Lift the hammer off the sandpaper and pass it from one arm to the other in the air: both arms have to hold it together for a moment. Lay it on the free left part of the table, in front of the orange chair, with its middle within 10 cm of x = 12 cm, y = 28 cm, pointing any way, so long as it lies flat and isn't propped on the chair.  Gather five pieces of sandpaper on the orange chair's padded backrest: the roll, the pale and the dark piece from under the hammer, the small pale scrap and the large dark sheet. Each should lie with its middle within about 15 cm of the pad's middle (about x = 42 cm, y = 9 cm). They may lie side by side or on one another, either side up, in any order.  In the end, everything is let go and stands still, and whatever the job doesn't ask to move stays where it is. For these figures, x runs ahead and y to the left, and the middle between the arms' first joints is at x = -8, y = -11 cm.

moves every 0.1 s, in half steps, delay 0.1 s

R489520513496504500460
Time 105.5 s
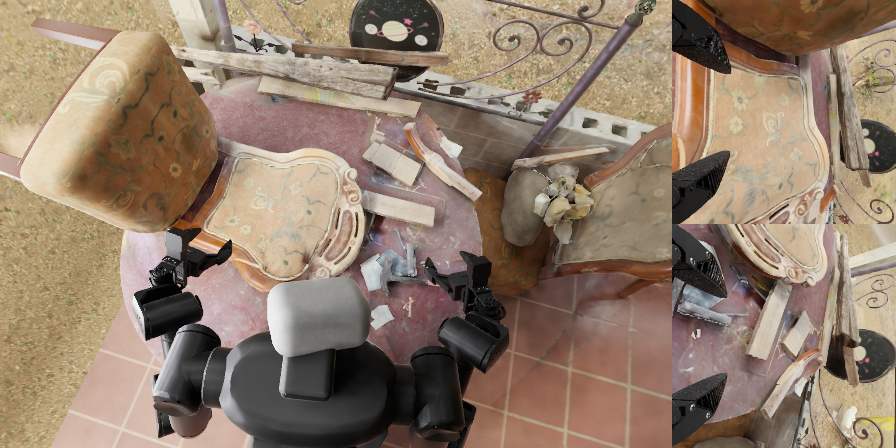C568 R580771335484557580598500520093e560764218 L417773350530556577593499464093e414764231

R478538526494510499460
R459558542490512501460
R448572551488514501473
R443586555486516501487
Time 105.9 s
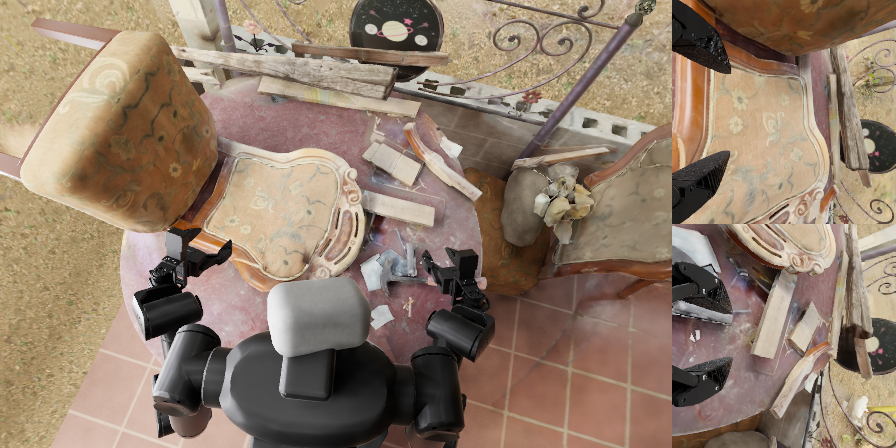C568 R577781340492562578599499511053e557766222 L417773350530556577593499464093e414764231

R441598555486518501494
R453594542490512501500e460506520
R464586527e489500493
R489568507
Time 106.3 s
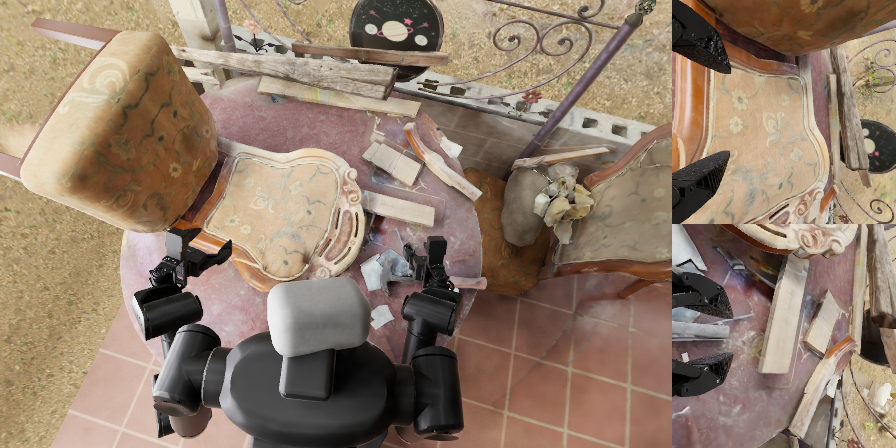C568 R568798350500567574600500501044e548768229 L417773350530556577593499464093e414764231

R496558496
R502530498
R500514496e511498493
Re512500495
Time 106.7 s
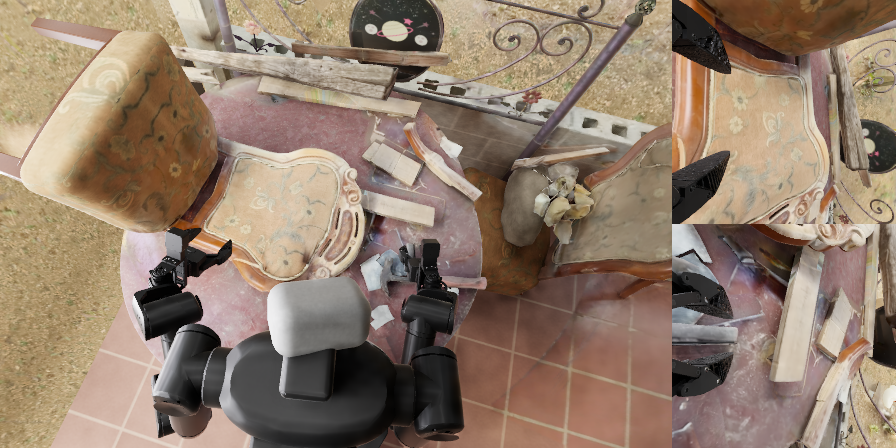C568 R567808351500568573600500501044e548767226 L417773350530556577593499464093e414764231

hold
hold
R500504498500502500500
R502510498
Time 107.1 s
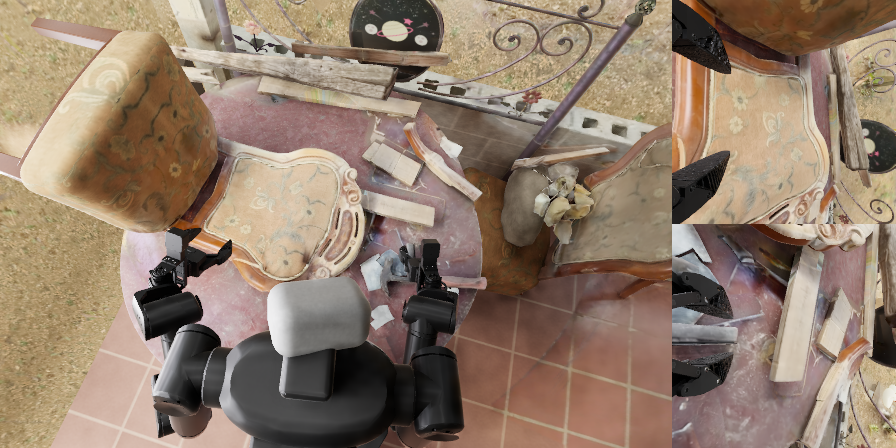C568 R567808351500568573600500500044e549767226 L417773350530556577593499464093e414764231

R502512498500504500500
R502512496e521498490
R500510496e529496489
R504512496500502500500
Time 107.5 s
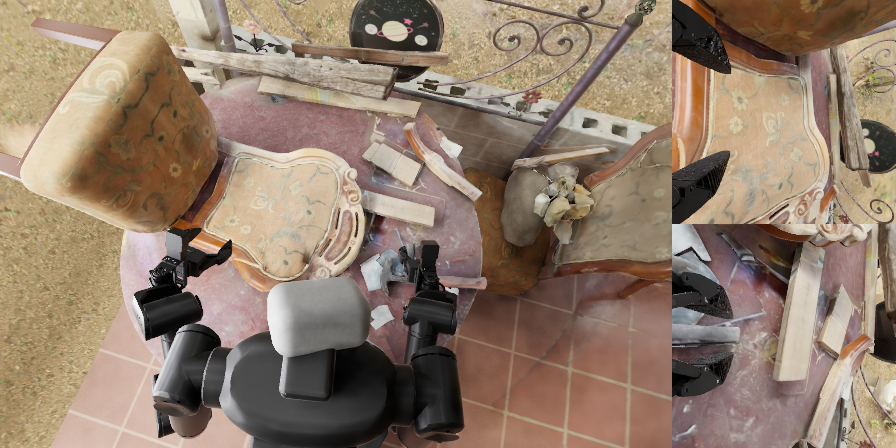C568 R568809350501568573600500498044e550767225 L417773350530556577593499464093e414764231

R502514498
R500512498498504500500e521496492
R500510498e532496493
R500512498
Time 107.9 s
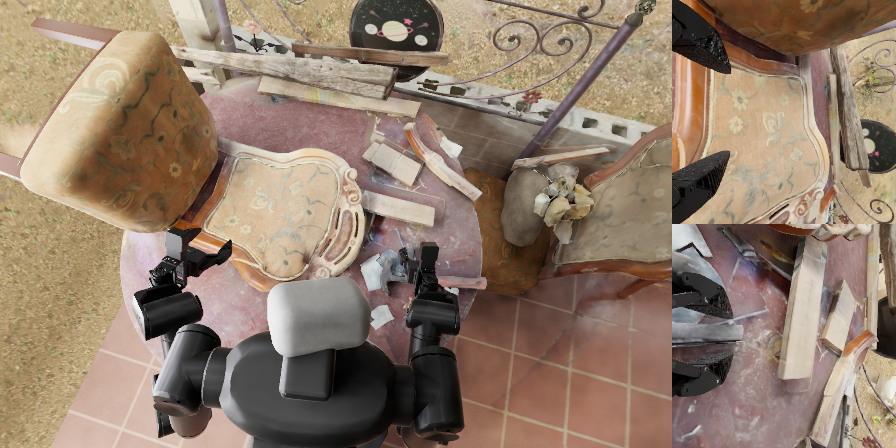C568 R568811350503568573600500496044e552767223 L417773350530556577593499464093e414764231

R498514498
R498510498
R498508500e531494491
R498510500e539492491
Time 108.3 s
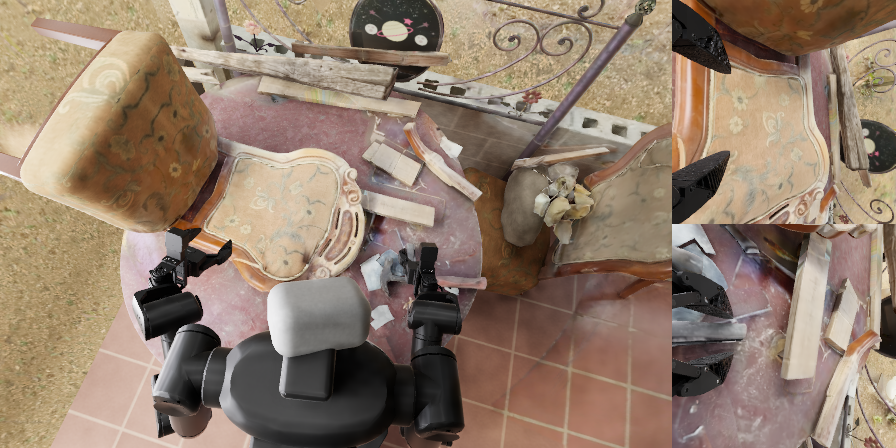C568 R568813350503568573600500496044e555766223 L417773350530556577593499464093e414764231

R502512498
R498512498
R498512498
R498512498e530492493
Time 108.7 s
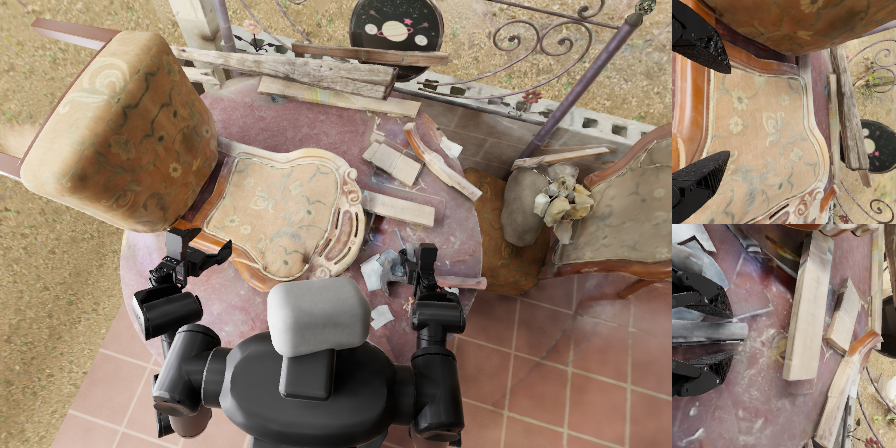C568 R568815350503568573600500496044e560765222 L417773350530556577593499464093e414764231

R498512498e536492493
R502512498
R496514498
R500500500
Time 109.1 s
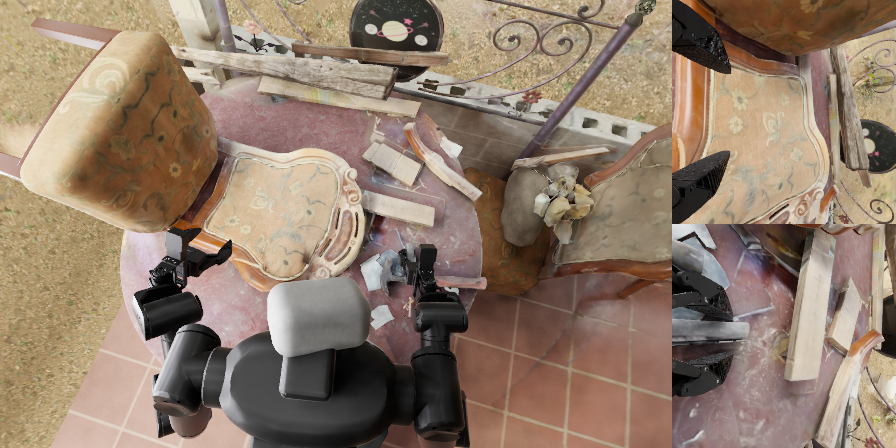C568 R568816350503568574600500496044e563764221 L417773350530556577593499464093e414764231

R500500500500500500500
hold
hold
hold
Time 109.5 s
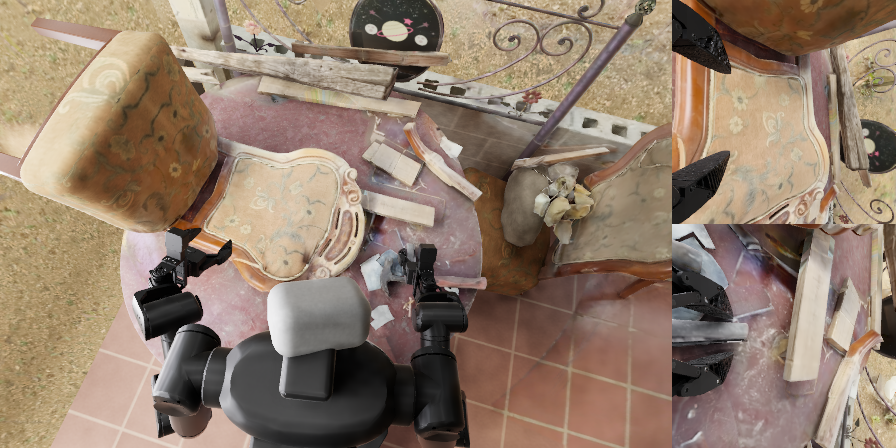C568 R568816351503567574600500496044e564764221 L417773350530556577593499464093e414764231

hold
R500498502500500500467
R500492504500500500467
R500494504500500500475
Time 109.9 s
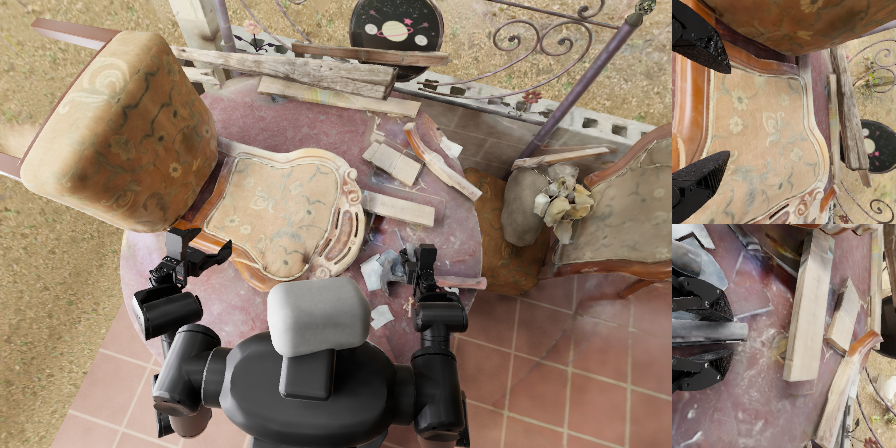C568 R568816351503567574600500496031e564764221 L417773350530556577593499464093e414764231

R500496502500500500487e512498503
R500498502500500500486e512498501
R500498504500500500487
R498498504
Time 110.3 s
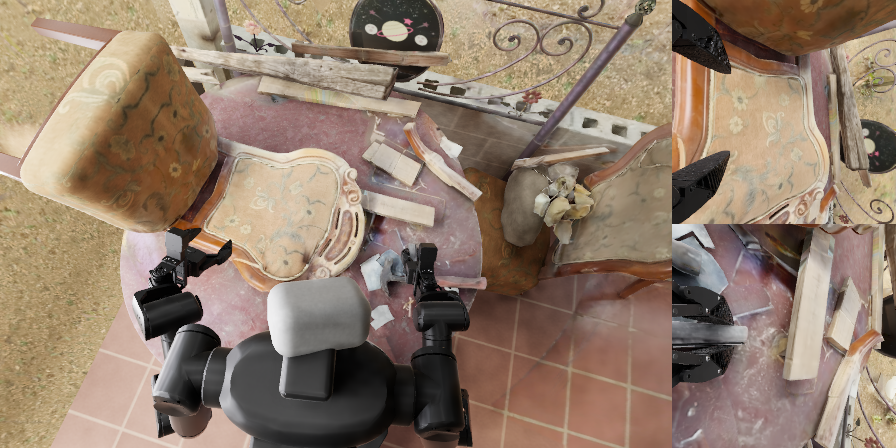C568 R569815351504568573600499496025e565764222 L417773350530556577593499464093e414764231

hold
hold
hold
R497476506500500500505
R497452512
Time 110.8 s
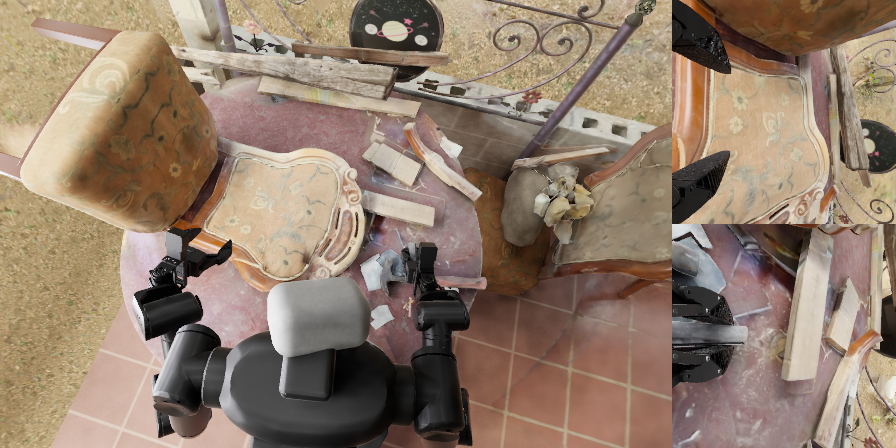C568 R568815351503568573600500496025e566764222 L417773350530556577593499464093e414764231

R487426517504482500500
R479422512504466500500
R478416504502456498500
R470412503502452498500
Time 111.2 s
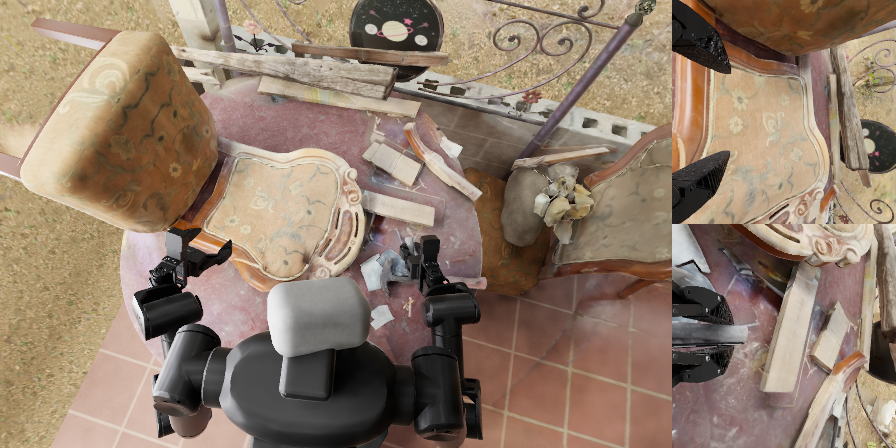C568 R563803352490568572599501513025e574762227 L417773350530556577593499464093e414764231

R468418507502450496500
R462432507502450498500
R443442517500454498500
R426452523500460496500e551460584
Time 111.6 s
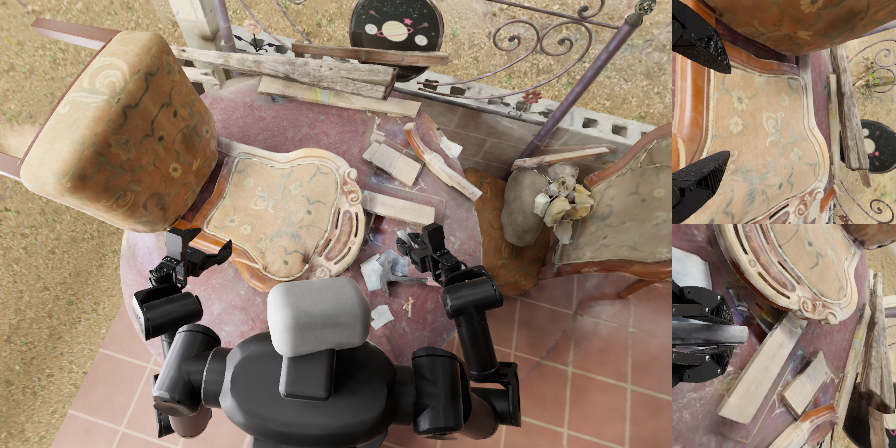C568 R554788353465568564588501547025e592753236 L417773350530556577593499464093e414764231

R400464533500466496500
R393480539500470496500
R381490542500472498500
R385496544500472496500
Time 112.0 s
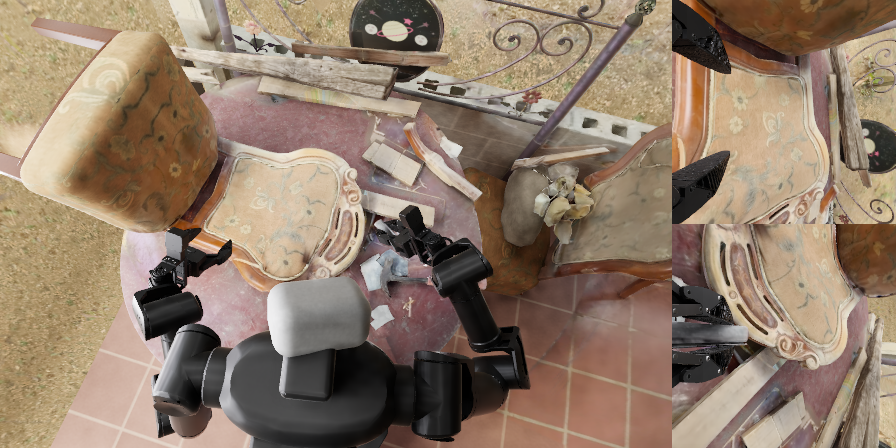C568 R535782359453570554575500566025e596749254 L417773350530556577593499464093e414764231

R383500542498472496500
R386498546498472496500
R383498544500472498500
R388498546500472498500
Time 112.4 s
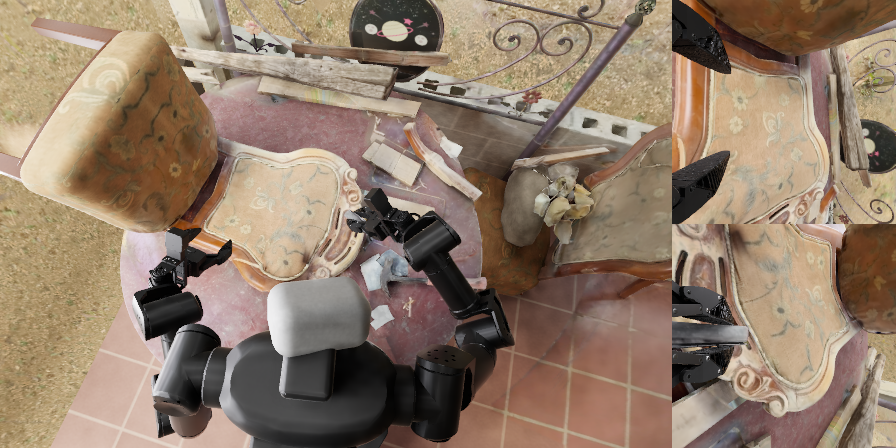C568 R512783367445571543561500579025e588746274 L417773350530556577593499464093e414764231

R387502542498472496500
R389500544500474496500
R387500544500474496500
R389502544500474496500
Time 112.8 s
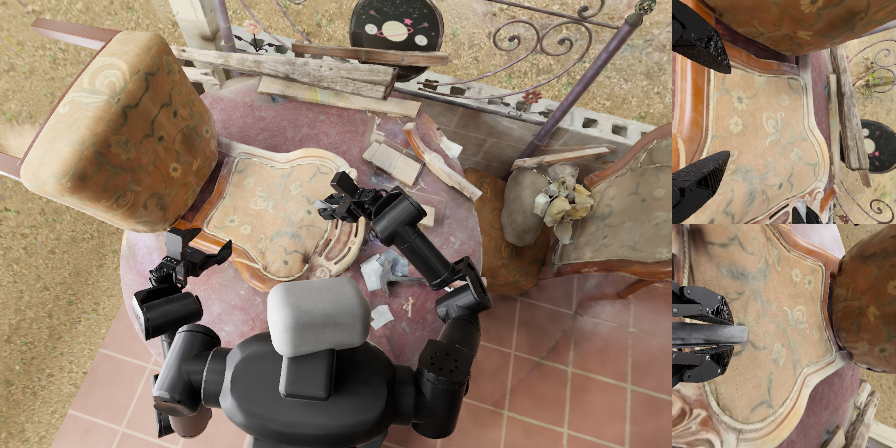C568 R488783376438572531544500590025e576740291 L417773350530556577593499464093e414764231

R397510543500474496500
R405522538498474496500
R438542527498484496500
R465556517500494496500
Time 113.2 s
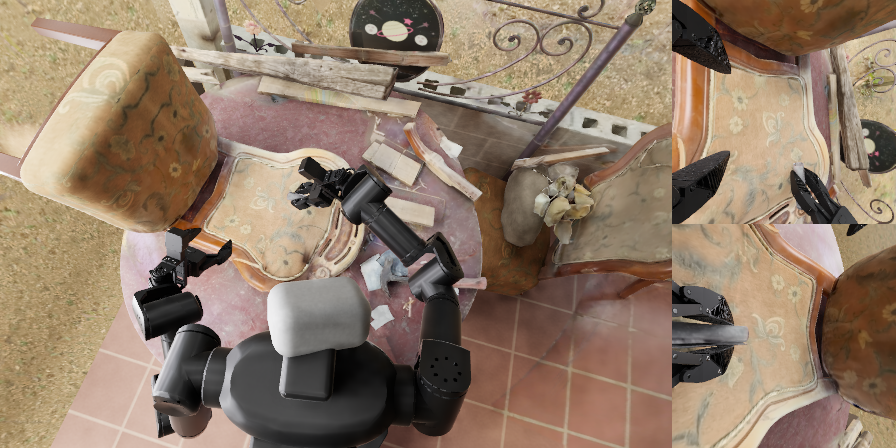C568 R467785383434573518527500596025e559732303 L417773350530556577593499464093e414764231

R491554507
R496542500
R500520500
R502510500
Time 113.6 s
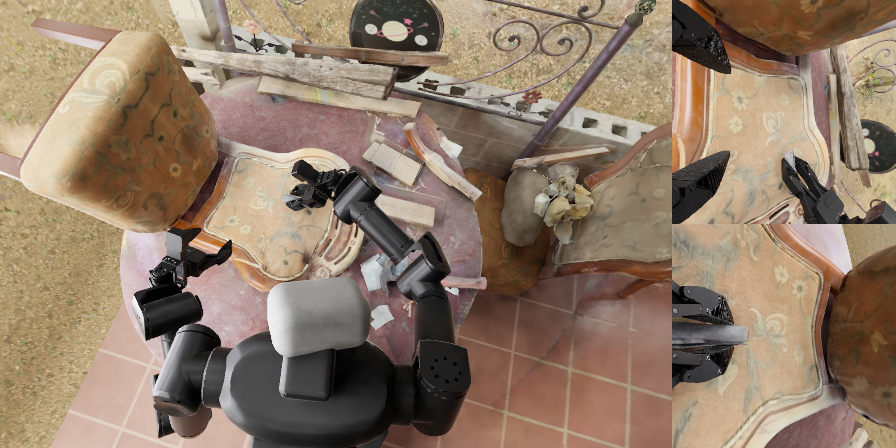C568 R465794385435574517526500597025e553732304 L417773350530556577593499464093e414764231

hold
hold
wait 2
R498504500500500500522 L500500500500500500460
R500506498500500500522 L500500500500500500460
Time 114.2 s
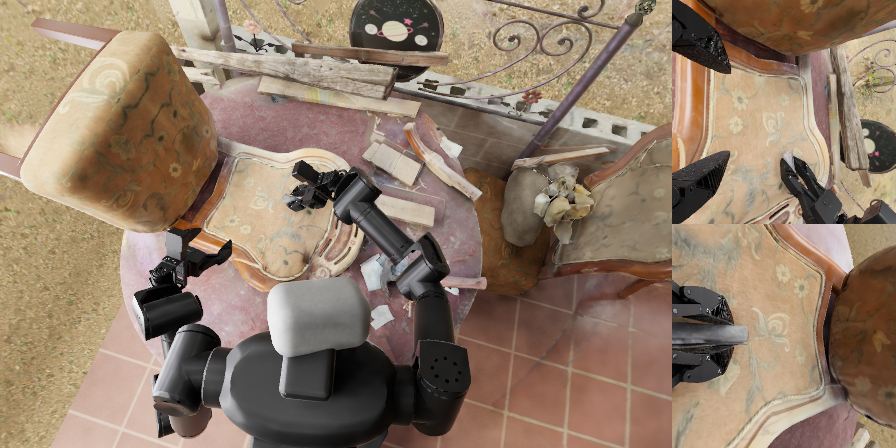C568 R465794385435574517526500597027e553732304 L417773350530556577593499464091e414764231

R500478498500500500518 L500500500500500500460
R502448498500500500507 L500500500500500500477
R523424488 L500500500500500500492
R546420478502498500500e571474504
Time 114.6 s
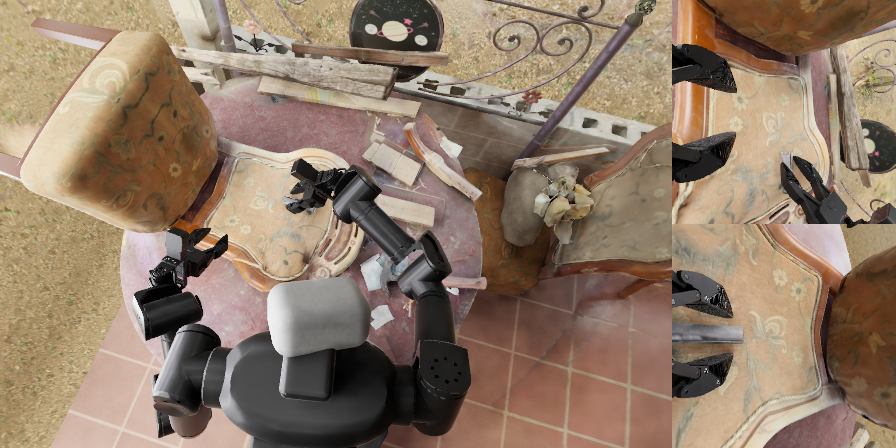C568 R465789383436575517526501597046e555731304 L417773350530556577593499464049e414764231

R581454459502494496500e597486486 L516498497498510502500e470490497
R604482445501492494500 L532496493498520504500e451484496
R613504432497494494500 L541494486497532508500
R612504430498494496500 L551494484497538508500
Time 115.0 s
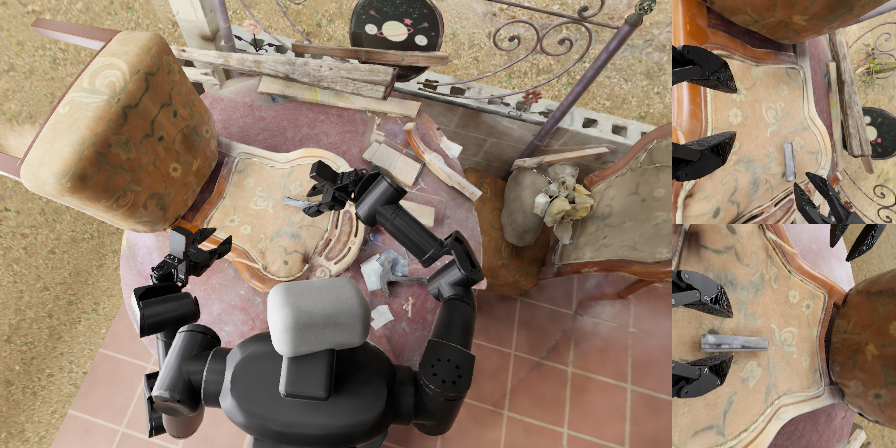C568 R482781375437576515522500598046e573729300 L422772349537557573589500455049e408762231

R608502430500494496500 L563494484495546508500
R611504432500494496500 L571496482495550508500
R608510430500494496500 L571492484495550510500
R611518432499496494500e577496417 L573494482495550510500
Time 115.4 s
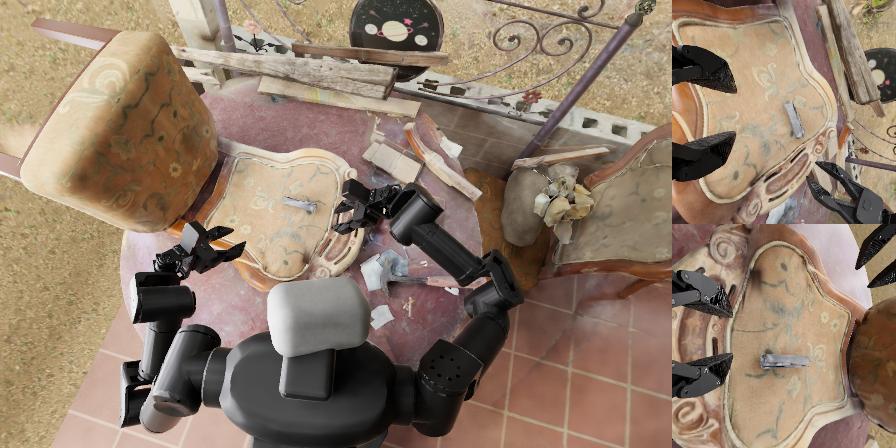C568 R504782361439578512518499598046e593728288 L435770345555562556570503428049e395757236

R609532432497494494500e569496414 L573490482497552510500
R605538433498494496500 L571492482495550508500
R609548434497496494500 L571492484495550510500
R605552435497496494500 L571492484495550510500
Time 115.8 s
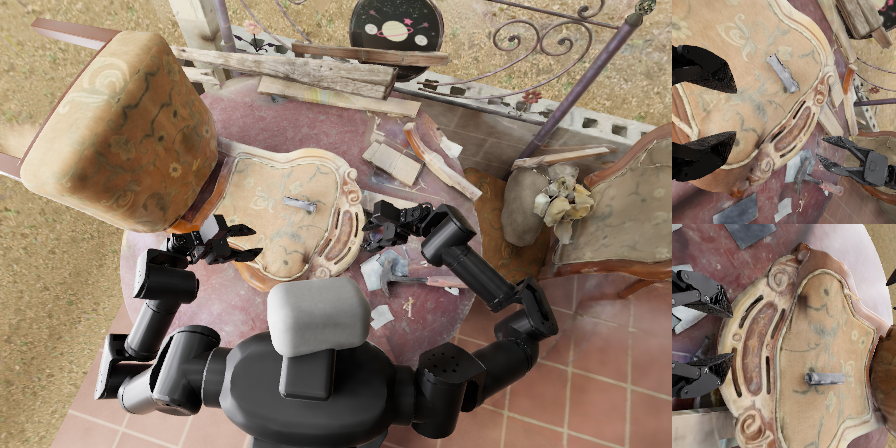C568 R526788348441580509513499599046e607726271 L450769341567567531540503408049e383750250

R603556435497494494500 L569494482497550510500
R605558435497496494500 L565494484497548508500
R603558439497496494500 L555494487497540506500
R599556439495496494500e521476444 L543496490497532506500
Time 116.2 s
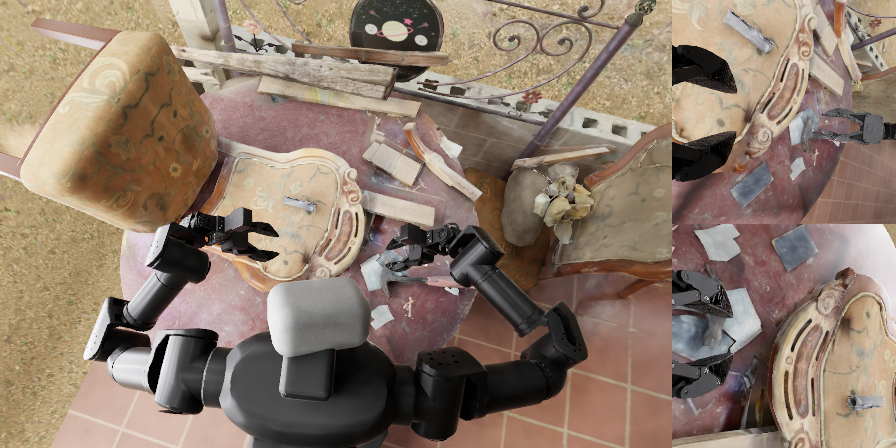C568 R545798336443582506508499600046e616719257 L464767337569572506506502400049e379743267

R584548449495498494500e514482457 L531498491497522506500
R571538458498498496500 L524498496498516504500
R550524472 L512498499500508502500
R538520481
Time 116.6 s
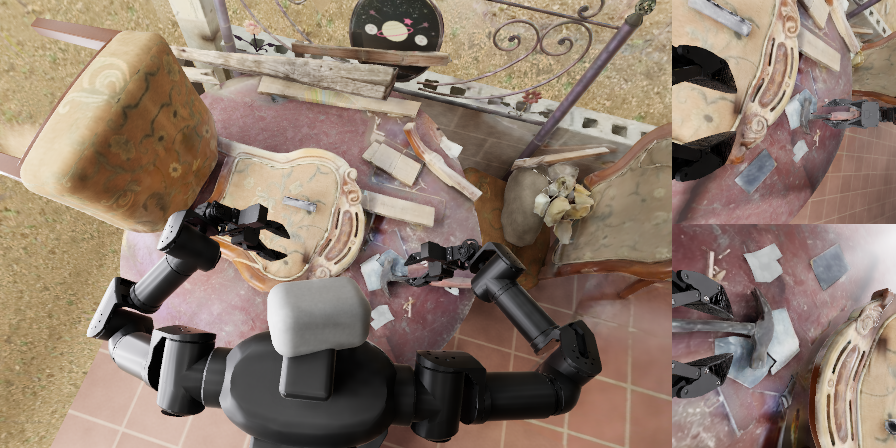C568 R560806326445583503505500600046e619715250 L470766335567574494492500400049e380740276

R517510488
R508506495
hold
hold
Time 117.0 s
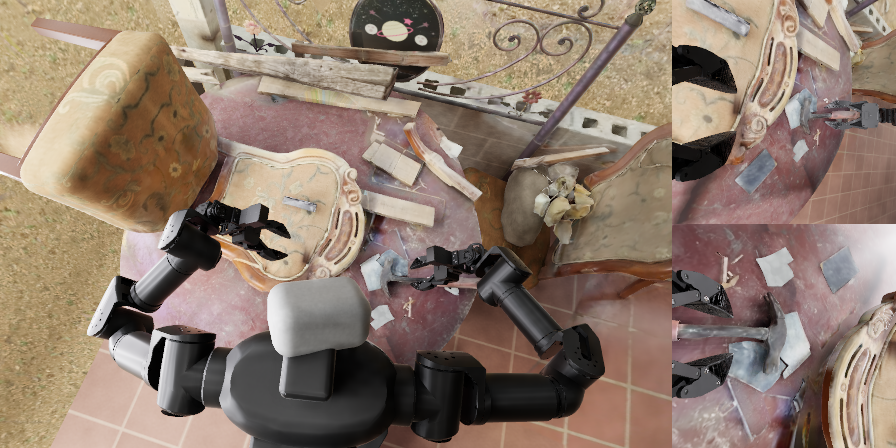C568 R563808325445584503506500600046e619714248 L470766336567574494491500400049e380740277

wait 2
R497518494
R495536490500502498500
R493540491
R495534494
R500518500
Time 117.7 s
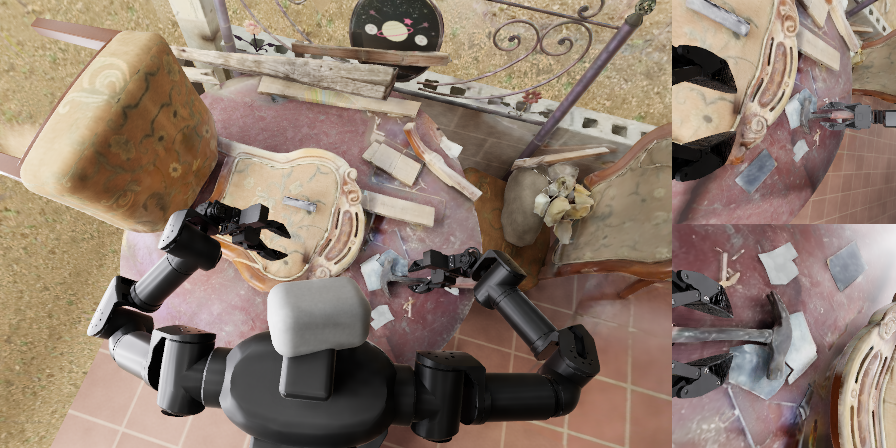C568 R563814323446584504506500600046e618716249 L470766336567574494491500400049e380740277

R500506498
hold
hold
R500500500500500500460
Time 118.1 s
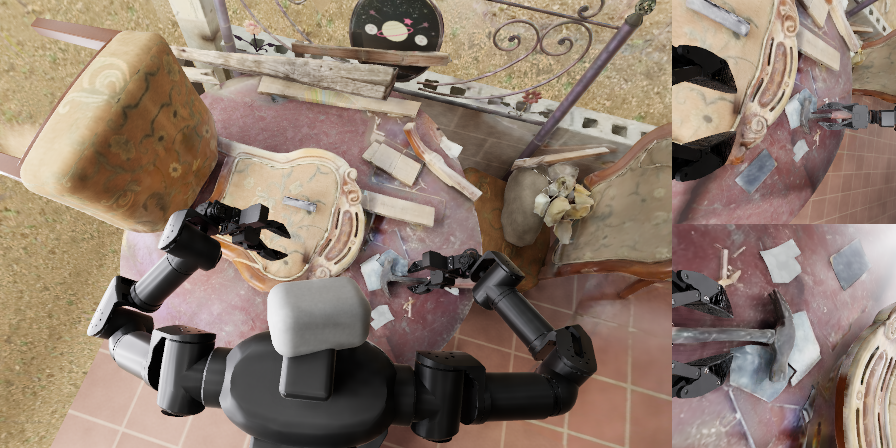C568 R563816323446584503507500600046e618717249 L470766336567574494491500400049e380740277

R500500500500500500460
R500500500500500500464
R500500498500500500479
R500500498500500500479
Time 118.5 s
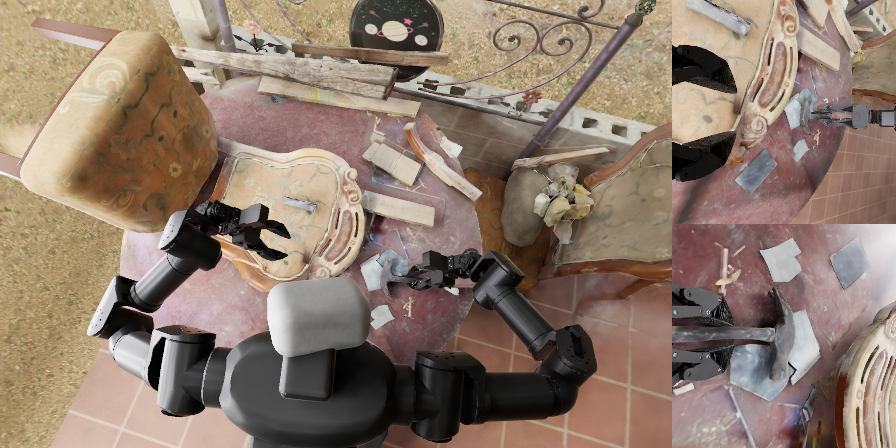C568 R563816324446584504507500600022e618717249 L470766336567574494491500400049e380740277

R500500498500500500479
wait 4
R500476500
R500452500
R491422509
R486402519
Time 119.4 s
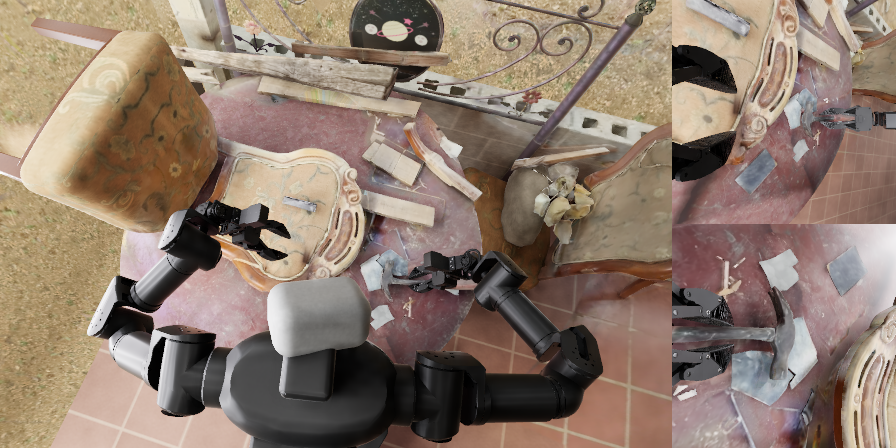C568 R563811321447585502507502600022e619714248 L470766336567574494491500400049e380740277

R468392521
R454390522
R428400524
R414414528506500501490
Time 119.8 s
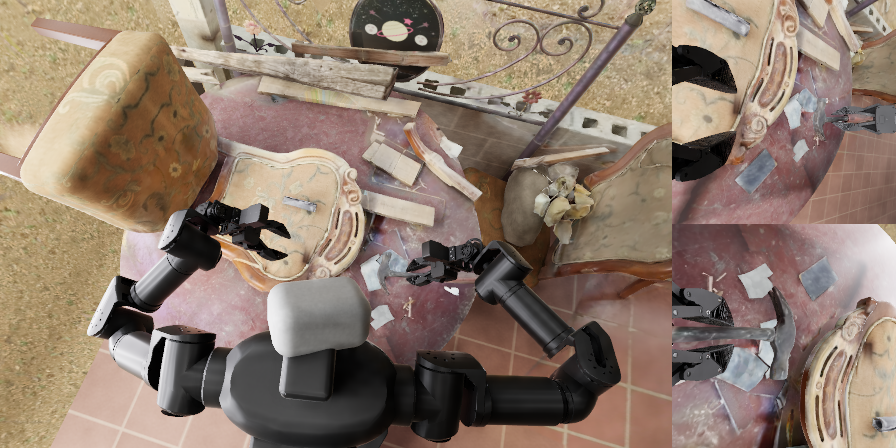C568 R557793323447585502508502600022e621707247 L470766336567574494491500400049e380740278

R394436527504500504490 L522504498501500506500
R386452528504498504490 L542506496501500510500
R382470528506498503490 L565504490501502514500
R382480528506498503490e450586571 L575504489502502518500
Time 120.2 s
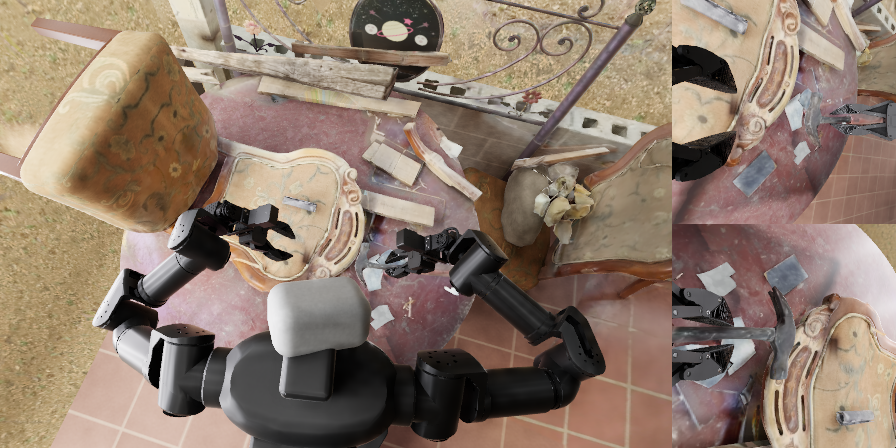C568 R538784326447585503510503600022e617715256 L475767336563578495493499400049e384740283

R386486524504498504490e442582571 L581508487504506518500
R388486524504498504490 L579514489504506518500
R408486522 L571530490501504514500
R423486519 L565540490501502510500
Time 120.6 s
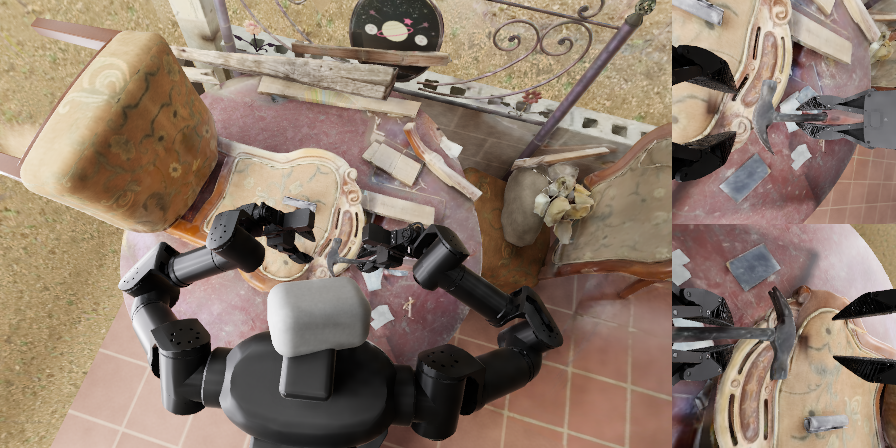C568 R517784330447585503509502600022e607729269 L489770334553585496492500400049e395738298

R445488517 L551550490
R459490516 L541550492
R481490514 L526542496
R491490511 L518532494
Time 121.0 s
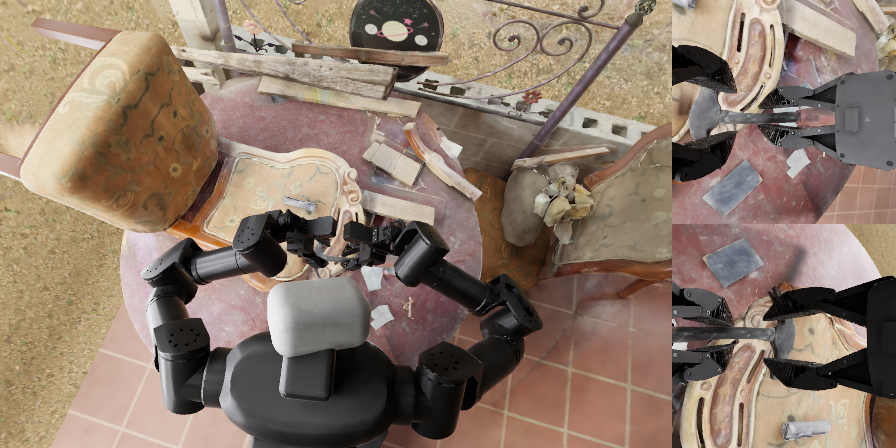C568 R507783331446584503508502600022e601733276 L499779333550587496491500400049e404740302

R497492510 L510516497
R497492510 L504508498
R497490510
R497490510
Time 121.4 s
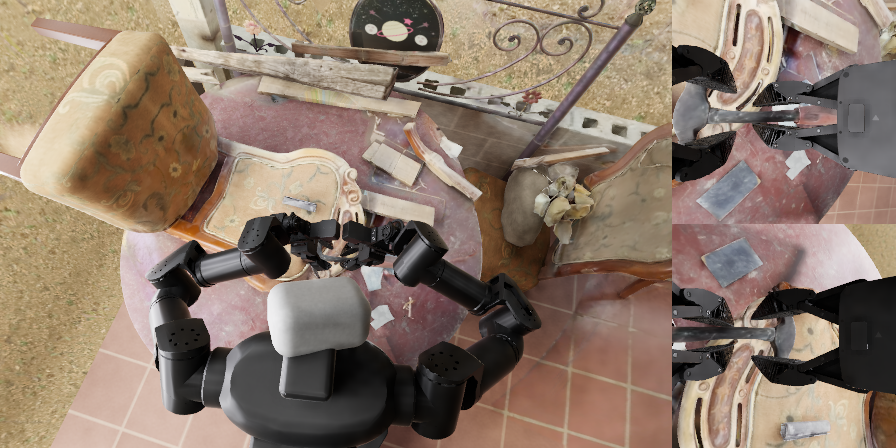C568 R507783331446584503508502600022e600733276 L500782333550587496491500400049e405742301

R499492508
R499494506
R498496504
hold
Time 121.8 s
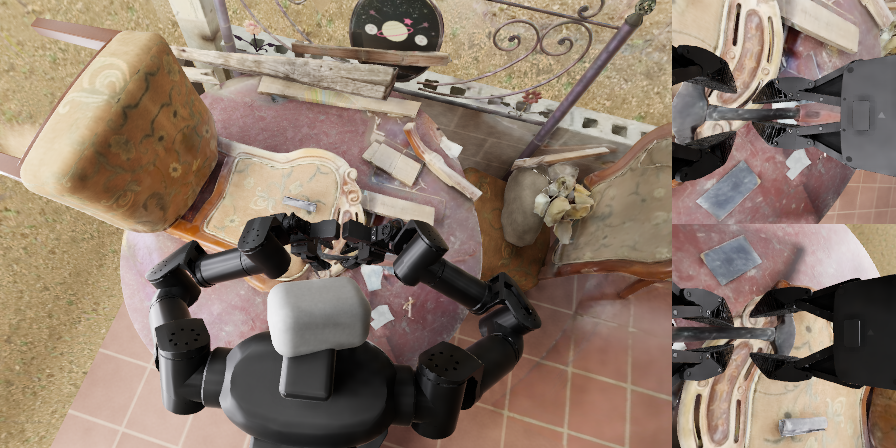C568 R507782332446584504508501600022e600732277 L500782333550587496491500400049e405742301

hold
hold
L500500500500500500460
L500500500500500500460
L500500500500500500461
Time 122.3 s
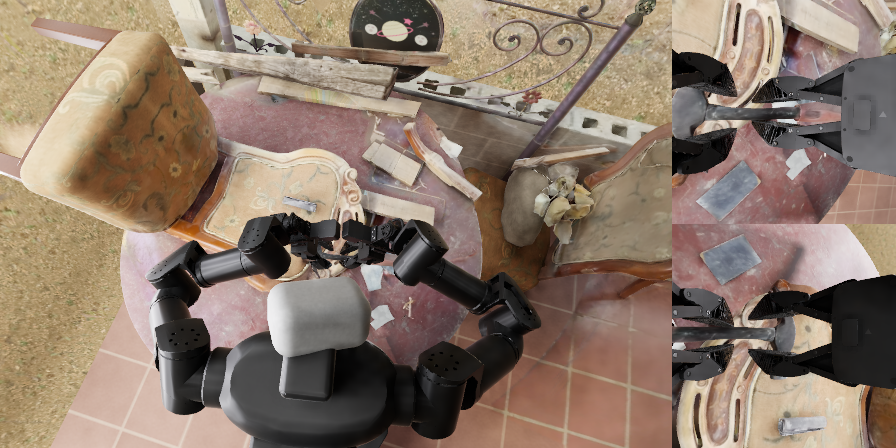C568 R507782332446584504508501600022e600732277 L500782333550587496491500400031e405742301

L500500498500500500478
L500500498500500500478
L500500498500500500478
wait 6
R500498500500500500540
R500498500500500500540
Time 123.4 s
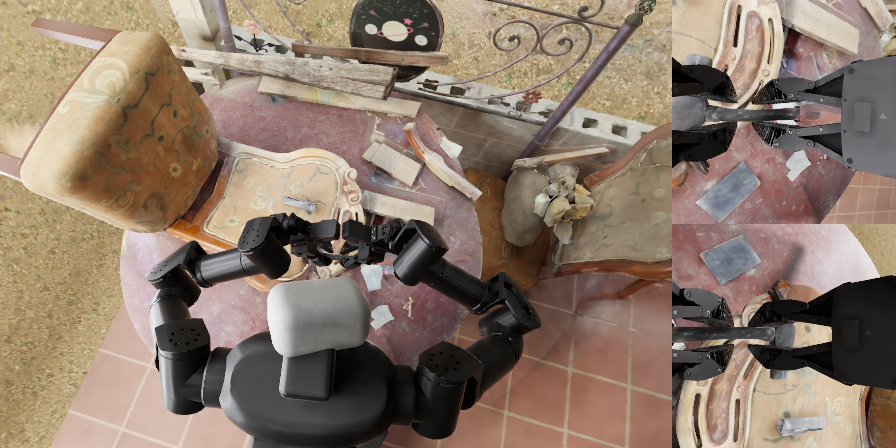C568 R506782332446584504508500600023e600732277 L500782333550587496492500400023e405742301

R512476499500500500540
R523458492498500500533 L501494506
R536446493500494498520 L501494506
R541448492502486496512 L501496506
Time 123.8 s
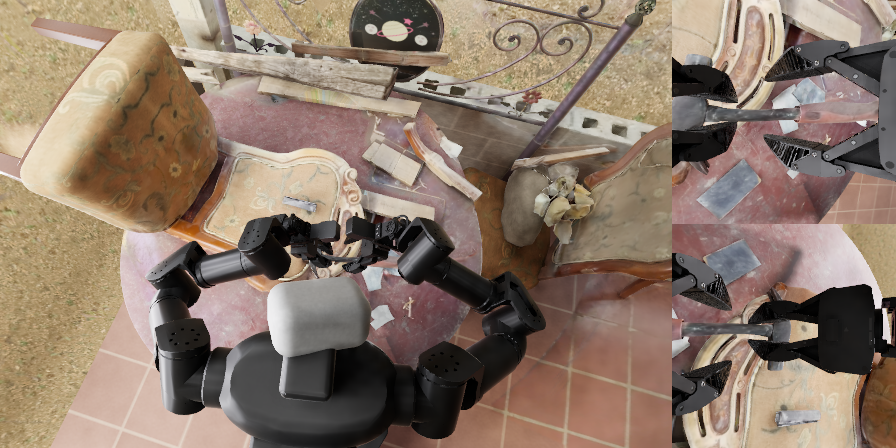C568 R509775332446584504507500600069e602729277 L500782332549587495491499400023e405742300

R534472493505466492500 L483498485
R524496494509452489500 L463498467
R521518492509448485500 L439500443
R521520492509448485500 L426502432
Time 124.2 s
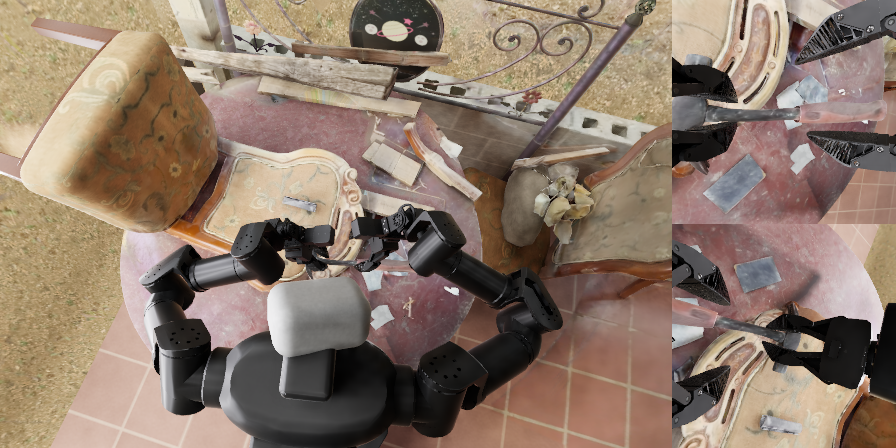C568 R514769331450586496479493598077e606721278 L495782328550587496491500400023e400742297

R519520492507448485500 L411504421
R518522494507450487500 L402504416
R516524495509450487500 L393504419
R518524494509448487500 L385508426e405466334
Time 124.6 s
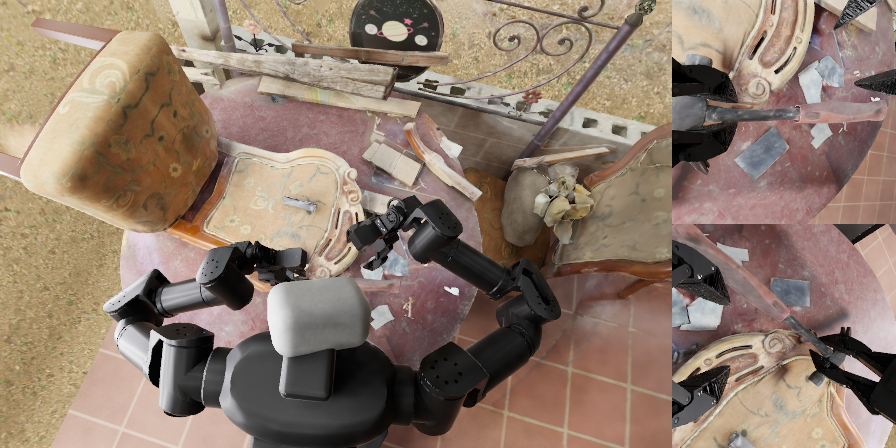C568 R517772330462591486443489581077e605718282 L478782313550586496491500400023e383741279

R516520495509448487500 L377512442e418450314
R514520497509448487500 L369516447
R512518495507448487500 L354522455e472436290
R512520497507448485500 L336526462e502444291
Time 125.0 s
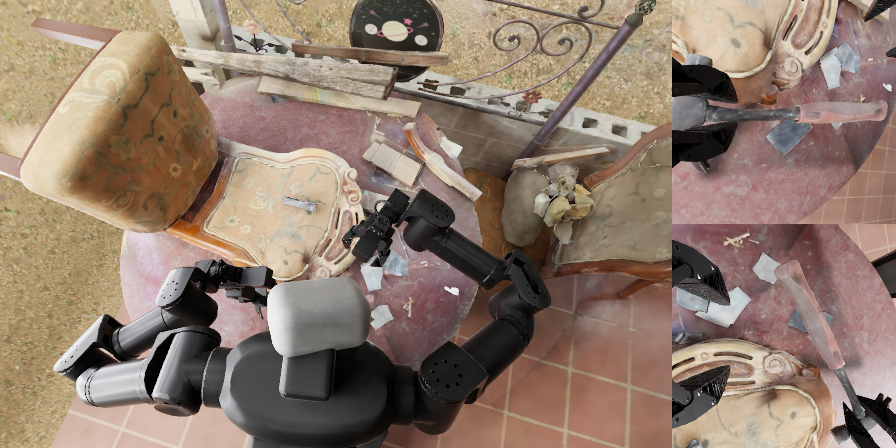C568 R519775329476595481415489552077e601718287 L459783303551586496490502401023e370734248

R512520499509448485500e477476536 L319534474496496504490e521452322
R512520497509448487500e479468534 L316536486497494506490e525460371
R516518499511448487500 L337534500496492504490
R516520497511448485500 L362528508
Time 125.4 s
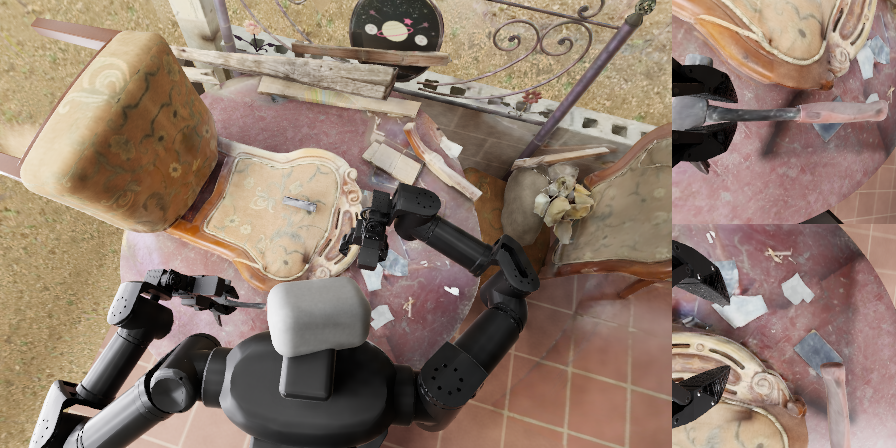C568 R521778329492598483401495514077e596715294 L428788299550586495489501401023e372727221

R527556492511466489500 L364528510
R539594489512486495500e520506480 L367528512
R550622478508496497500e531518465 L368530511e476474522
R550626476508498497500 L369532513e469470537
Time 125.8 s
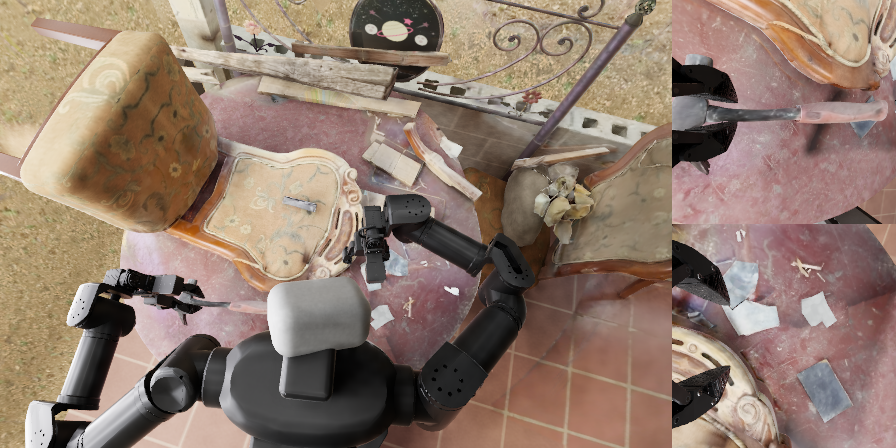C568 R526791329500600493400499493077e595716294 L402794301550586495490501401023e372725220

R540614474506502499500 L390554508
R534600475504502500500 L412576506
R525572482504500500500 L452580500
R521554484 L476574498
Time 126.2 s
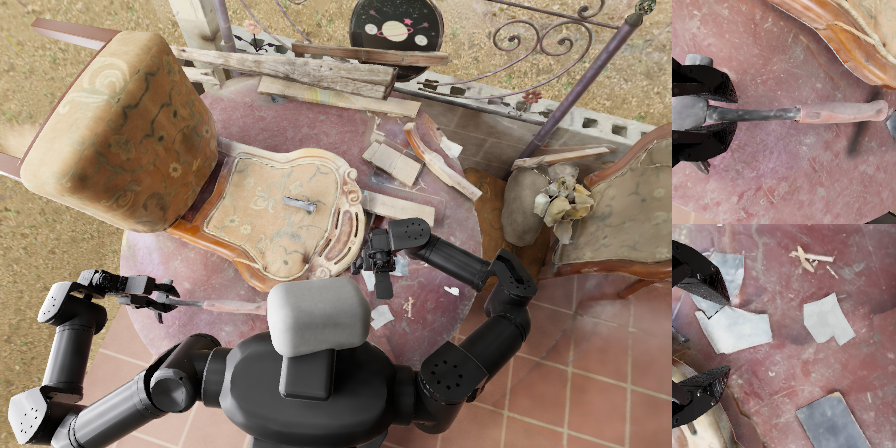C568 R533811327499600500400499492077e599721287 L382805303550587496490501400023e367723228

R511538489 L496554498
R507532491 L500538498
R503520492 L502518500
R505512492e499512492 L502506498
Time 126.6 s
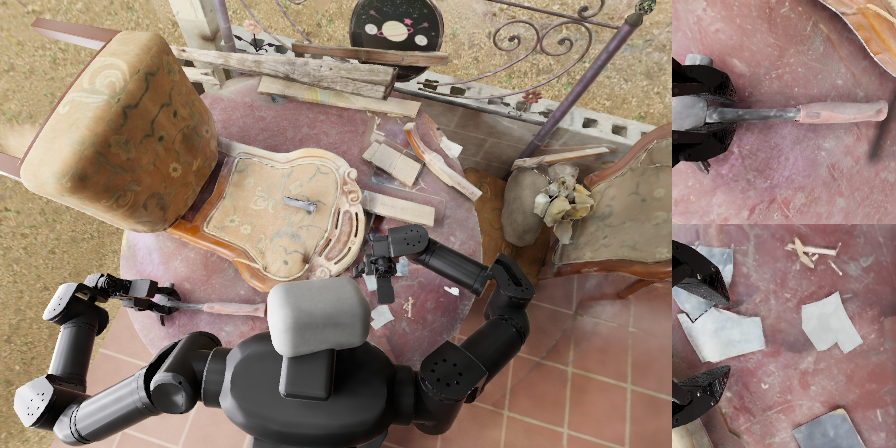C568 R534817326499600500400499492077e599723286 L380815303550587495491500400023e367725232

R503508492e501510492
R503506494
R504504496
R504504496
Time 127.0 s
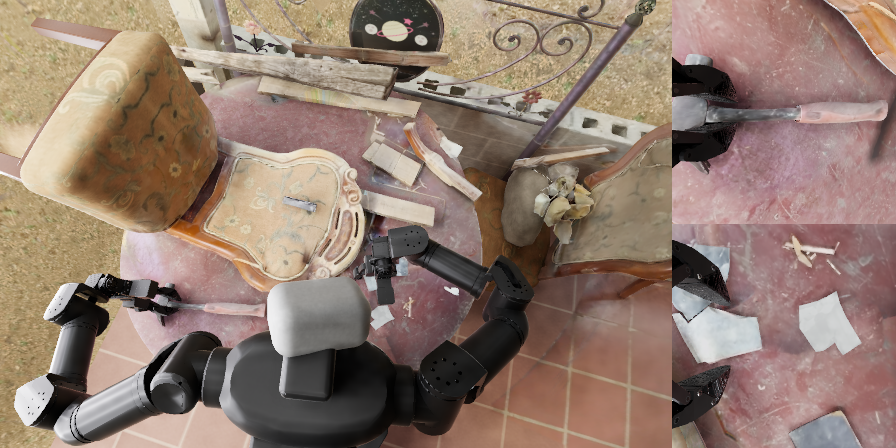C568 R535818326500600500400500492077e599725285 L380815303550587495491500400023e367725233

R502504496
R502504496
hold
hold
hold
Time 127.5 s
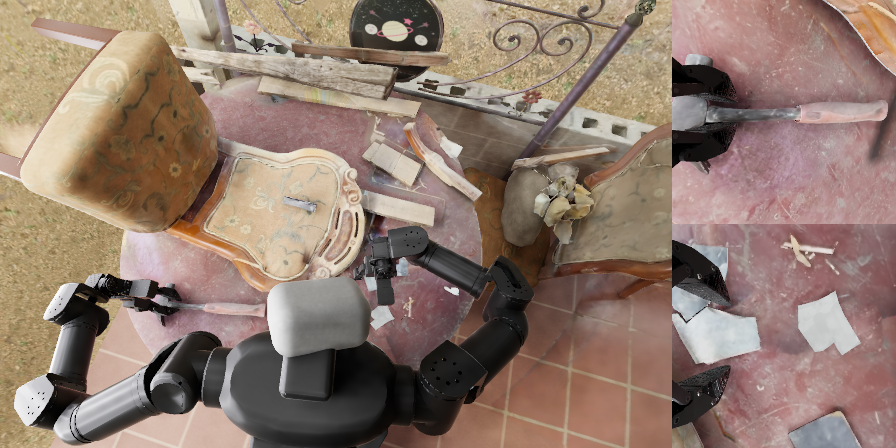C568 R535818325500600499400500492077e599725285 L380815303550586495491500400023e367725233

hold
R500500500502502500494
R500502500502502500494
R500502500500500500489
R500502500500500500489
R498502500500500500489
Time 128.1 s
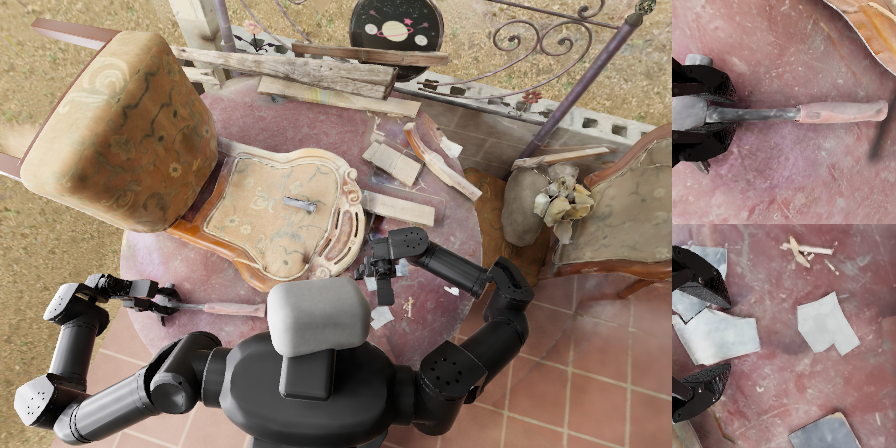C568 R535818325500600500400500493071e599725285 L380815303550586495491500400023e367725233

R498504498500500500489
R498504498500500500489
R498502498500502500489
R498502498500502500494
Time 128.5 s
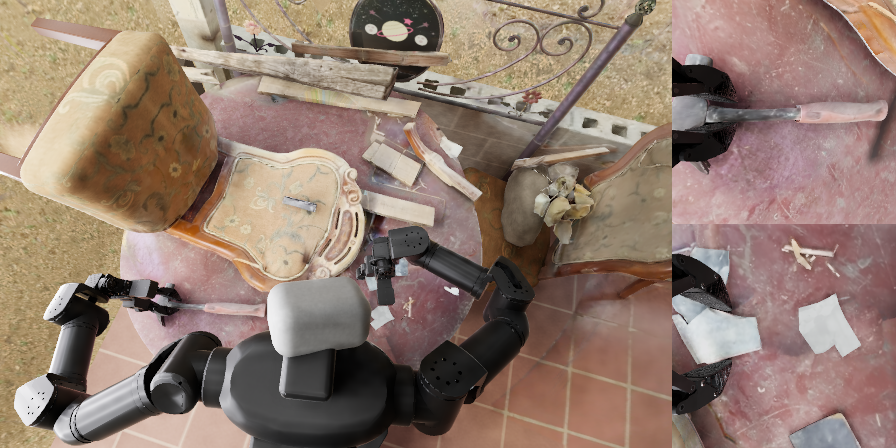C568 R535818326501600500400501493064e599725285 L380815303550586495491500400023e367725233

R498502496500500500494
R498502496500500500494
R498504496500500500504
R498504496
R498504498
R498502496
R498502496
R500502496
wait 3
R502476496498500500508 L500500500500500500517
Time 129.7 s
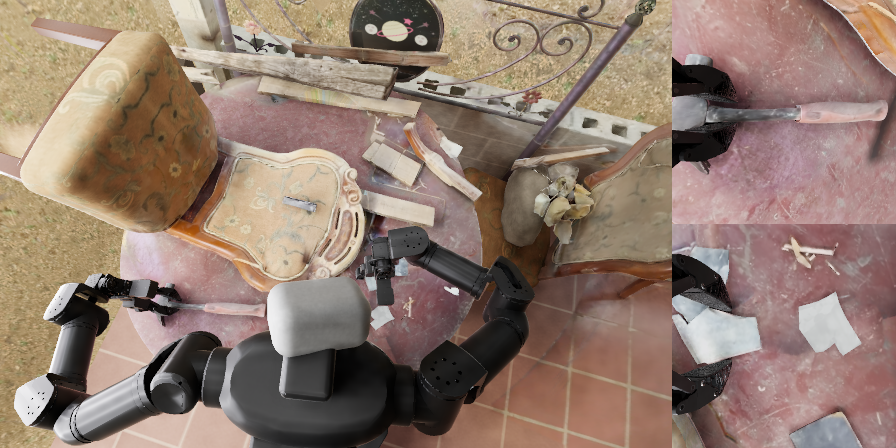C568 R535818326501600500400501493064e599724285 L380815303550586495491500400023e367725233

R504450496 L500500500500500500517
R503414506502510502500 L498500500500500500514
R501392510504518504500 L498502498500500502506
R489376513506526505500
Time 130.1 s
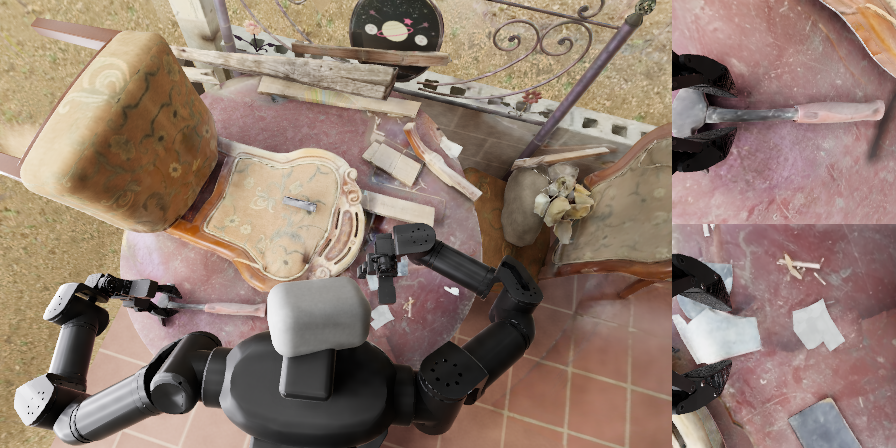C568 R536807324500600498400500498064e602721284 L380815304550586495491500400038e367725233

R477368518507532507500
R438398531507534507500 L494480499
R406430546506536505500 L488458499
R377468545505530508500 L482442504
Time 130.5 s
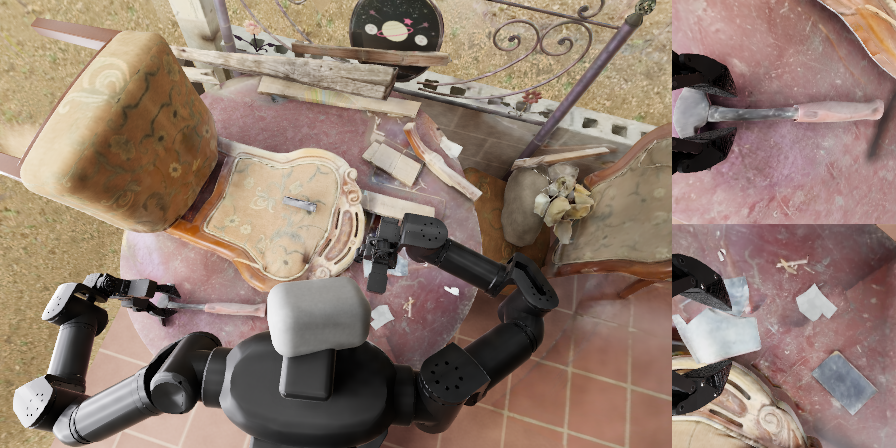C568 R528786329497600502403497523064e603716285 L379812303550586495491500400038e367724232

R374488549505528508500 L480436504
R376500551503528506500 L480434504
R376504547502528504500 L482432504
R378504547502528504500e391502560 L482436504
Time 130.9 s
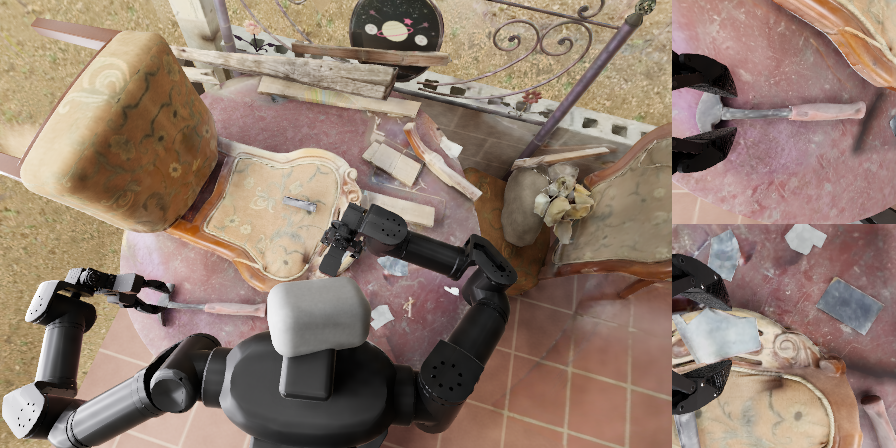C568 R503783339493600506410491543064e585722298 L376800304550586495491500400038e366721230

R376502547502528504500e388490554 L482440504e488462495
R384506552504528504500 L486454501e486458497
R388512548505528506500 L488466499
R423536533502520504500 L494482499
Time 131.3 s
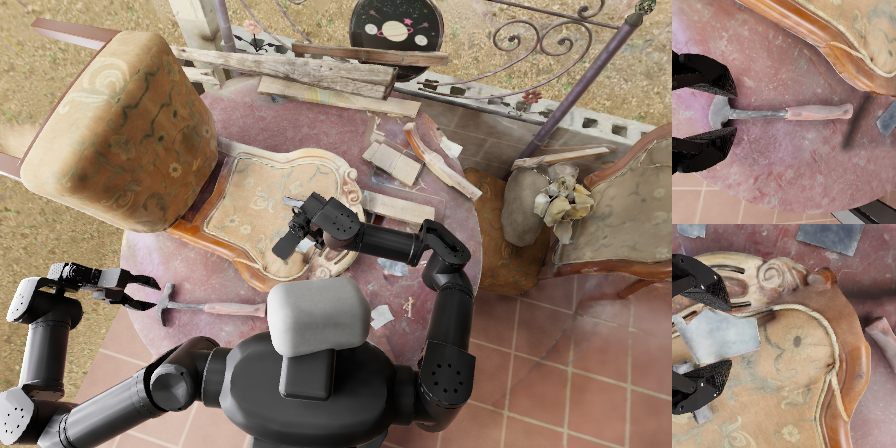C568 R479785349491599509422488561064e563723307 L373789304550586496491500400038e364715228

R448556521500510502500e440506505 L498494500
R481556510e470504501 Le492474505
R496538504 Le490470505
R500516502
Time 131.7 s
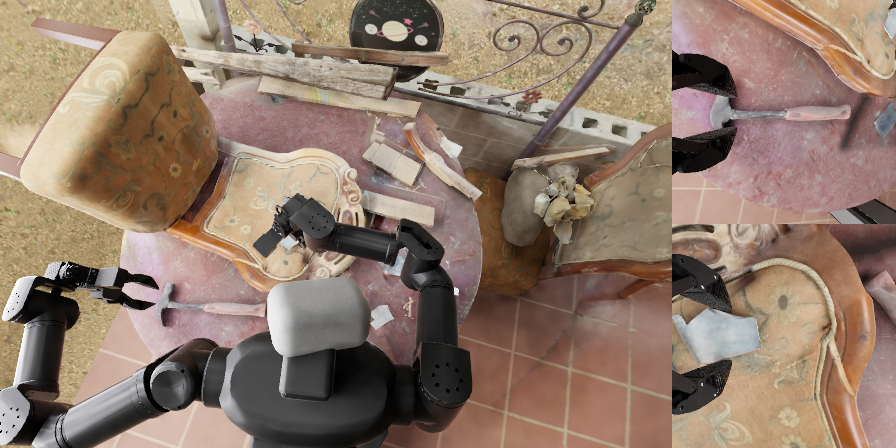C568 R469794353491599510426486566064e552724309 L373788304550586496491501400038e363713228

R500506498
hold
hold
hold
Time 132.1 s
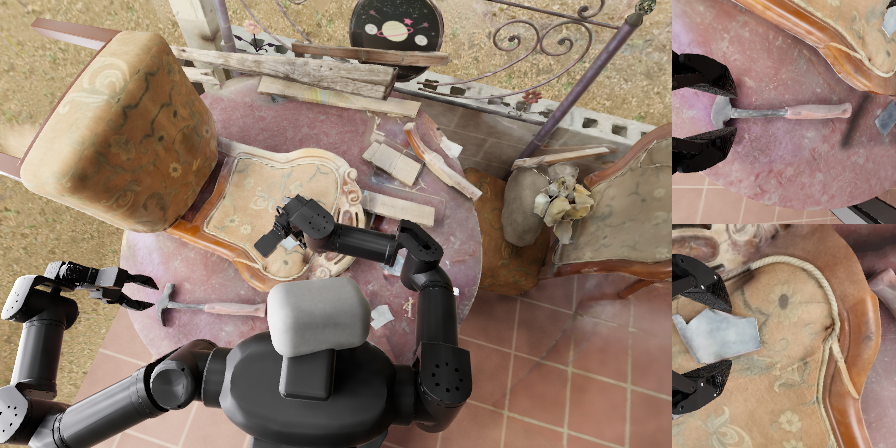C568 R469796353491599510426487566064e552725308 L372788304550587495491500400038e363712229

hold
hold
hold
hold
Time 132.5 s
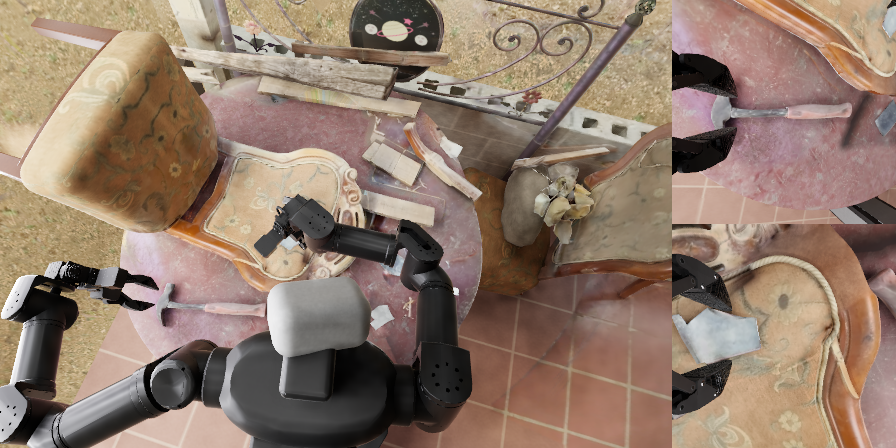C568 R469796353491599510426487566064e552725308 L373788304550587495491500400038e363711229

R500502500500500500522
R500504500500500500522
R500476500500500500517
R502446500500500500507
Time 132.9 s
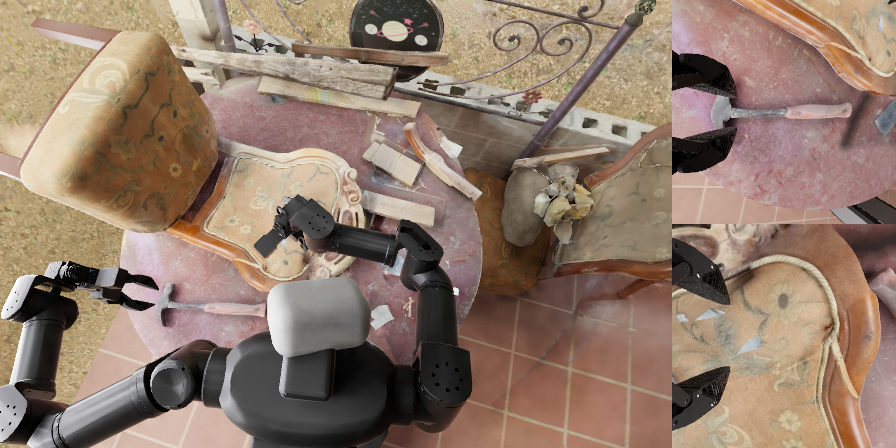C568 R469796352491599510426487566081e552724309 L373788304550587495491500400038e363711229

R520428500500490500500
R542430498500482498500
R578456493502466496500e585452503
R597478486502450496500e604454491
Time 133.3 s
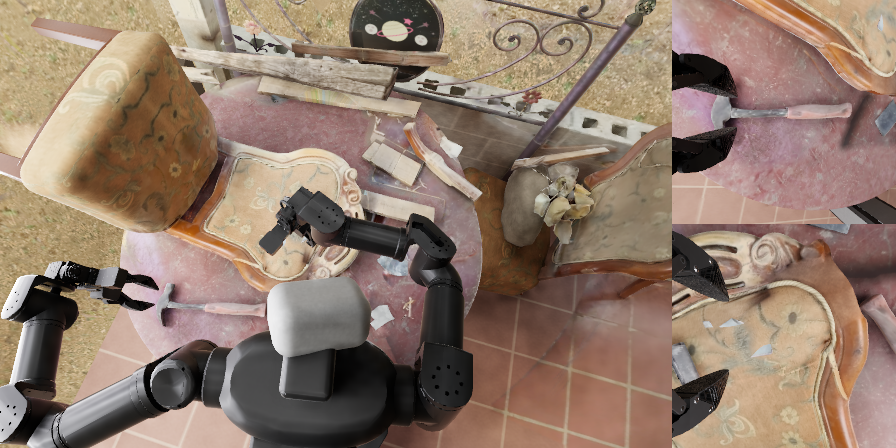C568 R475784351491599508419487558085e559719309 L373788304550587495491500400038e363711229

R619496486501448494500
R617500484499448494500
R615510482499448494500
R611518486499450494500
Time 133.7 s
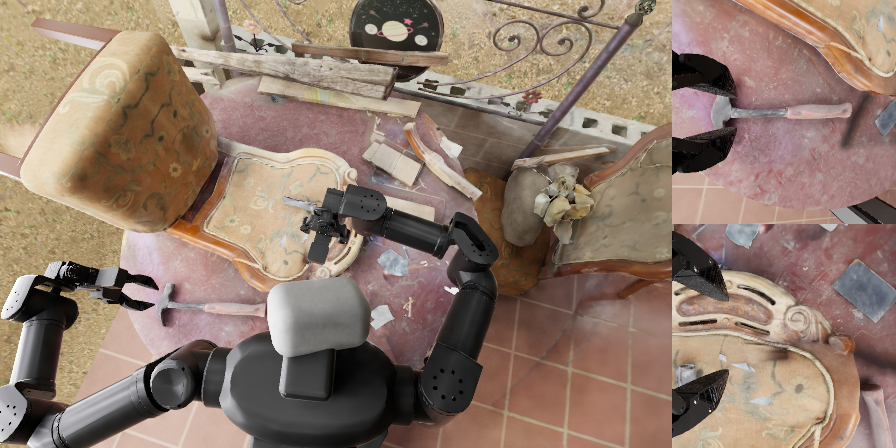C568 R497783347491599505403490521085e578712306 L373788304550587495491500400038e363711229

R609532486499450494500
R605540489501450494500
R603552487499450494500
R599560487499450494500
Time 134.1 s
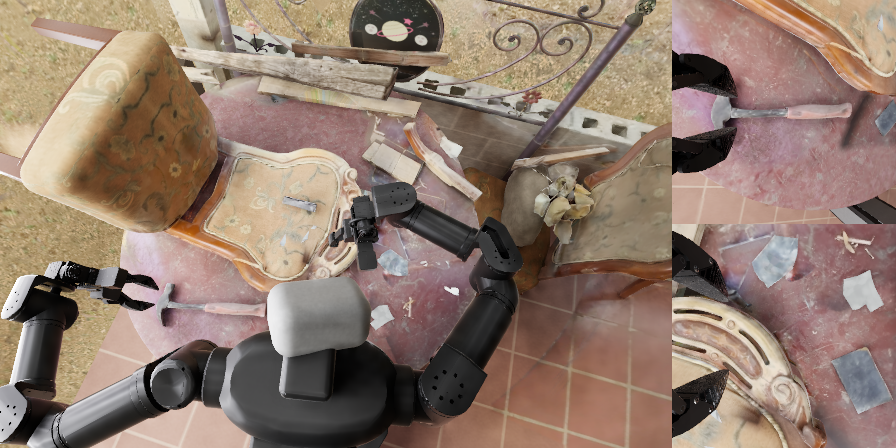C568 R517790343493600503402493482085e588709301 L373788304550587495491500400038e363711229

R595568488499450492500e509524487
R593572484499448492500e507534485
R583570483498450496500
R581564485498452496500
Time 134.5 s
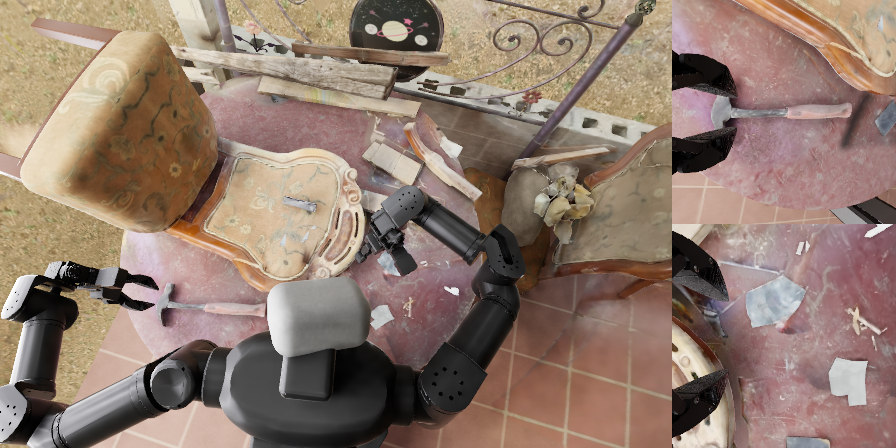C568 R537804340497600501416498445085e590713298 L373788304550587495491500400038e363711229

R567556486500460496500
R557548485500464498500e528488481
R541536486500472498500e525466492
R537524491499480494500
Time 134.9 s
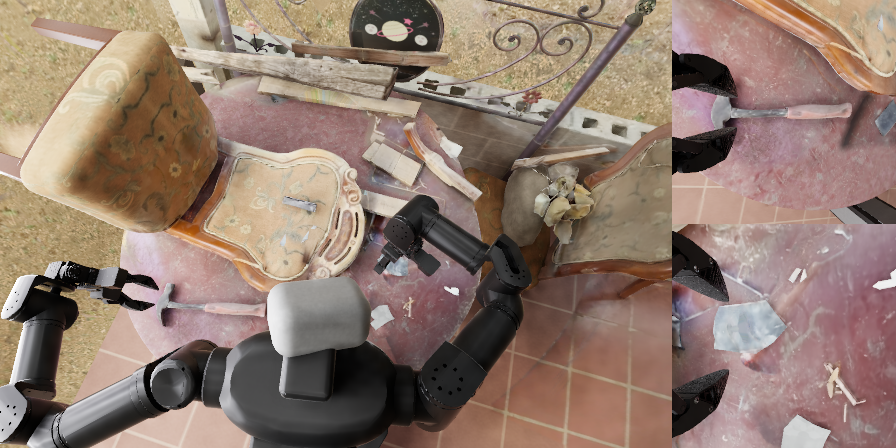C568 R549815338498600500434499425085e594716295 L373788304550587495491500400038e363711229

R520522496500492498500
R510522497
R504514498e499490506
R502506496e497488506
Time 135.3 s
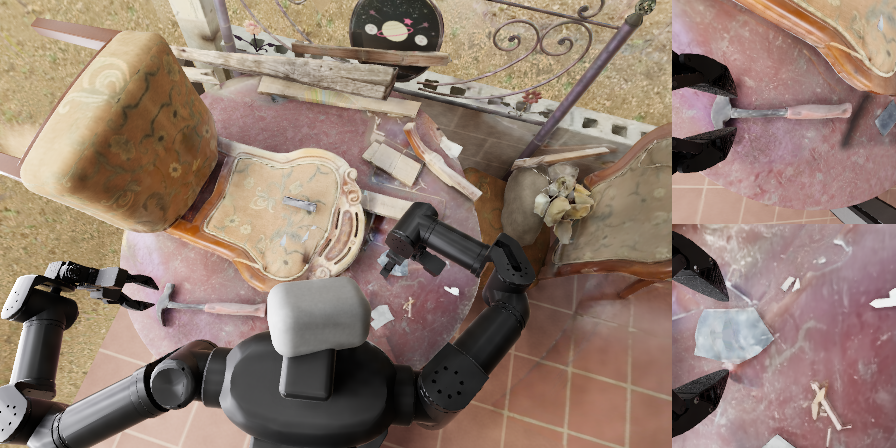C568 R552819338499600500439500421085e596713294 L373788304550587495491500400038e363711229

R506498501
hold
hold
hold
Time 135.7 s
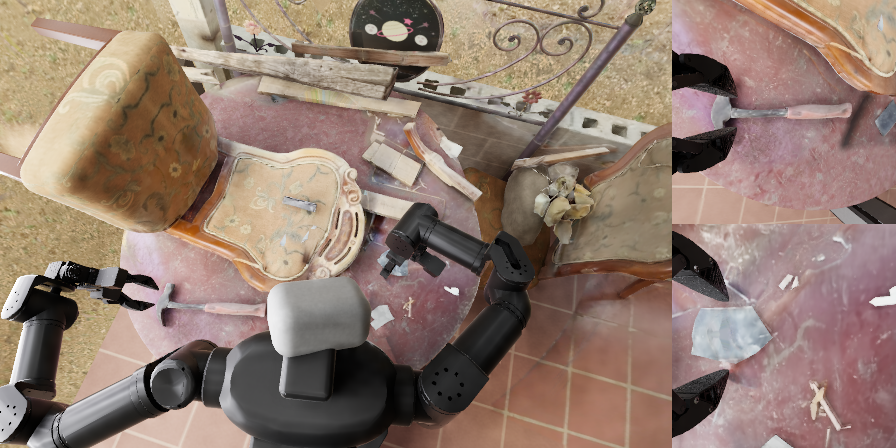C568 R553819337499600500439500421085e596712295 L373788304550587495491500400038e363711229

R500500500500500498494
R500504500500500498494
R500504500500500500489
R500502500500500500489
R500502498500500500489
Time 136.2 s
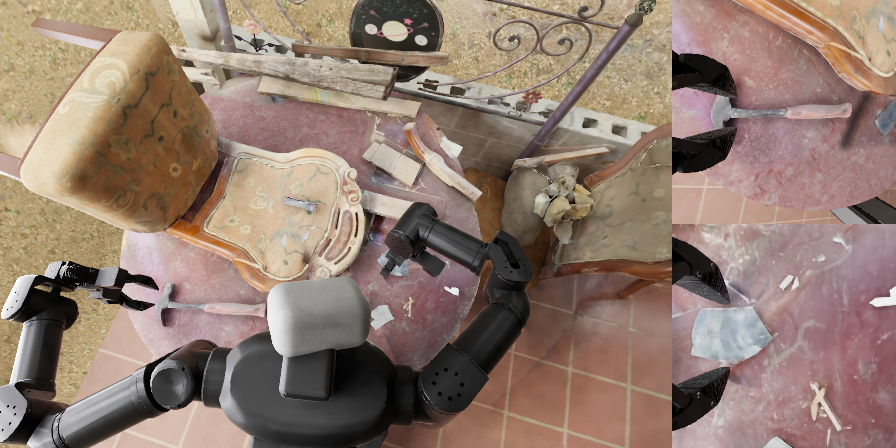C568 R553819338500600500439500421078e595712295 L373788304550587495491500400038e363711229

R500504496500500500489
R502504496498500500489
R502506496498500500489
R502506496500500500490
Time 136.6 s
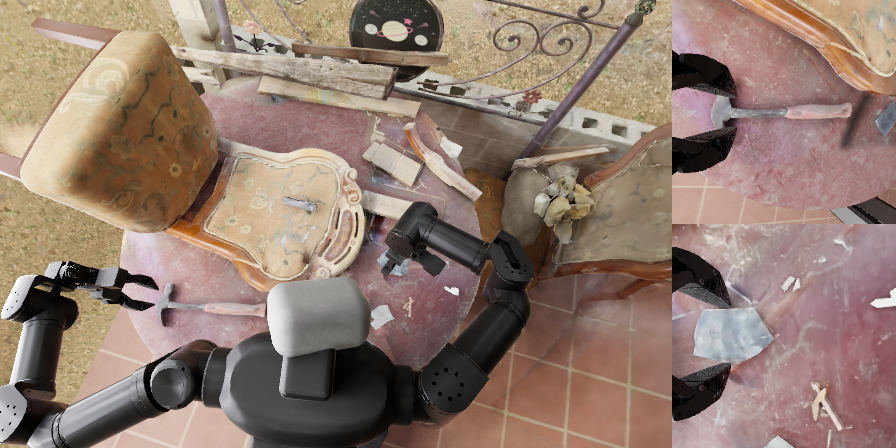C568 R552818338499600500439500421071e595712295 L373788304550587495491500400038e363711229

R502506496500500498494
R501506494500500498494
R501506494498500500494
R501506494498500500504
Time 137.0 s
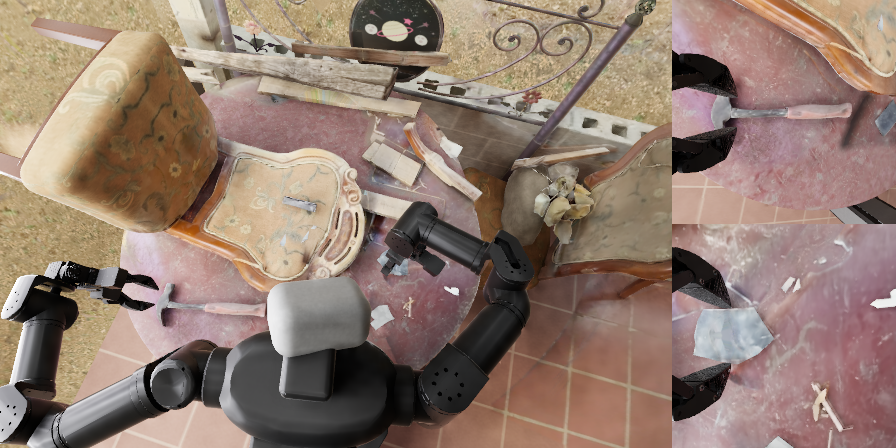C568 R552818338500600501439500421071e595712295 L373788304550587495491500400038e363711229

R501504494
R501504494
R501504494
R501504494
R501504494
R501504494
R501504494
R501504494
R501504494
R501502494
R490484497498510500508
R476464500498520500500
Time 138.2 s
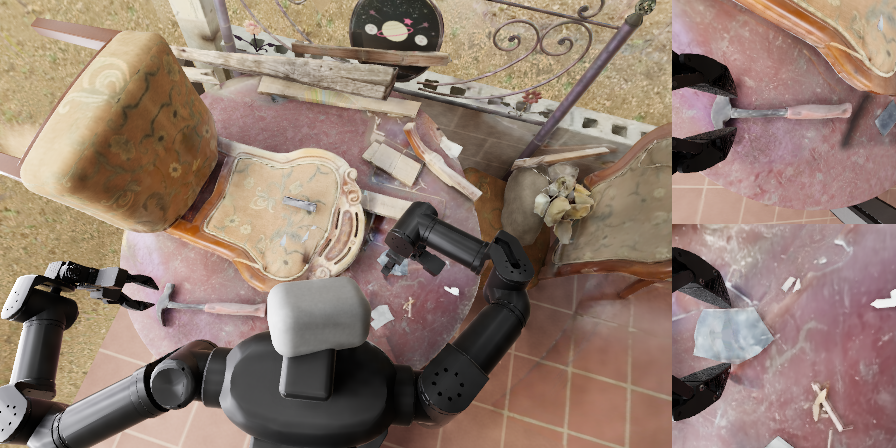C568 R552818337500600500437500422071e595712295 L373788304550587495491500400038e363711229

R455436518502534504500
R446420525503542506500e489472517
R442410525502548504500e494452519
R446402529504552500500
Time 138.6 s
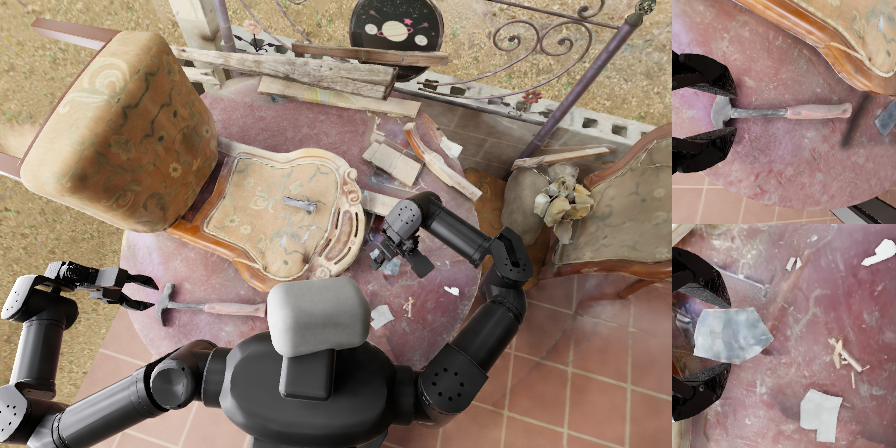C568 R543806338497600499420497440071e593710297 L373788304550587495491500400038e363711229

R438410523502554502500
R432420522500552502500
R422438521500550502500
R410448522502548504500
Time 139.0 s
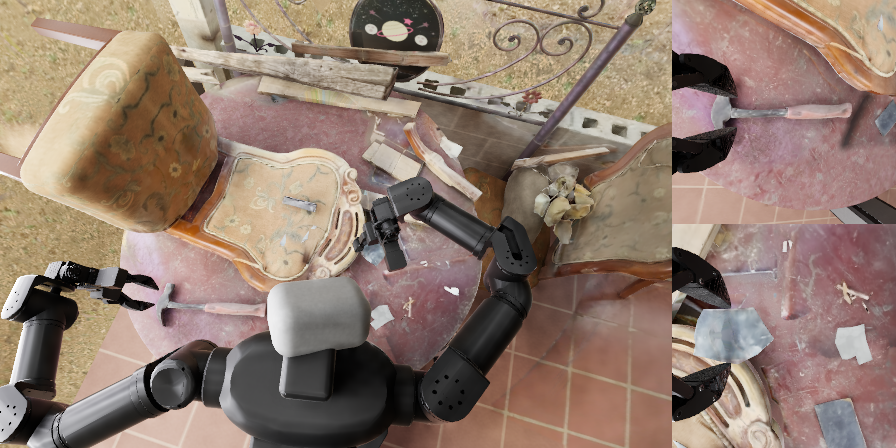C568 R529789343496600501403496477071e592703300 L373788304550587495491500400038e363711229

R399468521502548504500
R392480523500550504500
R383492520500550504500e436540530
R381500522500550504500e424548529
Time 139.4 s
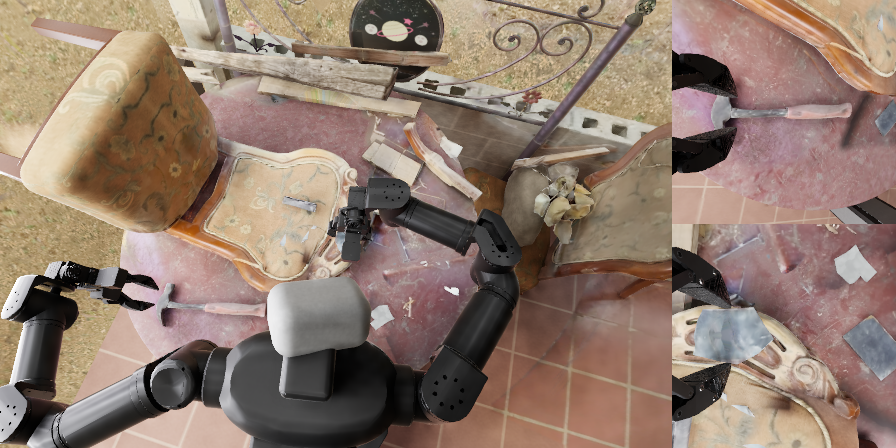C568 R510784349496600504401495516071e584704305 L373788304550587495491500400038e363711229

R375504519501548508500
R378502523501550506500
R391508522500548504500
R401516519500546504500
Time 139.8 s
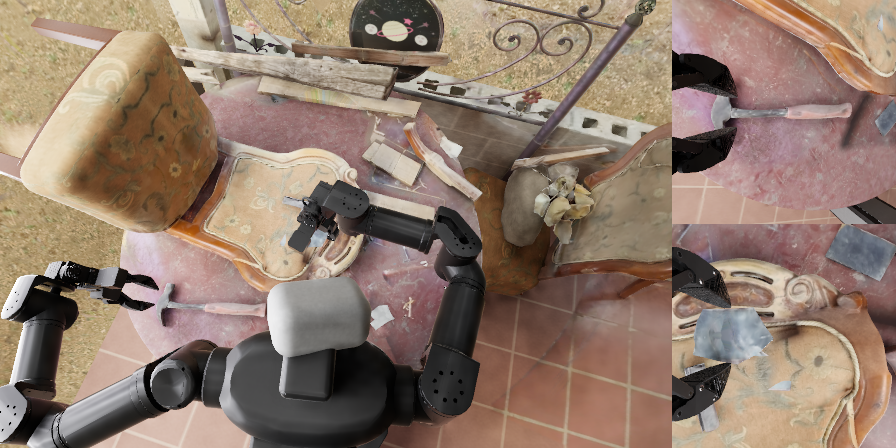C568 R486785354494600506415492551071e567712310 L373788304550587495491500400038e363711229

R433536512500530504500
R453550508500512502500
R482550506
R492538501
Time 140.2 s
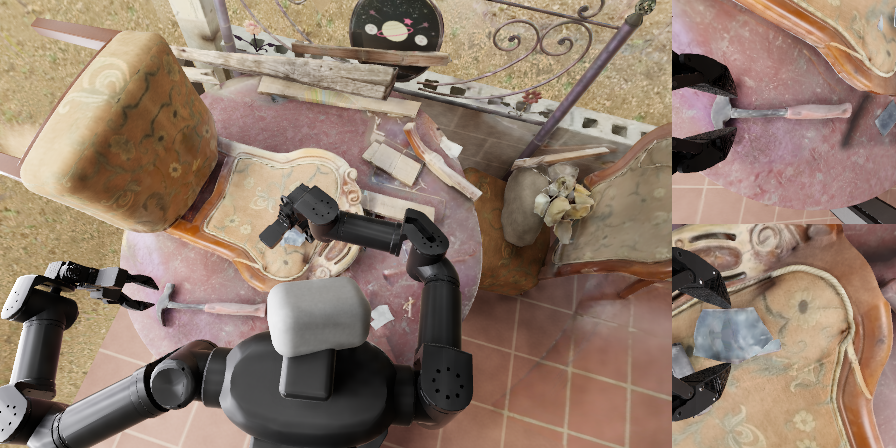C568 R474793356494600507425490566071e553717311 L373788304550587495491500400038e363711229

R498518500
R498504500
R496496502
R496496502
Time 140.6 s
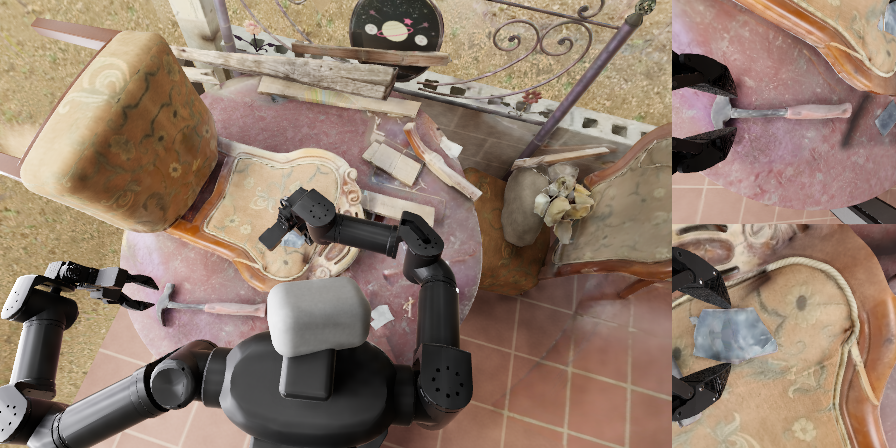C568 R474797356494600507426491566071e552719311 L373788304550587495491500400038e363711229

R498496502
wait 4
R500502500500500500514
R500504500500500500507
R500476500
R502446498
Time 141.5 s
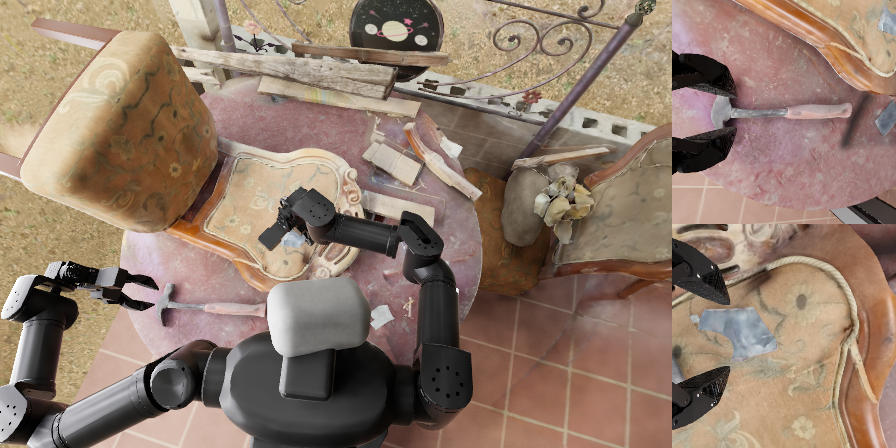C568 R473796356494600507426491566078e552718311 L373788304550587495491500400038e363711229

R522426480500504500500
R545426460498506500500
R570454432498508500500
R585480416498510500500
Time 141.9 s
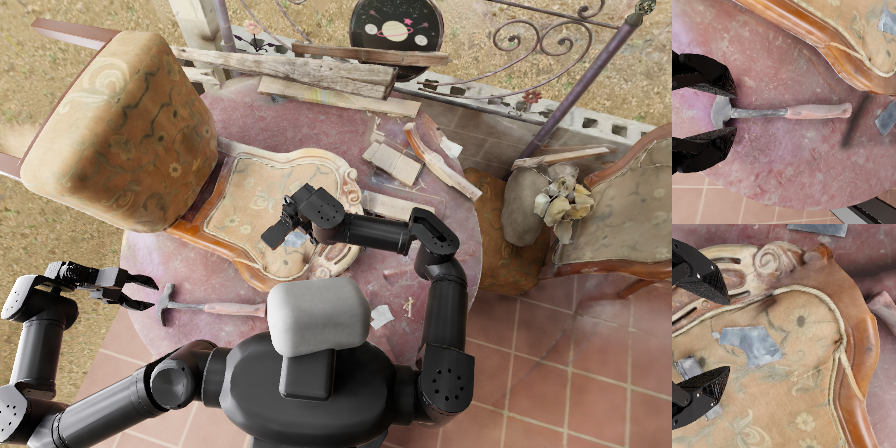C568 R480783351495600507428491569078e560714311 L373788304550587495491500400038e363711229

R596500403496510498500
R596508399494510497500
R594520401494510497500e589494460
R594530401496510498500e586494454
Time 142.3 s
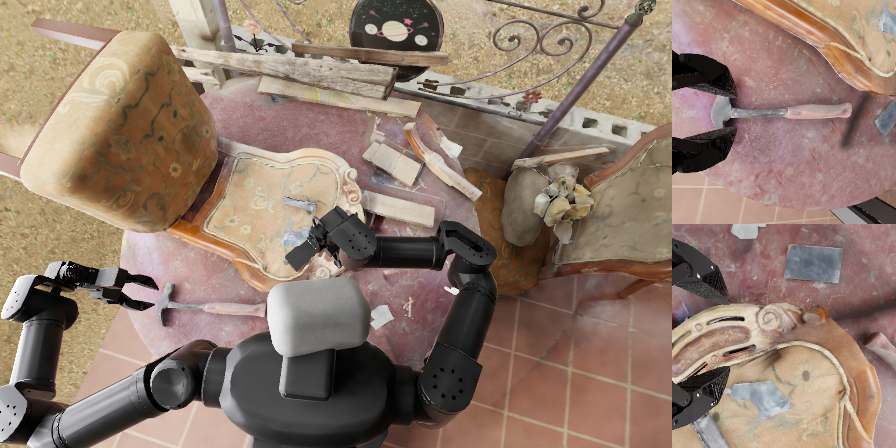C568 R498782333496600505434493575078e579715305 L373788304550587495491500400038e363711229

R594546405496510496500
R589558410494510497500
R585574410494512497500
R583580412494512497500
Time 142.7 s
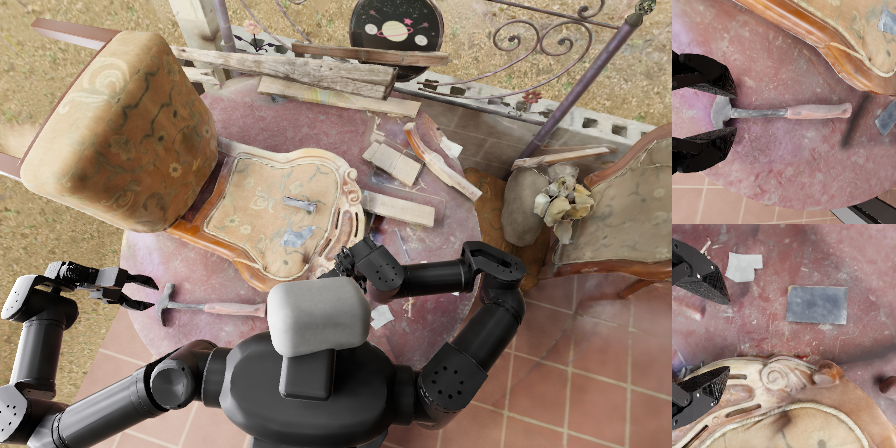C568 R516791317498600504440495580078e595716294 L373788304550587495491500400038e363711229

R581582411492510497500
R579580415492512497500
R568570424494510499500
R558560433494508499500
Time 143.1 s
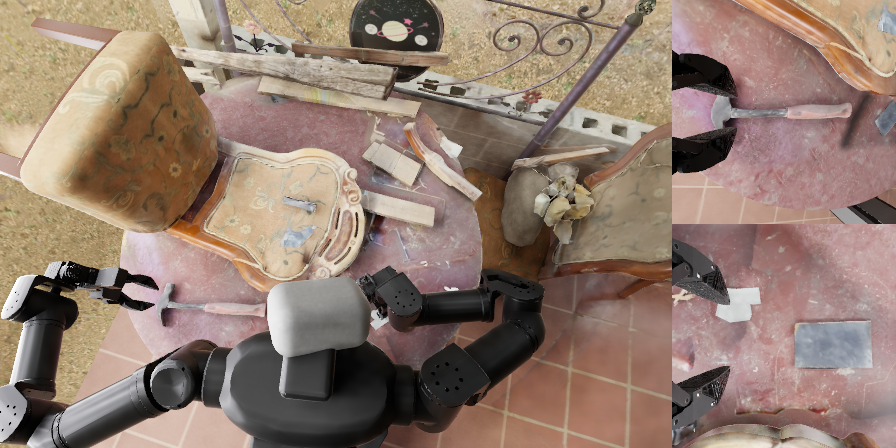C568 R532807302499600502447498585078e606719280 L373788304550587495491500400038e363711229

R542544450494506499500
R527532464496506498500
R513526483
R507526489
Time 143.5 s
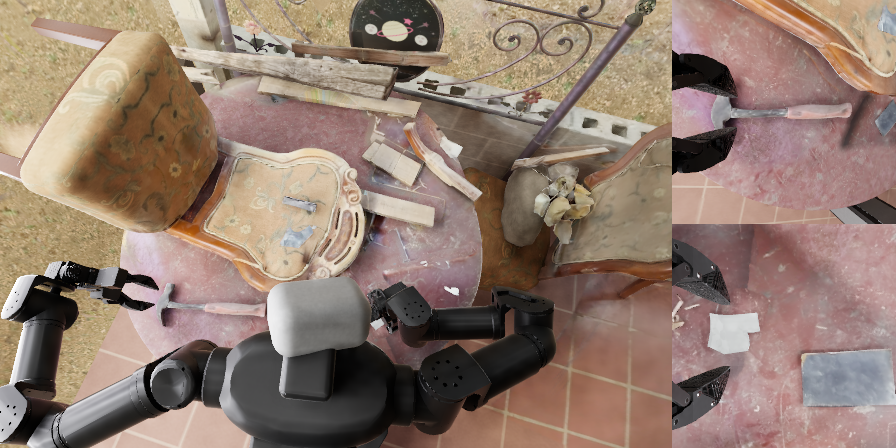C568 R539814294500600500450500587078e610720272 L373788304550587495491500400038e363711229

R503516494
R501508492
R499504494
R499502494
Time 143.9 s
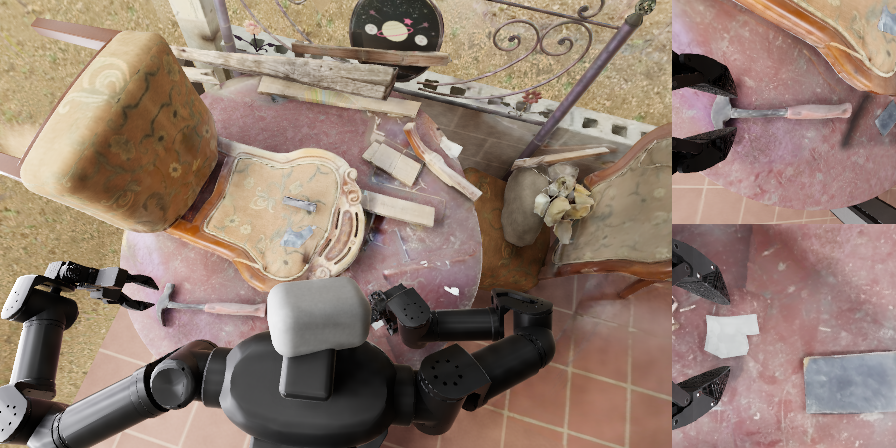C568 R539817294500600500451500587078e610721271 L373788304550587495491500400038e363711229

R501502494
R501502494
R500502496
hold
R500500498500500500494
R502504500500500500494
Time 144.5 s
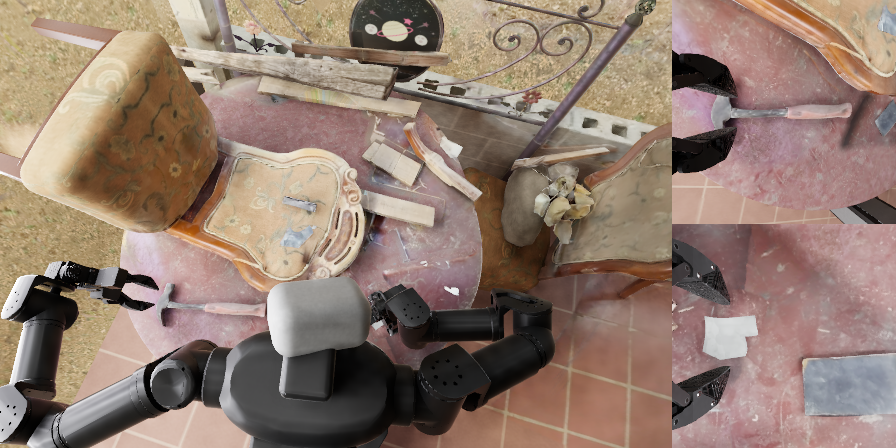C568 R539817293500600499451501587078e610721271 L373788304550587495491500400038e363711229

R502504500500500500489
R500502500500500500489
R500500500500500500489
R500500502500500500489
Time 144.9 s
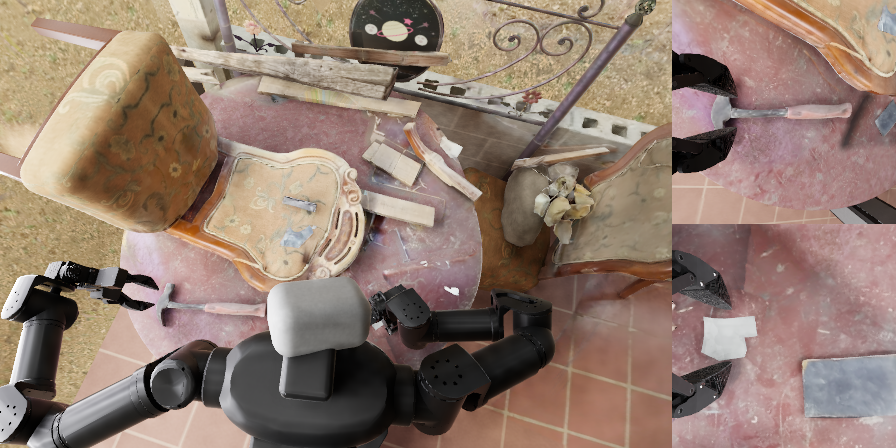C568 R539817293500600499451501587066e610721271 L373788304550587495491500400038e363711229

R500500502500500500489
R500500502500500500489
R502500500500500500489
R502500498500500498490
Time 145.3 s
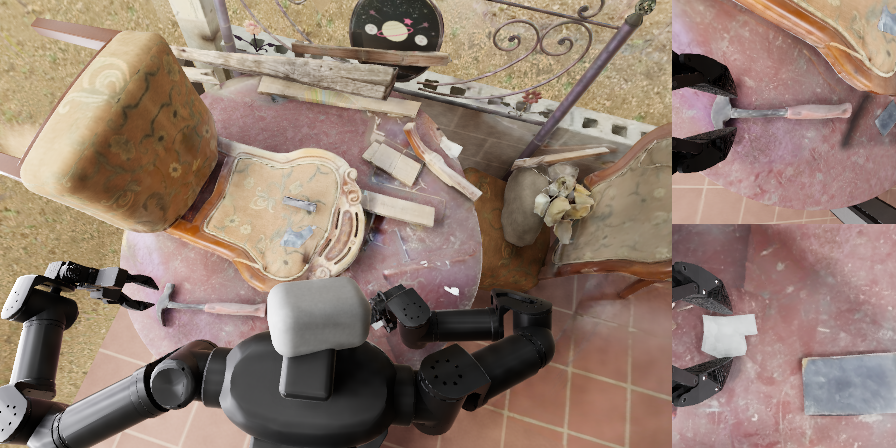C568 R539817294500600500451500587056e610721271 L373788304550587495491500400038e363711229

R502502498500500498494
R502502498500500500492
R502502500500500500494
R500502500500500500494
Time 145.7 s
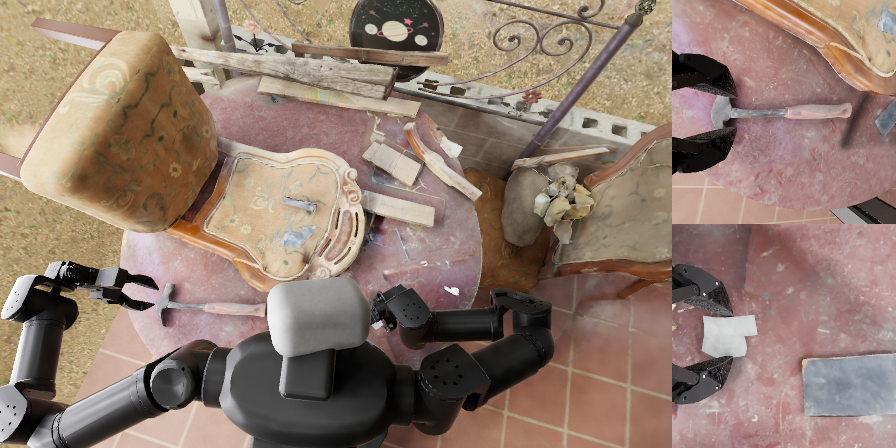C568 R539817293500600500451500587053e610721271 L373788304550587495491500400038e363711229

R500502500498500500504
hold
R502500500
R502498500
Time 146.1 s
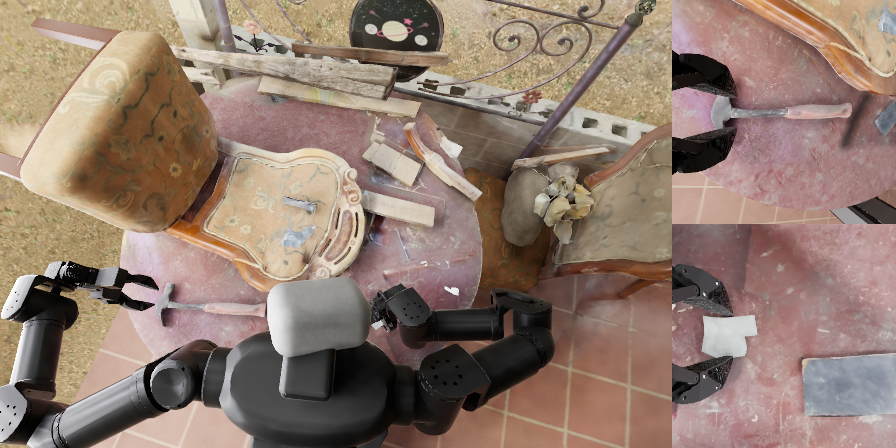C568 R539817293500600499451501587053e610721271 L373788304550587495491500400038e363711229

hold
R500498500
hold
hold
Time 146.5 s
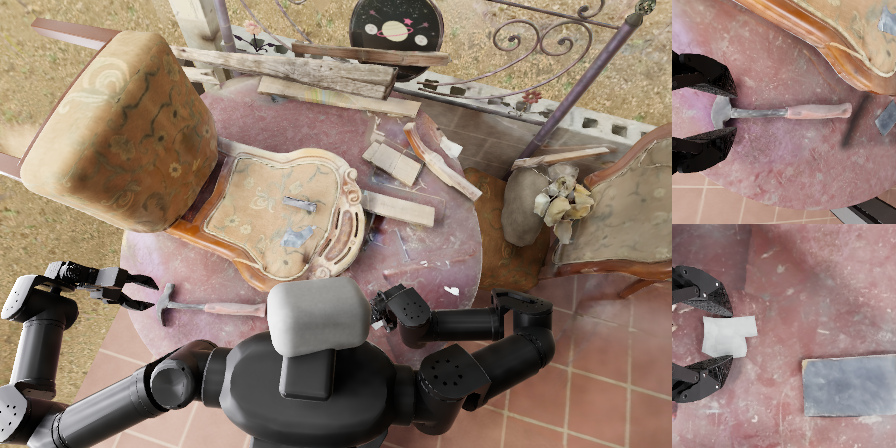C568 R539817293500600499451501587051e610721271 L373788304550587495491500400038e363711229

hold
R500498500502500500518
R500496500502500500518
R501498506502498500515
R503498512502498500506
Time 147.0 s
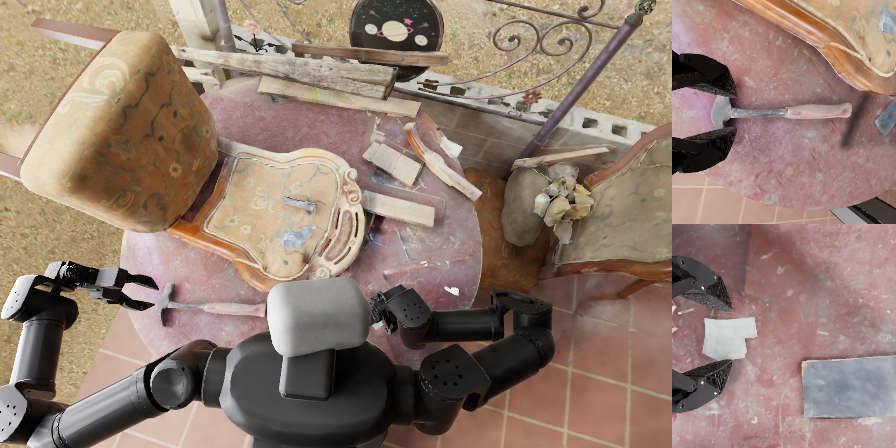C568 R539817293500600499450501587065e610721271 L373788304550587495491500400038e363711229

R505500516
R505500512
R503502510
R501504506
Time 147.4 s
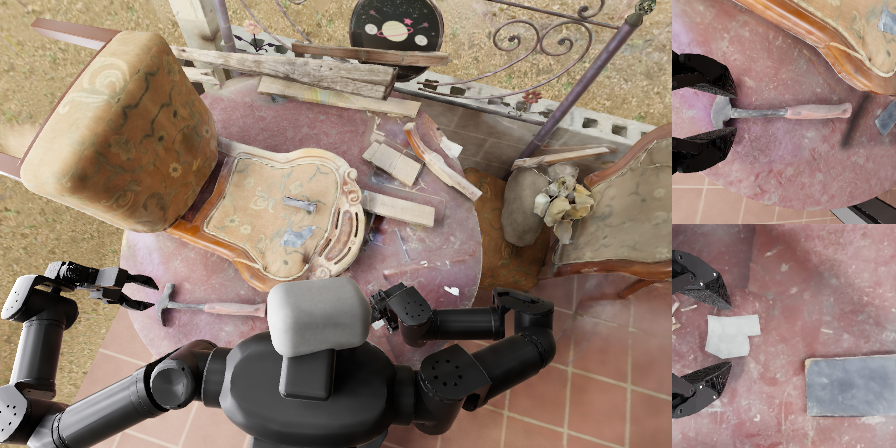C568 R540817294501600499450501586068e610720271 L373788304550587495491500400038e363711229

R500504504
hold
hold
hold
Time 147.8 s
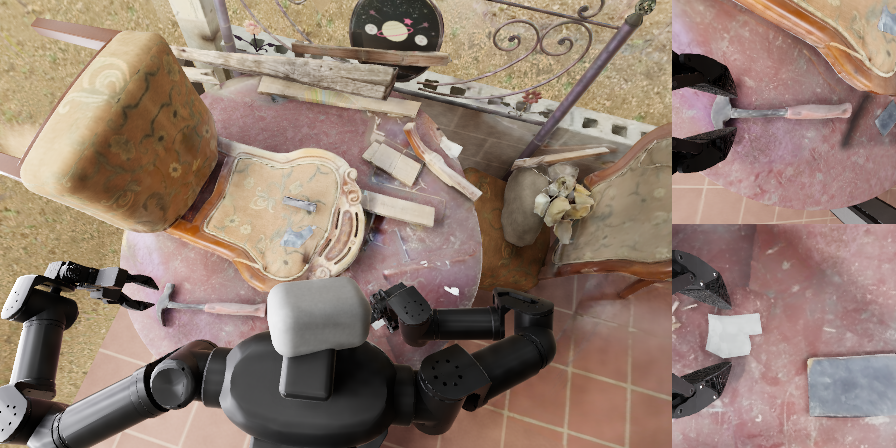C568 R540818295501600500450501587068e610720271 L373788304550587495491500400038e363711229

R498500502502498502494
R498500502502498502494
R502498500500500500489
R500498500500500500489
R500500500500500500489
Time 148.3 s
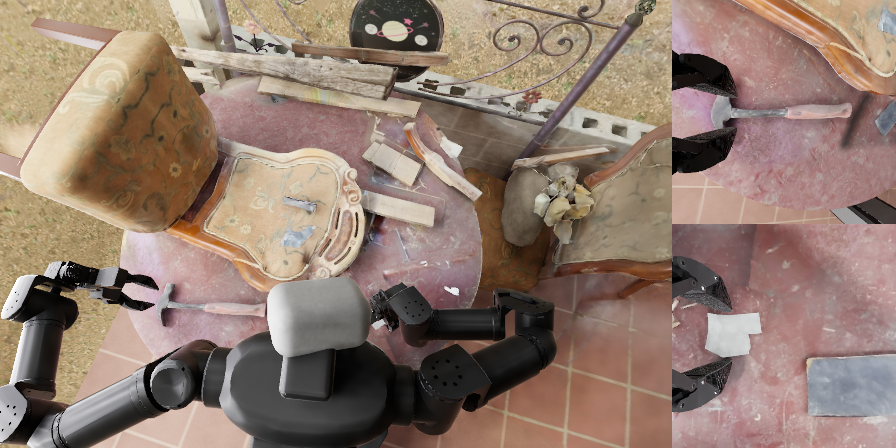C568 R540818295500600500449500586060e611720271 L373788304550587495491500400038e363711229

R500500502500500500489
R500500502502500500489
R500500502502500500494
R500500500500500500494
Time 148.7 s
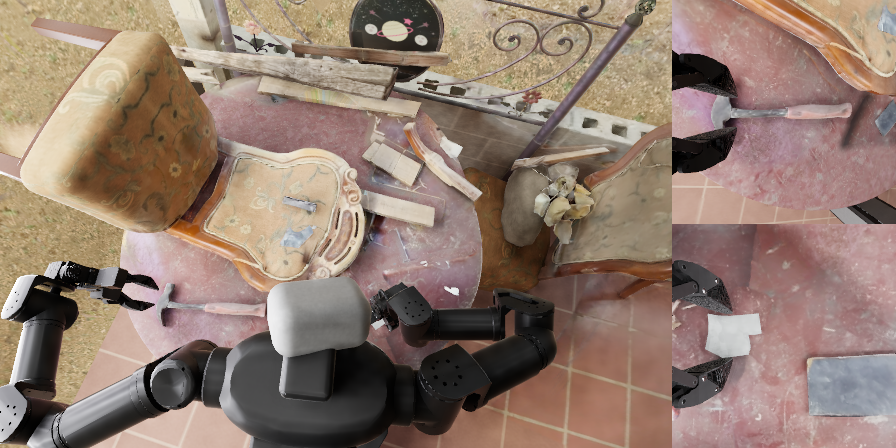C568 R540817295500600500450500586058e610720271 L373788304550587495491500400038e363711229

R498500500500500500494
R498500500500500500504
R500500500
hold
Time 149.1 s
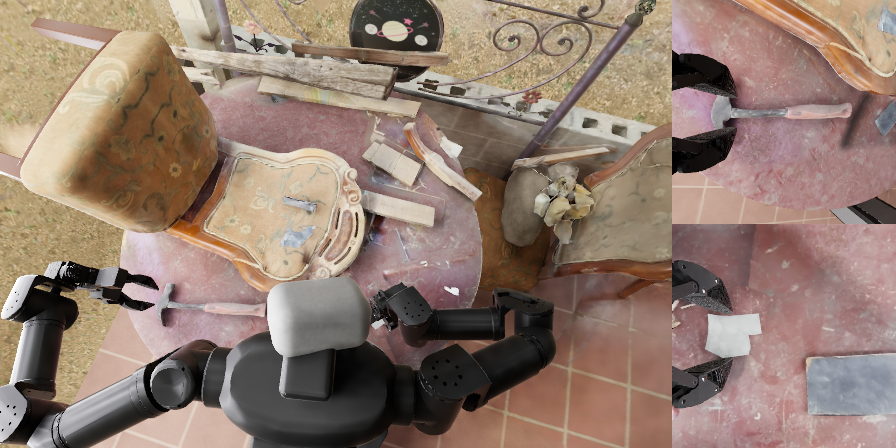C568 R540817295500600500449500586058e610720271 L373788304550587495491500400038e363711229

R485484513500498500508
R470468529502496502500
R448446553504492504500
R439432560504490502500
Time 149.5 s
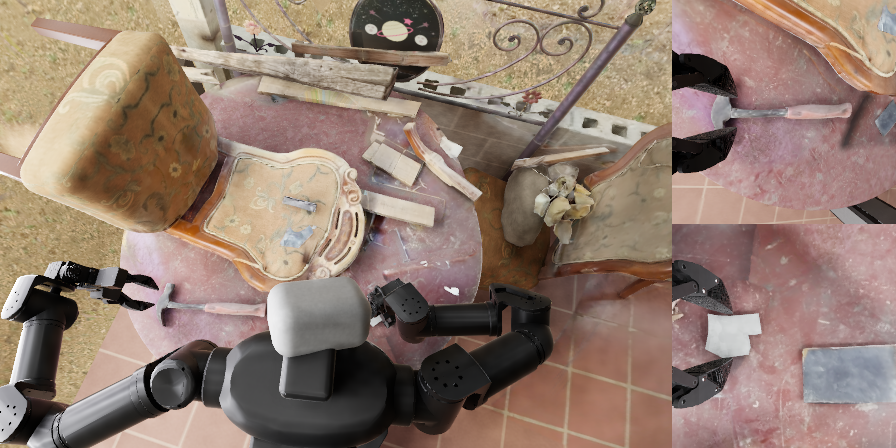C568 R536814298500600500448500585058e608720275 L373788304550587495491500400038e363711229

R426420575506490501500
R420416577506490503500
R417414584506488503500
R419414583506488503500
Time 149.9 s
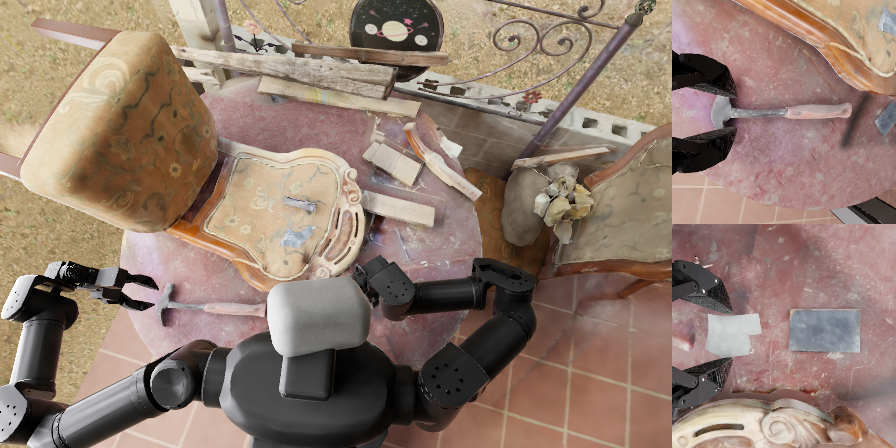C568 R522799310499600501442498581058e599718289 L373788304550587495491500400038e363711229

R413424588506488503500
R409434588506488503500
R406452593506490503500
R404466595506490503500
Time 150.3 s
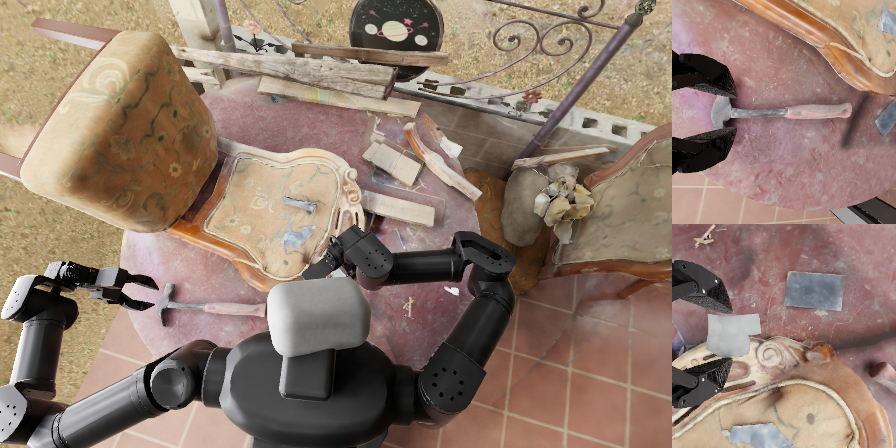C568 R505786327497600504434495575058e585714302 L373788304550587495491500400038e363711229

R404482595504490502500
R402492595504490502500
R406504591504490502500
R409510586504490502500
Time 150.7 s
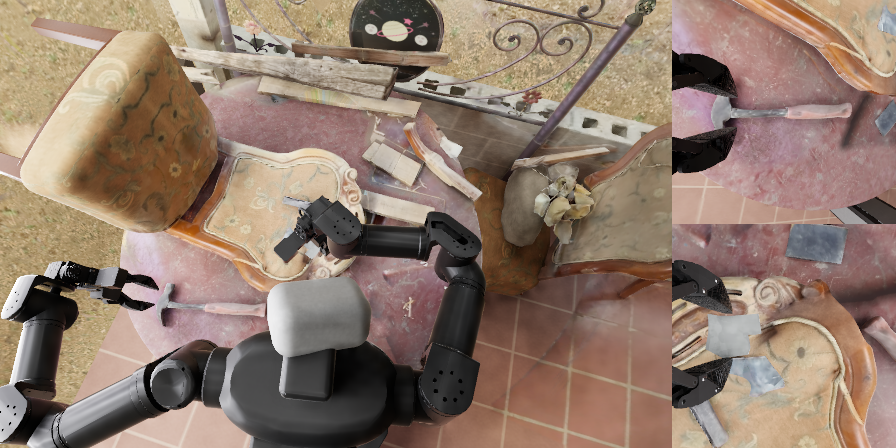C568 R485783345495600507428492569058e567712310 L373788304550587495491500400038e363711229

R437532564
R459552542
R485556517
R494544503
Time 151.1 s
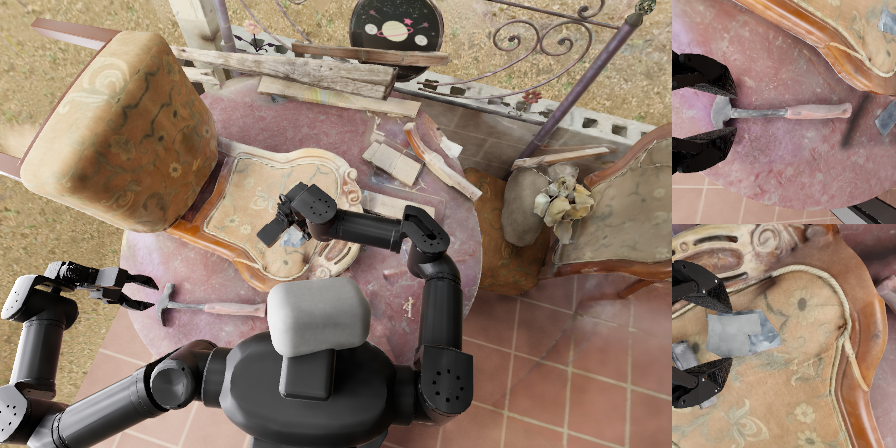C568 R473790357494599509426490567058e553713312 L373788304550587495491500400038e363711229

R500522500
R498508498
hold
hold
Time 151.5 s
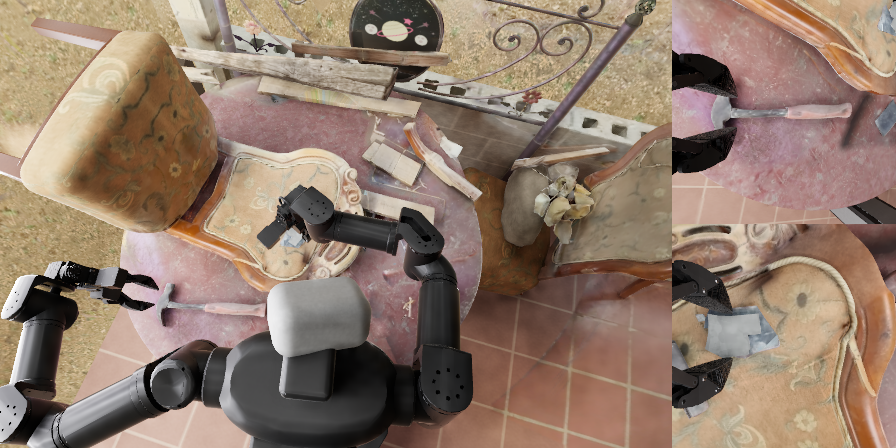C568 R473794357494599508426490567058e551716312 L373788304550587495491500400038e363711229

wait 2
R500502500500498502530
R500504500500498502530
R502474500500500500523
R500444498500500500509
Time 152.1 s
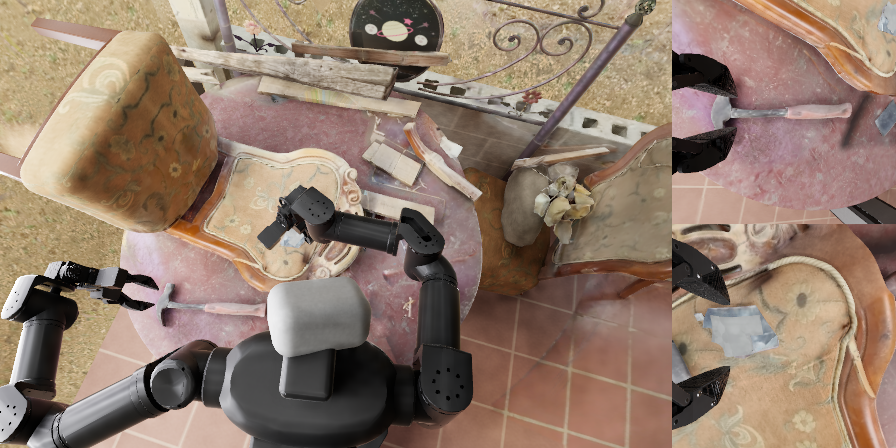C568 R473794357494599508426490566082e552715312 L373788304550587495491500400038e363711229

R510424471496500504500
R521426442493500507500
R532456407487498509500
R538484384483498512500
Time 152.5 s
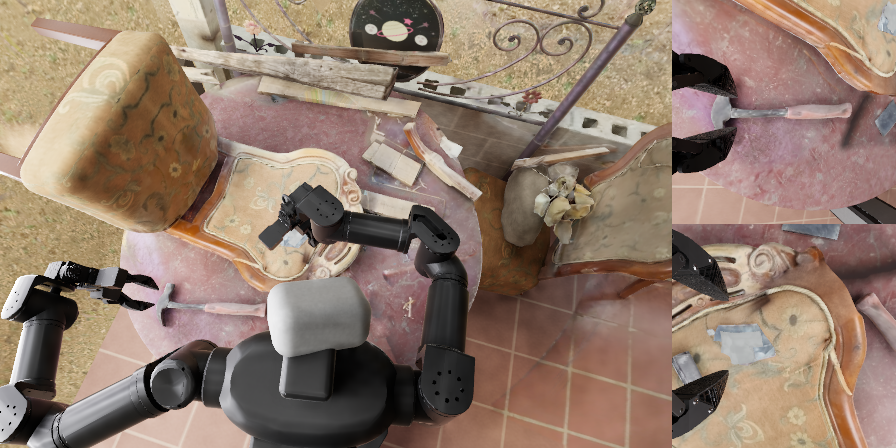C568 R476782349491600504426491567087e560712312 L373788304550587495491500400038e363711229

R545504370479498512500
R543504366479498512500
R543502368479500512500
R543502370479498512500
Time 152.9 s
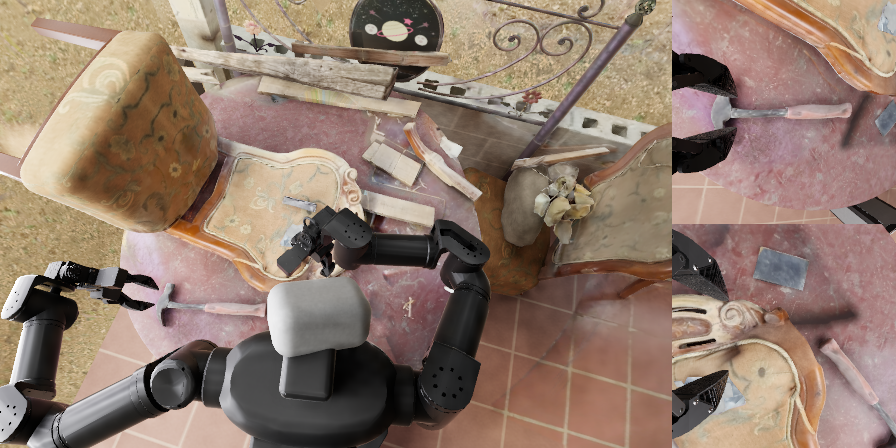C568 R485781323484598490427495568087e576717305 L373788304550587495491500400038e363711229

R545504370481498512500
R545504370481500512500
R540536382485508507500
R533566399490516503500
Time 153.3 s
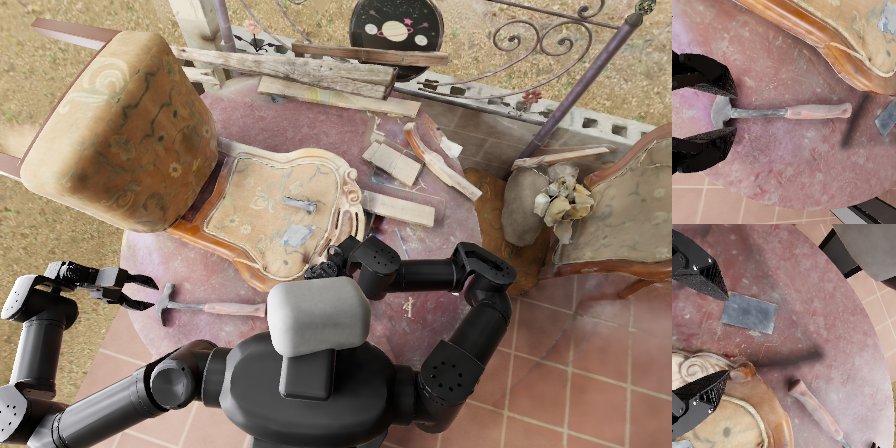C568 R493783299476595478428498569087e589723295 L373788304550587495491500400038e363711229

R522602432497524492500
R513620463505532488500
R502612480507524487500
R502598482503514488500
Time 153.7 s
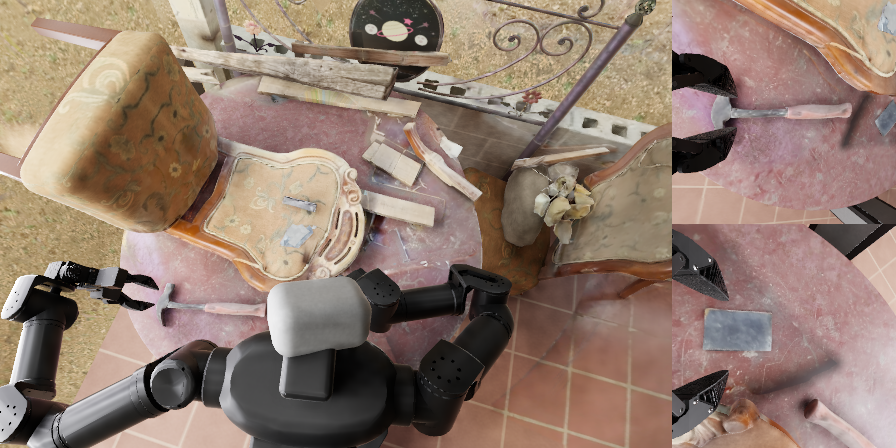C568 R497803289476596485442499582087e591732287 L373788304550587495491500400038e363711229

R500572496503506492500
R502552496501500494500e485526489
R500534500e493518489
R499528494
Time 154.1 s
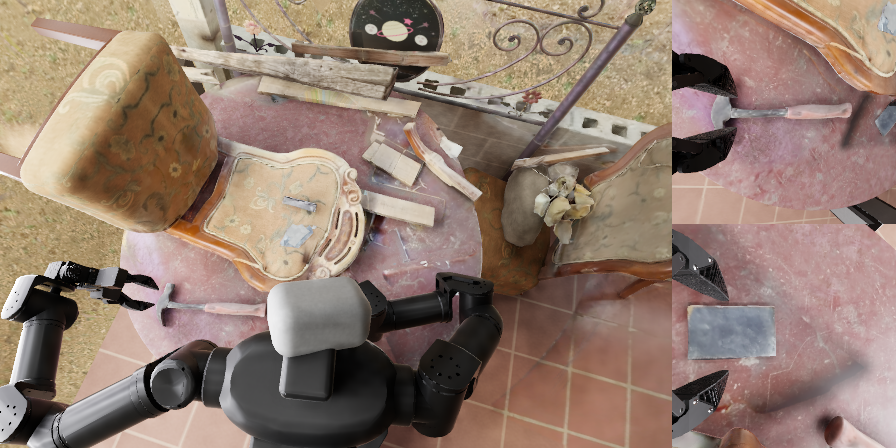C568 R497816289481598488446499584087e587738286 L373788304550587495491500400038e363711229

R500514498
R500506496
hold
hold
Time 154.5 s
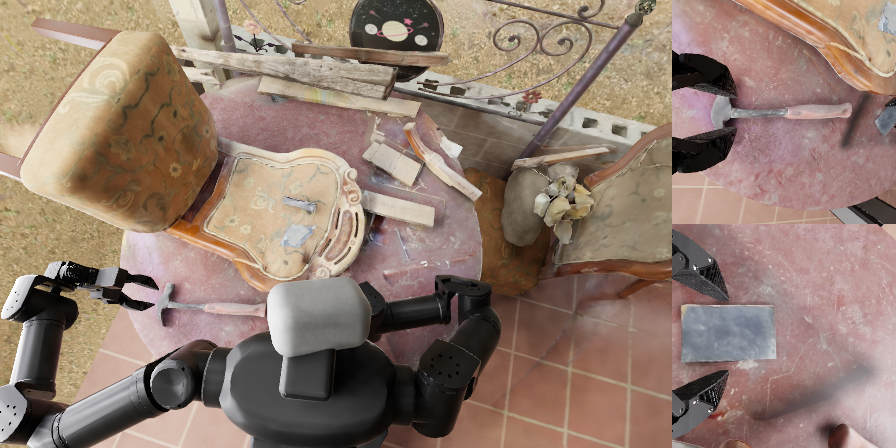C568 R497819289481598488446500584087e586739285 L373788304550587495491500400038e363711229

hold
R500500500500500500494
R500504500500500500494
R500504500500500500489
R500502498500500500489
R500500498500500500489
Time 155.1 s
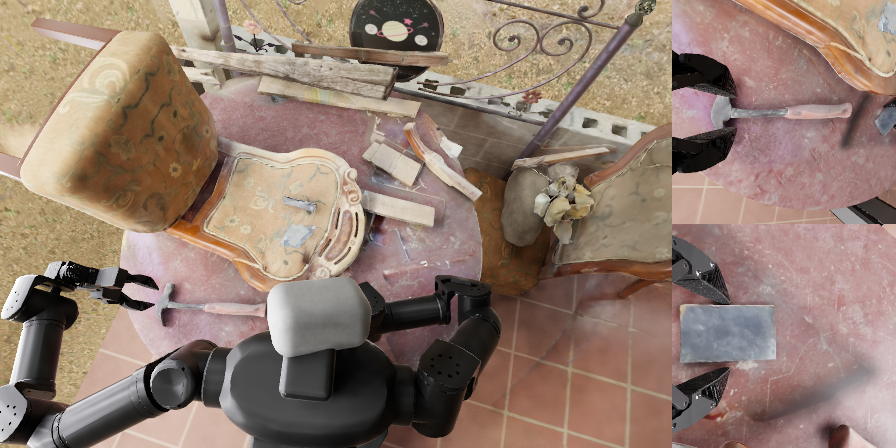C568 R497819288481598488446500584080e586739285 L373788304550587495491500400038e363711229

R500502500500500500489
R502502502500502500489
R502500502500502500489
R504502502500502500489
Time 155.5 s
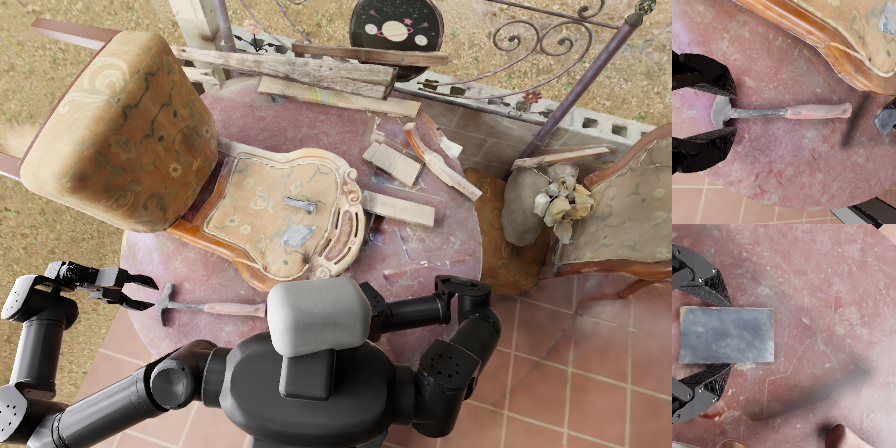C568 R497818288481597488445500584073e586739285 L373788304550587495491500400038e363711229

R504502502500502500494
R504502502500500500494
R504502502500500498494
R504502502500502498504
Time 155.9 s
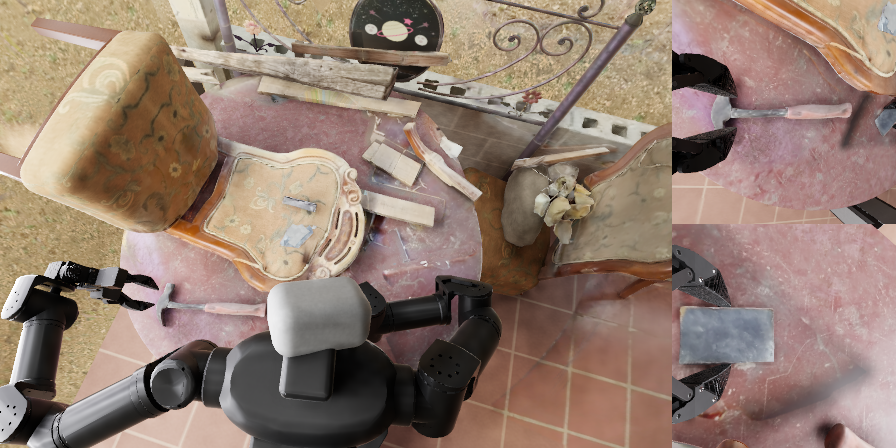C568 R497818288481597488445500584073e587739285 L373788304550587495491500400038e363711229

R504502502
R504502502
R504500502
hold
hold
R502502502
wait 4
R501476508502498500508
R499452512
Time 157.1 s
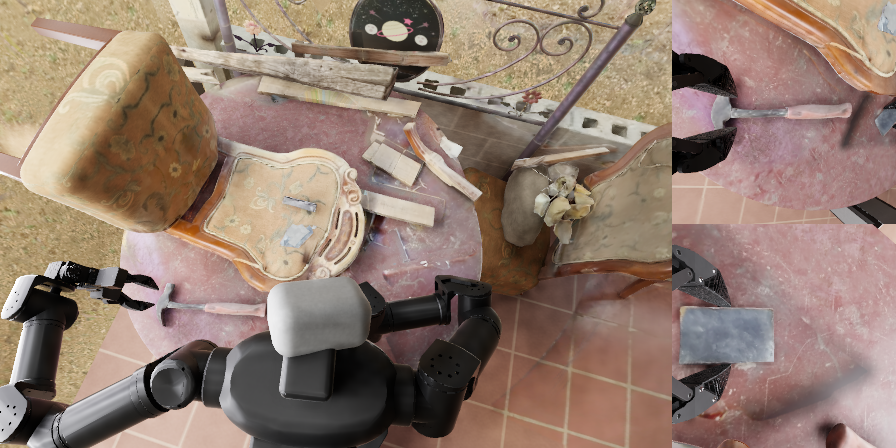C568 R497818288481597488446500584073e586739286 L373788304550587495491500400038e363711229

R490420519502492502500
R486402525502490504500
R480386542506490503500
R478380550506490503500
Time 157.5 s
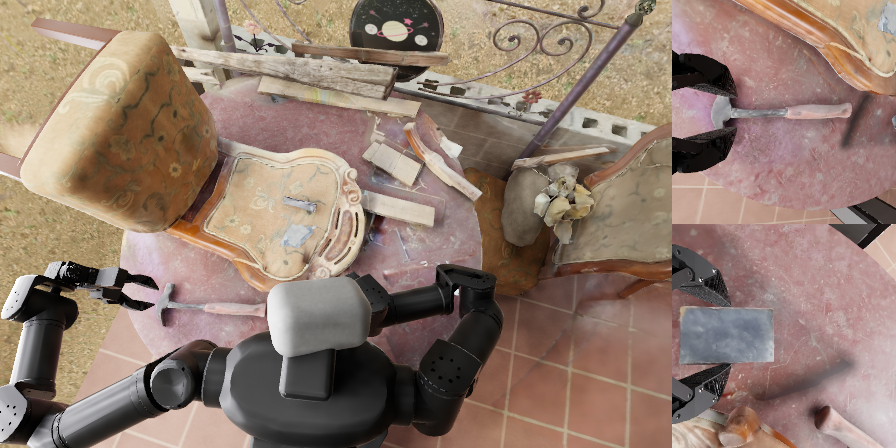C568 R497803291482598487442501582073e586733291 L373788304550587495491500400038e363711229

R468394575506488505500
R462412598506488505500
R460446618506490503500
R457472626504490502500
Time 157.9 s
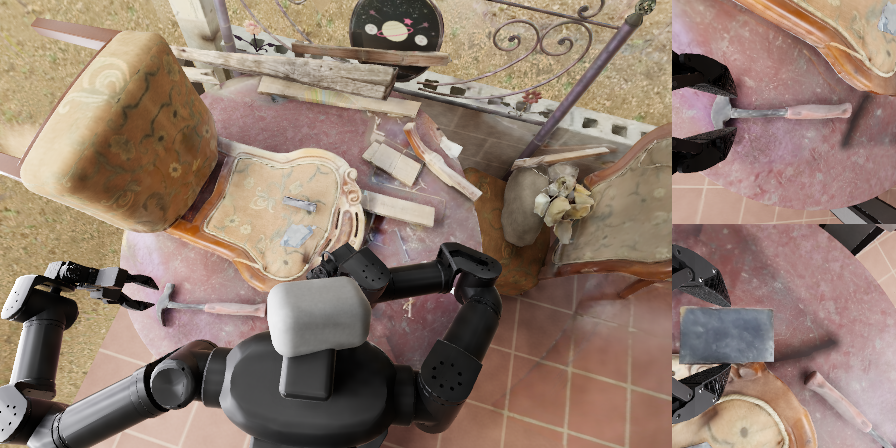C568 R491785306481597488435497576073e582724299 L373788304550587495491500400038e363711229

R459492626502492502500
R457496628504494502500
R457498626504494502500
R457498624504492502500
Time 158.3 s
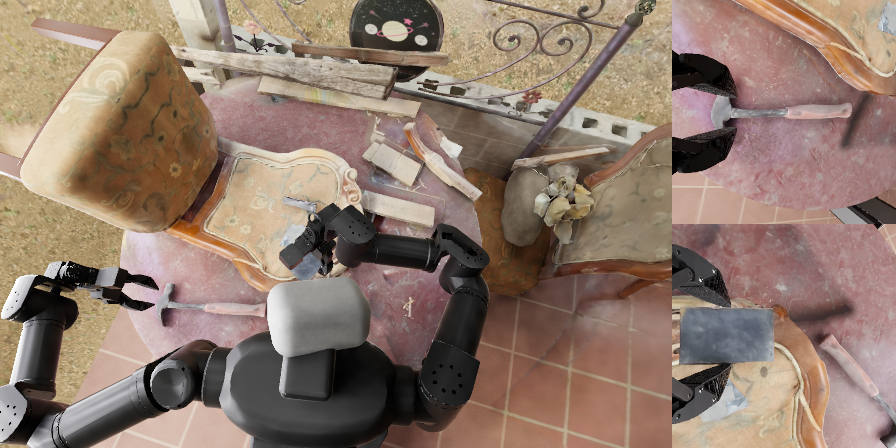C568 R483784331481597488430495571073e572720305 L373788304550587495491500400038e363711229

R460506620502492502500
R462512614502492502500
R473532581
R484550550
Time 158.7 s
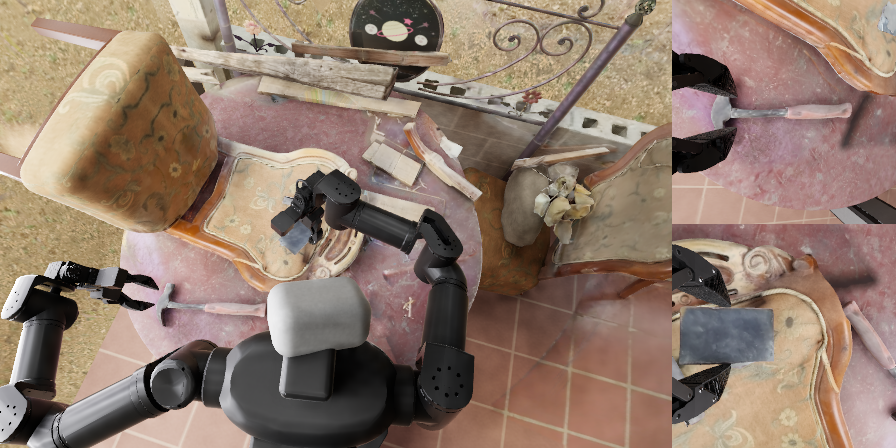C568 R475786353481597489426493567073e558718311 L373788304550587495491500400038e363711229

R494550519
R496540504
R496518498
R498506498
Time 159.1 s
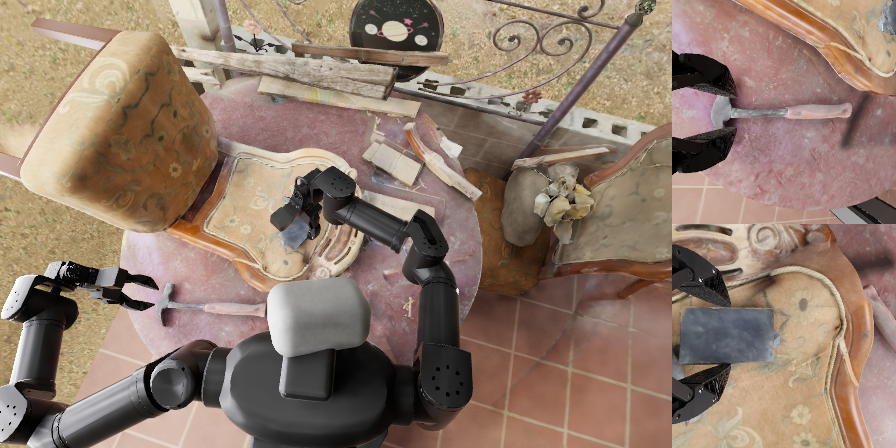C568 R474794358481597489426493567073e552719311 L373788304550587495491500400038e363711229

R496500498
R496498498
R496498498
R496498498
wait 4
R500476500500498500518
R500454500500500500518
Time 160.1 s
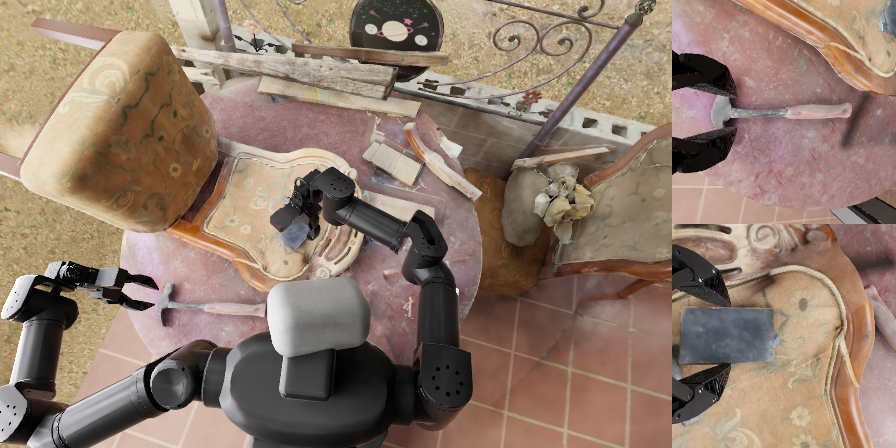C568 R474794357481597488426494567074e553719311 L373788304550587495491500400038e363711229

R508426499502500502515
R519416492502500500506
R552424477498512500500
R575438463494522501500
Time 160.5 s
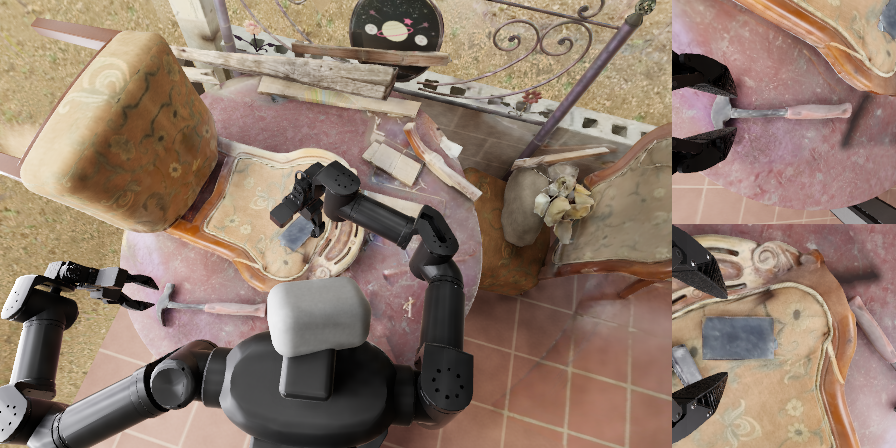C568 R477781355481598489427494568091e558715311 L373788304550587495491500400038e363711229

R591462456492522499500
R584476453492518501500e592484472
R575488457494516501500e580482473
R565488468496514498500
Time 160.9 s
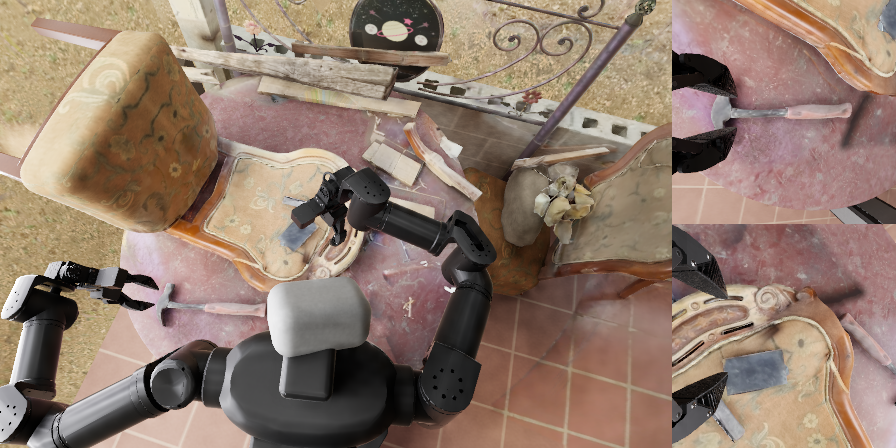C568 R493774347479597486438498578091e576712307 L373788304550587495491500400038e363711229

R544492476496508498500
R533494483498506500500
R517496490
R506498495
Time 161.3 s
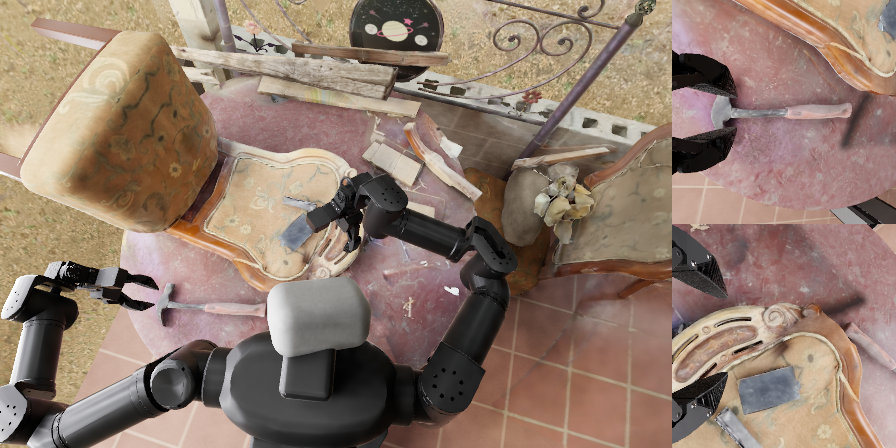C568 R502772343479597486442500581091e584711303 L373788304550587495491500400038e363711229

hold
hold
hold
hold
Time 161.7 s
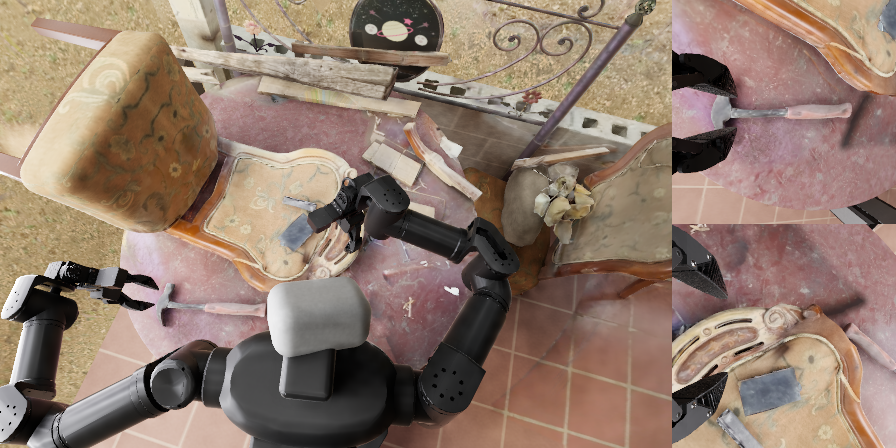C568 R502772342479597486442499582091e585711303 L373788304550587495491500400038e363711229

hold
hold
hold
hold
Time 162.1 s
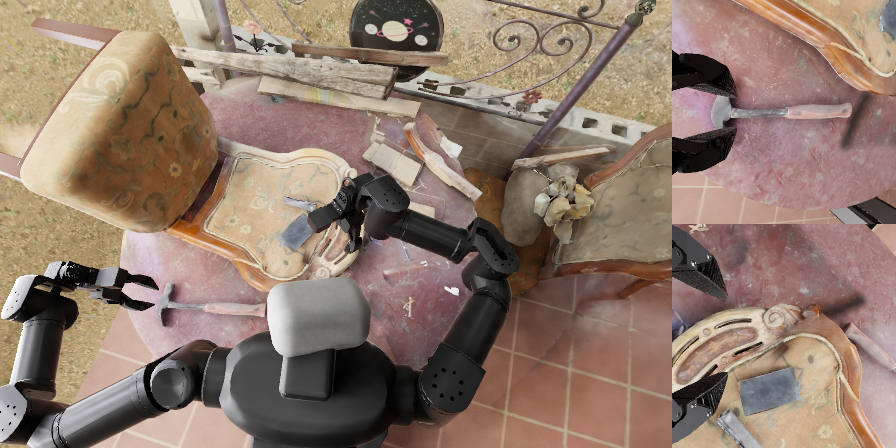C568 R502772342479597486442499582091e585711303 L373788304550587495491500400038e363711229

hold
hold
hold
hold
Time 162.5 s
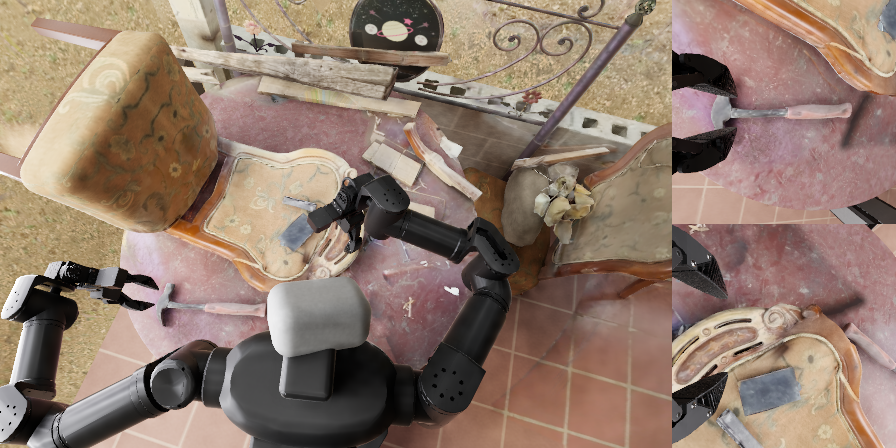C568 R502772342479597486442499582091e585711303 L373788304550587495491500400038e363711229

done
